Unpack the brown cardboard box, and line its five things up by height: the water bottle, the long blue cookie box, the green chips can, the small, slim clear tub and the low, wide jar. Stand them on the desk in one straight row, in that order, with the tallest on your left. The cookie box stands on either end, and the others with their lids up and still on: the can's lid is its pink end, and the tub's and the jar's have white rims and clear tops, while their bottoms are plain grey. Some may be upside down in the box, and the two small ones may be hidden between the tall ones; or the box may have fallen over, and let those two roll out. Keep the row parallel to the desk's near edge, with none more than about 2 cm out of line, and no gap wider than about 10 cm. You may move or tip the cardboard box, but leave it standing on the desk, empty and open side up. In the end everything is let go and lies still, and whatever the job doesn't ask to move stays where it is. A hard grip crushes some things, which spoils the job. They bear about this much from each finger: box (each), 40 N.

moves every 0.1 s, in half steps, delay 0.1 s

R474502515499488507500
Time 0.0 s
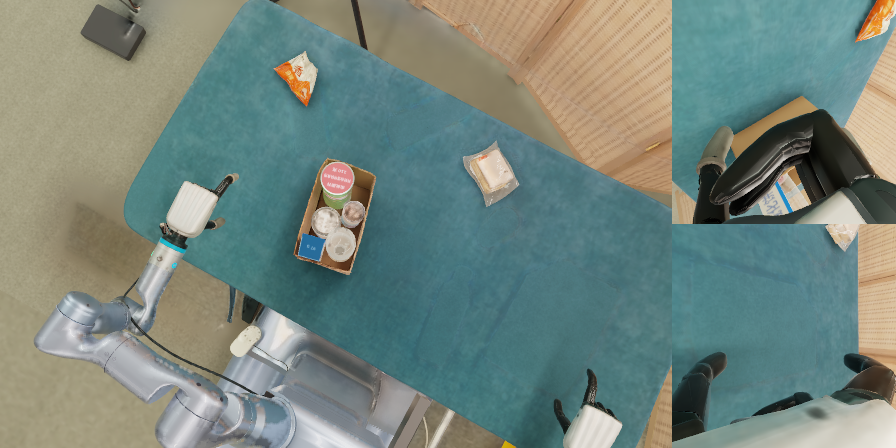C581 R618794211497571571540436566096e590738131 L437799313560576527536445575098e387733250

R448506529499476514500
R456506524497480511500
R459506525497480511500
R448506534497476515500
R457506526497480511500
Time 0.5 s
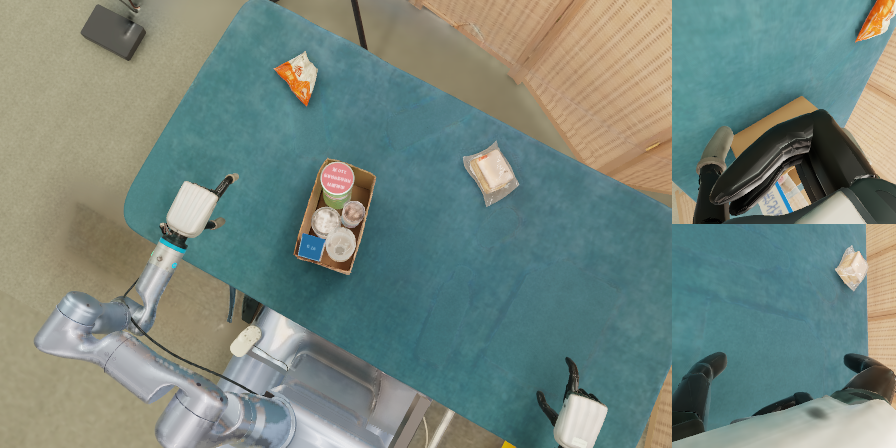C581 R607795217477570568535441573096e592736135 L437799313560576527536445575098e387733250

R456506527497480511500
R447508536495476512500
R454506532496480509500
R454506532495482512500
R445508537494478515500
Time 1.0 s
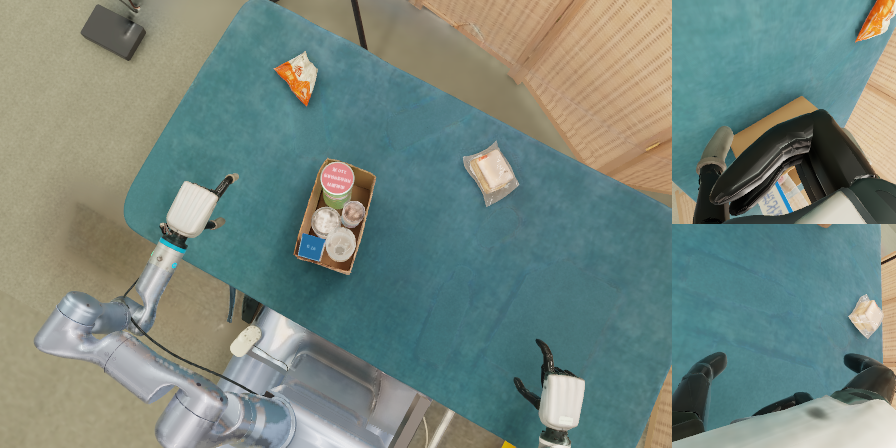C581 R594797226456567559527447581096e595734142 L437799313560576527536445575098e387733250

R450506537495478512500
R450508537494480510500
R445510542493480513500
R442508544492480514500
R444508543491482512500
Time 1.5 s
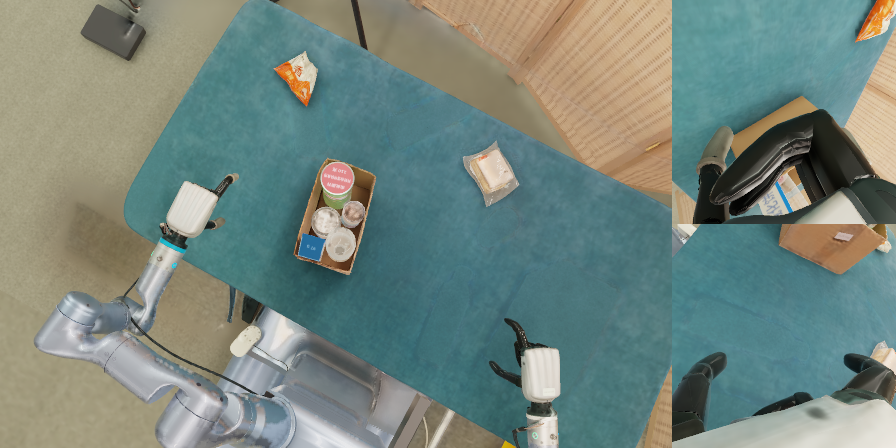C581 R581798235439564547519454587096e596733150 L437799313560576527536445575098e387733250

R445506545492482514500
R443506545492482514500
R465504528495488507500
R466504530495490507500
R453506540492488511500
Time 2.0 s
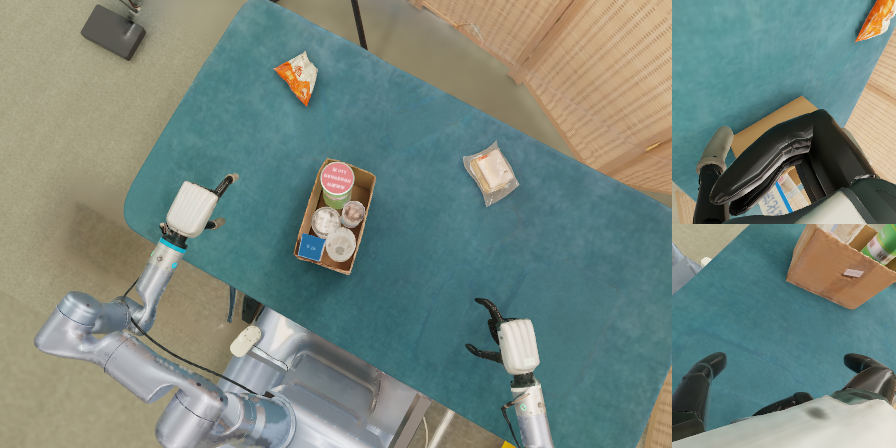C581 R569799246426559533511462592096e597733161 L437799313560576527536445575098e387733250

R442504548492484514500
R466502530495490507500
R466502530494492506500
R453502540490490510500
R442500548489486513500
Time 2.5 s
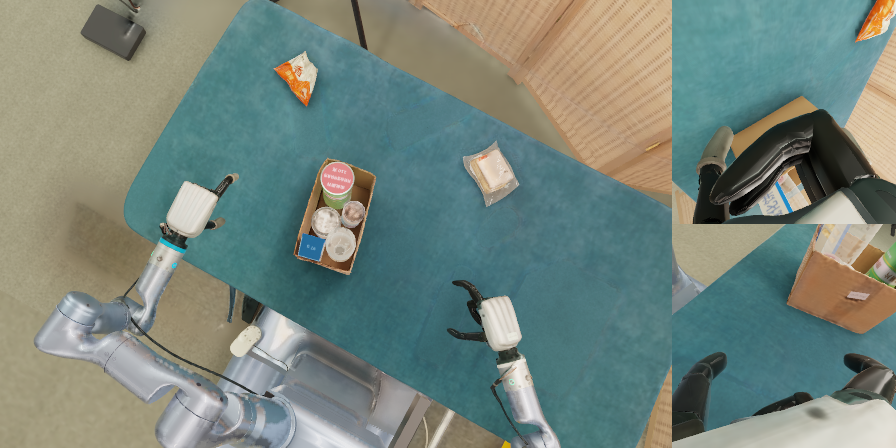C581 R556800255418553521505470595096e596733170 L437799313560576527536445575098e387733250

R466500530495492507500
R466502530495494507500
R453502540489492513500
R442498548489488513500
R465498531494492506500
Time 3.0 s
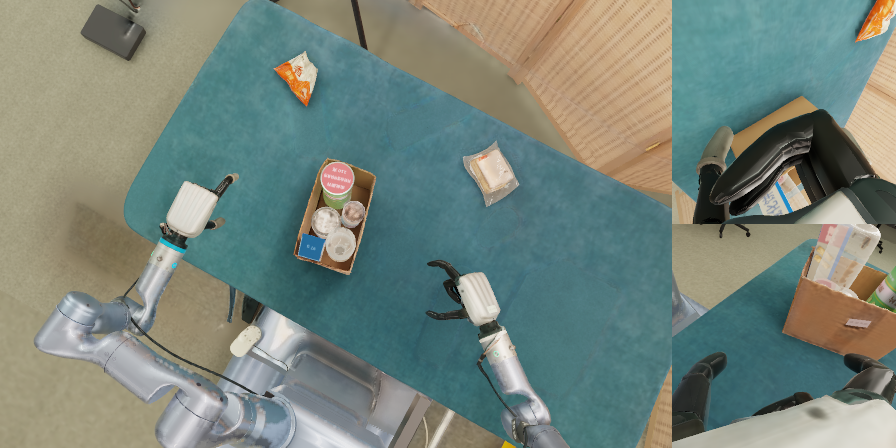C581 R545800265411544510500478598096e593734181 L437799313560576527536445575098e387733250

R464498529493496508500
R452496538489496513500
R440494545489492513500
R464496529493496508500
R464496527491498509500
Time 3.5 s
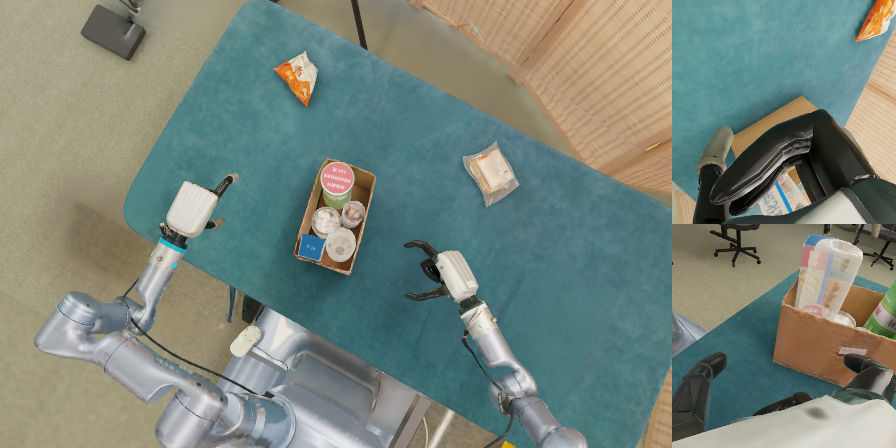C581 R534799274407536503497485599096e588734191 L437799313560576527536445575098e387733250

R451494536487498514500
R443490541490496515500
R463494528493496508500
R470494521494498506500
R470492519493500508500
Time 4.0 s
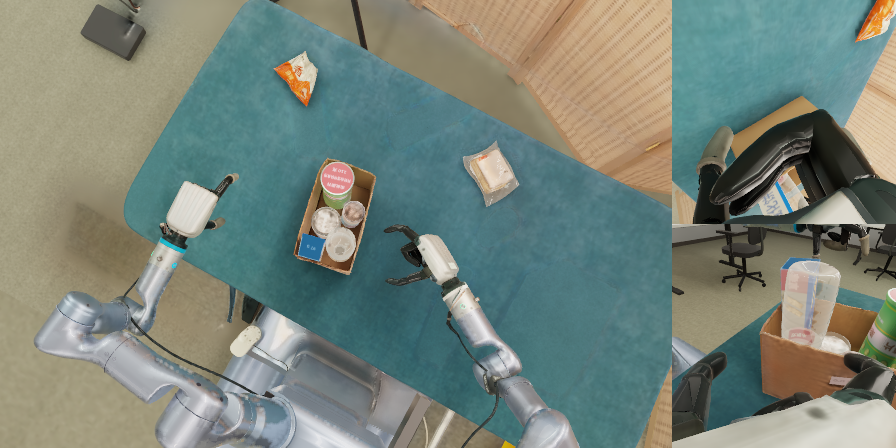C581 R525797281404527499497493600096e584735197 L437799313560576527536445575098e387733250

R469492517494500510500
R477496515495500507500
R482496512496500505500
R485496510
R487496510497500504500
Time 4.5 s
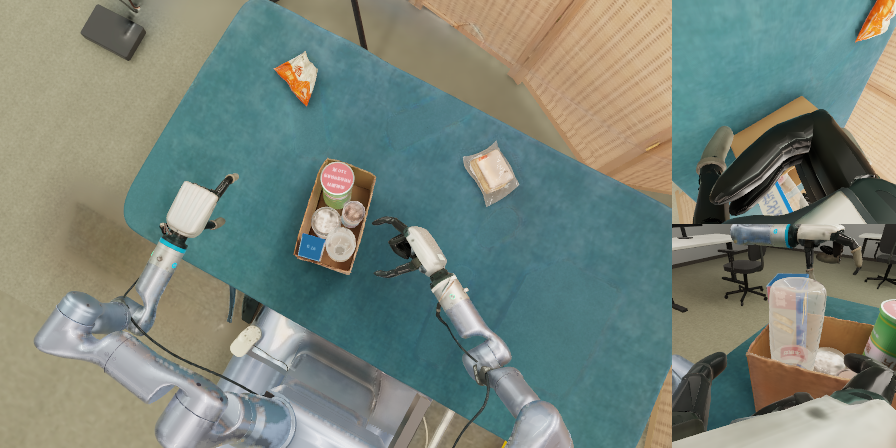C581 R519796285402520498497498600096e581735200 L437799313560576527536445575098e387733250

R487496510496500505500
R486498508
R486496508497500504500
R491498505
R497500504
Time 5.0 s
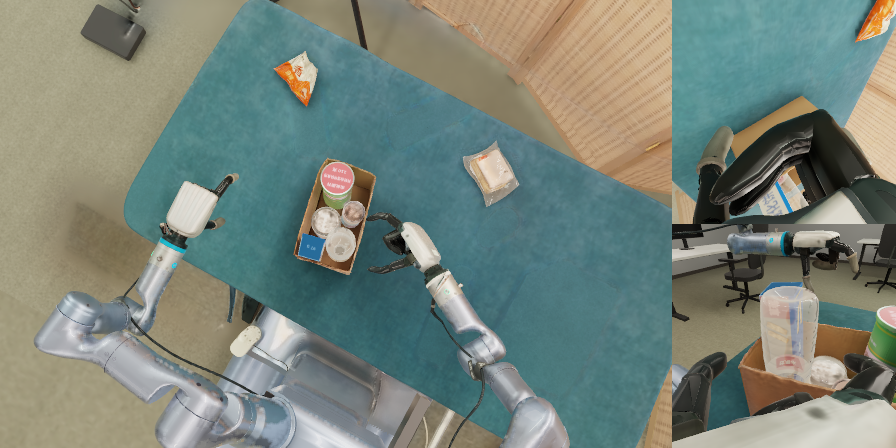C581 R516795286401517497497500600096e580735202 L437799313560576527536445575098e387733250

hold
hold
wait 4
R478504498
R458508498
R445506496
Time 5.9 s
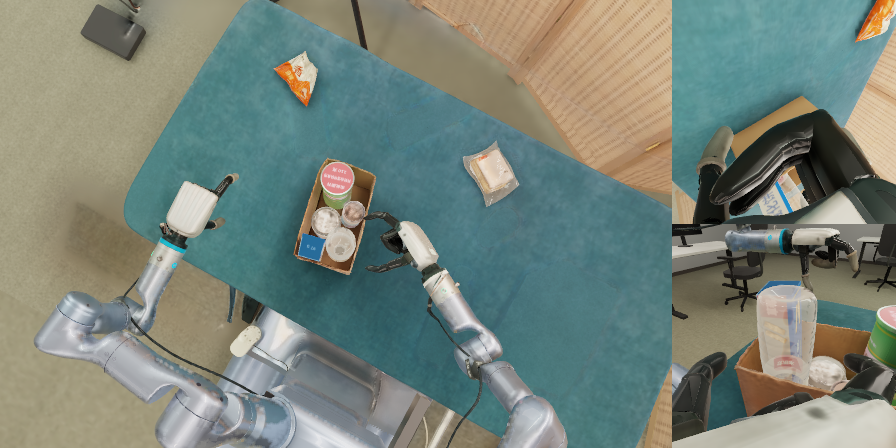C581 R513796287402518498497500600096e579736203 L437799313560576527536445575098e387733250

R447506500
R459504500
R470502499
R482502501
R486500499
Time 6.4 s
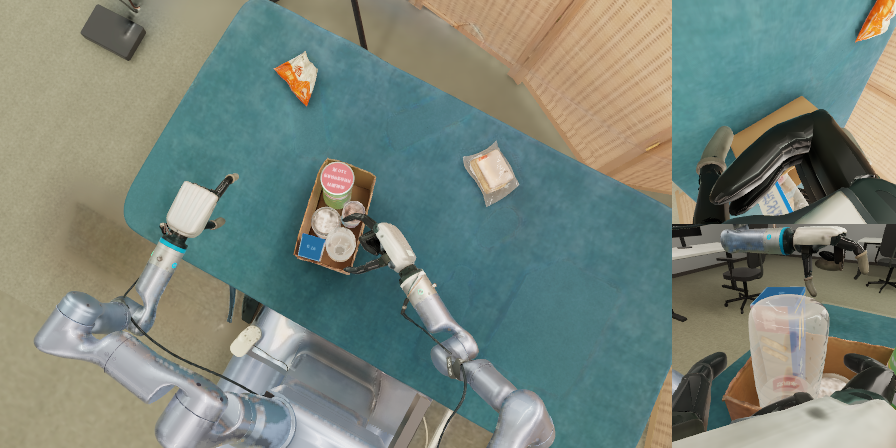C581 R503797287402517497497500600096e576739205 L437799313560576527536445575098e387733250

R493500499500500500460
R496498500500500500460
R497500499500500500460
R500500500500500500460
R500500500500500500460
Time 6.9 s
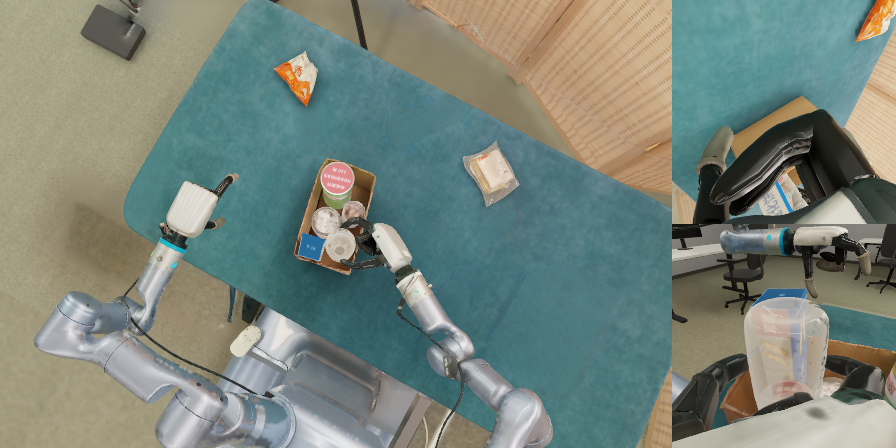C581 R501797286401517497497500600061e575740205 L437799313560576527536445575098e387733250

R500500500500500500460
R500488500
R500476500
R501460502
R501444506
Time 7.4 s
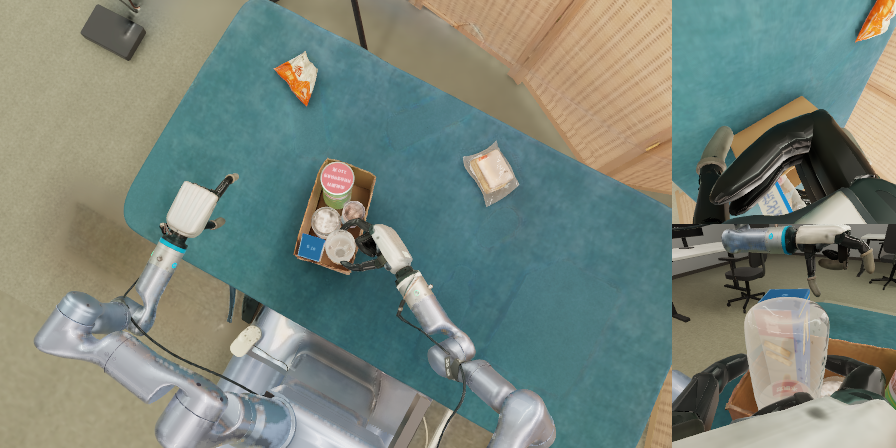C581 R501796285402518496497502600061e576738205 L437799313560576527536445575098e387733250

R503458510504502503490
R502478508
R499488503
R497488504
R498488505
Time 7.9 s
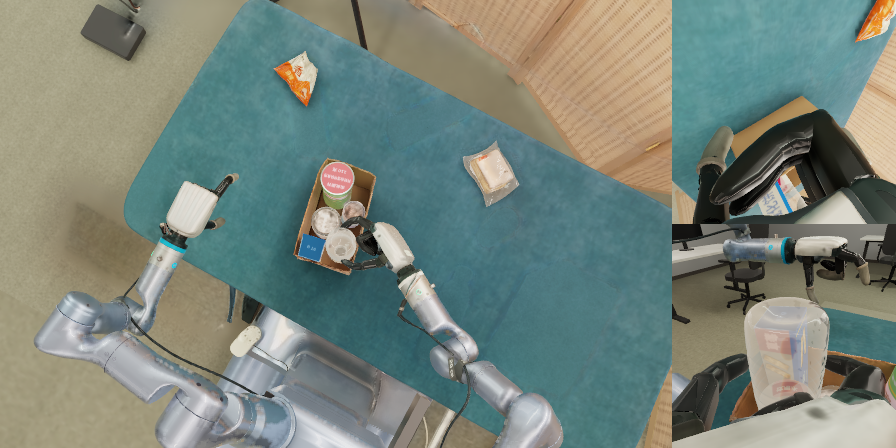C581 R501792286402518497497502600061e577734205 L437799313560576527536445575098e387733250

R500488504
R500490504
R500492504
R499494503
hold
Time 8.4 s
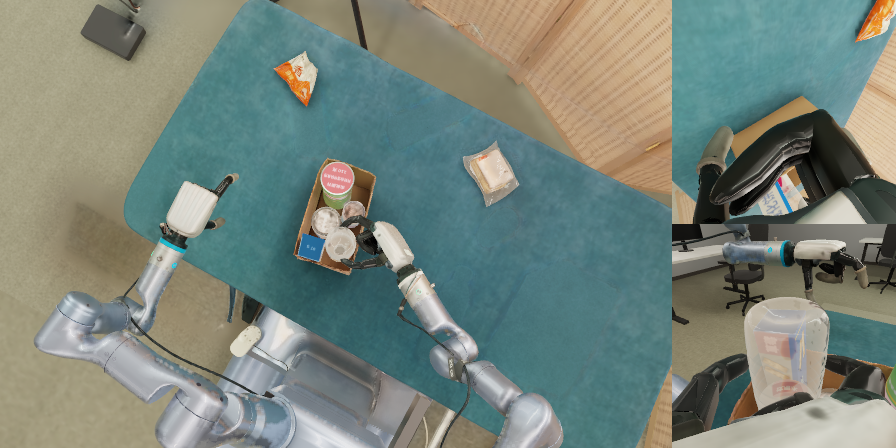C581 R501790286402517497497501600061e577733205 L437799313560576527536445575098e387733250

hold
hold
hold
R500452500
R500404500
R502378503
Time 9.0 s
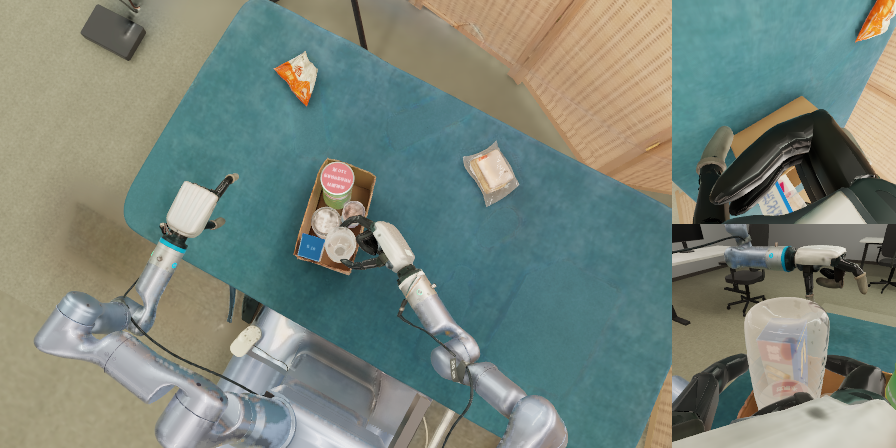C581 R501780286402517497497500600061e578726203 L437799313560576527536445575098e387733250

R503386501
R522408490500506500490
R541422484500510500490
R560470480499514498490
R568506478499516498490
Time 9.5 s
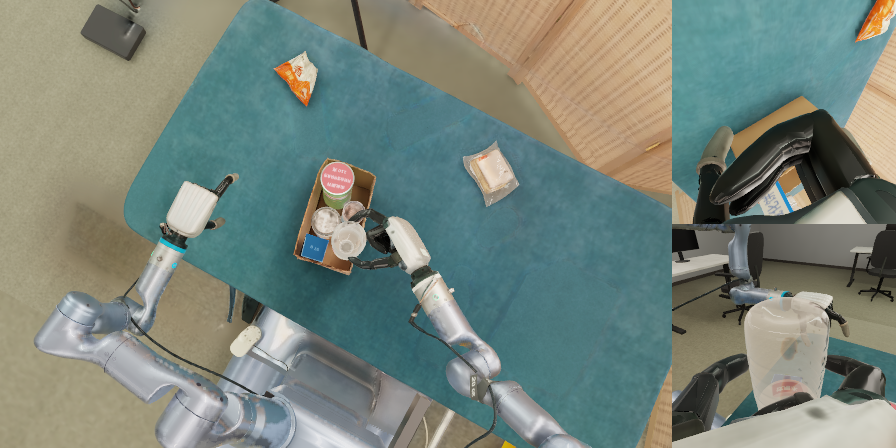C581 R506758284401517502502499600061e580707197 L437799313560576527536445575098e387733250

R571528475496516500490
R549518484498512501490
R550518486500512500490
R558522481500512500490
R573530480499514498490
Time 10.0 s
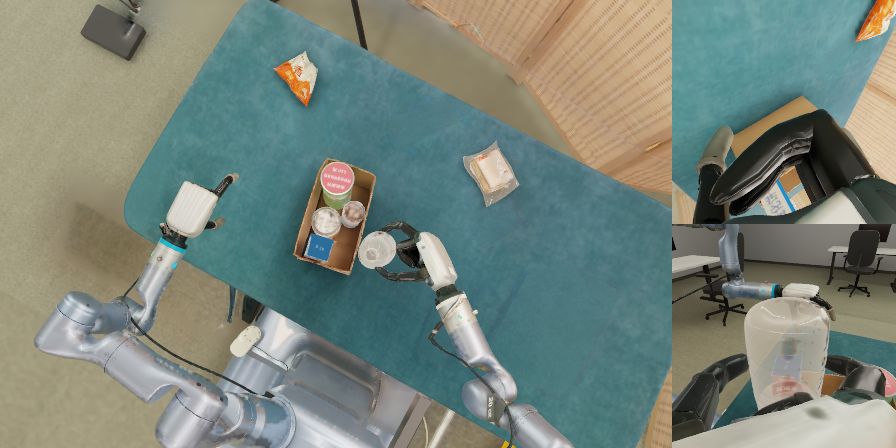C581 R522763278402517514514500599061e586707188 L437799313560576527536445575098e387733250

R550520486499510498490
R547522485497510499490
R557524482500512500490
R570532482500514500490
R545522486498508501490
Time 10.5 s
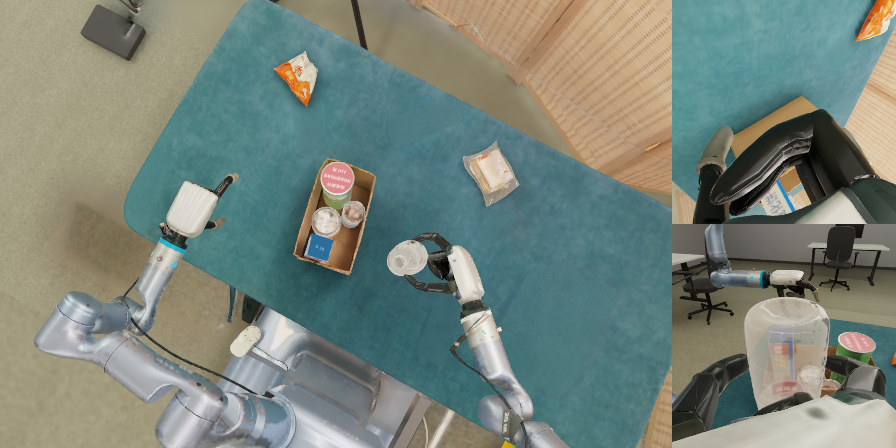C581 R537768275404517524525500597061e590710181 L437799313560576527536445575098e387733250

R545524486497508499490
R557528484499510498490
R573534482499514498490
R546524488500508500490
R542526488498508501490
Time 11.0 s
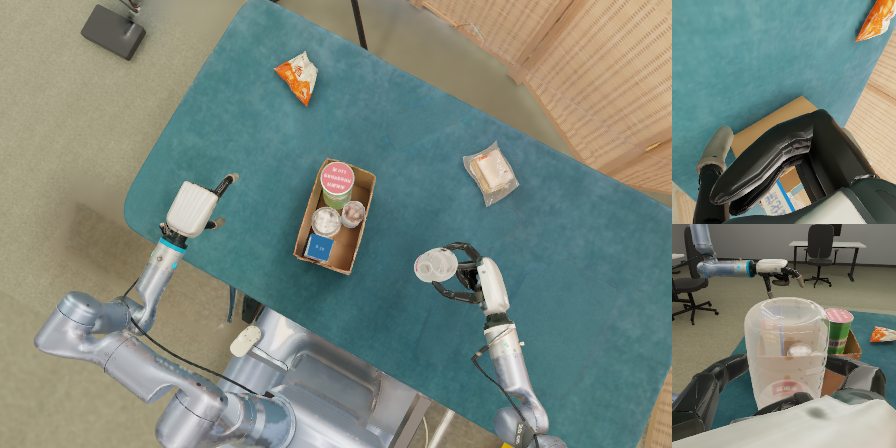C581 R550773272407517532533500594061e593713175 L437799313560576527536445575098e387733250

R554528486498510501490
R568534483497512499490
R545526486499506498490
R542526486500506500490
R553528484500508500490
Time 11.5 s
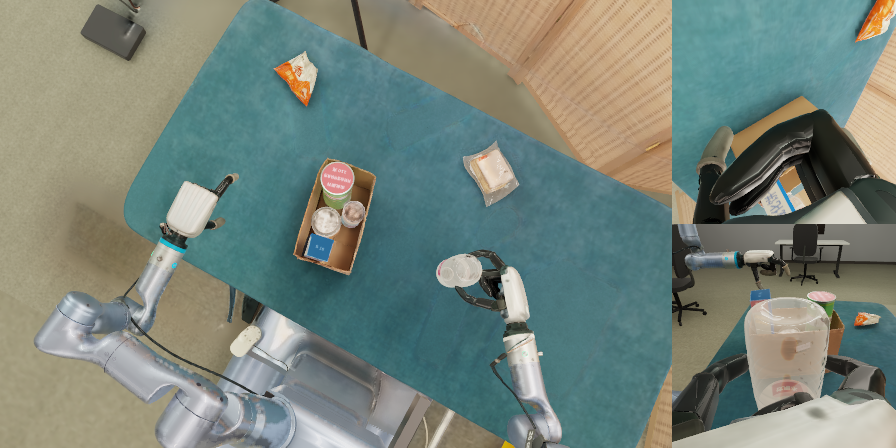C581 R562778269409516539539500592061e595716171 L437799313560576527536445575098e387733250

R568536483497512499490
R543526487497508499490
R541524487497506499490
R553526484500508500490
R570534482499510498490
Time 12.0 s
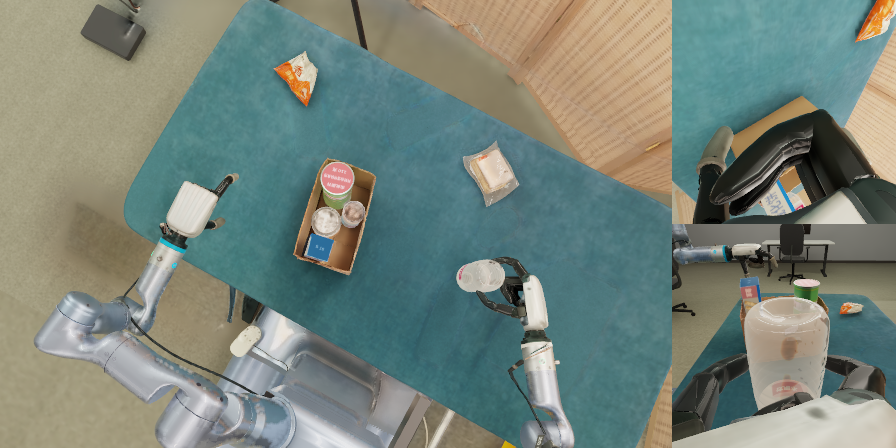C581 R575783266412517545546500589061e596720168 L437799313560576527536445575098e387733250

R541526487
R536524487499506498490
R551524485500508500490
R561530482498510501490
R518534499490506485490
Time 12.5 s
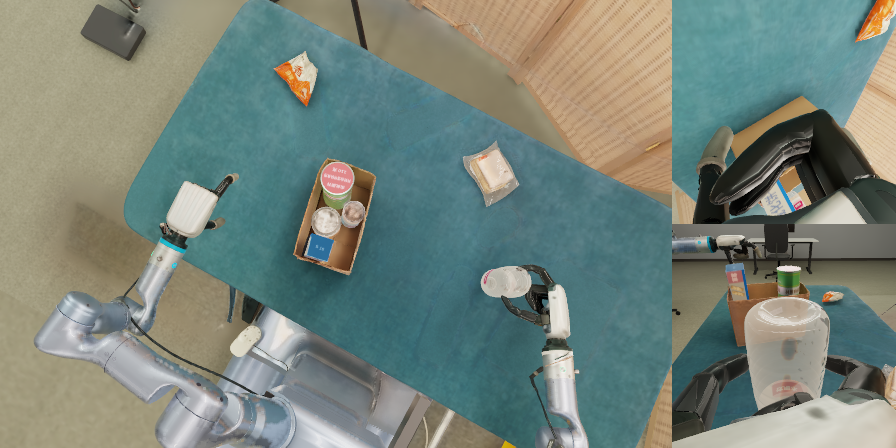C581 R589789263416517552552500585061e597724166 L437799313560576527536445575098e387733250

R480536518481502474490
R459526530479502475490
R457522533480502472490
R450524533479502475490
R450526530479502475490
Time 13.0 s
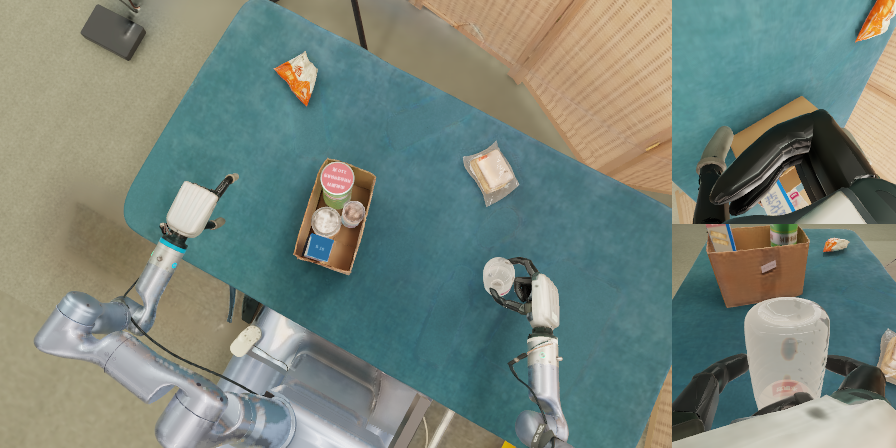C581 R581798269427550546553499585061e594720175 L437799313560576527536445575098e387733250

R453526531478504473490
R453528531477502471490
R451528527480500472490
R455530525479500470490
R456536524478502469490
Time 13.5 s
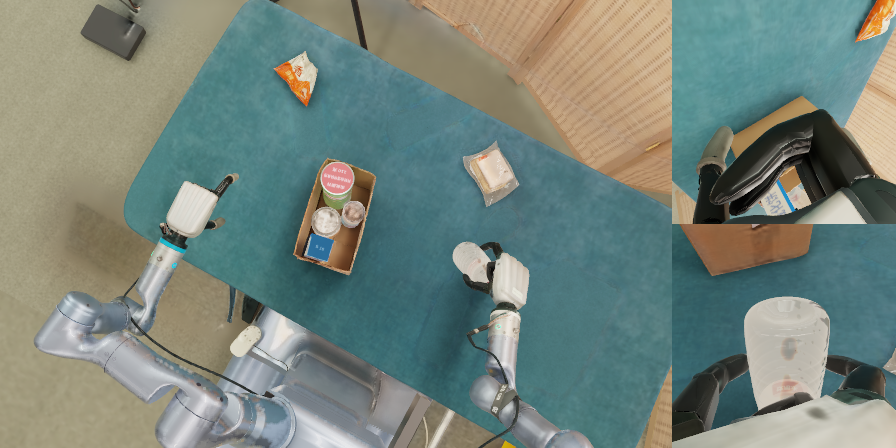C581 R571804276443574536554500584061e583714195 L437799313560576527536445575098e387733250

R459538525479502470490
R462542521479500470490
R465544519478500469490
R468548516478500469490
R469550515478500469490
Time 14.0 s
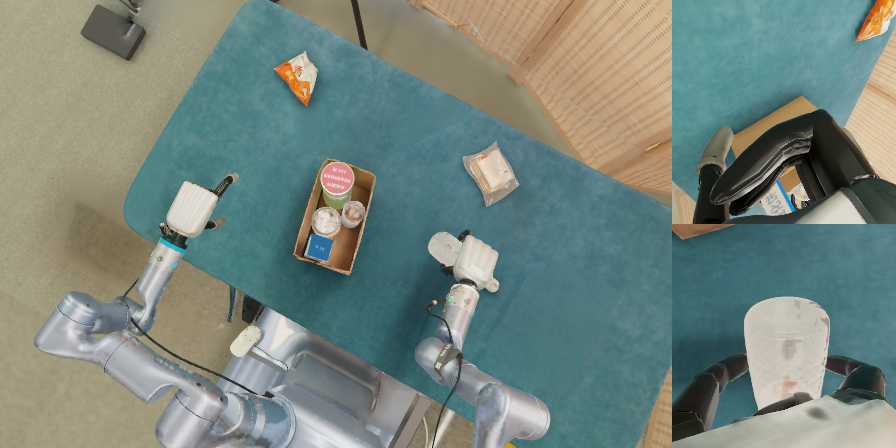C581 R561814283468592521554500584061e561716214 L437799313560576527536445575098e387733250

R476552514478500469490
R479548512482500471490
R487532505489500481490
R492528502489500483490
R496528505488500482490
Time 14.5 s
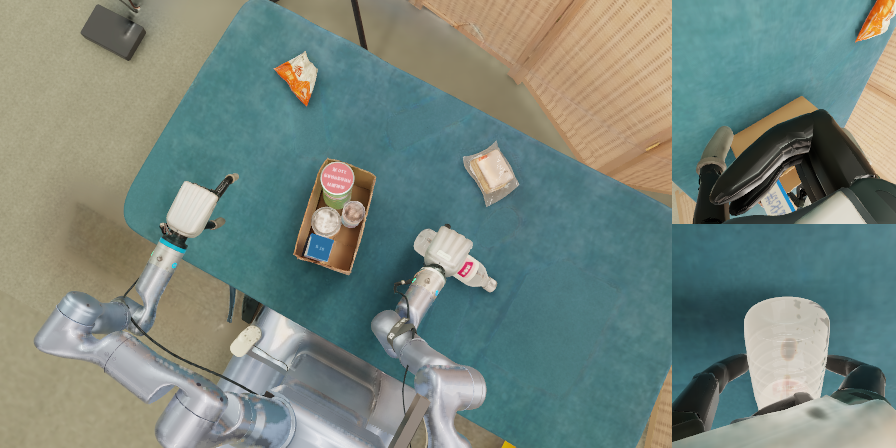C581 R556825286493600504555500584061e541727222 L437799313560576527536445575098e387733250

R491526505490498485490
R493520504490498487490
R495518503491498489490
R497518502490500487490
R497518502490500487490
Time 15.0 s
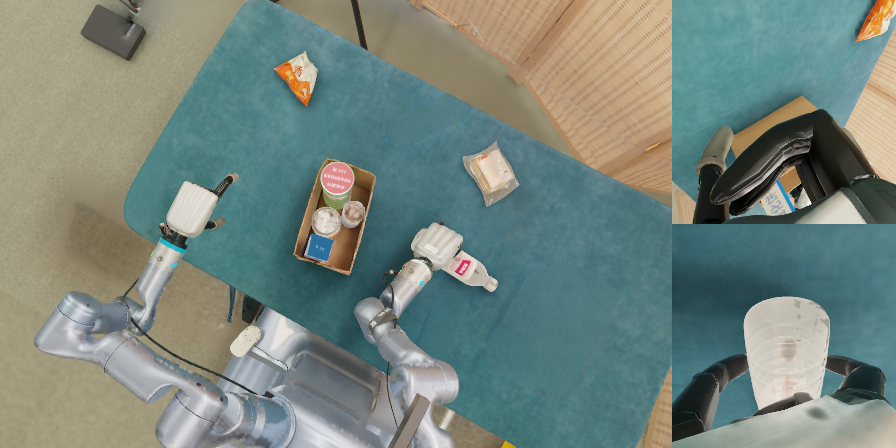C581 R555829287506600495555501584061e533735222 L437799313560576527536445575098e387733250

R496518500492498486490
R496516500493498488490
R498510501496498493490
R500504500
R500504500
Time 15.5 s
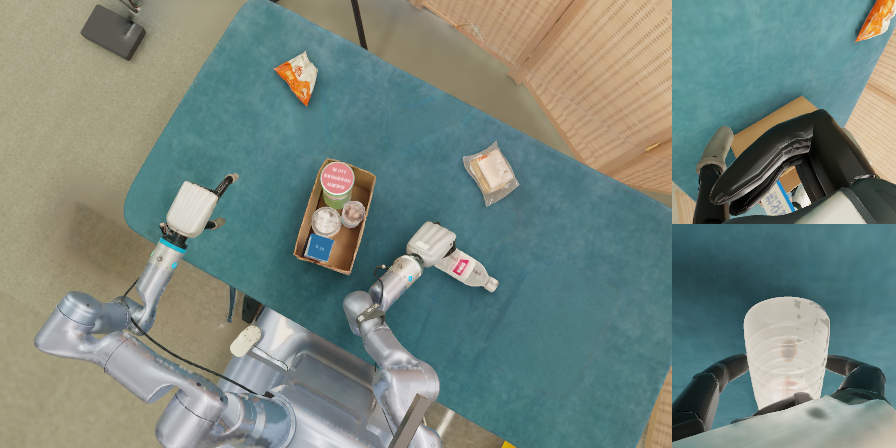C581 R554831287514599491555500584061e528742221 L437799313560576527536445575098e387733250

hold
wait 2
R501500502500500500537
R500498500500500500537
R495468503500500500522
R490440506500500500506
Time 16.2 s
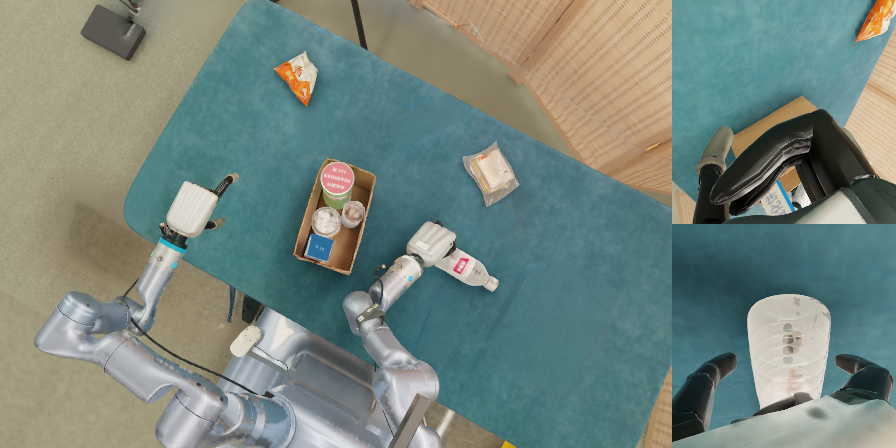C581 R554831287514599491554500584083e528740221 L437799313560576527536445575098e387733250

R500428504505500504500
R510436492506500510500
R537466480509500516500
R556494469513500520500
R555510463507500517500
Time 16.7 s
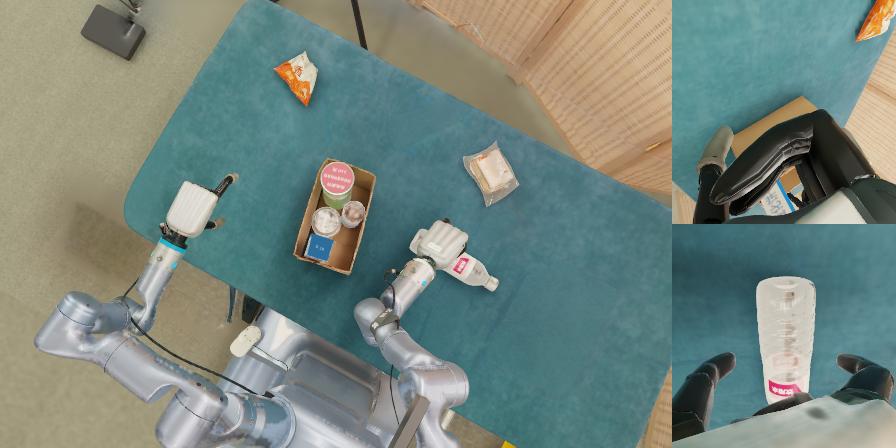C581 R557818285505600498554499584084e538724222 L437799313560576527536445575098e387733250

R553506468510498517489
R557508466513498523489
R556508464509498516500
R554508465510498517489
R555510463512498521489
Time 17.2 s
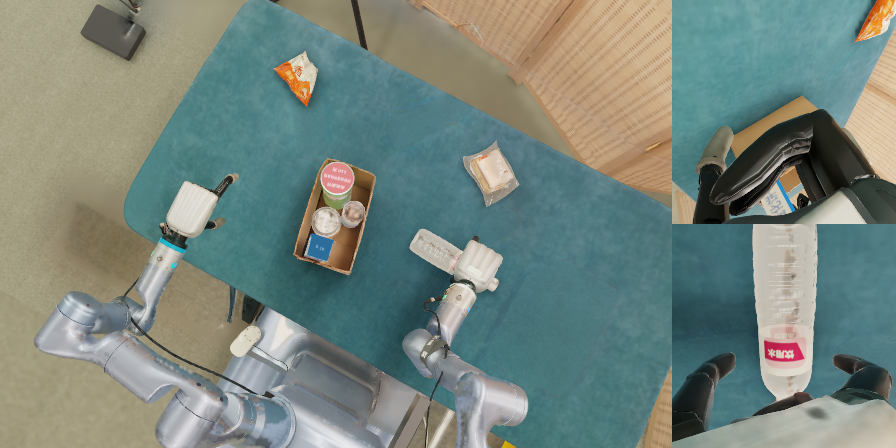C581 R571819277487599509554499584078e559719216 L437799313560576527536445575098e387733250

R557508463510500517500
R551510465510498517496
R550510463511498519495
R552510462507500517500
R526508476503498510500
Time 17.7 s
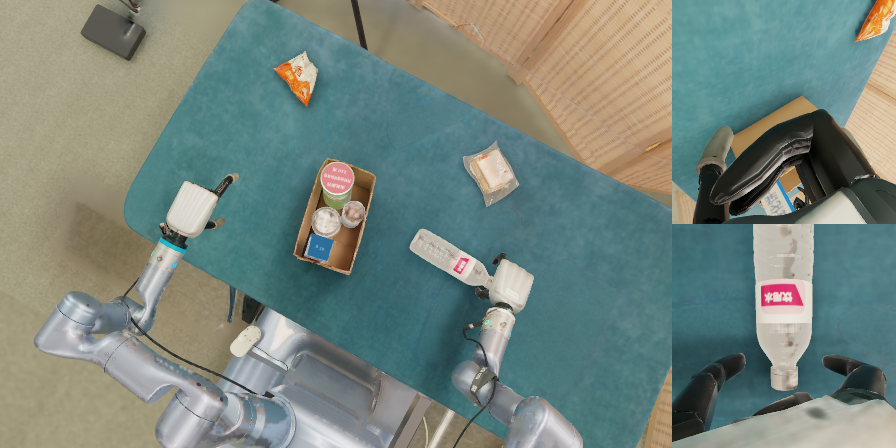C581 R585821269470593520554499584065e578720204 L437799313560576527536445575098e387733250

R520506482503498510500
R521506484506500510500
R529506482504502507500
R517506486502500508500
R515502490504498507500
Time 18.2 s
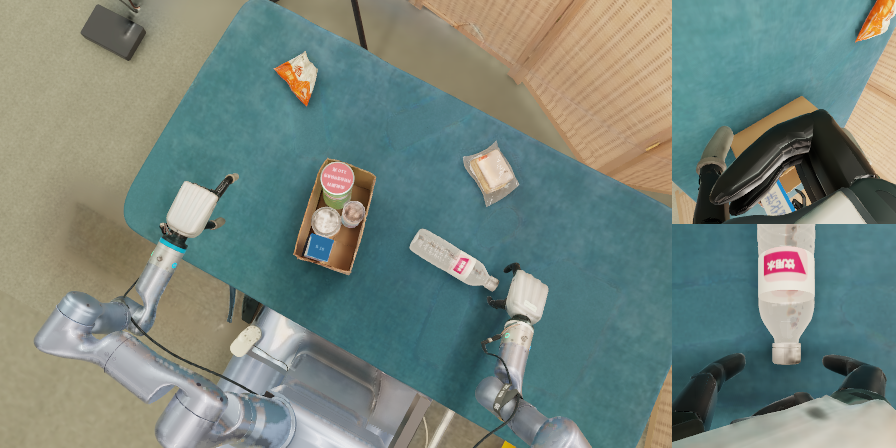C581 R591822264462589524553500585065e586722194 L437799313560576527536445575098e387733250

R513502490503500505500
R512504489501500506500
R511502491503500505500
R513504490502500503500
R508502493
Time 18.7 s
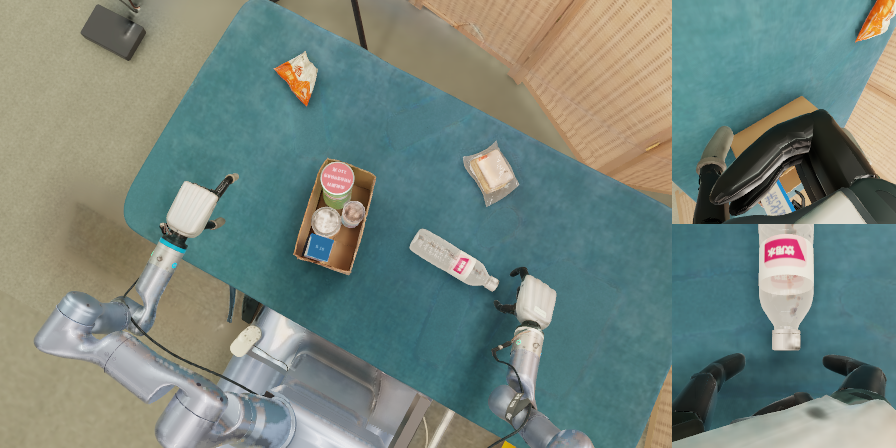C581 R595822262458587527553500585065e589723190 L437799313560576527536445575098e387733250

R503502496
hold
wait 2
R490520506
R482538512
R474548515
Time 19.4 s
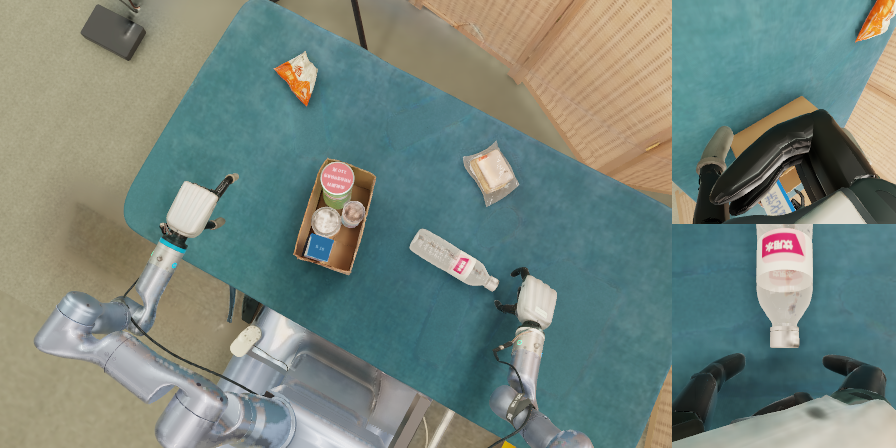C581 R594825263458587526553500585065e589725190 L437799313560576527536445575098e387733250

R476546518
R480534513
R484524509
R492514507
R493512504
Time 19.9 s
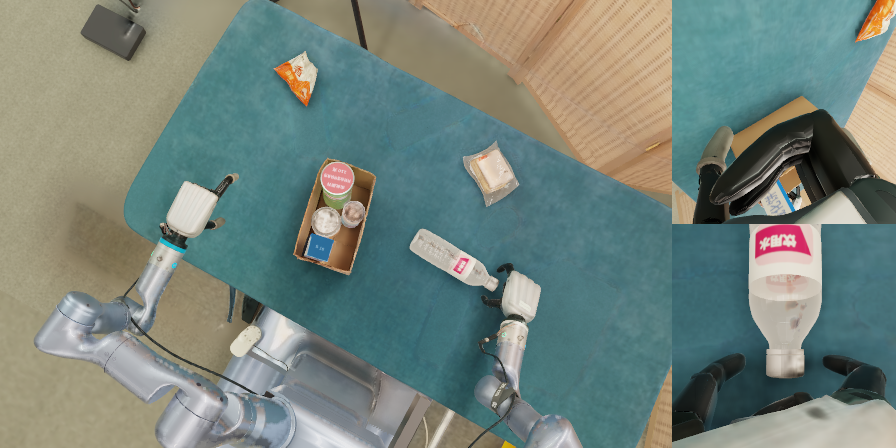C581 R590834266458587526553500585065e587734193 L437799313560576527536445575098e387733250

R497506502501500502460
R498502501501500502460
R500500500500500500466
R500500500500500500477
R500500500500500500477
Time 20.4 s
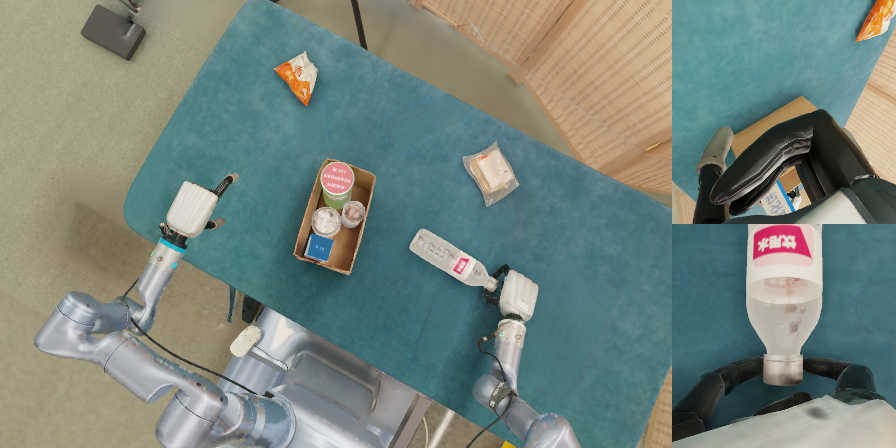C581 R589835266457586527553500585029e586735194 L437799313560576527536445575098e387733250

R500500500500500500477
R493470504492500486490
R488442507483500473490
R485424522483500469490
R482426526483498469490
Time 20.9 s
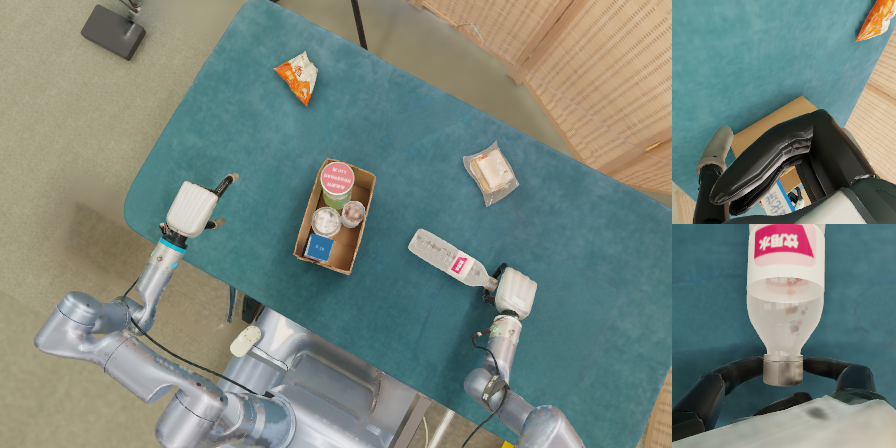C581 R587826267472595516552501585029e580725201 L437799313560576527536445575098e387733250

R481428531485494469490
R479432537486490471490
R480438543486486471490
R478442547489482472488
R472450545489480472500
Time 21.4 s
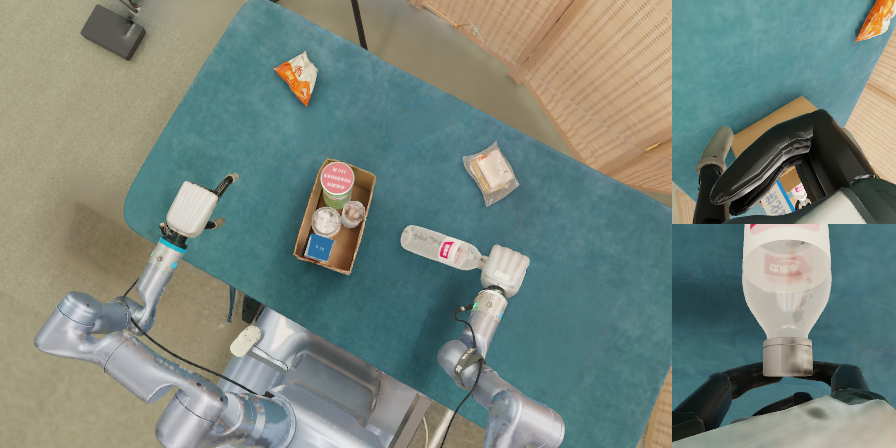C581 R582810276499600500542500591000e564711211 L437799313560576527536445575098e387733250

R471452546489480472500
R466458546492478473500
R464462543493476474500
R461466538493476474500
R457468538494476473500
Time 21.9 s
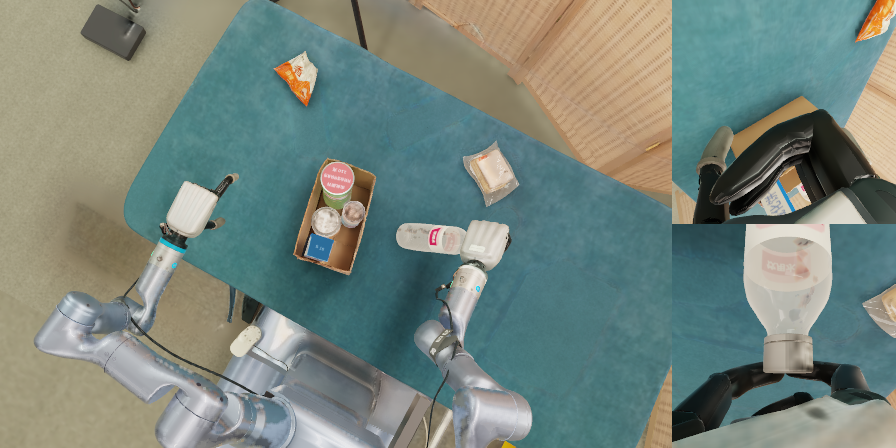C581 R575799287526596494523500597000e551705216 L437799313560576527536445575098e387733250

R455472534496474472500
R453474531496474472500
R452476524498474471500
R448478522499474473500
R450482517501472472500
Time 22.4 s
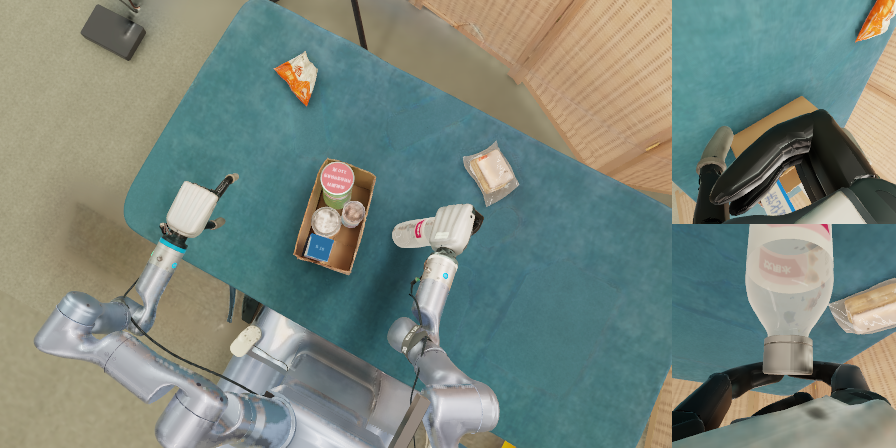C581 R564793294548587499502500600000e541705218 L437799313560576527536445575098e387733250

R448482513502472474500
R448484506502474471500
R446486502505474472500
R447490495505472472500
R450490493508474473500
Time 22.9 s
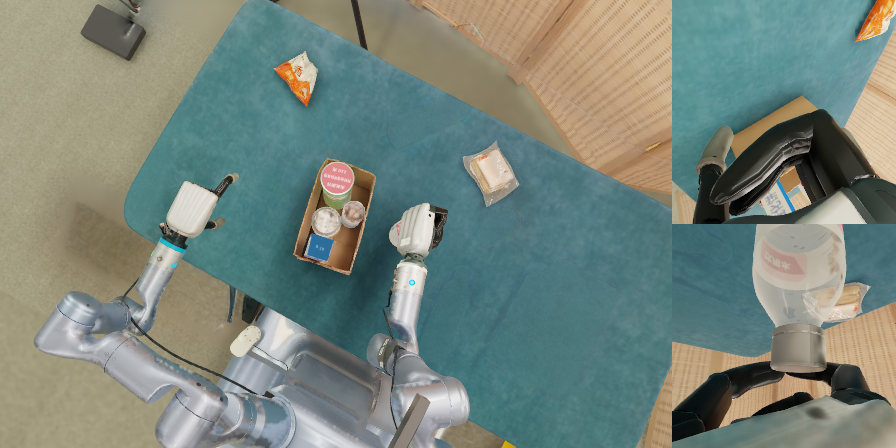C581 R550789295568571517475500597000e531707219 L437799313560576527536445575098e387733250

R470494496505484484500
R475498491504486486500
R473498488505484484500
R468502488505484484500
R479504491501490490500
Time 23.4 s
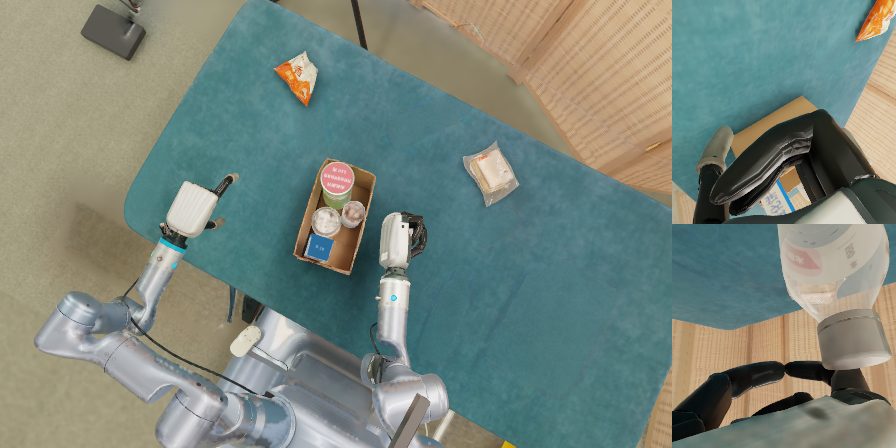C581 R543787294574560530463499593000e525711220 L437799313560576527536445575098e387733250

R485508490502492492500
R487510489503492489500
R487514489501492490500
R487516489501494490500
R488518486500494488500
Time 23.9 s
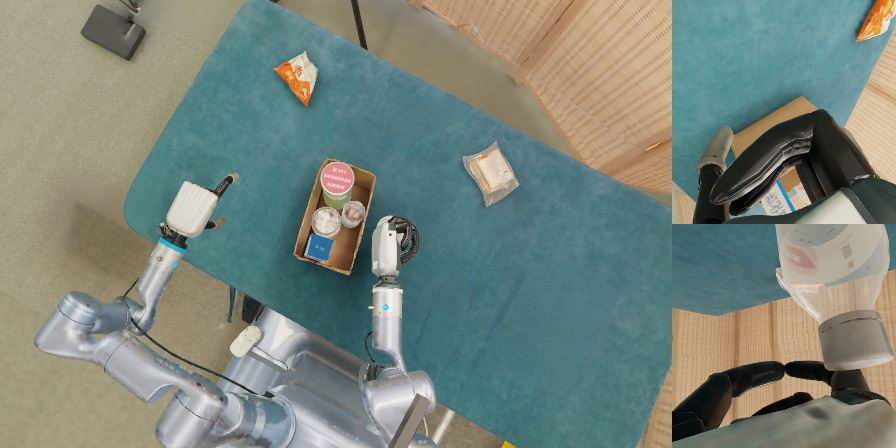C581 R539786293576552539456497590000e522716220 L437799313560576527536445575098e387733250

R488520486499494489500
R493520488496496493500
R497522490495498498500
R500520491493500499500
R502520492493500499500
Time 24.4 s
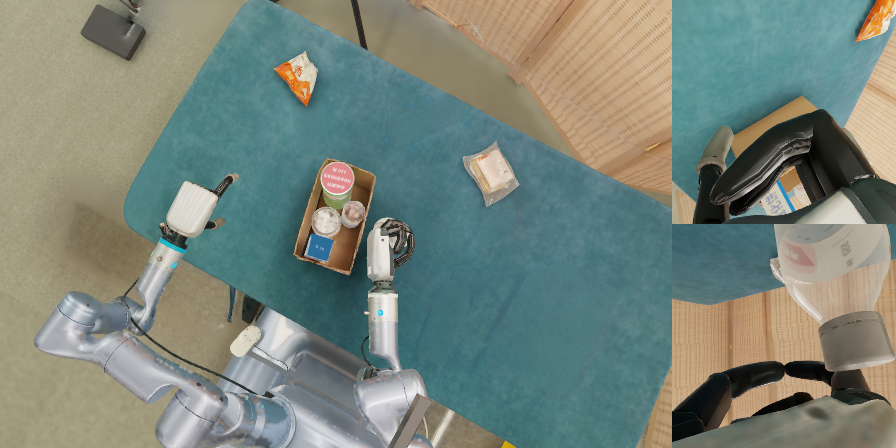C581 R536786292578546543453497588000e519720221 L437799313560576527536445575098e387733250

R502520492493500499500
R502520492493500499500
R502520492493500499500
R502520492493500499500
R504520491493500499500
R512520493493500499500
R520520496493500499500
R532520496493502499500
R537522497493502499500
R541522500491502500500
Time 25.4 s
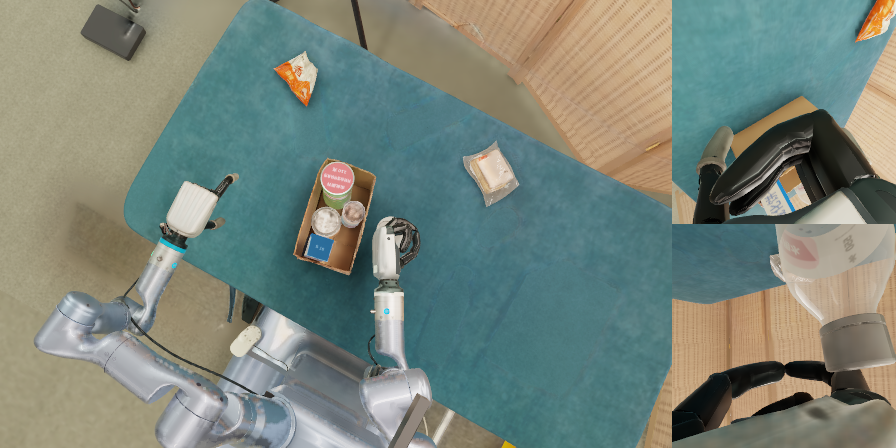C581 R540786293578546544453496588000e522720221 L437799313560576527536445575098e387733250

R538524499491500500500
R525524495493500499500
R520524496493500499500
R519524496491500500500
R520524496491500500500
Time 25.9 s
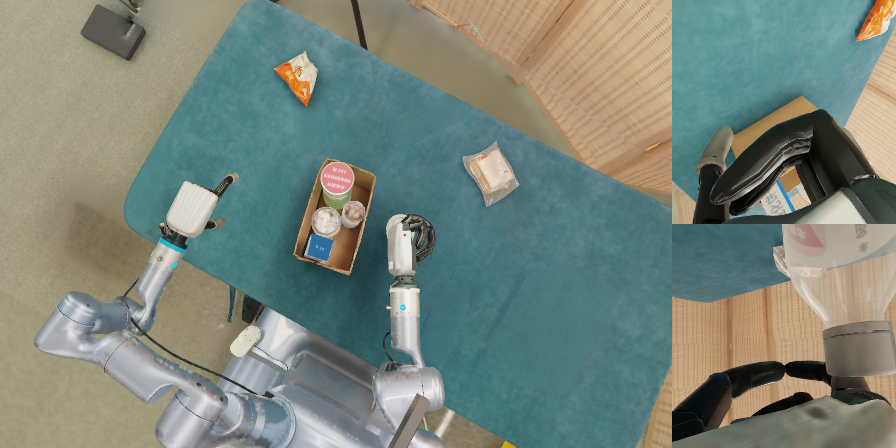C581 R548786294578546543453496588000e527720222 L437799313560576527536445575098e387733250

R513524495493500499500
R512524493493500499500
R510524494493498499500
R513524495491498500500
R510524494491500500500
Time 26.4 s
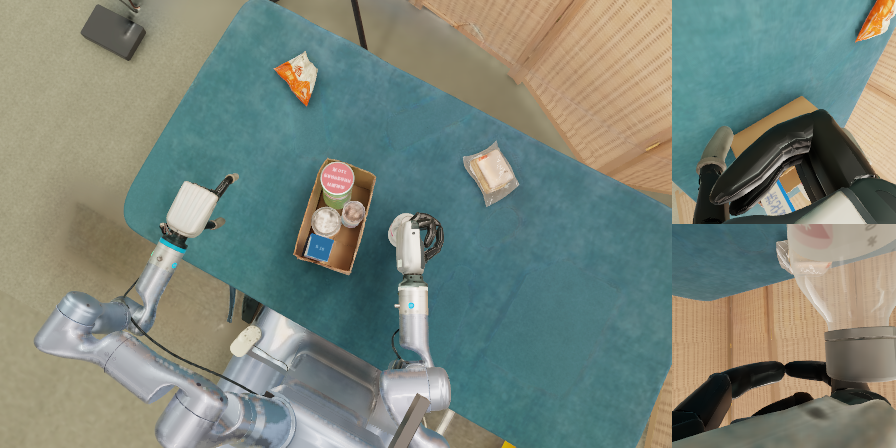C581 R552786295578545543453496588000e529720222 L437799313560576527536445575098e387733250

R505524493493500499500
R501524493493500499500
R498522492491500500500
R498522492492500502500
R498524492494500501500
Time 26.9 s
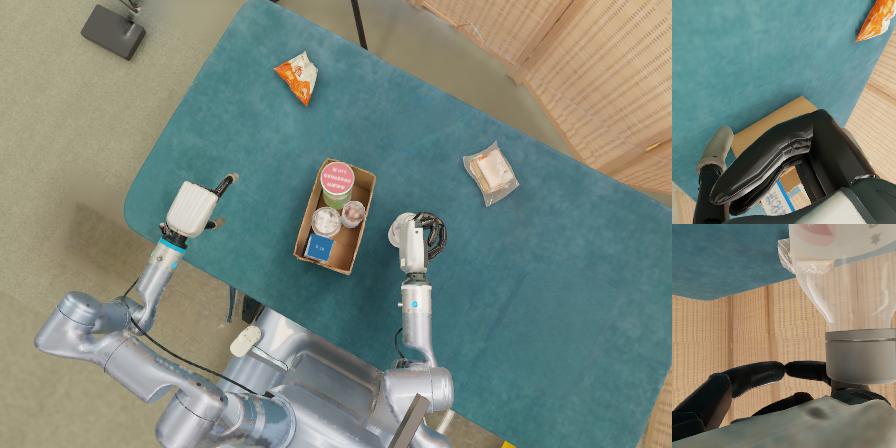C581 R553786295578546543454497589000e530720222 L437799313560576527536445575098e387733250

R498522492493498499500
R497522490491498500500
R497522490491500500500
R498522492494500501500
R498524492494500501500
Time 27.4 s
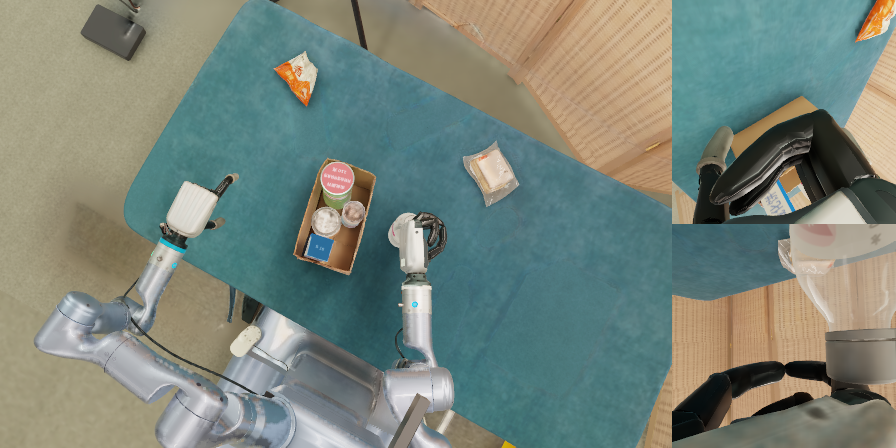C581 R553786295578545543453497588000e530720222 L437799313560576527536445575098e387733250

R498522492493500499500
R498522492491500500500
R498524492492500502500
R497524490492498502500
R497522490493498499500
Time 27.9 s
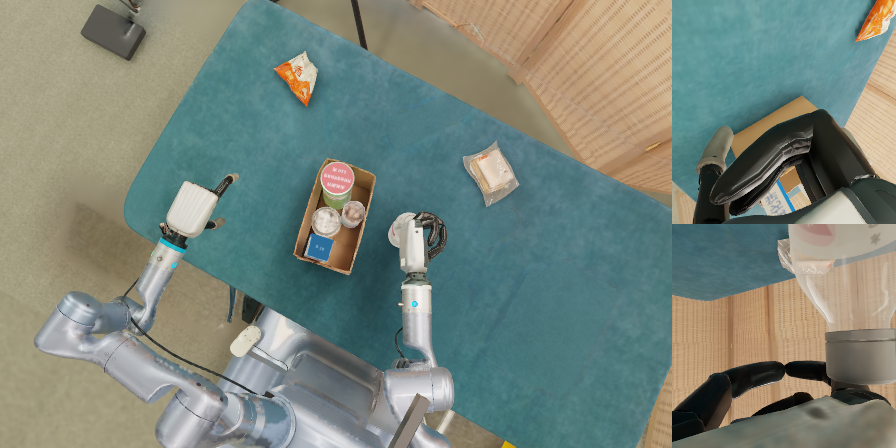C581 R553786296578546543453497588000e530720222 L437799313560576527536445575098e387733250

R497522490493500499500
R498522492493500499500
R498522492491500500500
R497522490492500502500
R497522490494500501500
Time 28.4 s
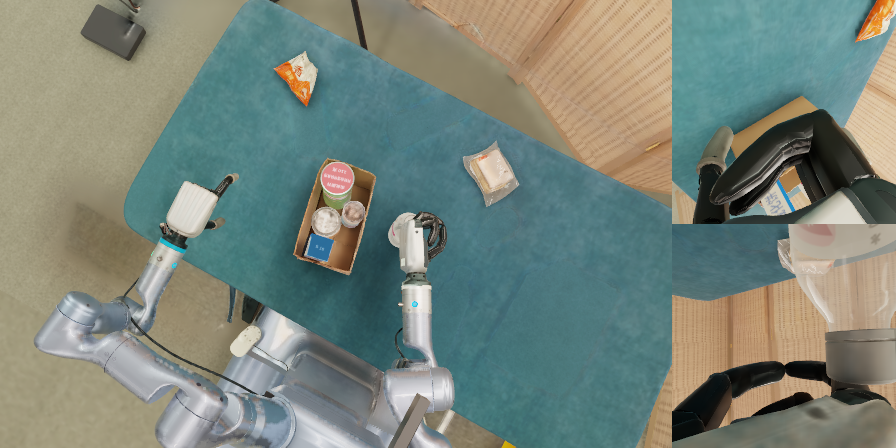C581 R553786295578546543454497588000e530720222 L437799313560576527536445575098e387733250

R498522492493500499500
R498522492493498499500
R498522492494498501500
R498524492492500502500
R498522492491500500500
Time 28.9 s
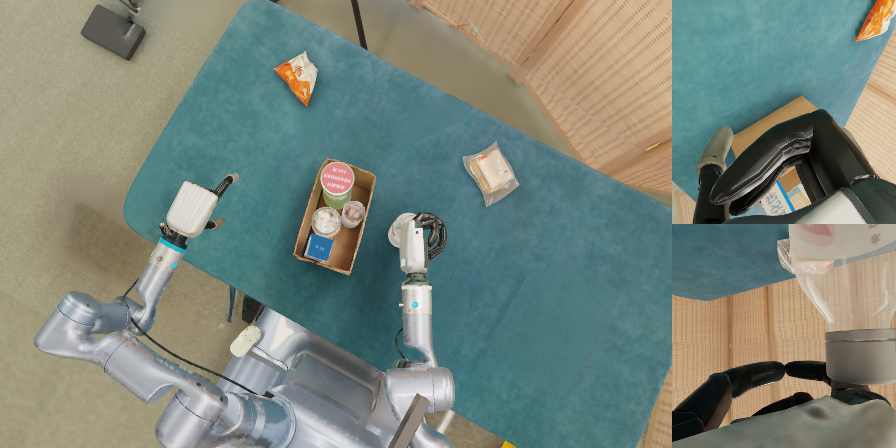C581 R553786295578545543453497588000e530720222 L437799313560576527536445575098e387733250

R498522492493500499500
R497522490493500499500
R497522490494500501500
R498522492492500502500
R498522492491500500500
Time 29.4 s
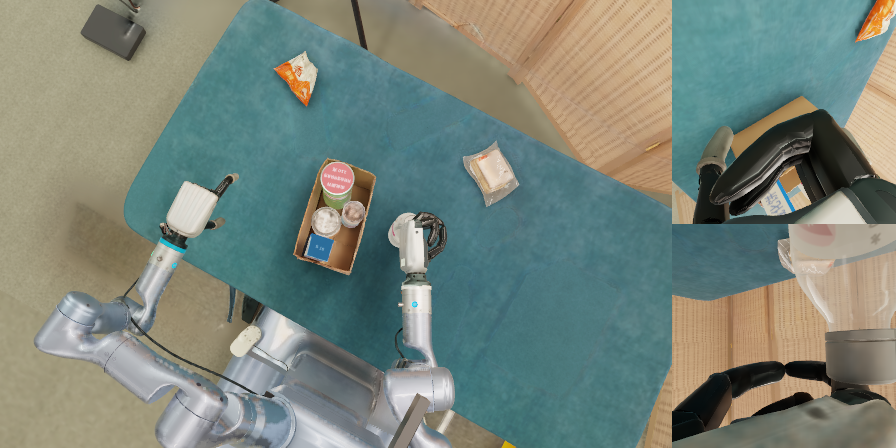C581 R553786295578546543454497588000e530718222 L437799313560576527536445575098e387733250

R492490490491498500500
R487458489492496502500
R460464490491486509514
R438482487491478512506
R441500485489480509500
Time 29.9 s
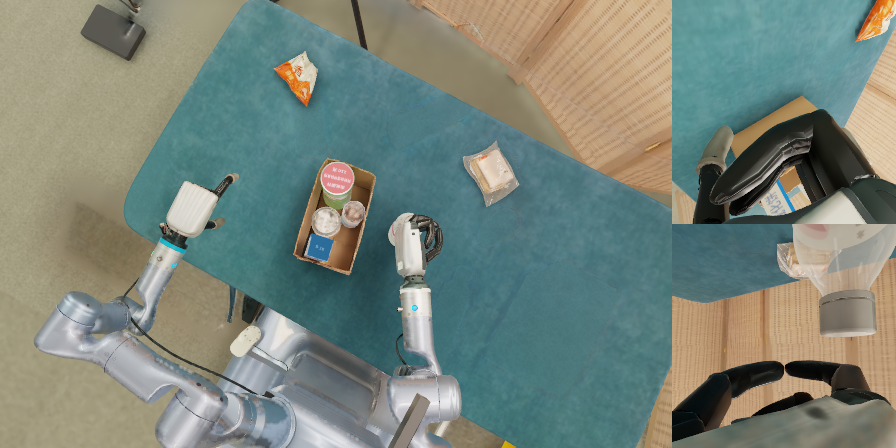C581 R546782292571553545446501584003e531709220 L437799313560576527536445575098e387733250

R444498485491480509511
R435500481491478512513
R443500484491480509507
R441500485491480509528
R435502481489478513527
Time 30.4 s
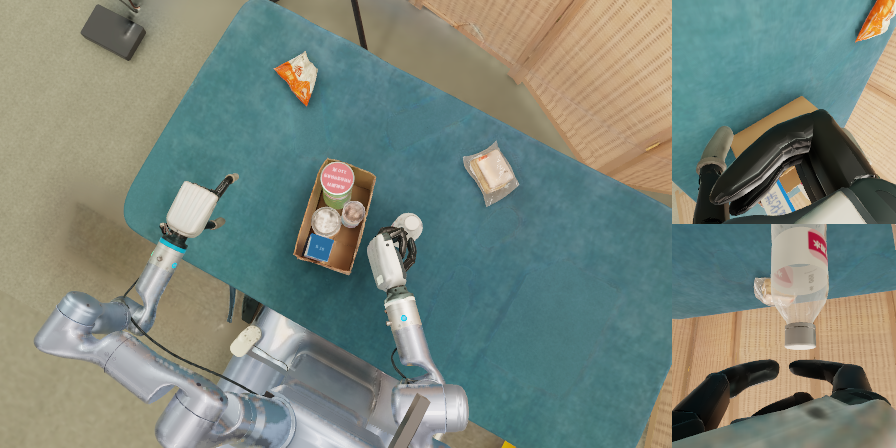C581 R531782288557563552432501573021e532703218 L437799313560576527536445575098e387733250

R443502484490480510514
R443500484491480509530
R435502479490478510529
R442500482490480510514
R443500484490480510518
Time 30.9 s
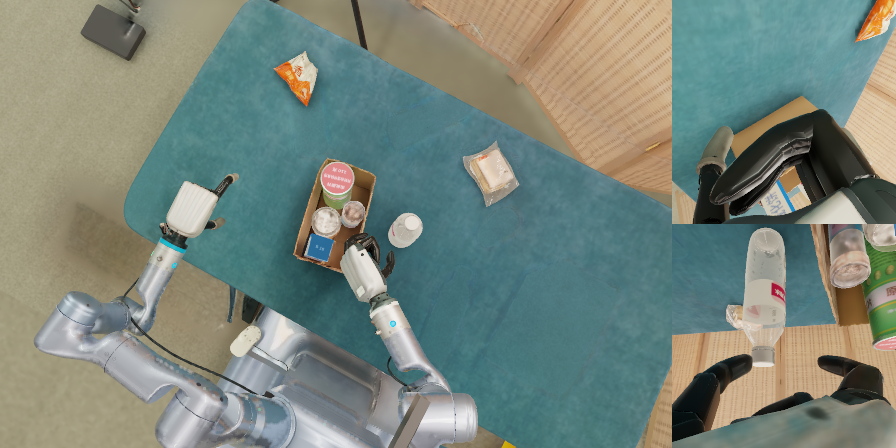C581 R515782284539574555419499559056e534698215 L437799313560576527536445575098e387733250

R436500483491478512518
R443500484491480509510
R446502484491480509505
R443502484491480509500
R447502484491480509500
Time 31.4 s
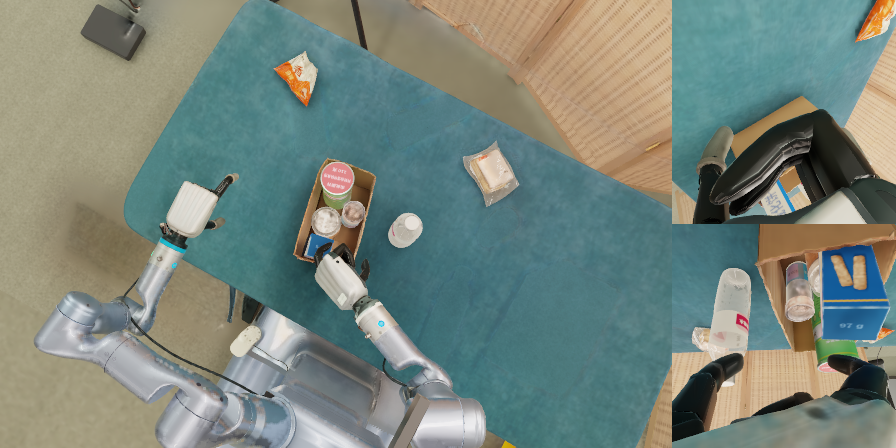C581 R501783280523581554411495545071e535696214 L437799313560576527536445575098e387733250

R472500490496488505500
R478500494497492504500
R473502492496492505500
R473502492496490505500
R480504493495492503500
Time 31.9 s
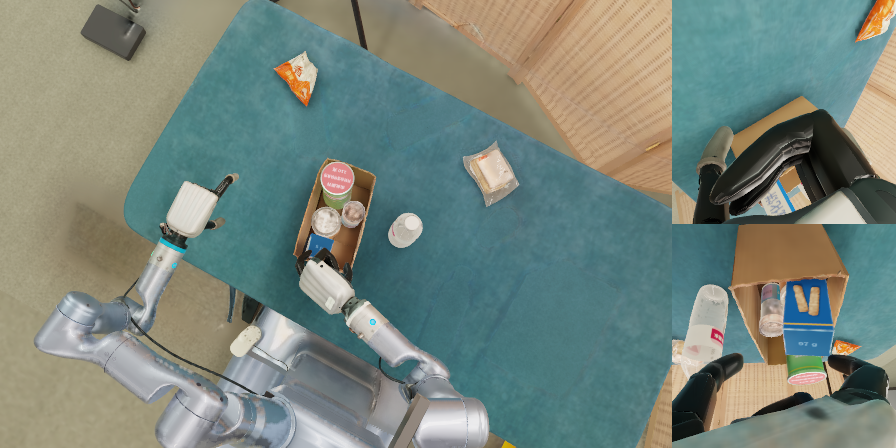C581 R492782277512584552407491536071e536696214 L437799313560576527536445575098e387733250

R485502494497494502500
R485502494498494501500
R486502496498494501500
R486504496497496502500
R486502496497496504500
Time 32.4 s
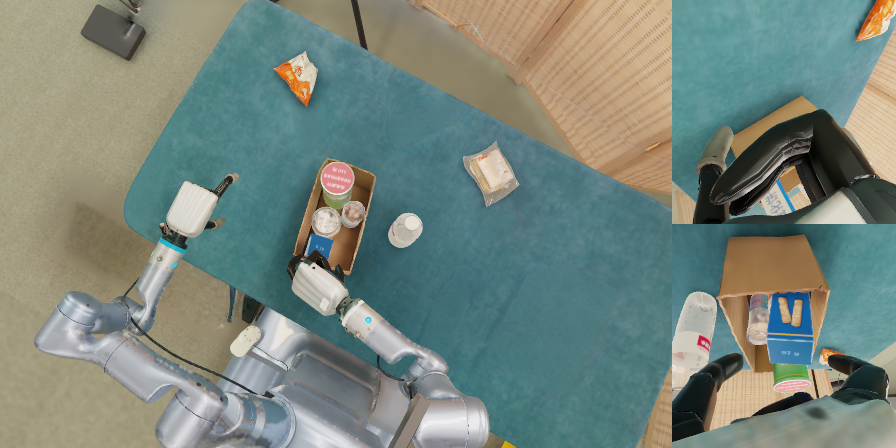C581 R488783276507586551405490531071e536696214 L437799313560576527536445575098e387733250

R491502496
R496502497
hold
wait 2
R502516512502498499500
R503530526
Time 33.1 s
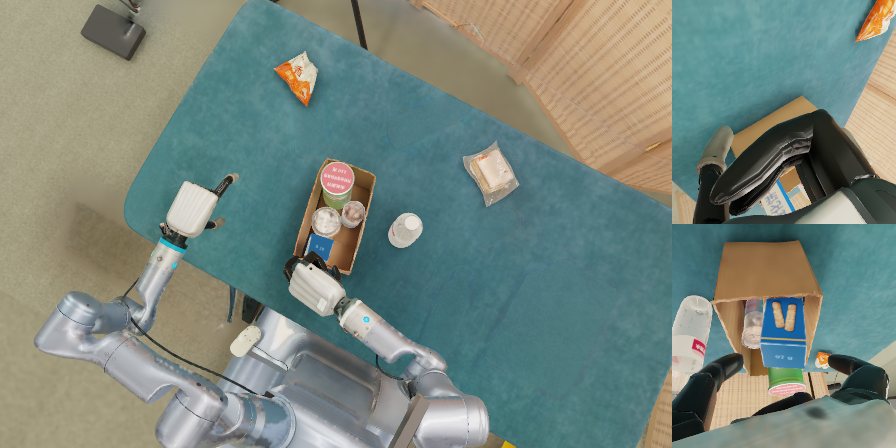C581 R486783276505586550405489529071e536698215 L437799313560576527536445575098e387733250

R507538528502500499500
R506538527503500498500
R504532520
R503526514
R502518508
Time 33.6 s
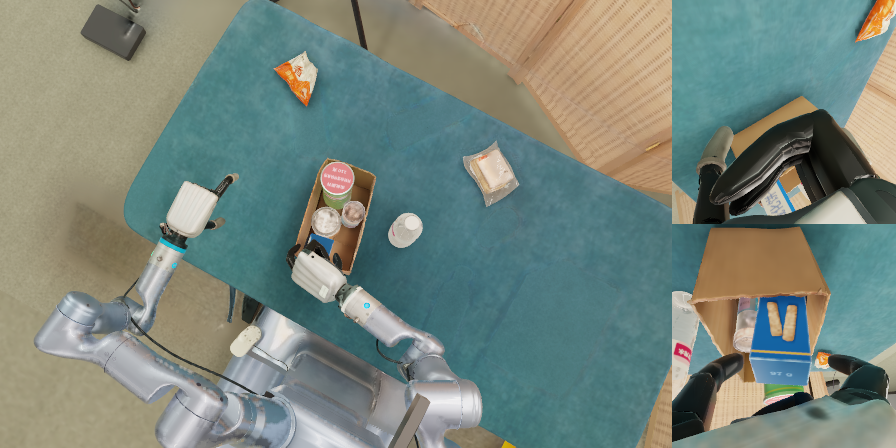C581 R487791283505585553405488528071e537706219 L437799313560576527536445575098e387733250

R502514503
R501508502499500498460
R501504502499500498460
R500502500500500500460
R500500500500500500465
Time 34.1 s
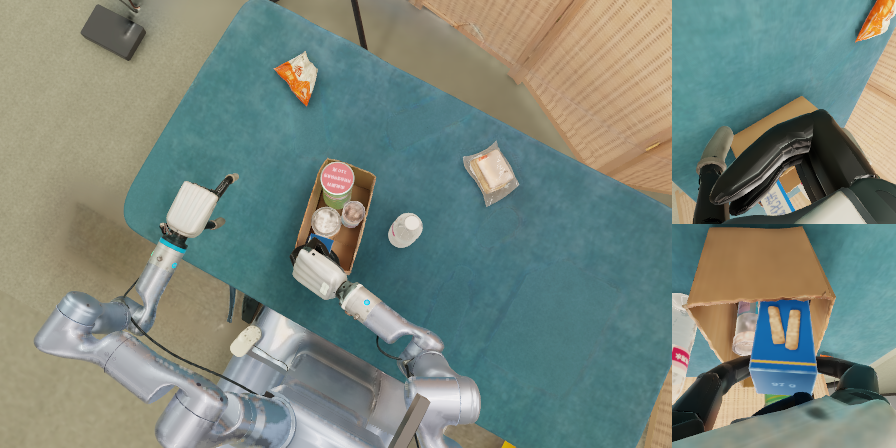C581 R487793284506585552405489528041e537709220 L437799313560576527536445575098e387733250

R500500500500500500465
R500500500500500500465
R502488499
R502476499
R503462501
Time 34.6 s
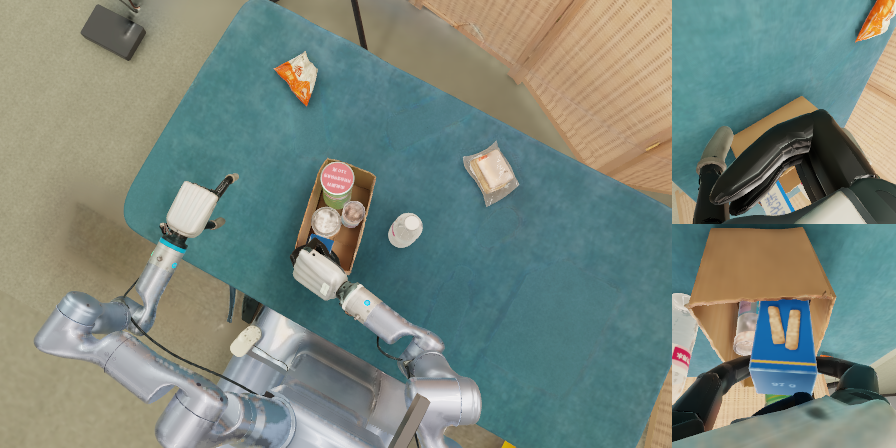C581 R488792284506585552405489529041e537708219 L437799313560576527536445575098e387733250

R504456500
R503472501
R501492502
hold
hold
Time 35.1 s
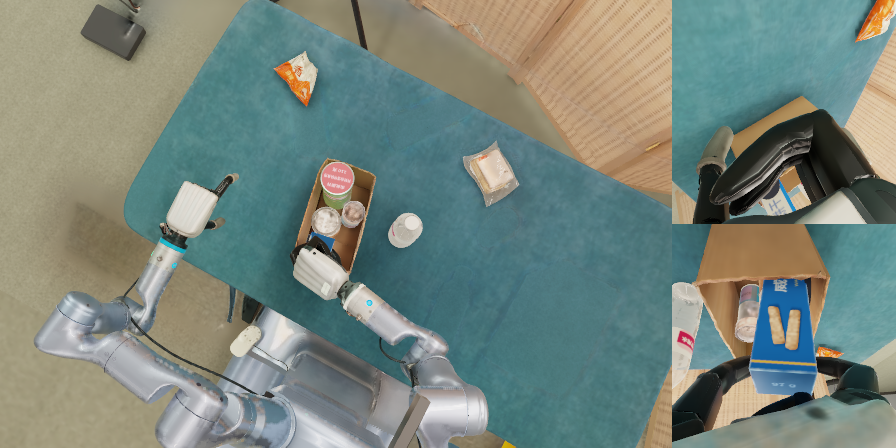C581 R488786284506585552405489529041e538701216 L437799313560576527536445575098e387733250

hold
R501452497
R503404496
R502376503
R505382502
R519392496502500499490
R531396494500500500490
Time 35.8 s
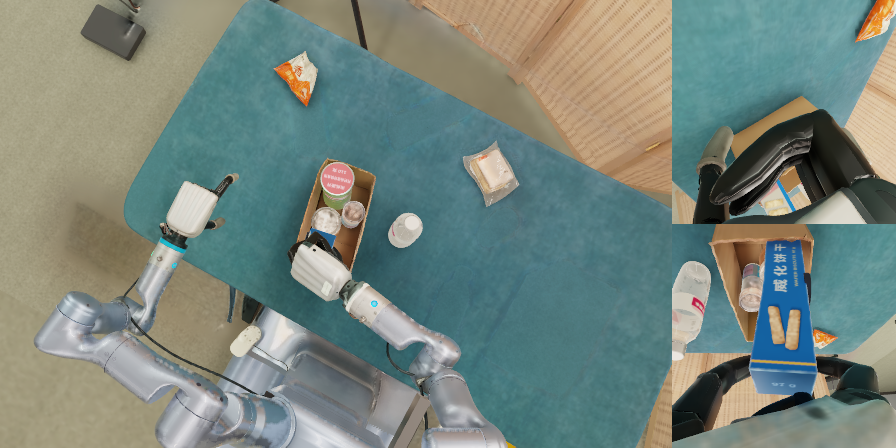C581 R489762283505586551405488529041e540685205 L437799313560576527536445575098e387733250

R553438489498500501490
R567472488499500503490
R575494483496500505490
R547492490
R547496490497500504490
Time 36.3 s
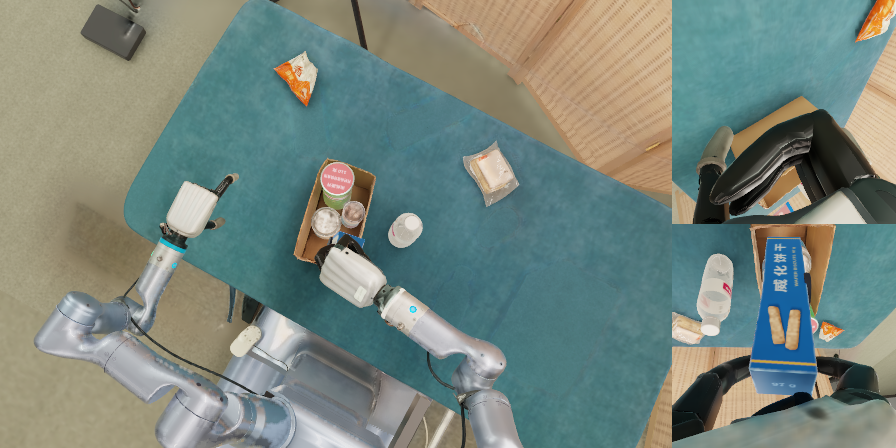C581 R504751279503587548405487529041e550678195 L437799313560576527536445575098e387733250

R558498481494500506490
R576500481496502505490
R548498487
R544508485497502504490
R551518476496502505490
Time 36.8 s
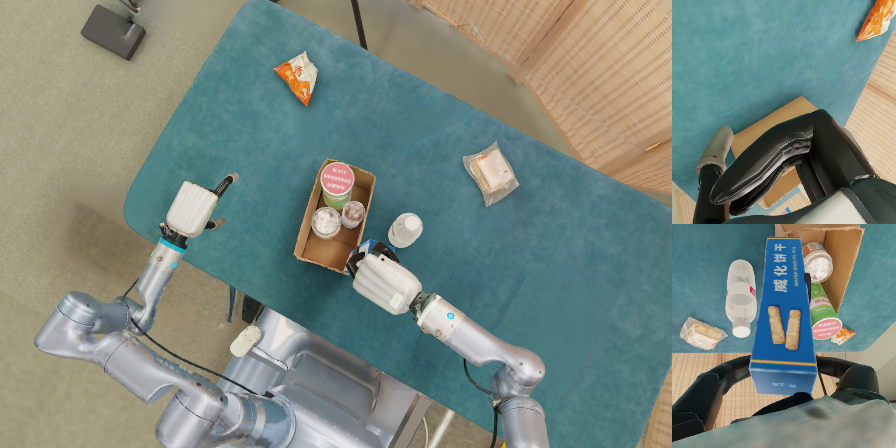C581 R516752275499589545406484530041e556679193 L437799313560576527536445575098e387733250

R566526475496504505490
R541514484
R537522489498504501490
R542536486500504500490
R552552482498508501490
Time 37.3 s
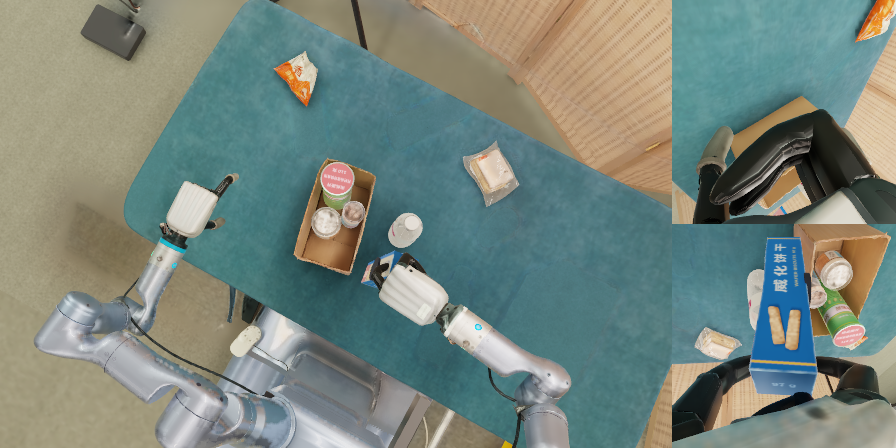C581 R528758270498590543407483532041e563682193 L437799313560576527536445575098e387733250

R532534487
R530532500500506500490
R539540508504506495490
R551552510503510496490
R531532506502506499490
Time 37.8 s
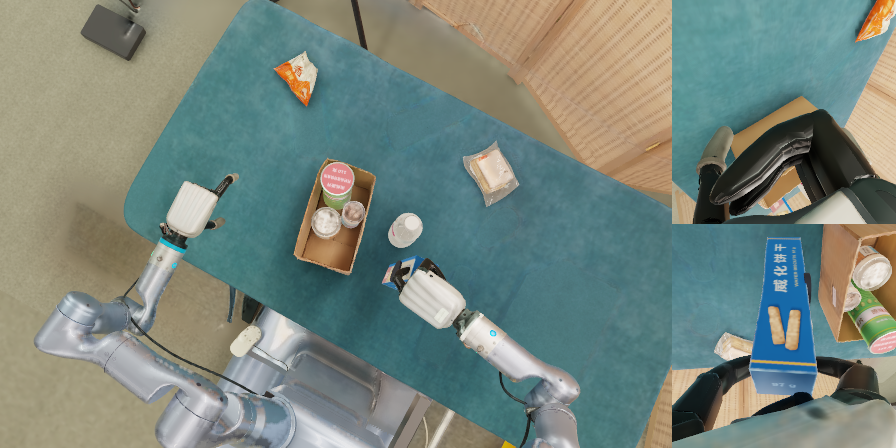C581 R538769269503590544409485537041e568689196 L437799313560576527536445575098e387733250

R533524514503506498490
R544528526507508496490
R557536528506510494490
R533522518503506496490
R535518522504506495490
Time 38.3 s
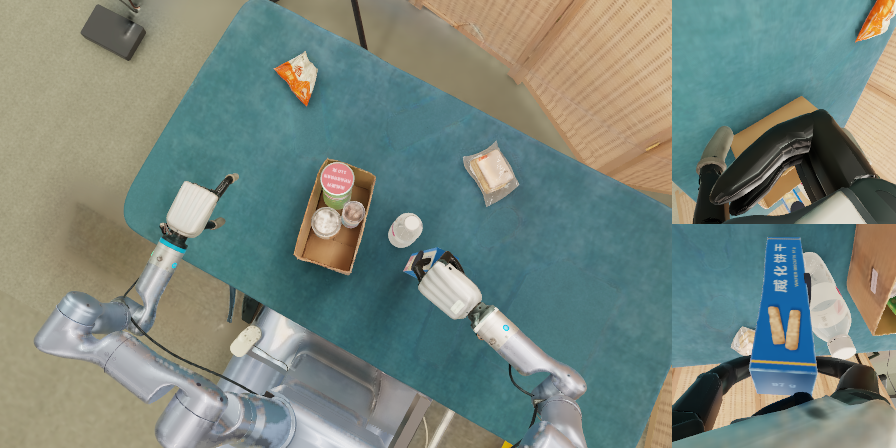C581 R549777274509588546411487543041e573698199 L437799313560576527536445575098e387733250

R547524531506506494490
R555528533506508494490
R532518521503506498490
R515526510
R511534508502502499490
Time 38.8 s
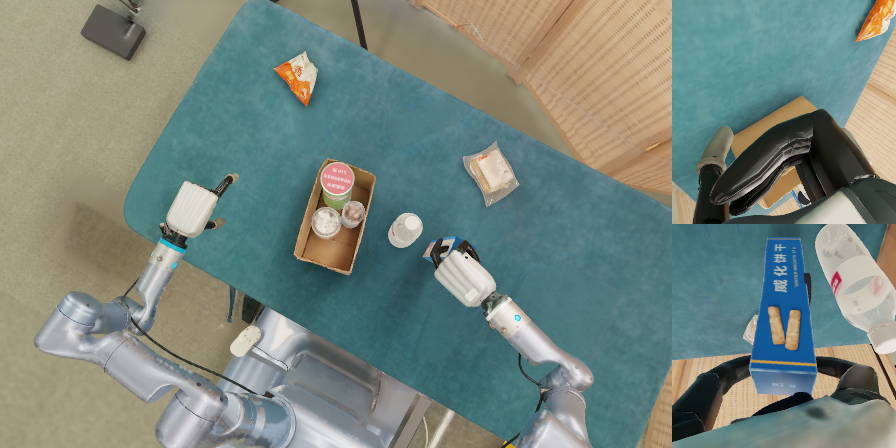C581 R559783280515586549412489547041e575705201 L437799313560576527536445575098e387733250

R509536504
R507528505
R507522505
R505516504
R502508503503502501490
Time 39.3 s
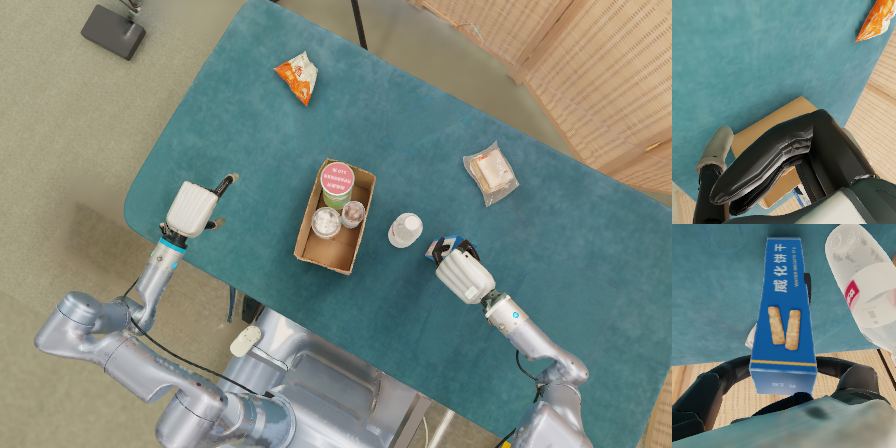C581 R561791281517586549412490547041e577712203 L437799313560576527536445575098e387733250

R501508502
R500512500
R500514500
R501512502
R501506502
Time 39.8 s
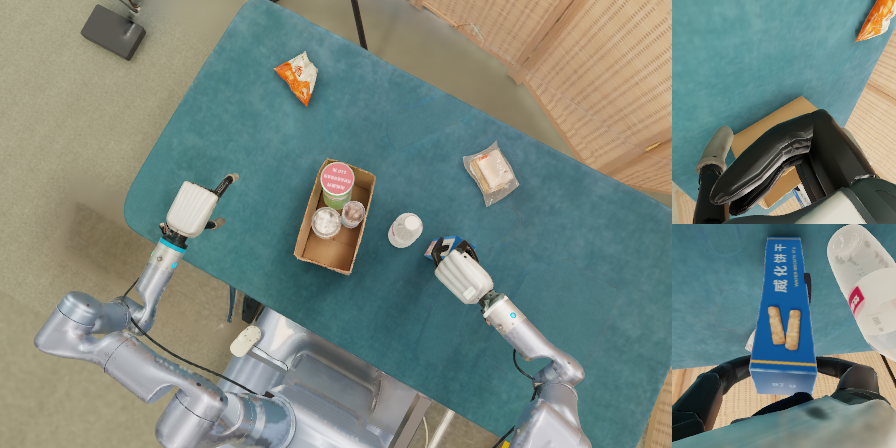C581 R561794281517585550413489548041e578715203 L437799313560576527536445575098e387733250

hold
hold
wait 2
R500500500500500500540
R500498500499500498540
R496472484499500498529
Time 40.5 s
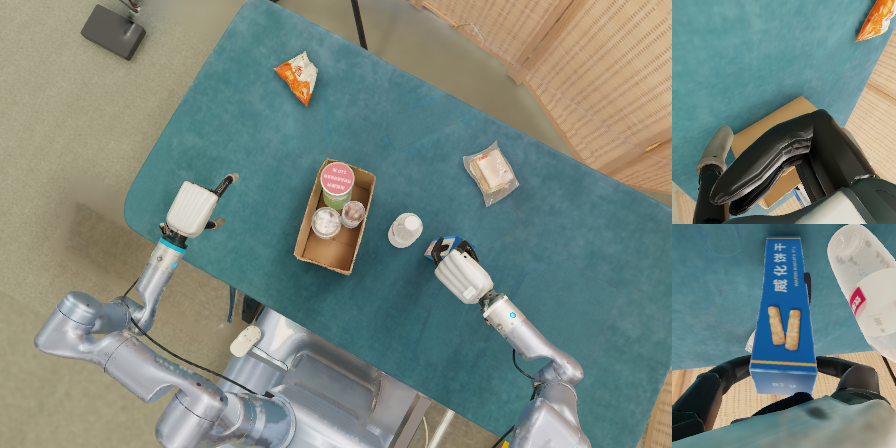C581 R561794281517585550413489548064e578713202 L437799313560576527536445575098e387733250

R490448469500500500510
R482436471502498499506
R474438478
R458456503502498495500
R447478527501498493500
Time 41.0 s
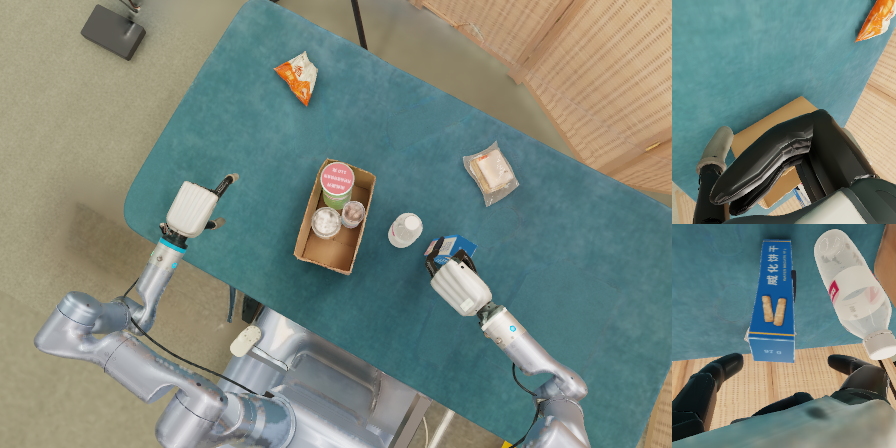C581 R556782276517584551412489547071e576702199 L437799313560576527536445575098e387733250

R441486533502498495500
R441490533502498495505
R438496532500498496505
R441494533502498495500
R440498531502500495508
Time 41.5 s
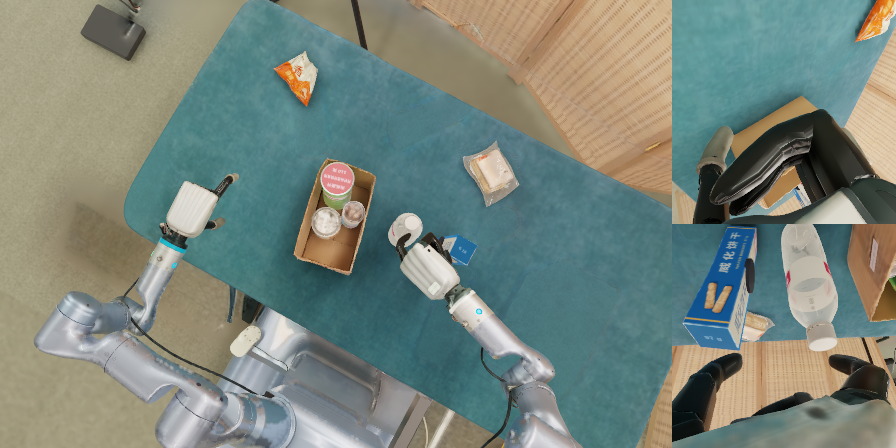C581 R540778286521582553411493545073e567698204 L437799313560576527536445575098e387733250

R438502532502500495507
R437504531500500496505
R440506531500500496508
R438508532500500496508
R440510531500500496505
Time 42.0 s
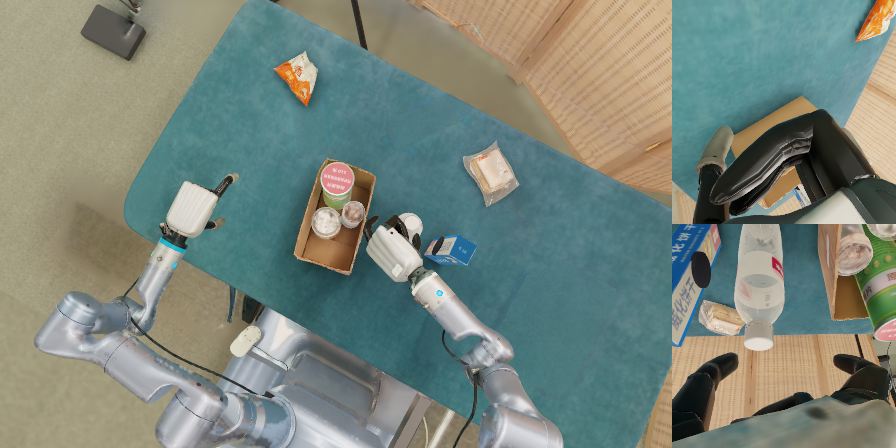C581 R526778294524580555411496545081e559698209 L437799313560576527536445575098e387733250

R437512531501500497506
R438514532501500497506
R440514531500500496500
R441514530
R440516531501502497500
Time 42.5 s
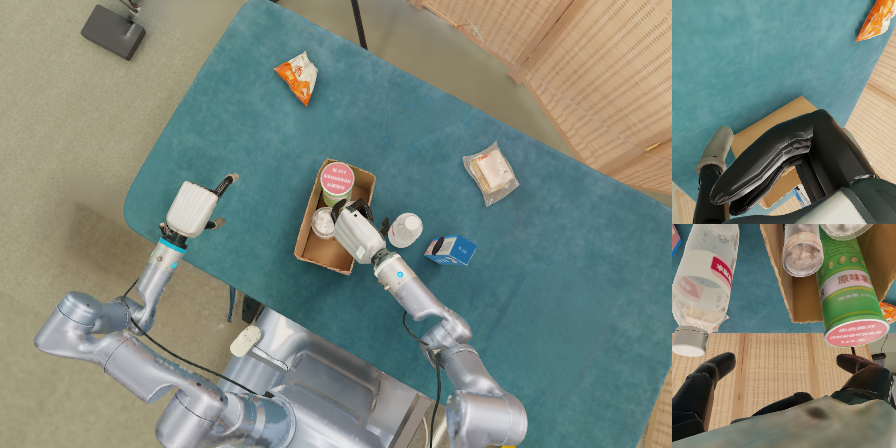C581 R509781304527578556411498546084e548702215 L437799313560576527536445575098e387733250

R445516528
R464512513
R473510513498502497500
R473510517
R470510512
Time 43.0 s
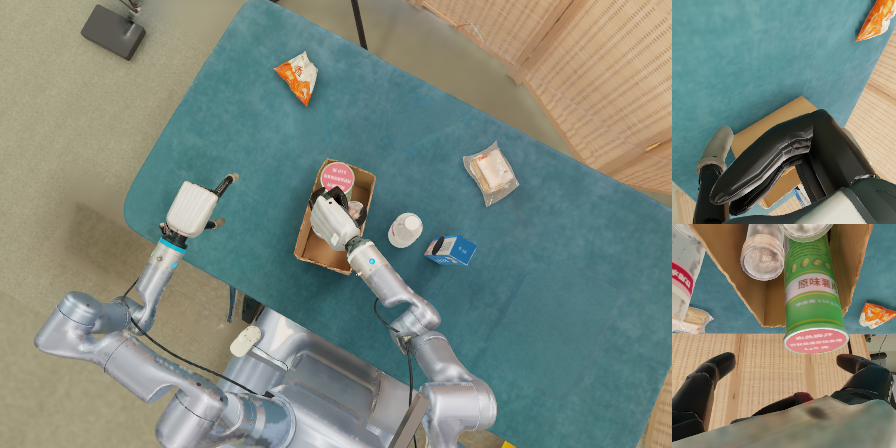C581 R500783309529578556412499547084e541706218 L437799313560576527536445575098e387733250

R478510510501500497500
R482508508
R485506506
R487506505
R487506505
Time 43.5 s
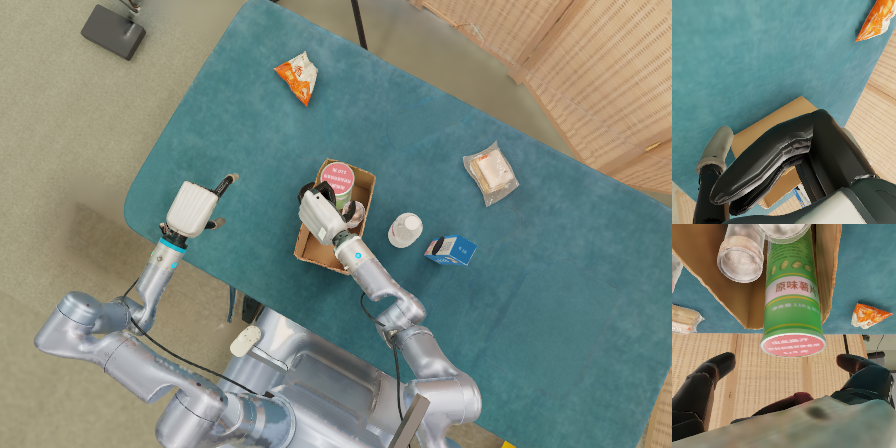C581 R495785312530577556412500547084e536709220 L437799313560576527536445575098e387733250

R487506505
R489504504499502498500
R492504502
R496502500
hold
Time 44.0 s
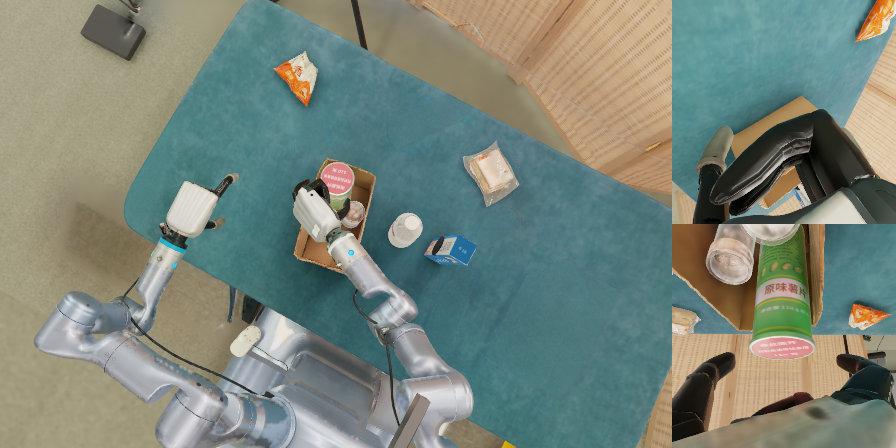C581 R493786313531577556412500548084e534711220 L437799313560576527536445575098e387733250

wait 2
R506518510
R513534523
R521546525
R519546526
R516536521
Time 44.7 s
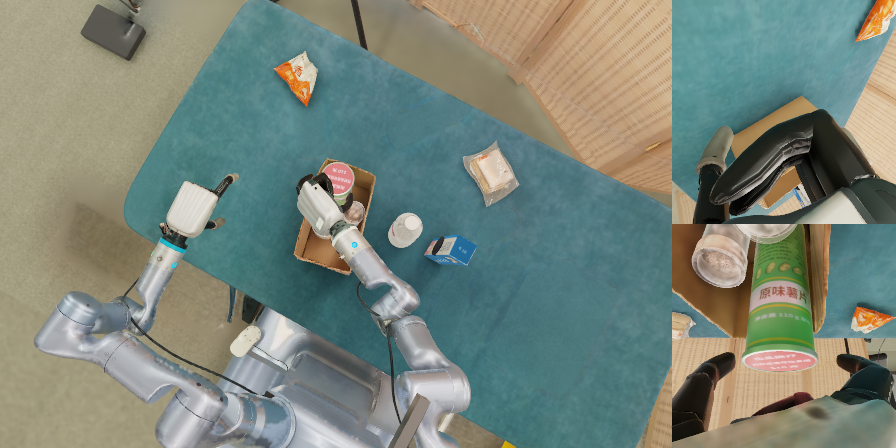C581 R495791318530577556412500548084e535718222 L437799313560576527536445575098e387733250

R512528514
R509518509
R507514505
R505510502500500500460
R504504500500500500460
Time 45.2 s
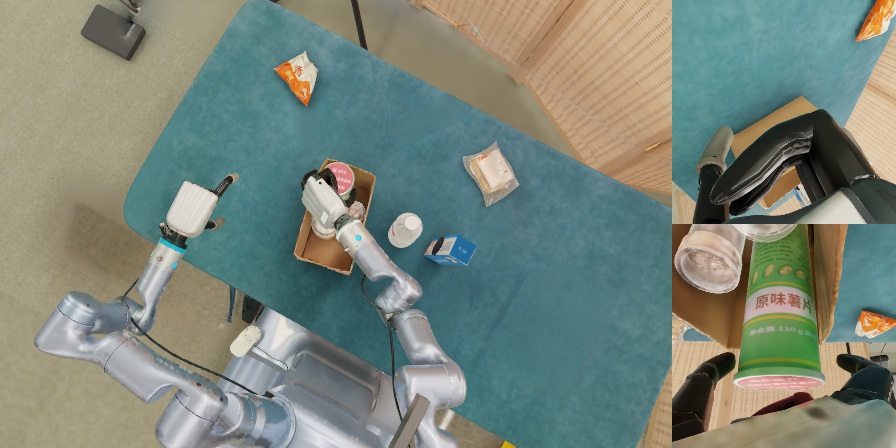C581 R497797321531577556412500548071e535725223 L437799313560576527536445575098e387733250

R503502501500500500460
R502502499499500498460
R502502499499500498460
R502490499
R502478499
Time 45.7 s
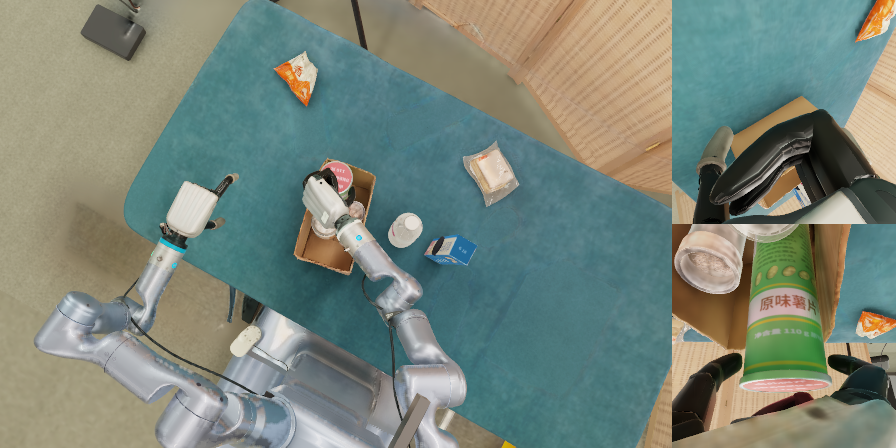C581 R497797321531577556412500548072e535724223 L437799313560576527536445575098e387733250

R499462503
R498450505
R497464504
R497484504
hold
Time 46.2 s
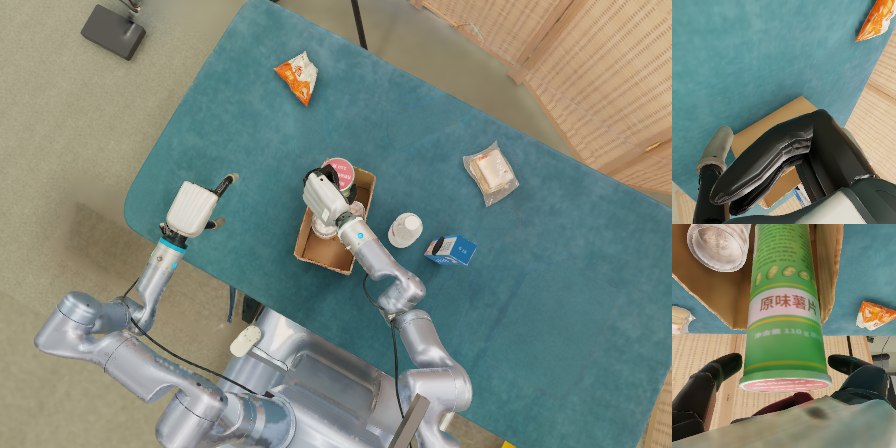C581 R497790321531577555412501548072e536719222 L437799313560576527536445575098e387733250

R497496502
R497496502
R497496502
R498496501
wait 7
R500454500
R500410500
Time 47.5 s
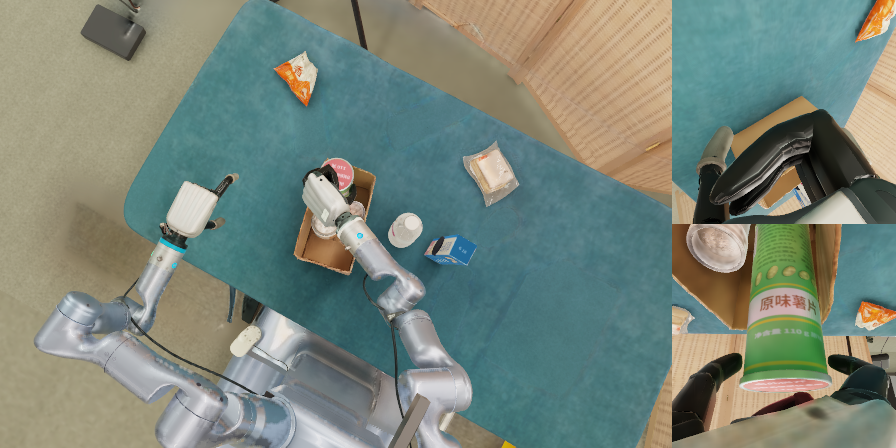C581 R497788320531578554412502548072e536715221 L437799313560576527536445575098e387733250

R499380507
R499388503
R505396493501498497490
R513398486502496499490
R528432468498494501490
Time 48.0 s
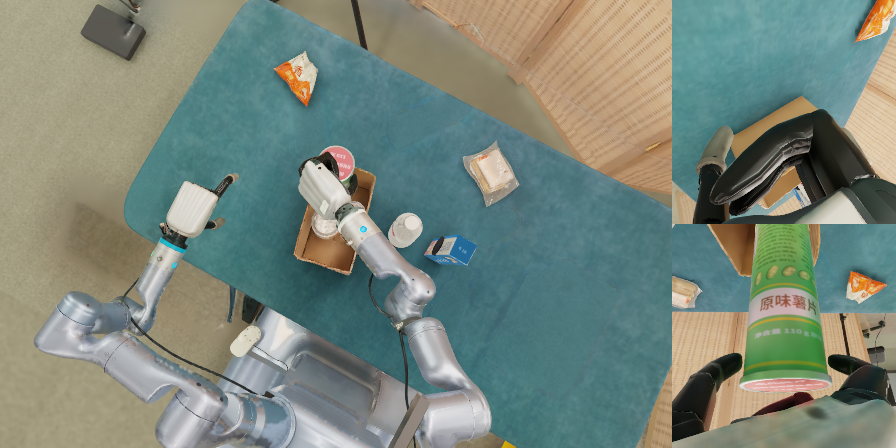C581 R497759319528579555412499547072e539697214 L437799313560576527536445575098e387733250

R539464451495492503490
R545484445491494505490
R546484447493494504490
R544488443494494506490
R546492442494494506490
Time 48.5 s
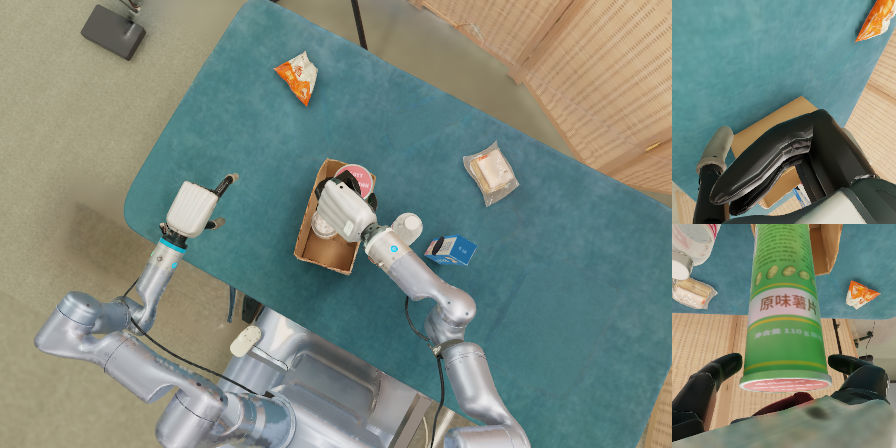C581 R505753307522583552409498541072e547687206 L437799313560576527536445575098e387733250

R547496444496494505490
R547498444495496503490
R546502442493496504490
R547504444496496505490
R550510445
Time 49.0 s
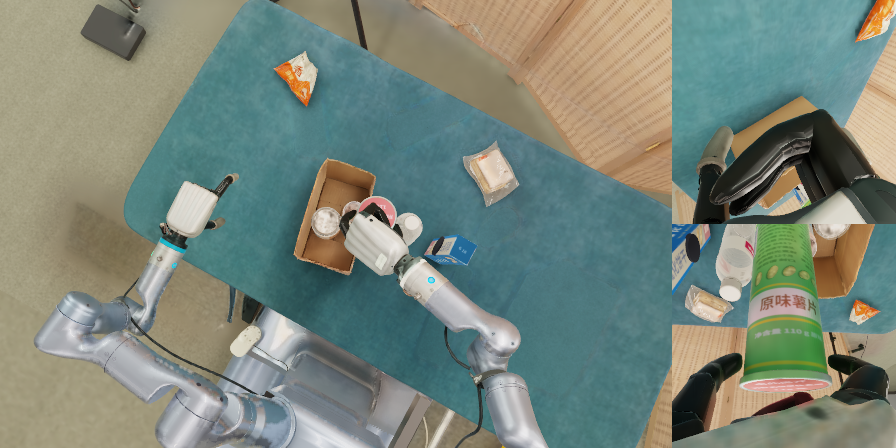C581 R516752291515586549407495536072e557682197 L437799313560576527536445575098e387733250

R550512445497498502490
R530506467
R531510469
R539516455497498502490
R553522448
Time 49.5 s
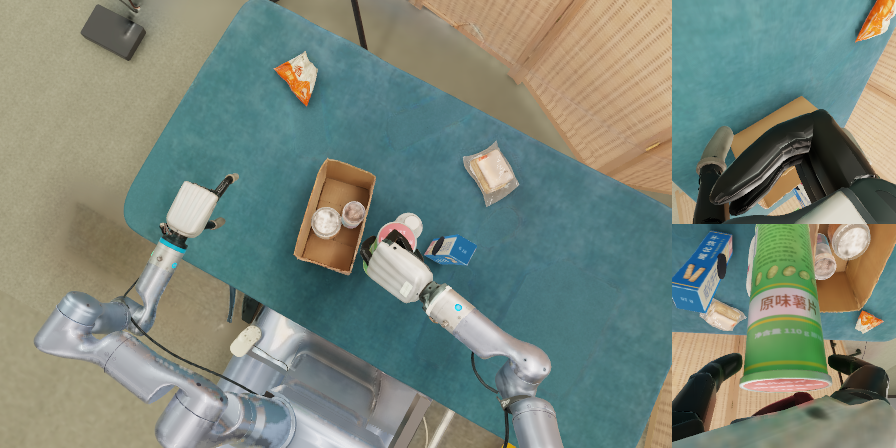C581 R525754280512587548406494534072e563681190 L437799313560576527536445575098e387733250

R555524451
R552526453
R554526454
R556528457
R557532462
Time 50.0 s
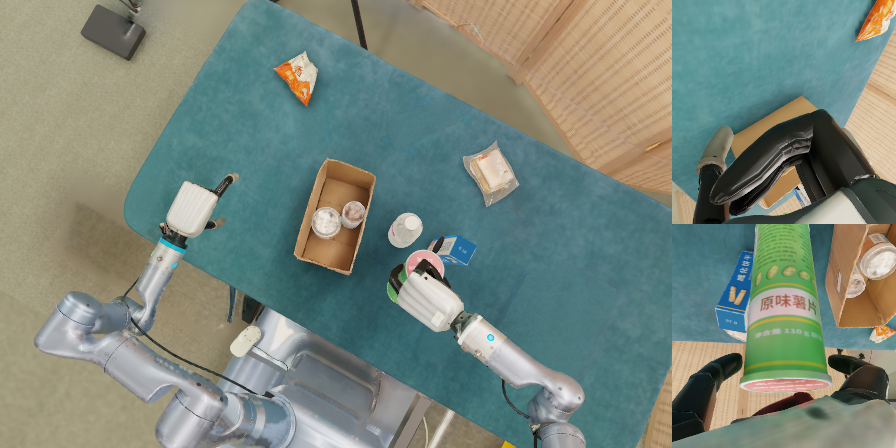C581 R538759268512587547406494534072e570682184 L437799313560576527536445575098e387733250

R557534463500504500490
R561536470502504499490
R562540475501504497490
R561542478503506496490
R561540487503506496490
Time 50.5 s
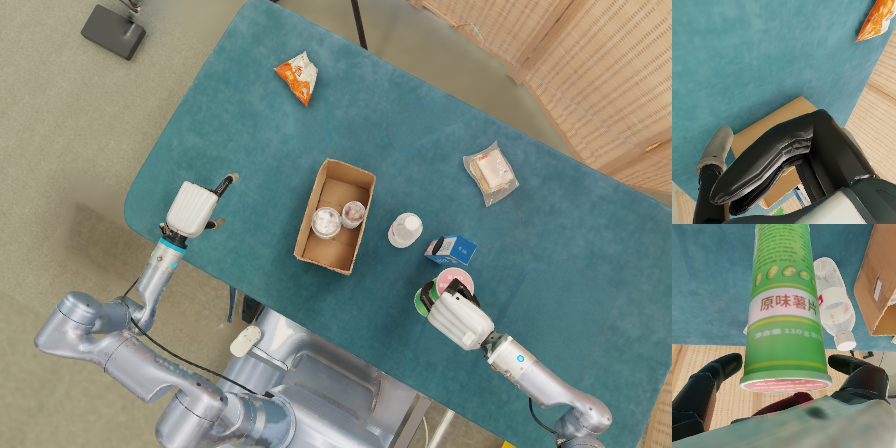C581 R555768260515585550407496536072e578688182 L437799313560576527536445575098e387733250

R563542495503506496490
R561542498504506495490
R560542505504508495490
R559538515506508494490
R559536520507508496490
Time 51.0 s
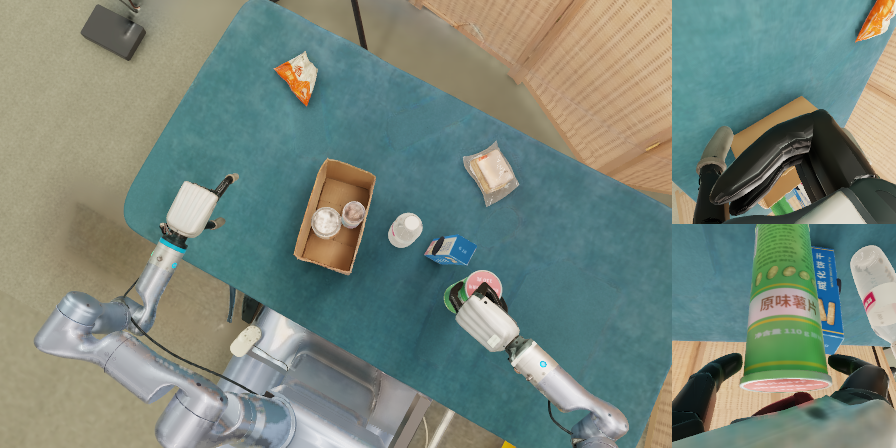C581 R571778261523582553409499542072e584698184 L437799313560576527536445575098e387733250

R555538524507508496490
R552538528506508494490
R547536527504508495490
R529522516503506498490
R510530506
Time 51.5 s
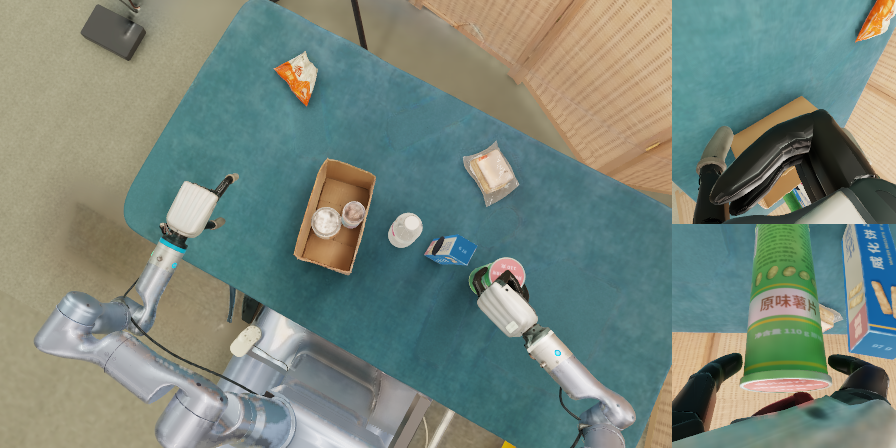C581 R583785267530578556412500547072e588709186 L437799313560576527536445575098e387733250

R506536503
R505540502
R505530502
R503524501500502500490
R503520501
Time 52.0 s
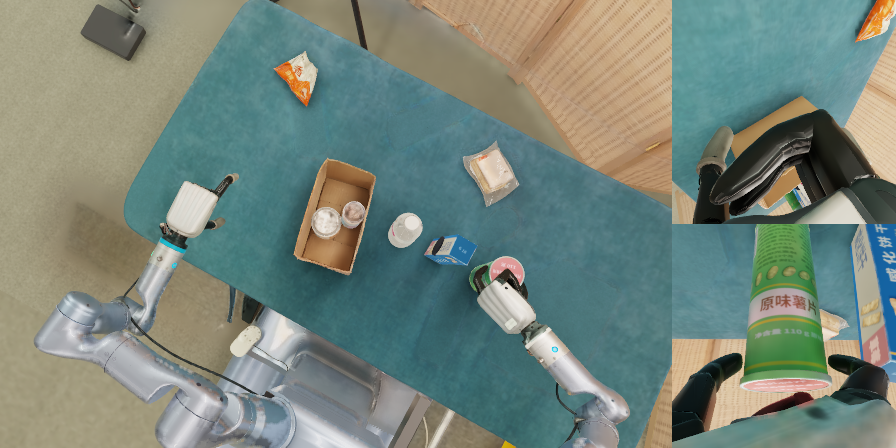C581 R584792268530577556412500547072e589716188 L437799313560576527536445575098e387733250

R503520501
R503520501
R504518500
R504518500
R503512501
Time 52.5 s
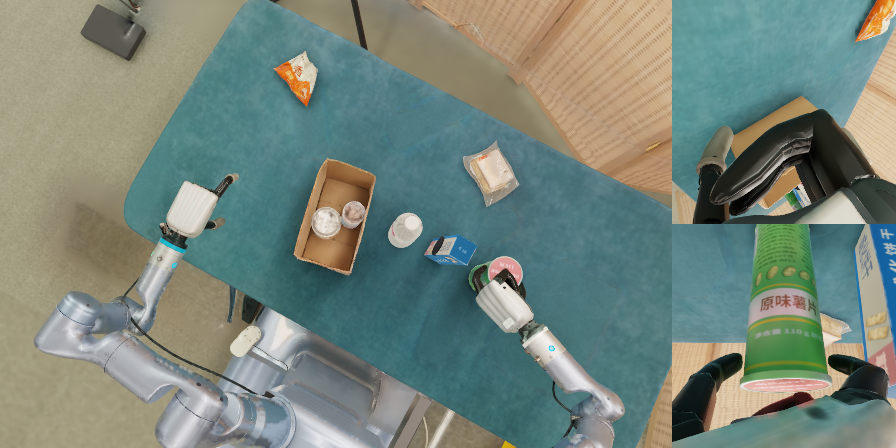C581 R585797269531577556412500548072e589719188 L437799313560576527536445575098e387733250

R500506500
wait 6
R500502500
R500504500
R500502500499498498525
R500500500499498498525
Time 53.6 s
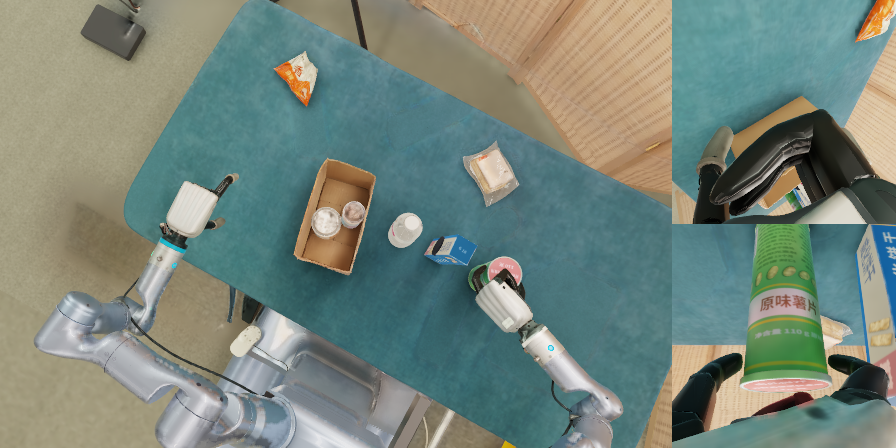C581 R585798269531577556412500548072e590721188 L437799313560576527536445575098e387733250

R498500501500500500517
R499502498500500500506
hold
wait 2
R490474483
R480446463
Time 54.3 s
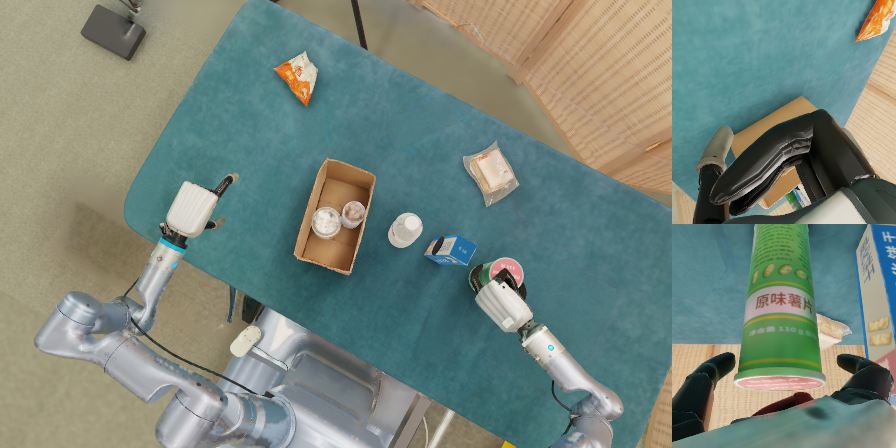C581 R584797268530577556412500548084e589719188 L437799313560576527536445575098e387733250

R474436473501506502500
R467442486499510503500
R460460518498518508500
R457474547498526513500
R466488542499520510500
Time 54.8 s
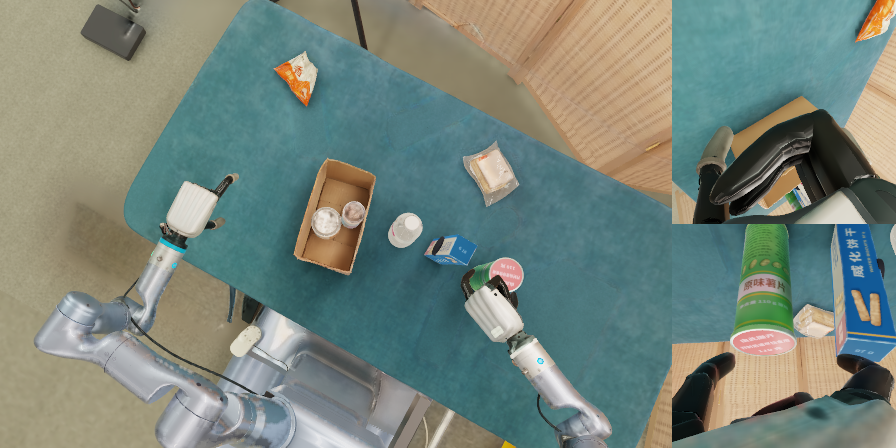C581 R575785266532579552417497556085e587703184 L437799313560576527536445575098e387733250

R464488538498520508500
R455488543495524512500
R453486540498520513500
R456490536497520511496
R445494537493524513500
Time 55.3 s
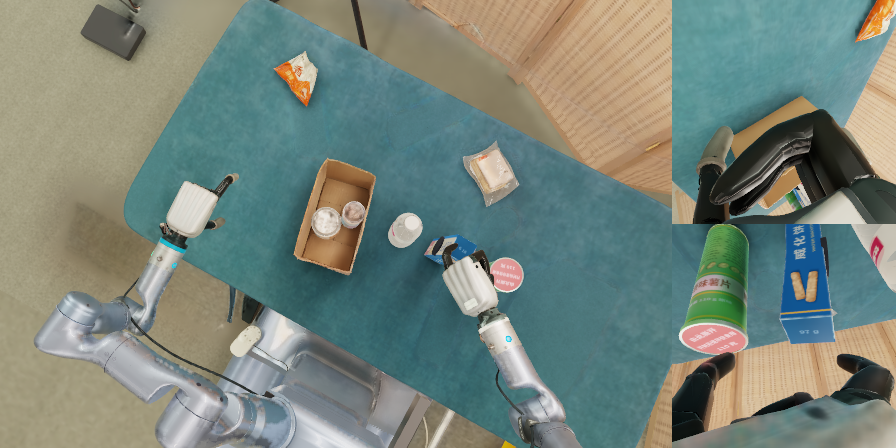C581 R564781277535583543432491572085e582700189 L437799313560576527536445575098e387733250

R443492537496522514500
R441496533494520515500
R439498534493522513500
R433496535495520512500
R432500531495520512492
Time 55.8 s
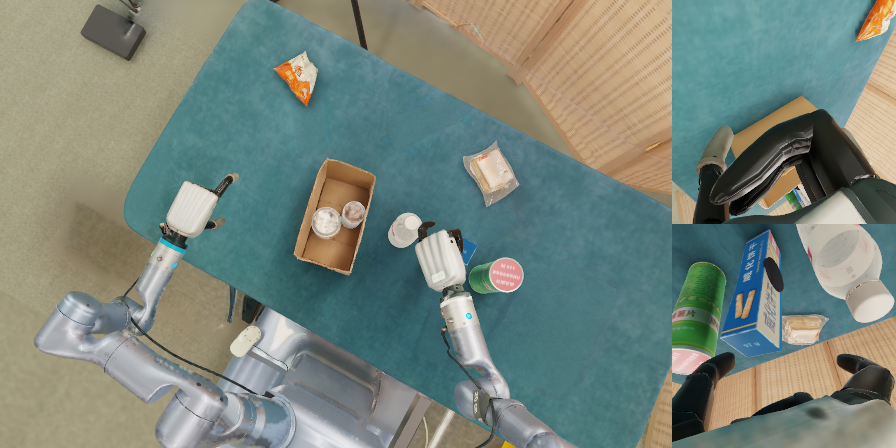C581 R549780287534588533448488585085e571698200 L437799313560576527536445575098e387733250

R431502529494520510492
R430502530494520510500
R458502519497512506500
R459506516497512506500
R449512524495518507500
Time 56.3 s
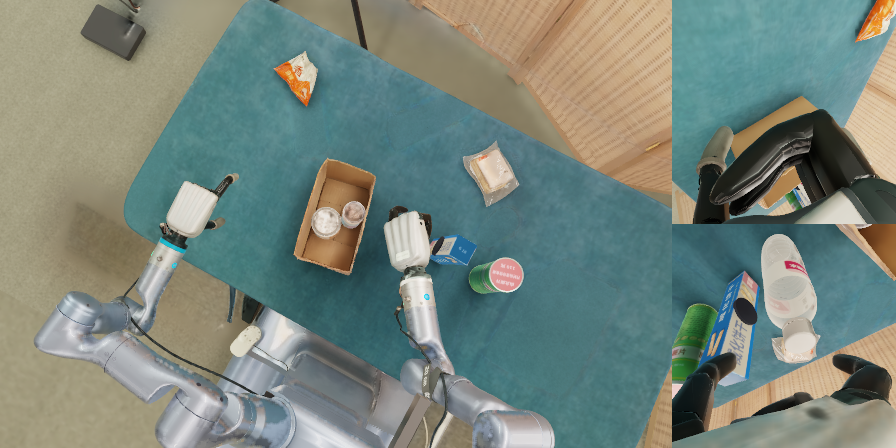C581 R537781292532592525461489592080e556698210 L437799313560576527536445575098e387733250

R425512526493518508500
R457510513496510505500
R457516513496510505495
R449524519494516506495
R428528522493516508500
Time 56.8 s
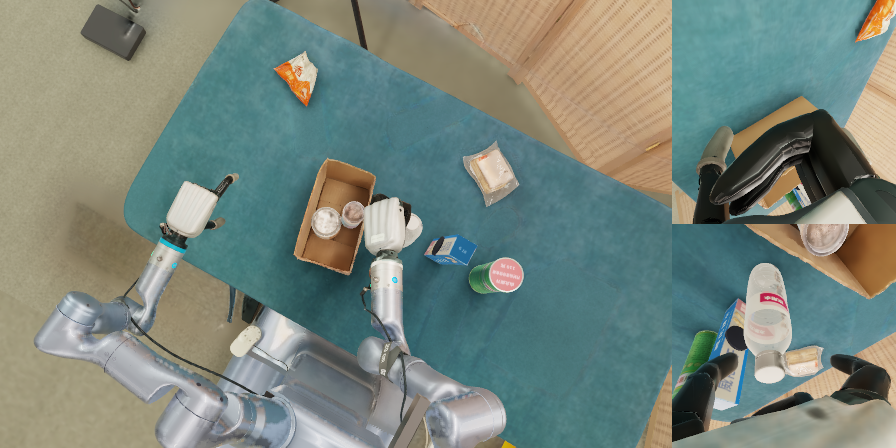C581 R525784298530594517475491596076e541701216 L437799313560576527536445575098e387733250

R457520510494510506500
R461526508493508504500
R453534519493514504500
R437542514492512507500
R459532504494508506500
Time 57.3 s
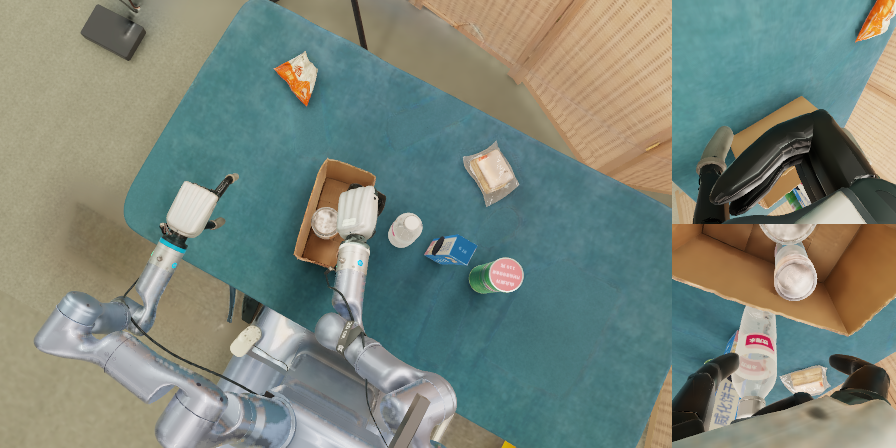C581 R513790303528596509487495599075e527708219 L437799313560576527536445575098e387733250

R471526505495508503500
R475524509497508502500
R471528505497506502500
R477524504497504502500
R480518504
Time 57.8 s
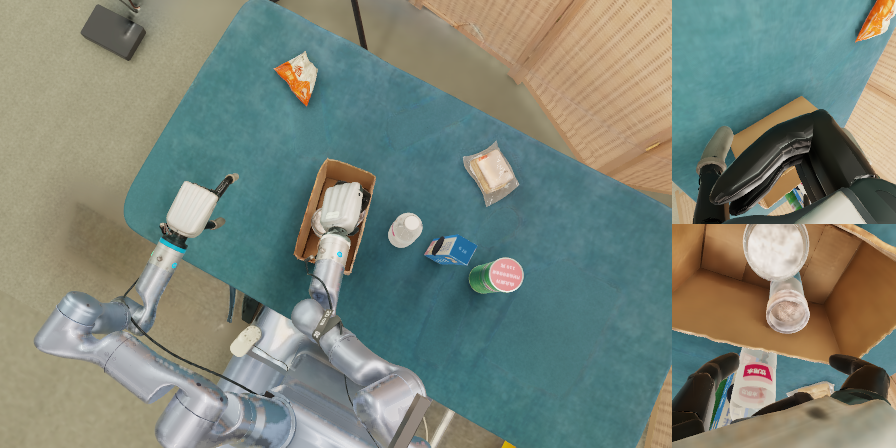C581 R506796306527596504494498600075e518717220 L437799313560576527536445575098e387733250

R486514503497502502500
R485514502
R485514502498504501500
R485514502
R487512501498502501500
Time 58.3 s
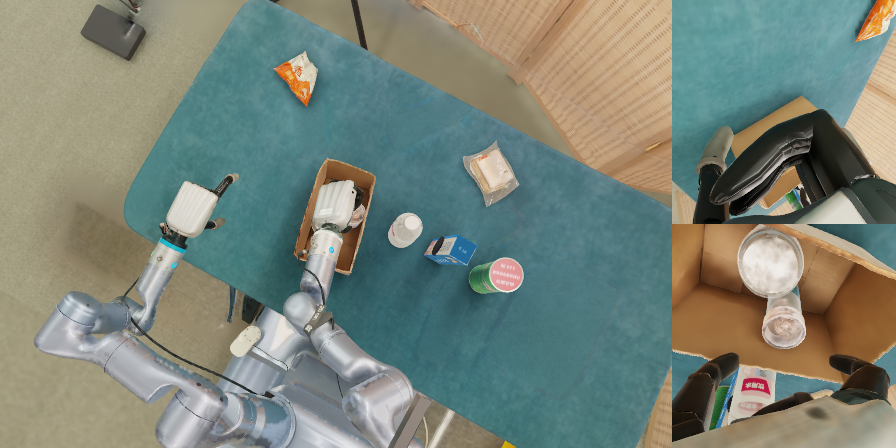C581 R503799307527596501497500600075e514723219 L437799313560576527536445575098e387733250

R493508499
R495504498
R496502500
R496500500
R495502498
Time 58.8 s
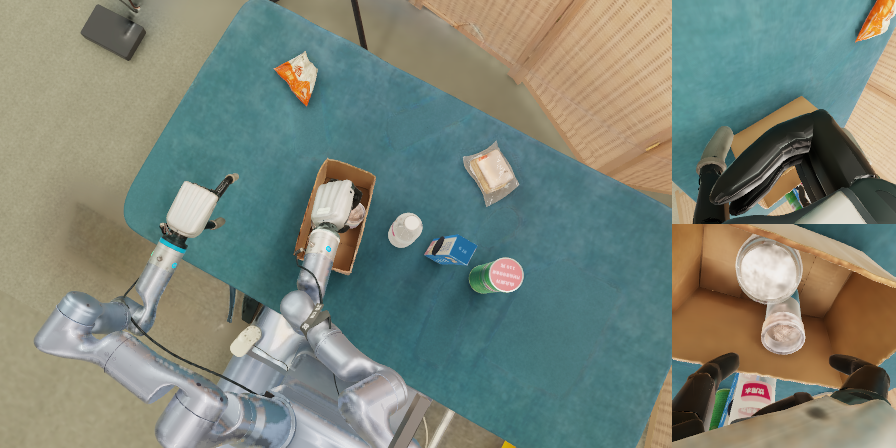C581 R502800307527596501498500600075e512725219 L437799313560576527536445575098e387733250

R496502497
hold
hold
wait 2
R504516500
R510536501
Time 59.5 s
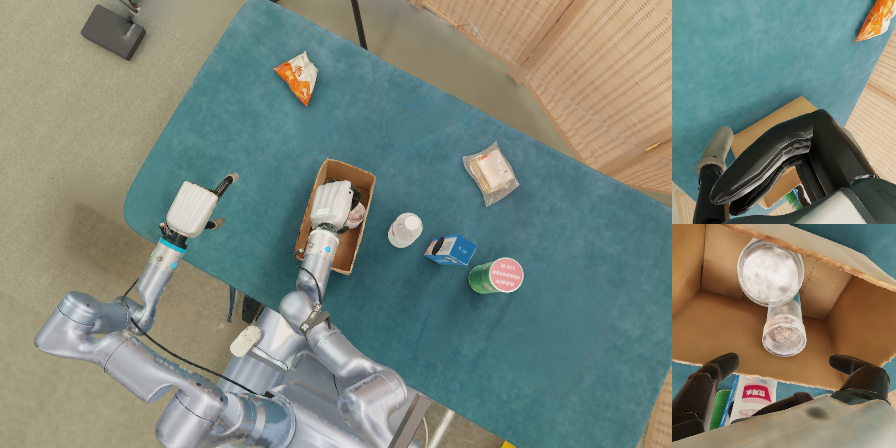C581 R502801307526596501497500600075e512726219 L437799313560576527536445575098e387733250

R515548498
R515546498
R516544500
R516546500
R513538499
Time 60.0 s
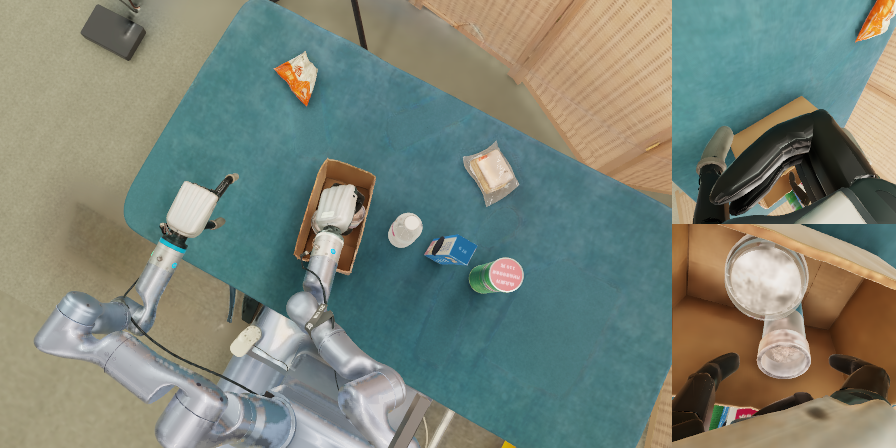C581 R505813307526597501497500600075e513734219 L437799313560576527536445575098e387733250

R509530500
R508520502
R506516499
R504508500500500500460
R504502500500500500460
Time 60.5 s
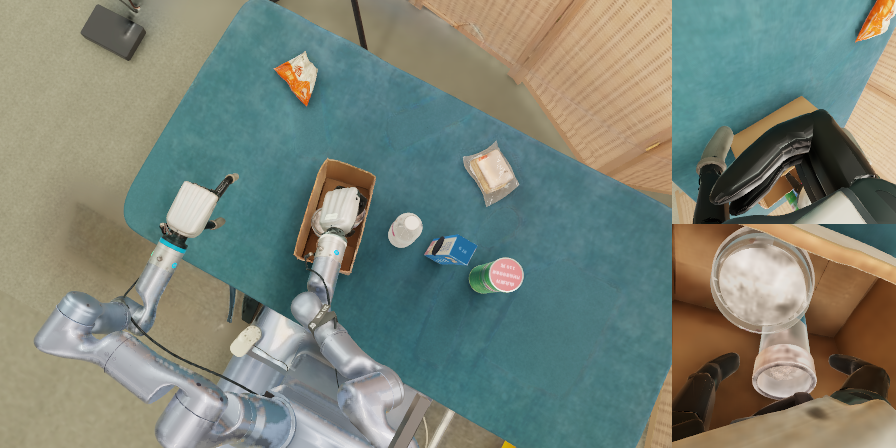C581 R506818307526597500497500600048e513739218 L437799313560576527536445575098e387733250

R504500500500502500460
R504500500500502500460
R503500501500500500460
R503500501500500500460
R503488501
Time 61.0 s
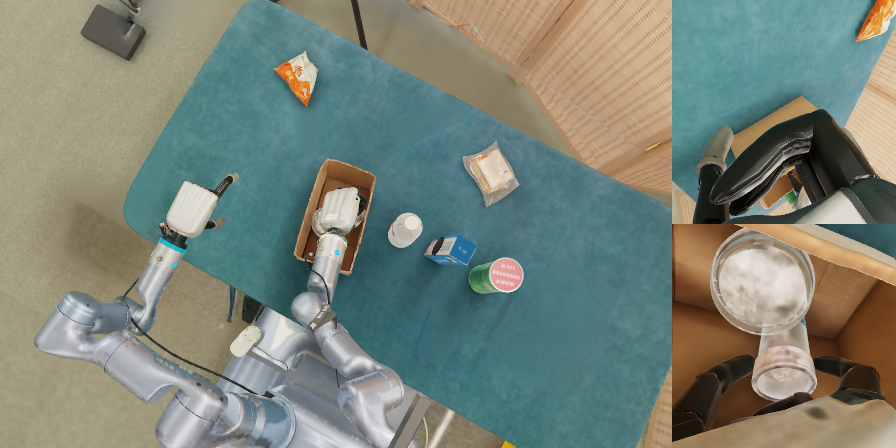C581 R506818307526597500497500600047e513738218 L437799313560576527536445575098e387733250

R499476503
R499460507
R495454507
R496470505
R497488502
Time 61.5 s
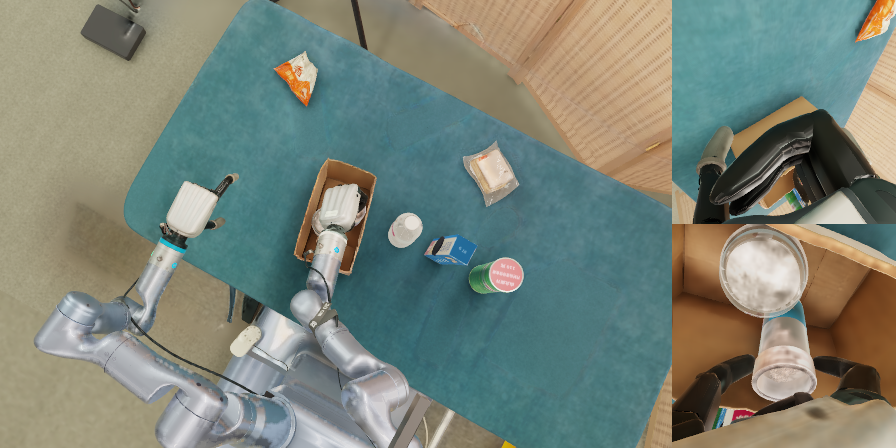C581 R506811308526597500498501600047e514733219 L437799313560576527536445575098e387733250

hold
hold
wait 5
R496458505
R492414507
R494384510
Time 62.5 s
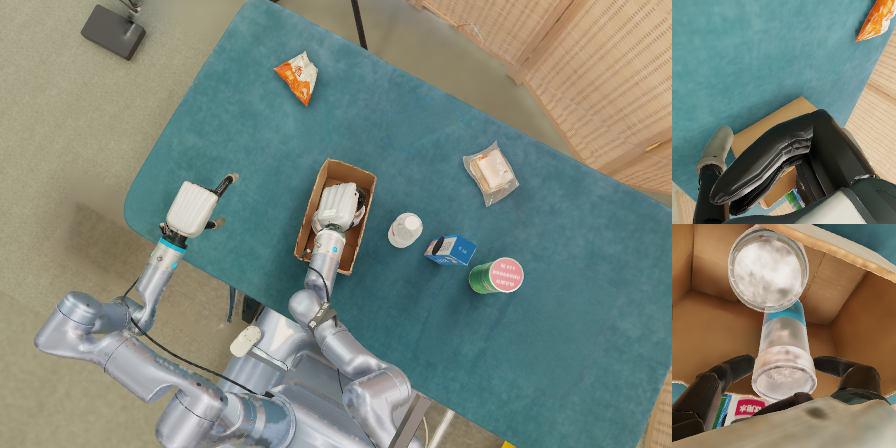C581 R504802308526596500497501600047e515727220 L437799313560576527536445575098e387733250

R496386505
R502388503502502499490
R509390504503500498490
R536424503505500493490
R558458502508498486490
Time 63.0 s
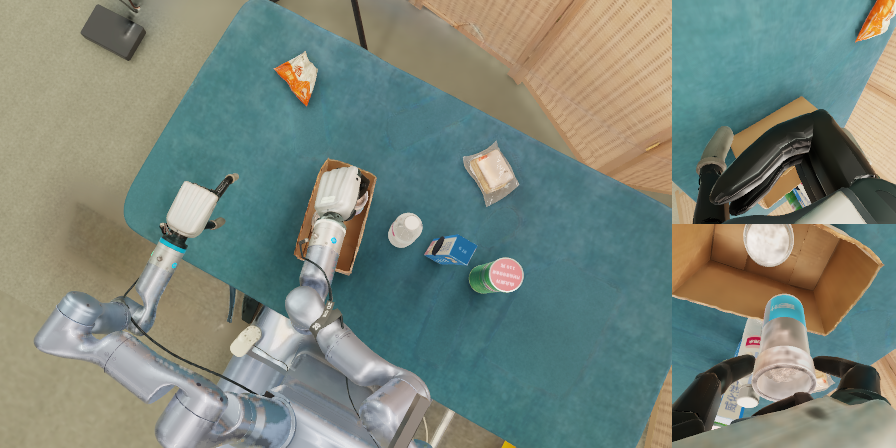C581 R506777309529596502497499600047e520711219 L437799313560576527536445575098e387733250

R571474500508498482490
R548480503507500487490
R549482502506500490490
R560488496504498486490
R578480500507500484490
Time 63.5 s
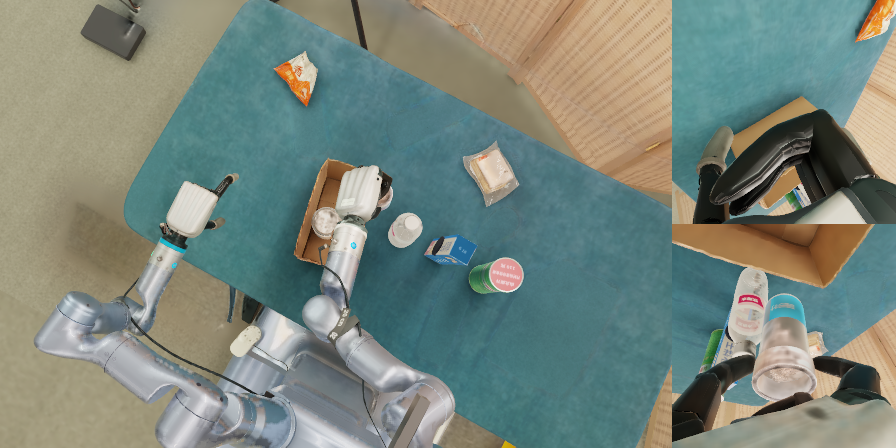C581 R519771309540592508494494600047e528705218 L437799313560576527536445575098e387733250

R553486500506500490490
R554490498504500491490
R563490495506500490490
R578488493507502487490
R551492497505502493490
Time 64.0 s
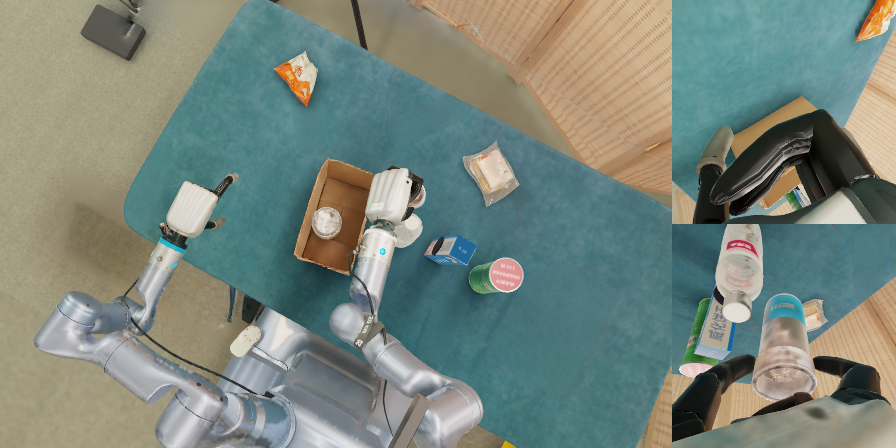C581 R534767308548587513493489599047e536701217 L437799313560576527536445575098e387733250

R550494495503502494490
R563496490503500494490
R580494488505502493490
R555496492503502494490
R550500491
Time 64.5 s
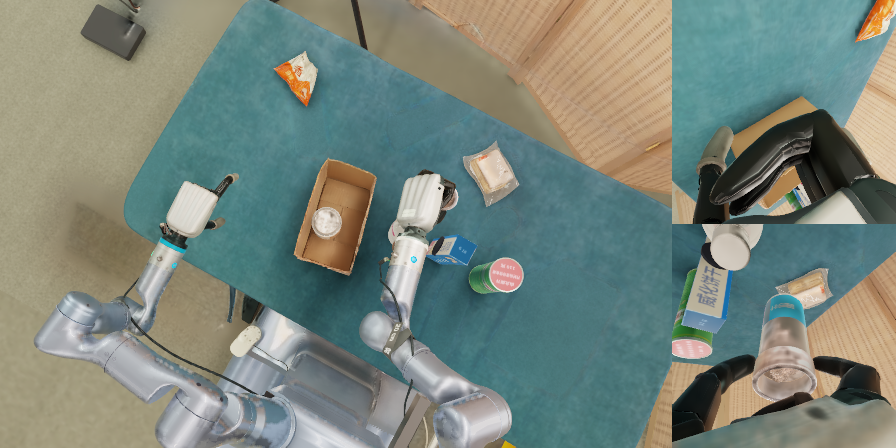C581 R550766305554583515493486599047e546699214 L437799313560576527536445575098e387733250

R560504485503502496490
R579502481504504495490
R551502488
R550504486
R558510481500502500490
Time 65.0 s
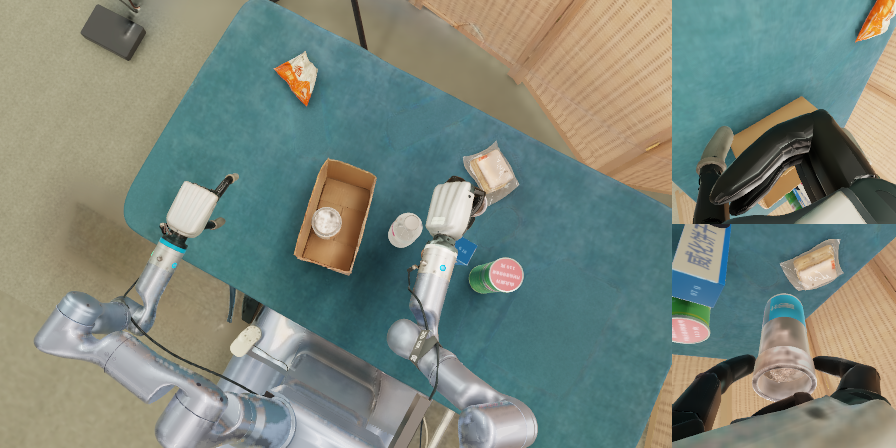C581 R562766302555582517494484598047e554699212 L437799313560576527536445575098e387733250

R578512475501506497490
R549508484
R544512480500504500490
R554518474499504503490
R571522467499506503490
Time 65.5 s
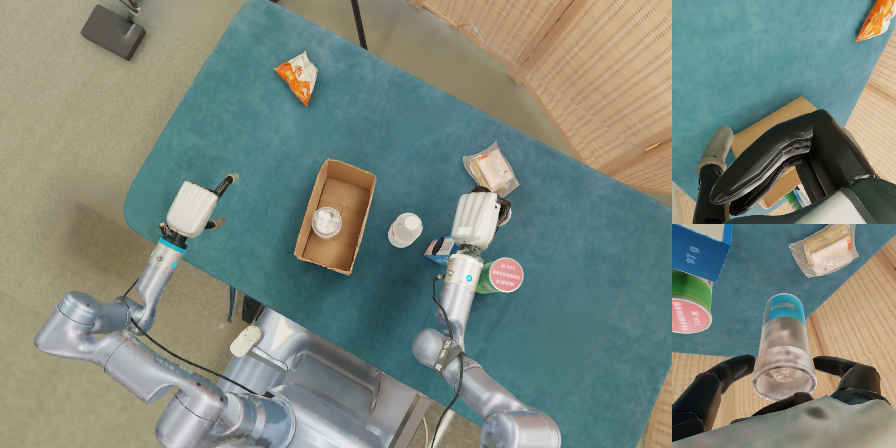C581 R576769297555582516496483598047e562700208 L437799313560576527536445575098e387733250

R547514478
R539520476497504504490
R546526468497504506490
R560532460497508506490
R540522473499506503490
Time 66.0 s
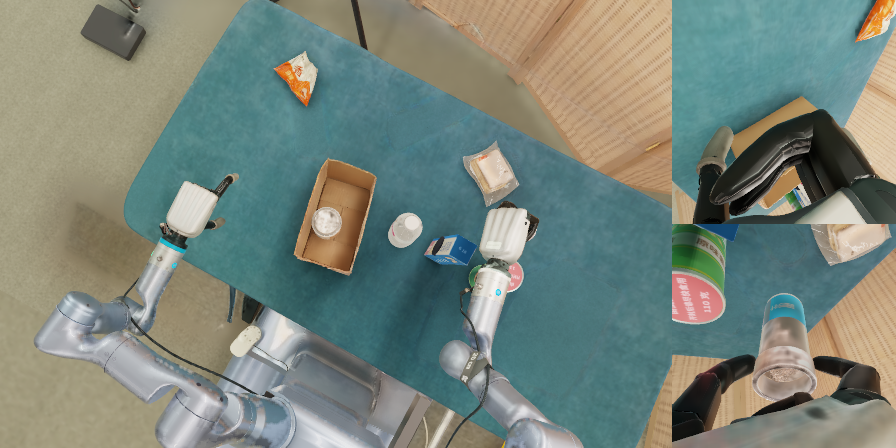C581 R590775289552584513502484599047e571701203 L437799313560576527536445575098e387733250

R532526471497504504490
R539532462498504508490
R552540453494508510490
R534526470496506505490
R524530469497506506490
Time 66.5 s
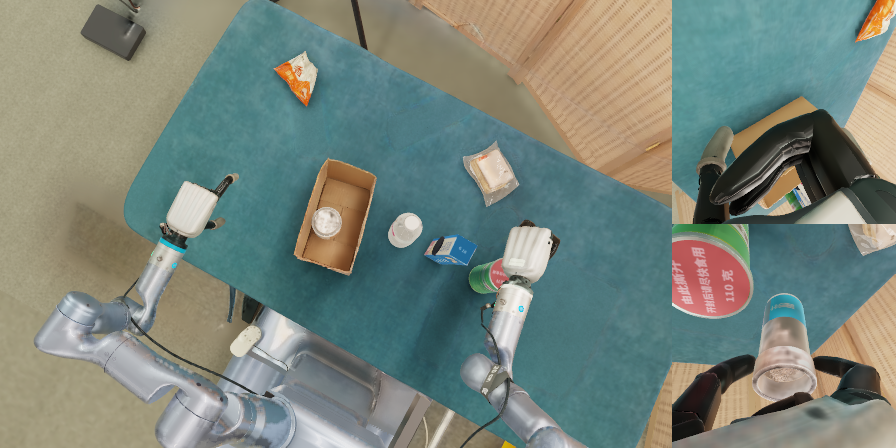C581 R599782281548587508508487599047e577703198 L437799313560576527536445575098e387733250

R527540458497506511490
R537548447493508513490
R525530468495506507490
R517534465495506507490
R517546456495506512490
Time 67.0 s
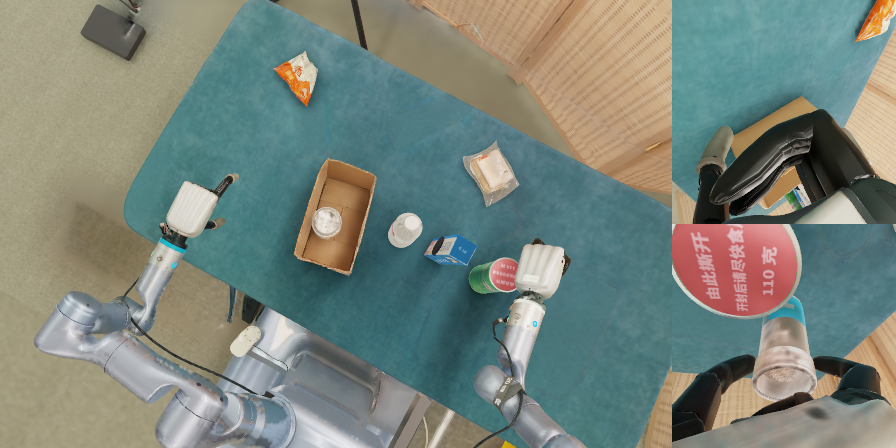C581 R605789272541591504513490599047e581705194 L437799313560576527536445575098e387733250

R523554446493508513490
R515536464495506507490
R508538466494506510490
R508548457493506513490
R510558449492508514490
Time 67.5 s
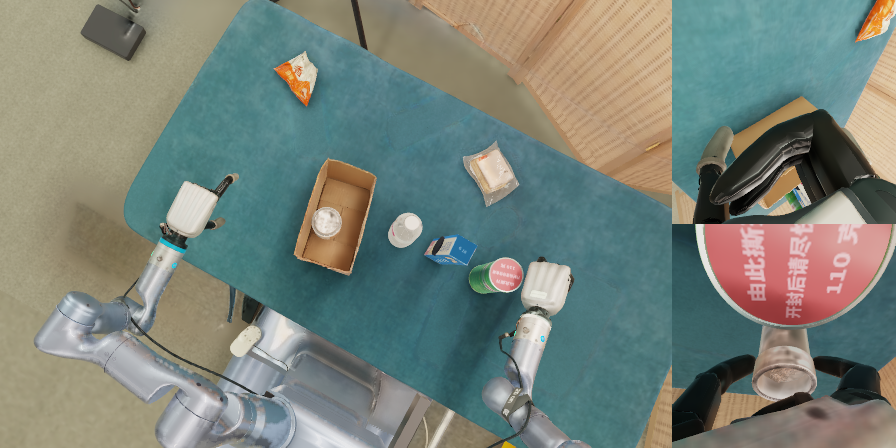C581 R608799263532595498520495598047e585709191 L437799313560576527536445575098e387733250

R507538467496504509490
R504538482
R503542489498502501490
R500544488
R502534492499502503490
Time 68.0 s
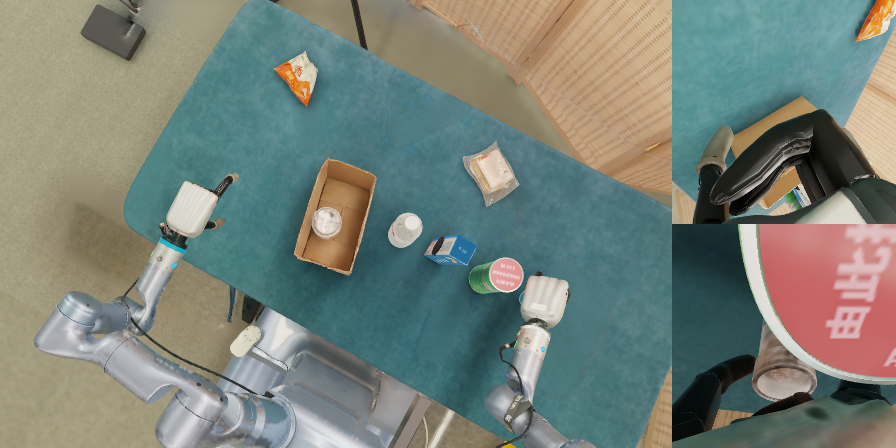C581 R609811256526596494523499597047e588715189 L437799313560576527536445575098e387733250

R503528494
R502524492
R502514495
R503512496
R503514498
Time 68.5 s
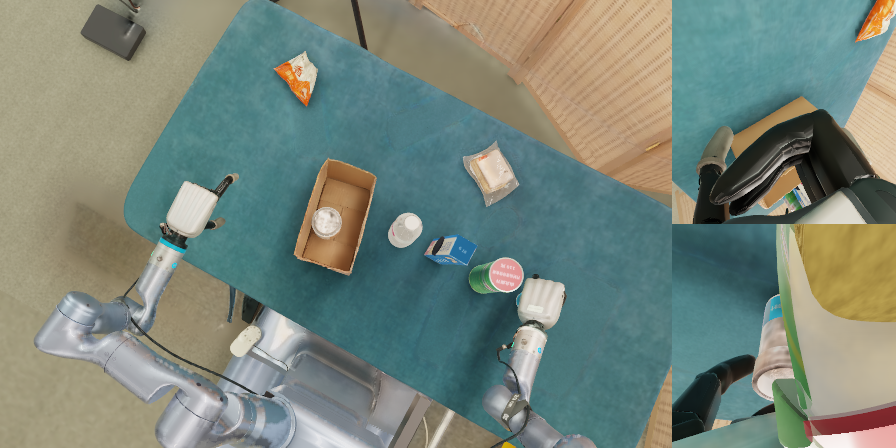C581 R610815256526597495523499597047e589720189 L437799313560576527536445575098e387733250

R501520497
R503518496
R501514497
R503508496
R501504497
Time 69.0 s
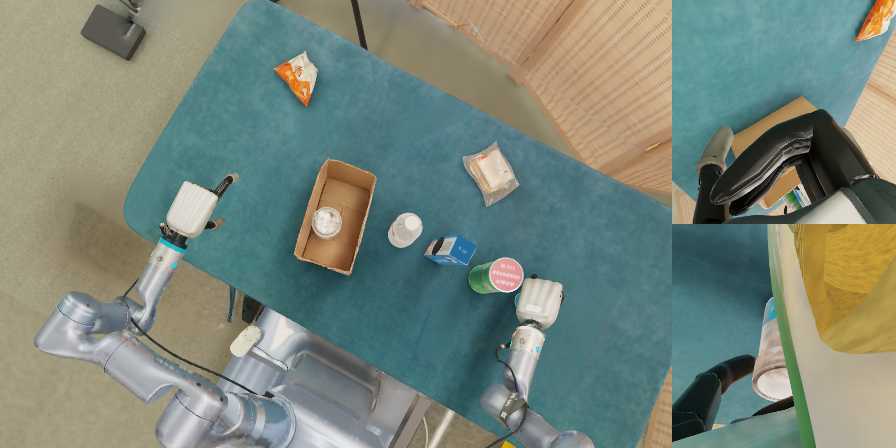C581 R610818256525597494523500597047e589722190 L437799313560576527536445575098e387733250

R503504496
R501504497
R501504497
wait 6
R499500503
R499500503500498500538
R499500503500498500538
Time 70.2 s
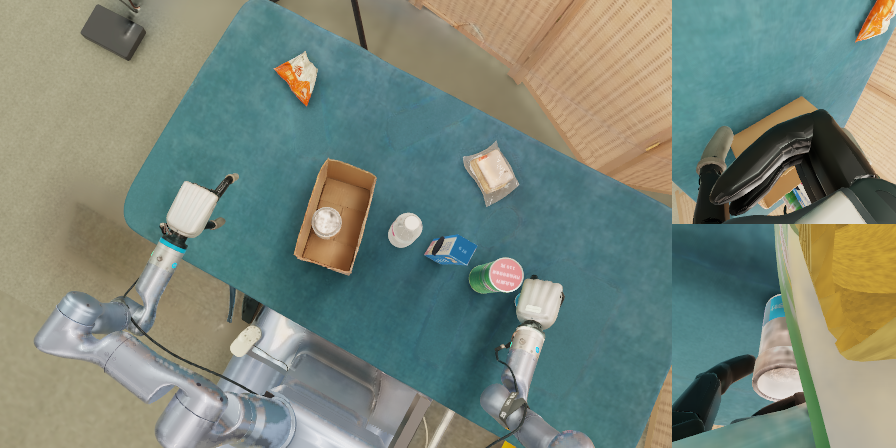C581 R610819255525597494523499597049e589723190 L437799313560576527536445575098e387733250

R500500500499500498524
R499502498500500500507
hold
hold
hold
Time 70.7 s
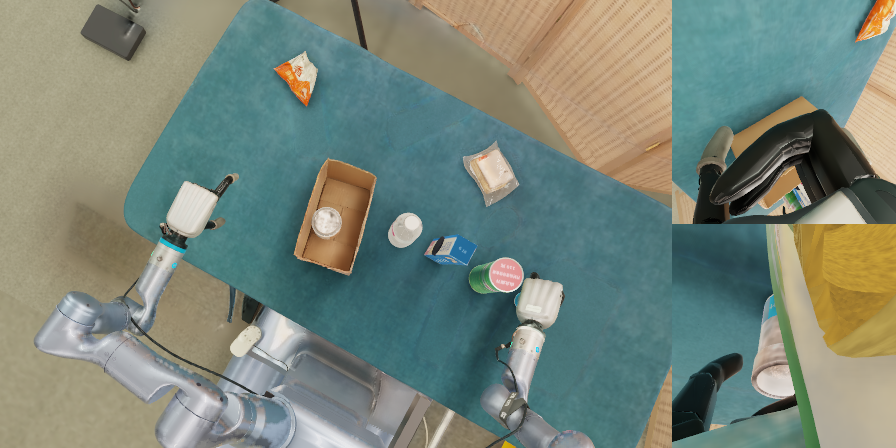C581 R610819256526596495523499597072e589722190 L437799313560576527536445575098e387733250

R502468499
R505434497
R514412504
R509416504
R486414517498492501500
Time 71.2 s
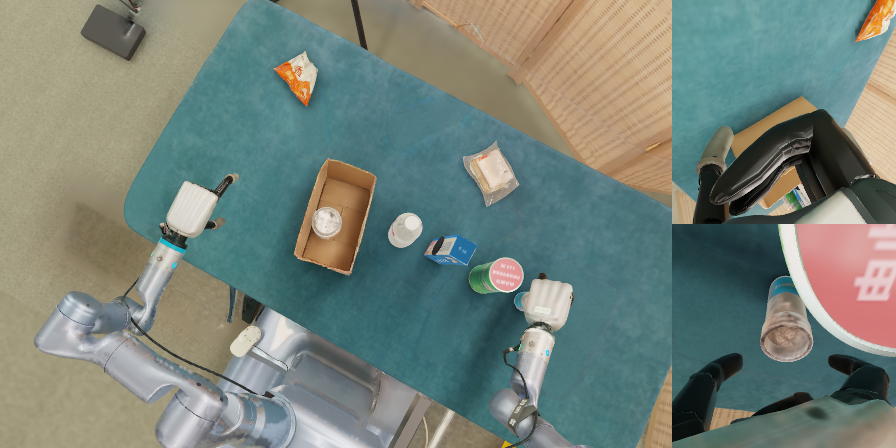C581 R611806255525597494523500597072e588711187 L437799313560576527536445575098e387733250

R468408529498486501500
R451408539499482503500
R443412538497482504500
R433418540497482506500
R427424541497482506500
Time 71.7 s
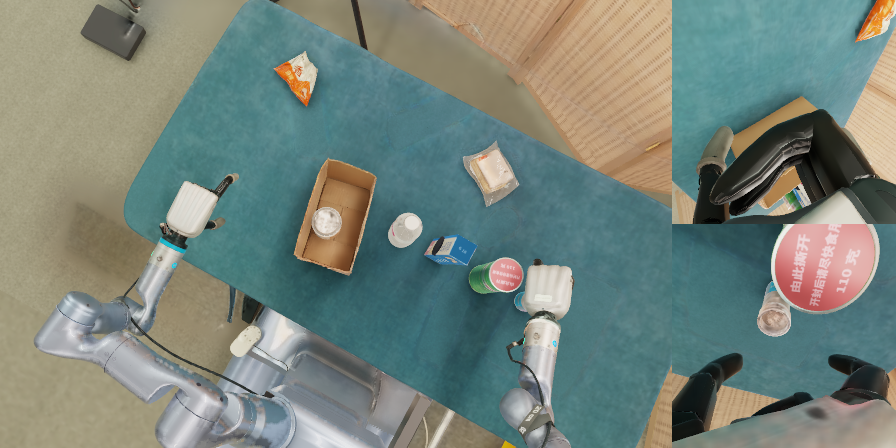C581 R600785262524597494510503599072e580691182 L437799313560576527536445575098e387733250

R430442534498484505506
R439456530498488505506
R443464525498490505500
R438470525499492507506
R437478526499494507506
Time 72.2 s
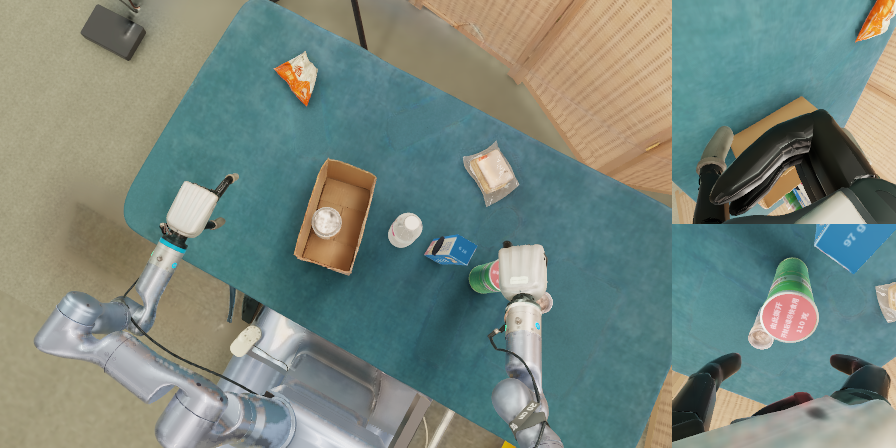C581 R582772270518598494497506600076e570681181 L437799313560576527536445575098e387733250

R434482525498494505505
R431490525498494505506
R431496525499496507506
R433498524499496507505
R460498515
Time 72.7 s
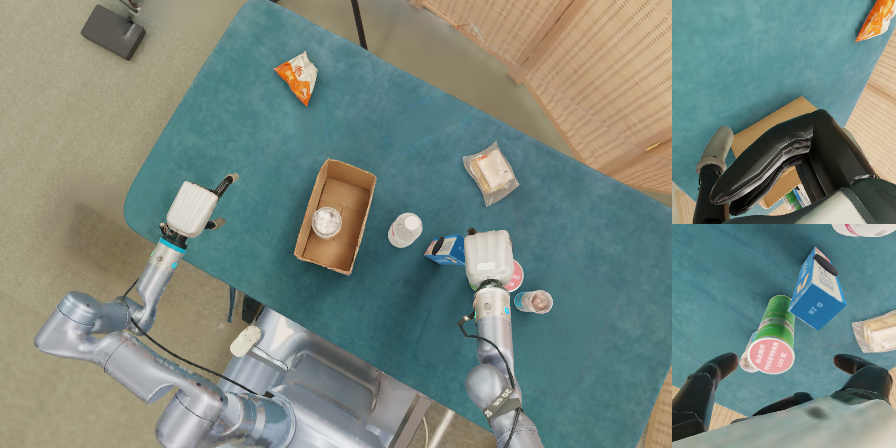C581 R564770276513599494492507599081e562678187 L437799313560576527536445575098e387733250

R460502515500500504505
R447508520499500507505
R431510525499498507500
R460506515
R461508517502500503505
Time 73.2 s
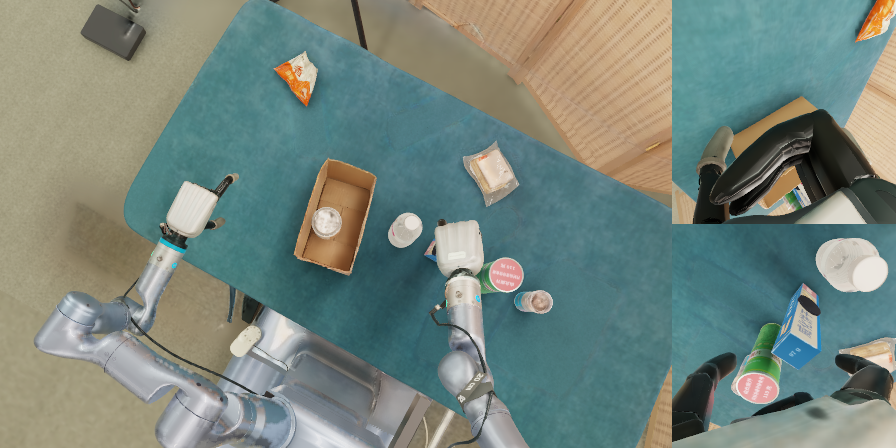C581 R553772280508599493491508599082e556678192 L437799313560576527536445575098e387733250

R449514524503502505505
R430520523502500508500
R459510513
R465510515502502503500
R451516523503504505500
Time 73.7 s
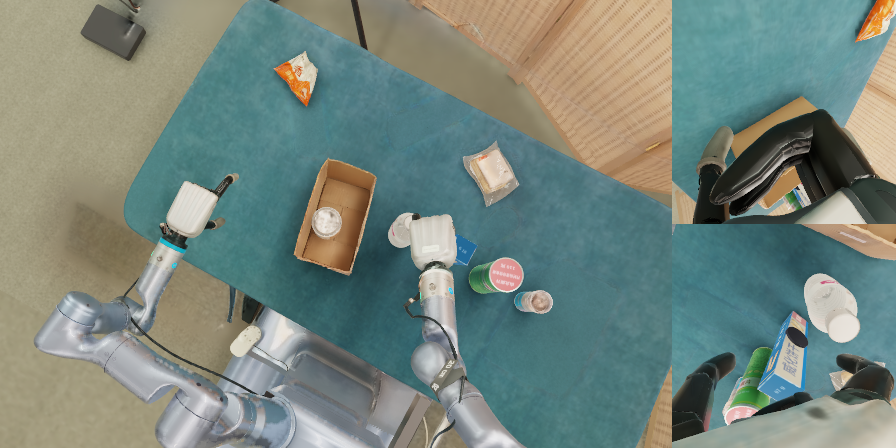C581 R541776284503600494492507599084e551681199 L437799313560576527536445575098e387733250

R433526524501502506500
R460514515
R463516516500502504500
R451522523502504508500
R435530523502502508500
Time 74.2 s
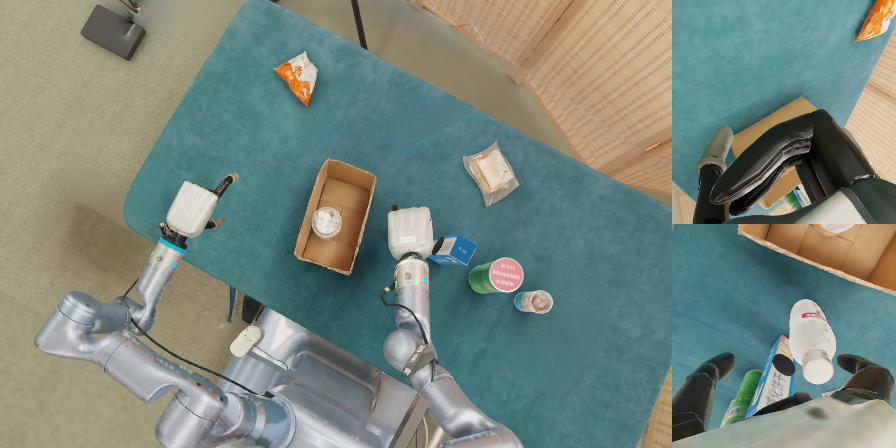C581 R529781289498600494494505600084e543686206 L437799313560576527536445575098e387733250

R462516514
R465516515502502503500
R454524524504506507500
R436534522502504508500
R464520513
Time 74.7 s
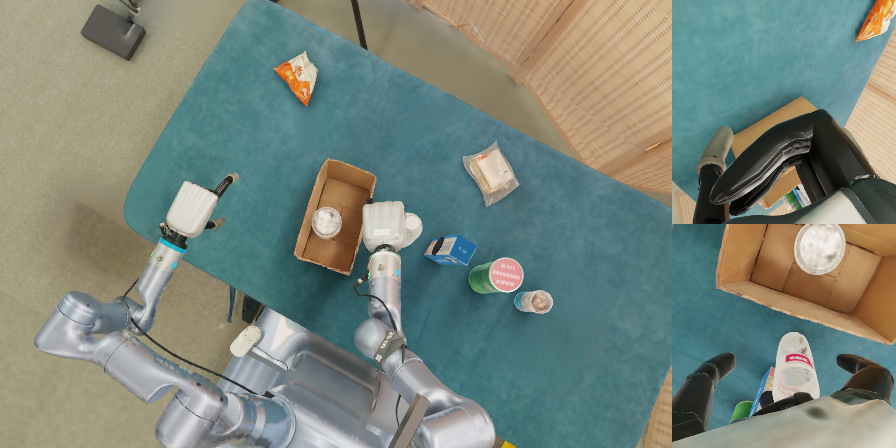C581 R516788293492600496497504600084e536693212 L437799313560576527536445575098e387733250

R465518515502504503500
R453526526504506507500
R441534521502504508500
R466522512
R472514511501504502500
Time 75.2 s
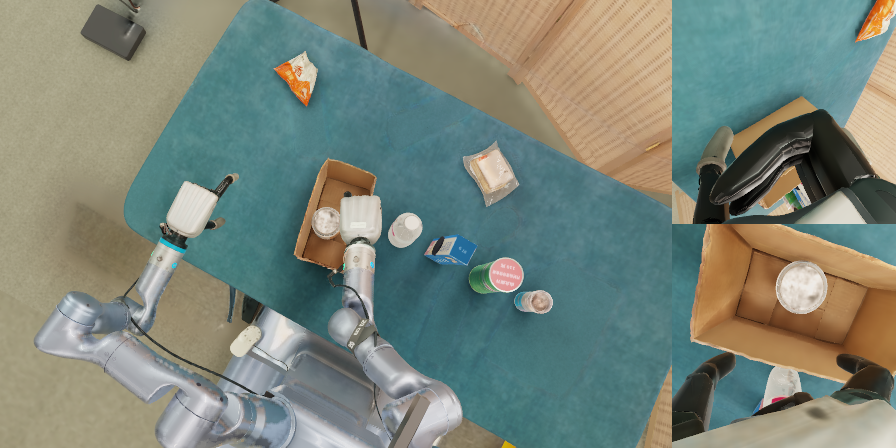C581 R505795298487599498500502600084e527702217 L437799313560576527536445575098e387733250

R474514515502504503500
R470516512503502505500
R478514510
R483508510501502502500
R485506506
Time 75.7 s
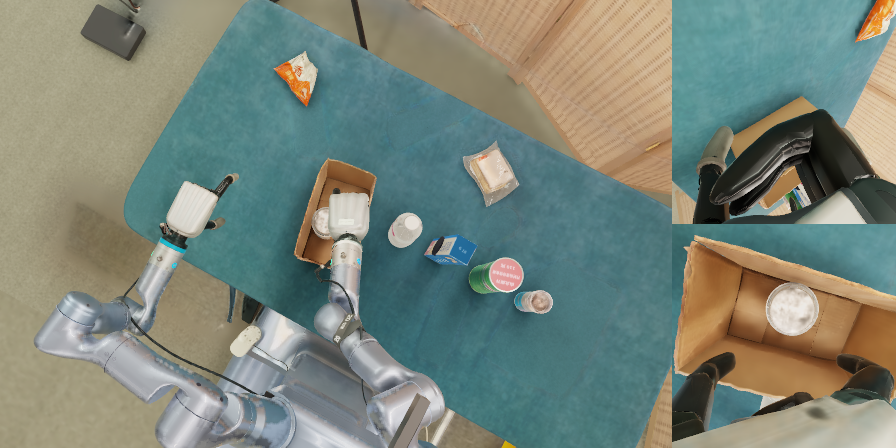C581 R499799301484599499503501600084e523708219 L437799313560576527536445575098e387733250

R487506505501502502500
R485506506
R488504507503502501500
R488504507
R493502504
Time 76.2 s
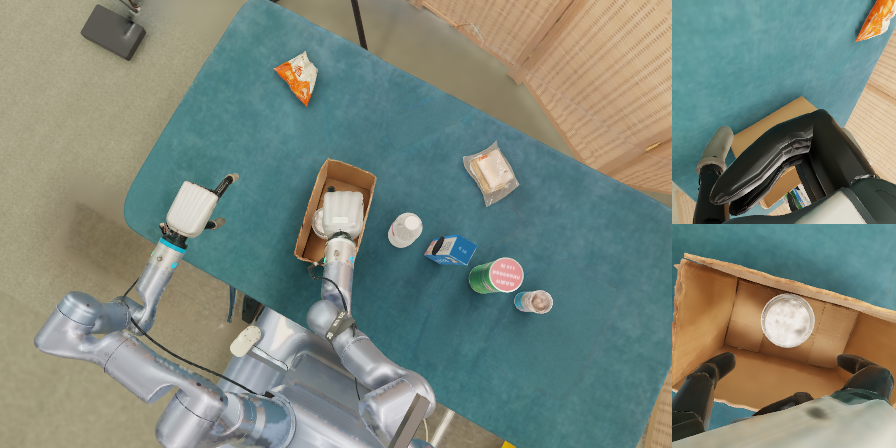C581 R496801302483599500504501600084e520711219 L437799313560576527536445575098e387733250

R497498502
hold
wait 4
R497518502
R492538502501502502500
R492550498
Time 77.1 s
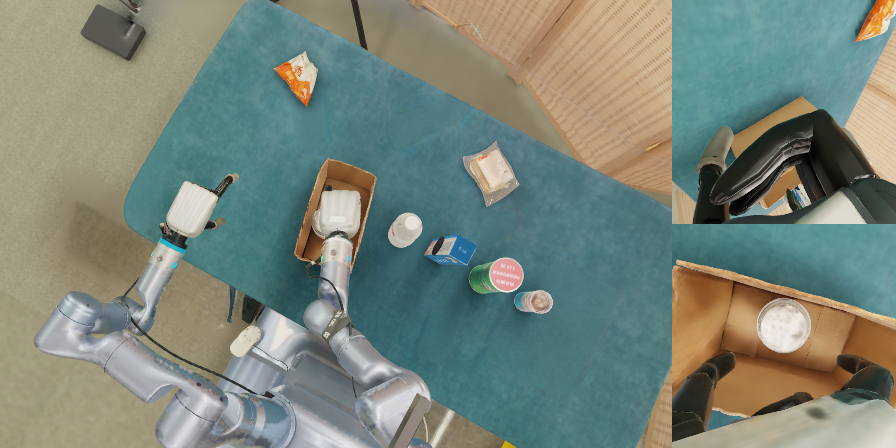C581 R495803303483598501505500600084e519714219 L437799313560576527536445575098e387733250

R495548498
R494546501
R493548499
R493550499
R493550499499500503500
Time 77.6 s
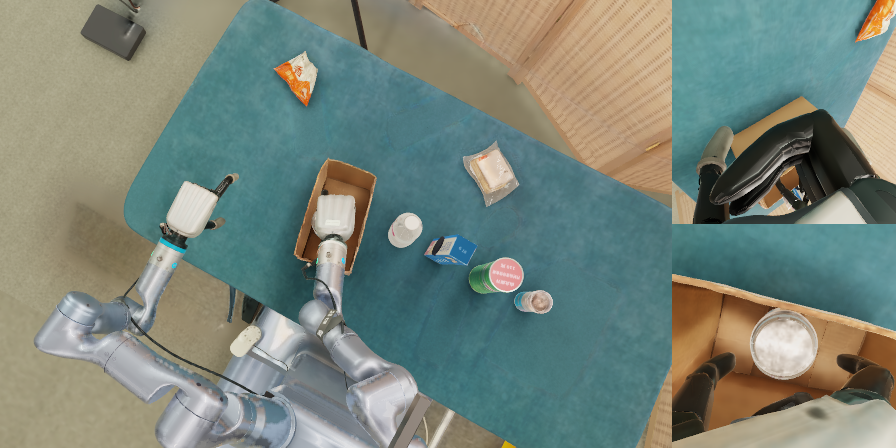C581 R492816303483598502505499600084e516725220 L437799313560576527536445575098e387733250

R495540498
R496532497
R497520499
R498516497
R499508498499500498460
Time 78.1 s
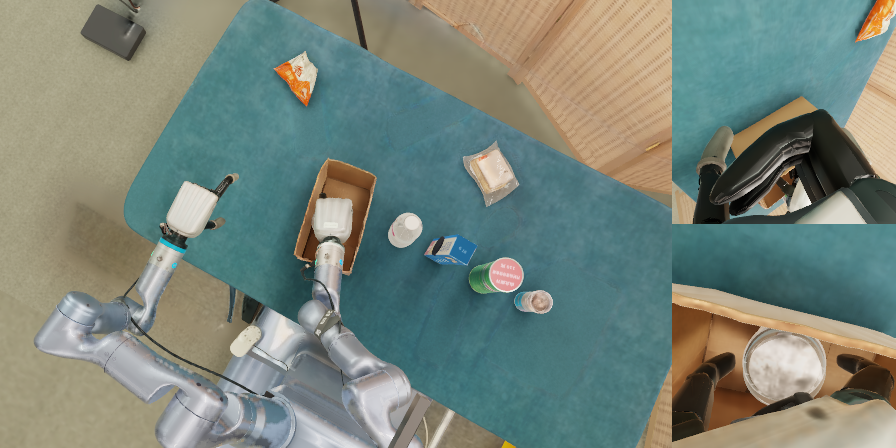C581 R491823303481598501505500600084e515732220 L437799313560576527536445575098e387733250

R500504500499500498460
R500502500498500501460
R499502498498500501460
R499502498500500500460
R501490497
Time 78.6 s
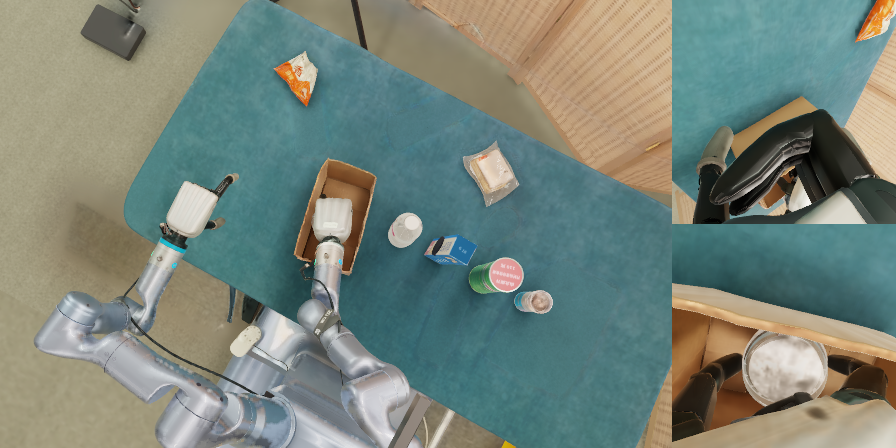C581 R491823303482598501506500600069e515732220 L437799313560576527536445575098e387733250

R503478498
R505462502
R509450504
R507466505
R504486507
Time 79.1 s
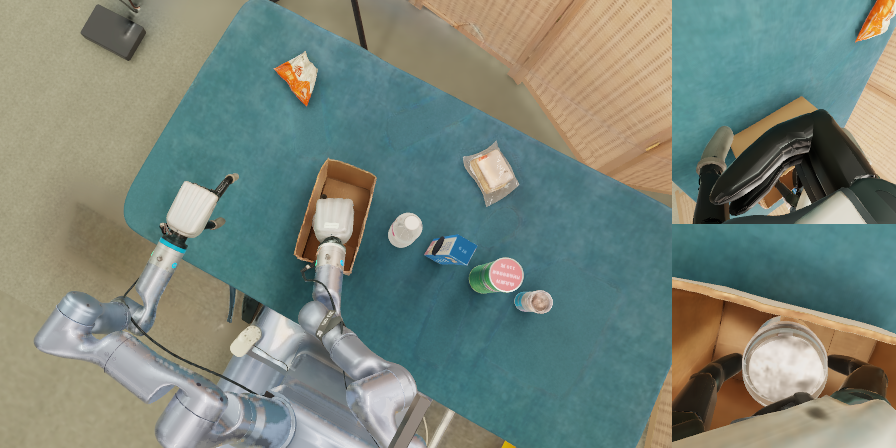C581 R492817302482598500505501600069e516726220 L437799313560576527536445575098e387733250

hold
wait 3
R503450501
R504402500
R507372508
R506378503
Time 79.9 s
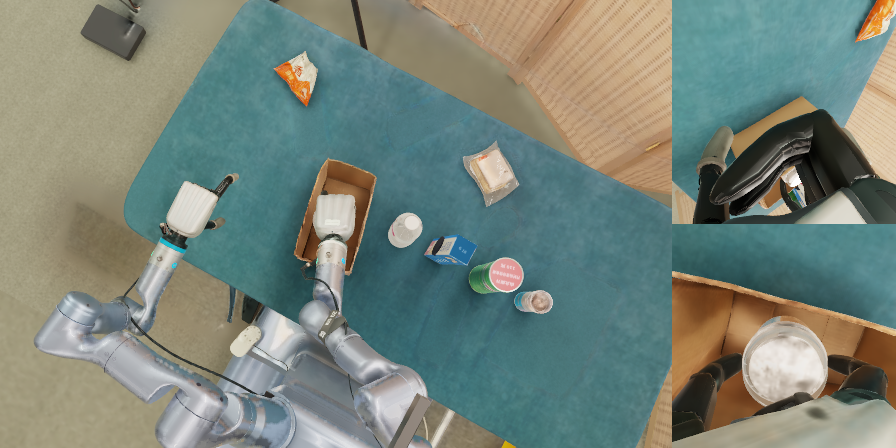C581 R493801302483599501505500600069e520714219 L437799313560576527536445575098e387733250

R516392491498506501490
R529398482497512499490
R543436469496522497490
R549472461494526494490
R550492458493522492490
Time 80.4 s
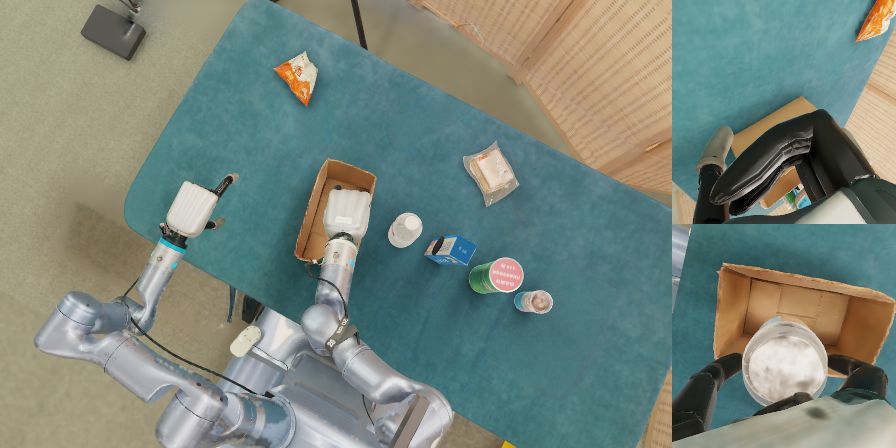C581 R500782297485599500516503599069e524699215 L437799313560576527536445575098e387733250

R552486462496522493490
R556486460495524491490
R556488460495526491490
R554490461495524491490
R557490459497524490490
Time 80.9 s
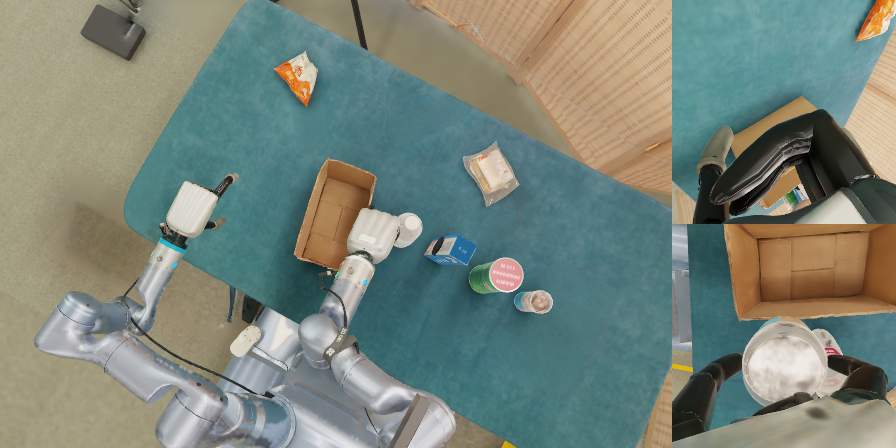C581 R514779287492600497537506593069e525695213 L437799313560576527536445575098e387733250

R559490458497524490490
R537492475499514494490
R535492476500514496490
R550494466499518494490
R564492460497524490490
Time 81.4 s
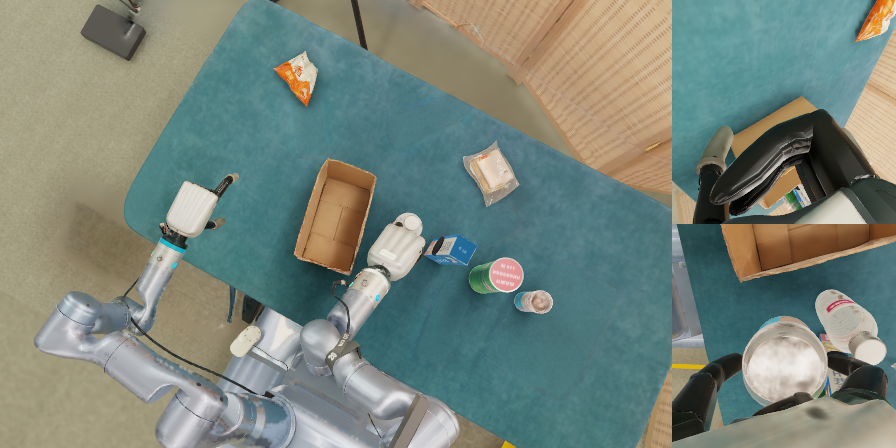C581 R526778278497600496552505585069e526693212 L437799313560576527536445575098e387733250

R544494473499516494490
R544496473499516494490
R555496467498518492490
R567496460500522491490
R546496472499516494490
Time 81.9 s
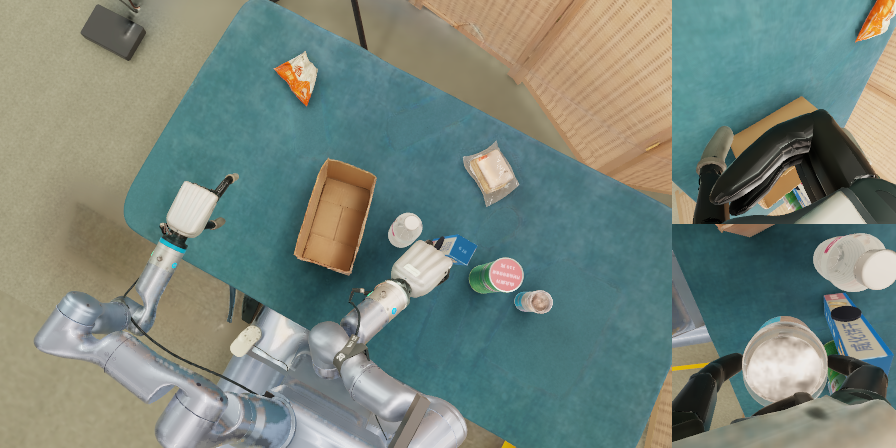C581 R540777269503600495567502574069e528692212 L437799313560576527536445575098e387733250

R546498472499516494490
R556498469502518495490
R570498461500522491490
R547498474499514494490
R545500475500514496490
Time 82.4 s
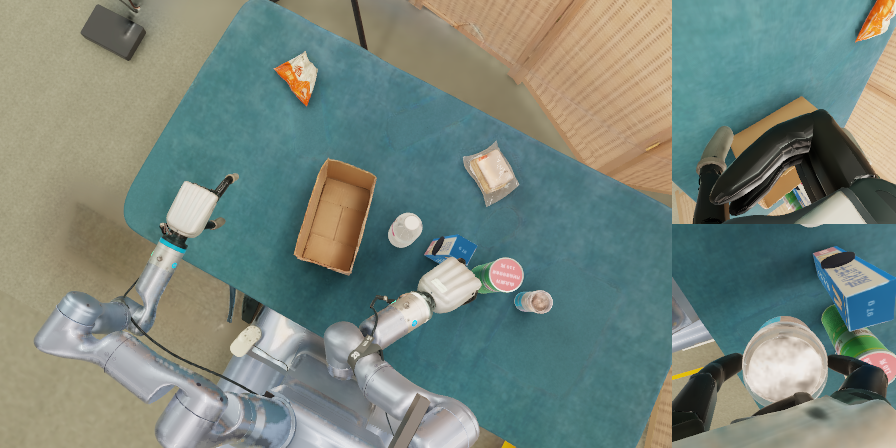C581 R551776262507600494576499564069e532692212 L437799313560576527536445575098e387733250

R556502469502518495490
R570502461501520490490
R547502474501514493490
R546502476500514496490
R558506472503516496490
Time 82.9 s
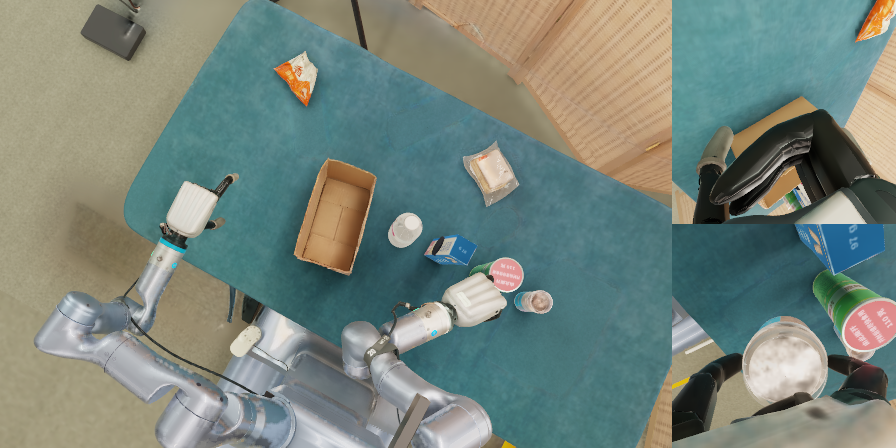C581 R564778254510599494585495553069e537693213 L437799313560576527536445575098e387733250

R572506465503518494490
R548502476502512495490
R547504478503512496490
R560510476503516498490
R571512467503518496490
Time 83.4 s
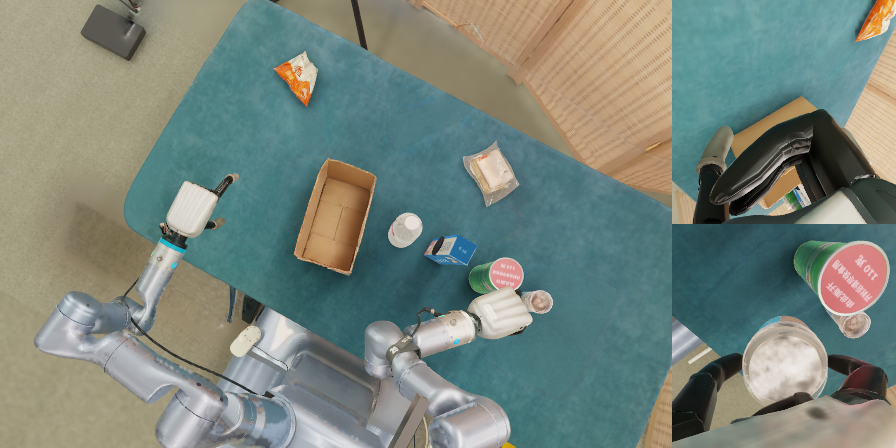C581 R577779248512599495590491542069e543695213 L437799313560576527536445575098e387733250

R546508479503512496490
R547512481501510497490
R560518480505514497490
R570520473506518499490
R545512482502510499490
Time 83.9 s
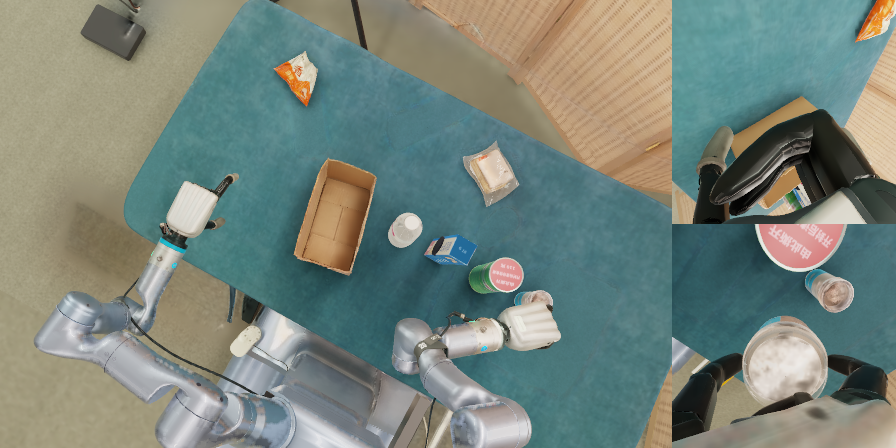C581 R591783243513599497595488530069e551698212 L437799313560576527536445575098e387733250

R546516488504510500490
R558524489507512501490
R568528478505514502490
R545518486504510500490
R545522491505510502490
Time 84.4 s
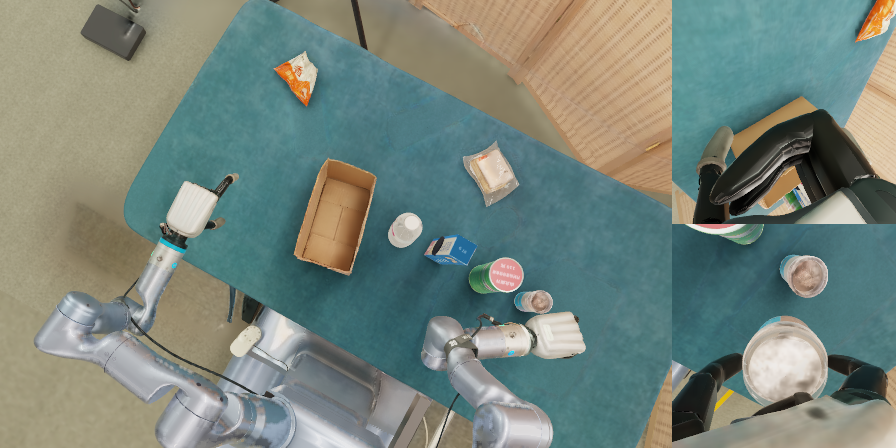C581 R604789239512599500597488519069e560702211 L437799313560576527536445575098e387733250

R554534495507510505490
R565540489507512505490
R542526493505508502490
R539530496506506503490
R548542503508506507490
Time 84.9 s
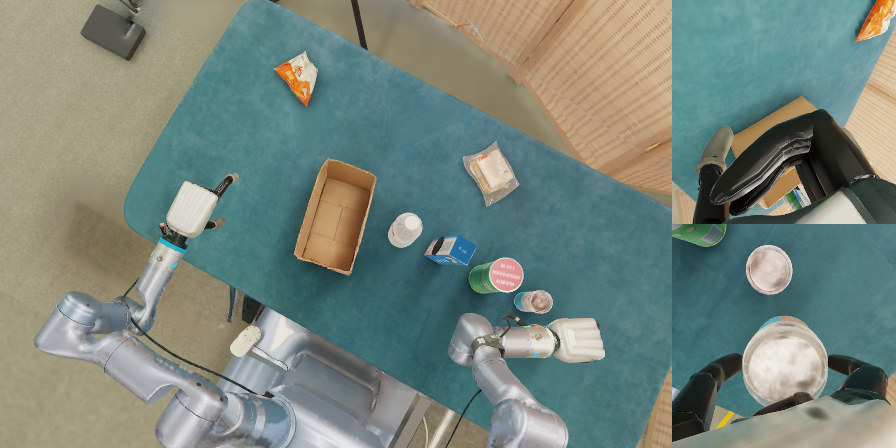C581 R617797239509599507599491510069e568708209 L437799313560576527536445575098e387733250

R556548498509508509490
R536534498506506506490
R531536503506504506490
R538550511509504509490
R543556511509506509490
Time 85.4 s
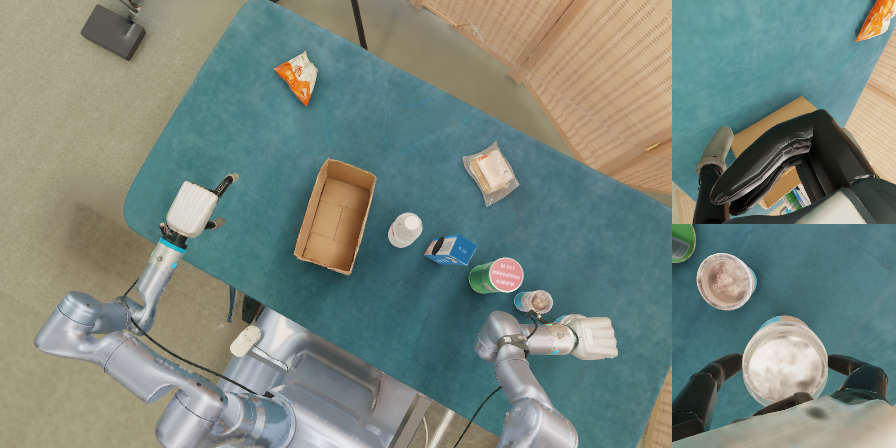C581 R628808240502599514600497504069e573715207 L437799313560576527536445575098e387733250

R526538506506504506490
R510538501
R507542501
R504544500499500503490
R504532500
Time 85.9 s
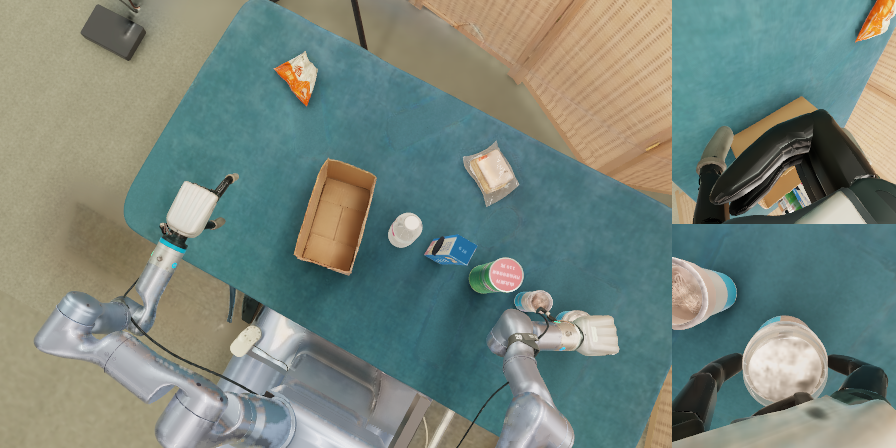C581 R632819241499599517600500502069e576724206 L437799313560576527536445575098e387733250

R504526500501500502490
R503522501
R502518499
R502516499
R500516500
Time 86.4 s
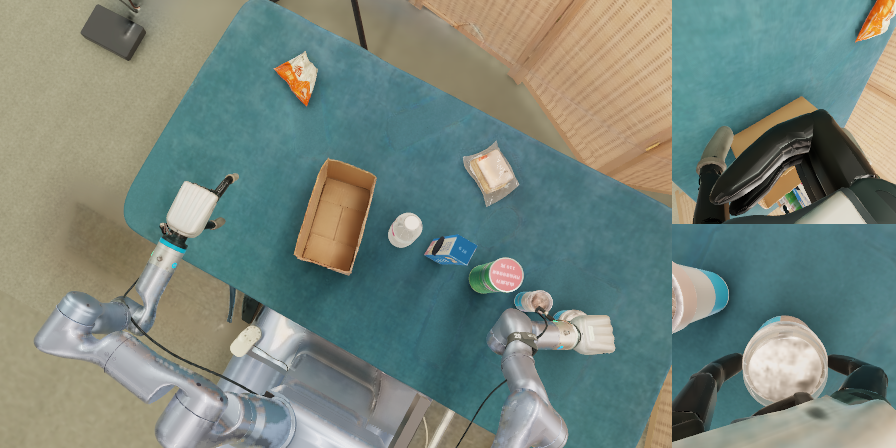C581 R633823241499598517600501502069e576729207 L437799313560576527536445575098e387733250

R500514500
R499514498
R498514497
R495512496
R493512495
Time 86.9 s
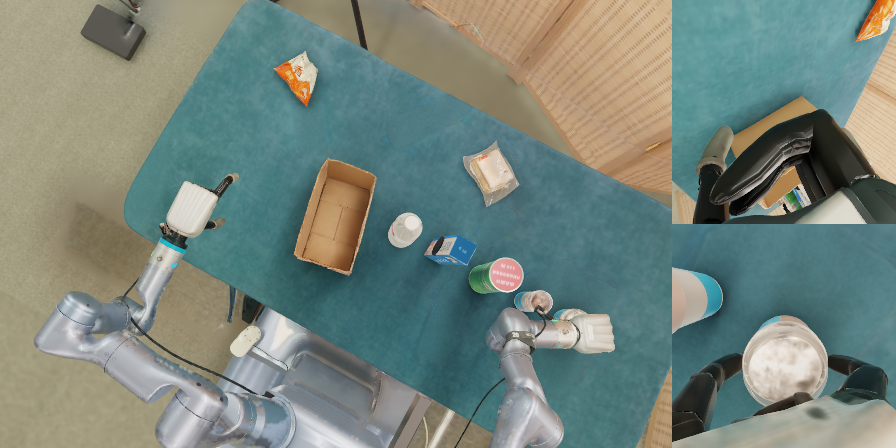C581 R634824242500598518600499502069e575731207 L437799313560576527536445575098e387733250

R493512495
R493512495
R493512495
R493512495
R493512495
R494508497
R496502497501500502490
R496504497501500502529
R496504497498500501529
R497504499498500501516
R497502499500500500505
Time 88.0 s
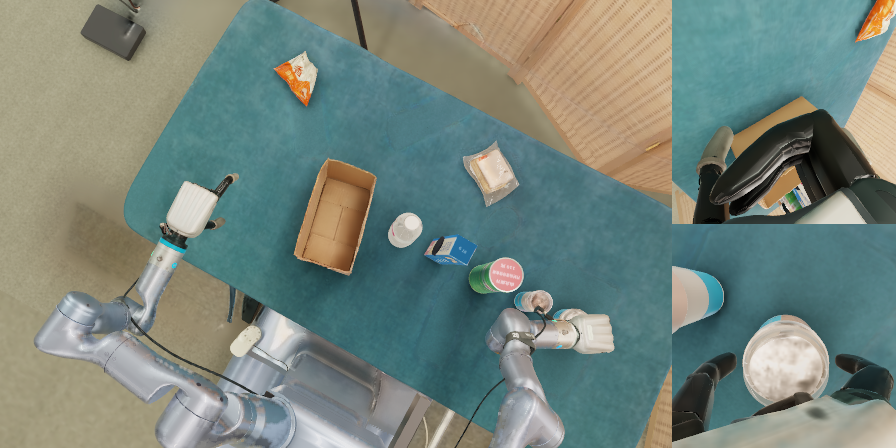C581 R633825242500598518600500502083e575731207 L437799313560576527536445575098e387733250

hold
hold
hold
R501464493
R502428487
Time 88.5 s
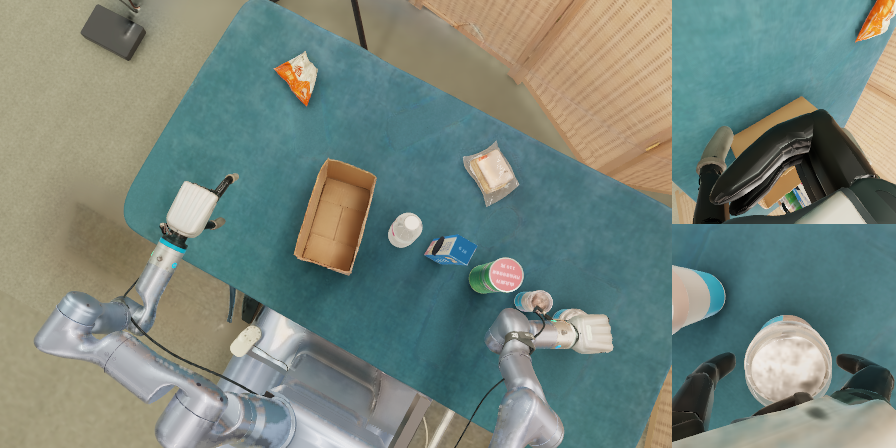C581 R632823241499599517600501502084e576727205 L437799313560576527536445575098e387733250

R500406475
R488410461
R475414447
R470416439
R481452462
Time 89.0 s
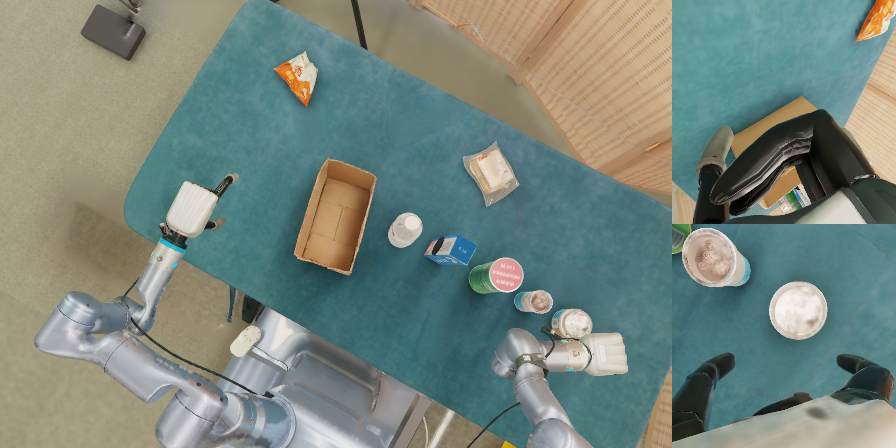C581 R628803231499598517600500502084e580710199 L437799313560576527536445575098e387733250

R497484490
R497500502
hold
hold
hold
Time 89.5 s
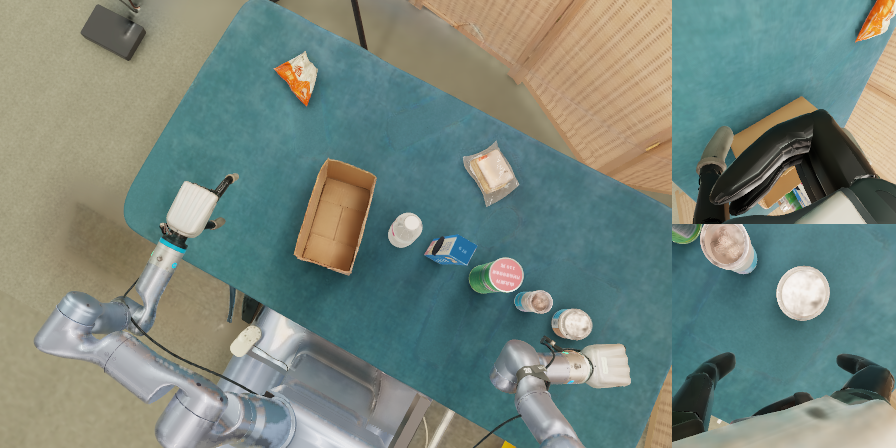C581 R627799228500598517600500502084e580704196 L437799313560576527536445575098e387733250

hold
hold
hold
hold
hold
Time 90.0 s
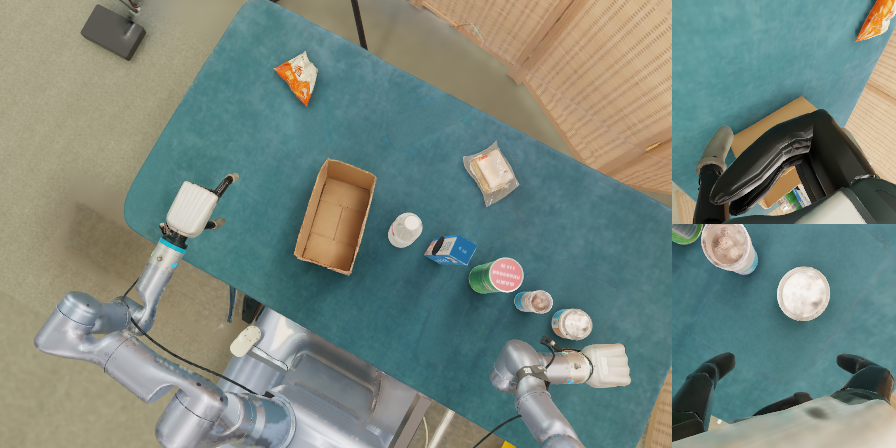C581 R627799228500598518600500502084e580704196 L437799313560576527536445575098e387733250

hold
hold
hold
hold
hold
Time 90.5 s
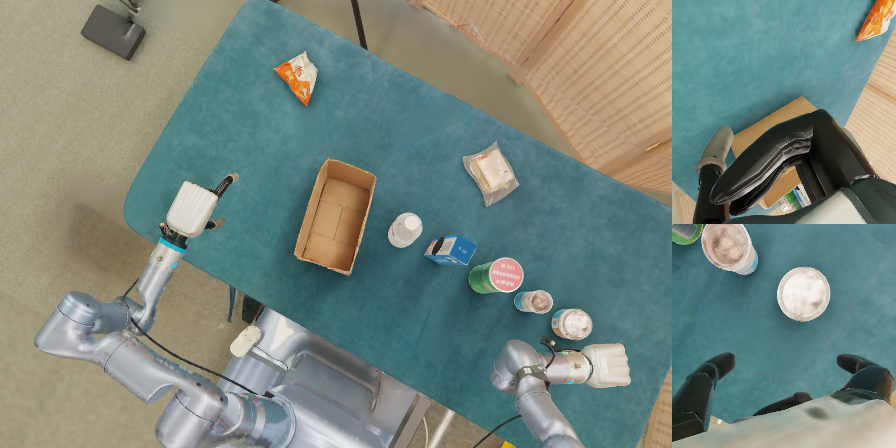C581 R627799228500598518600500502084e580704196 L437799313560576527536445575098e387733250

done
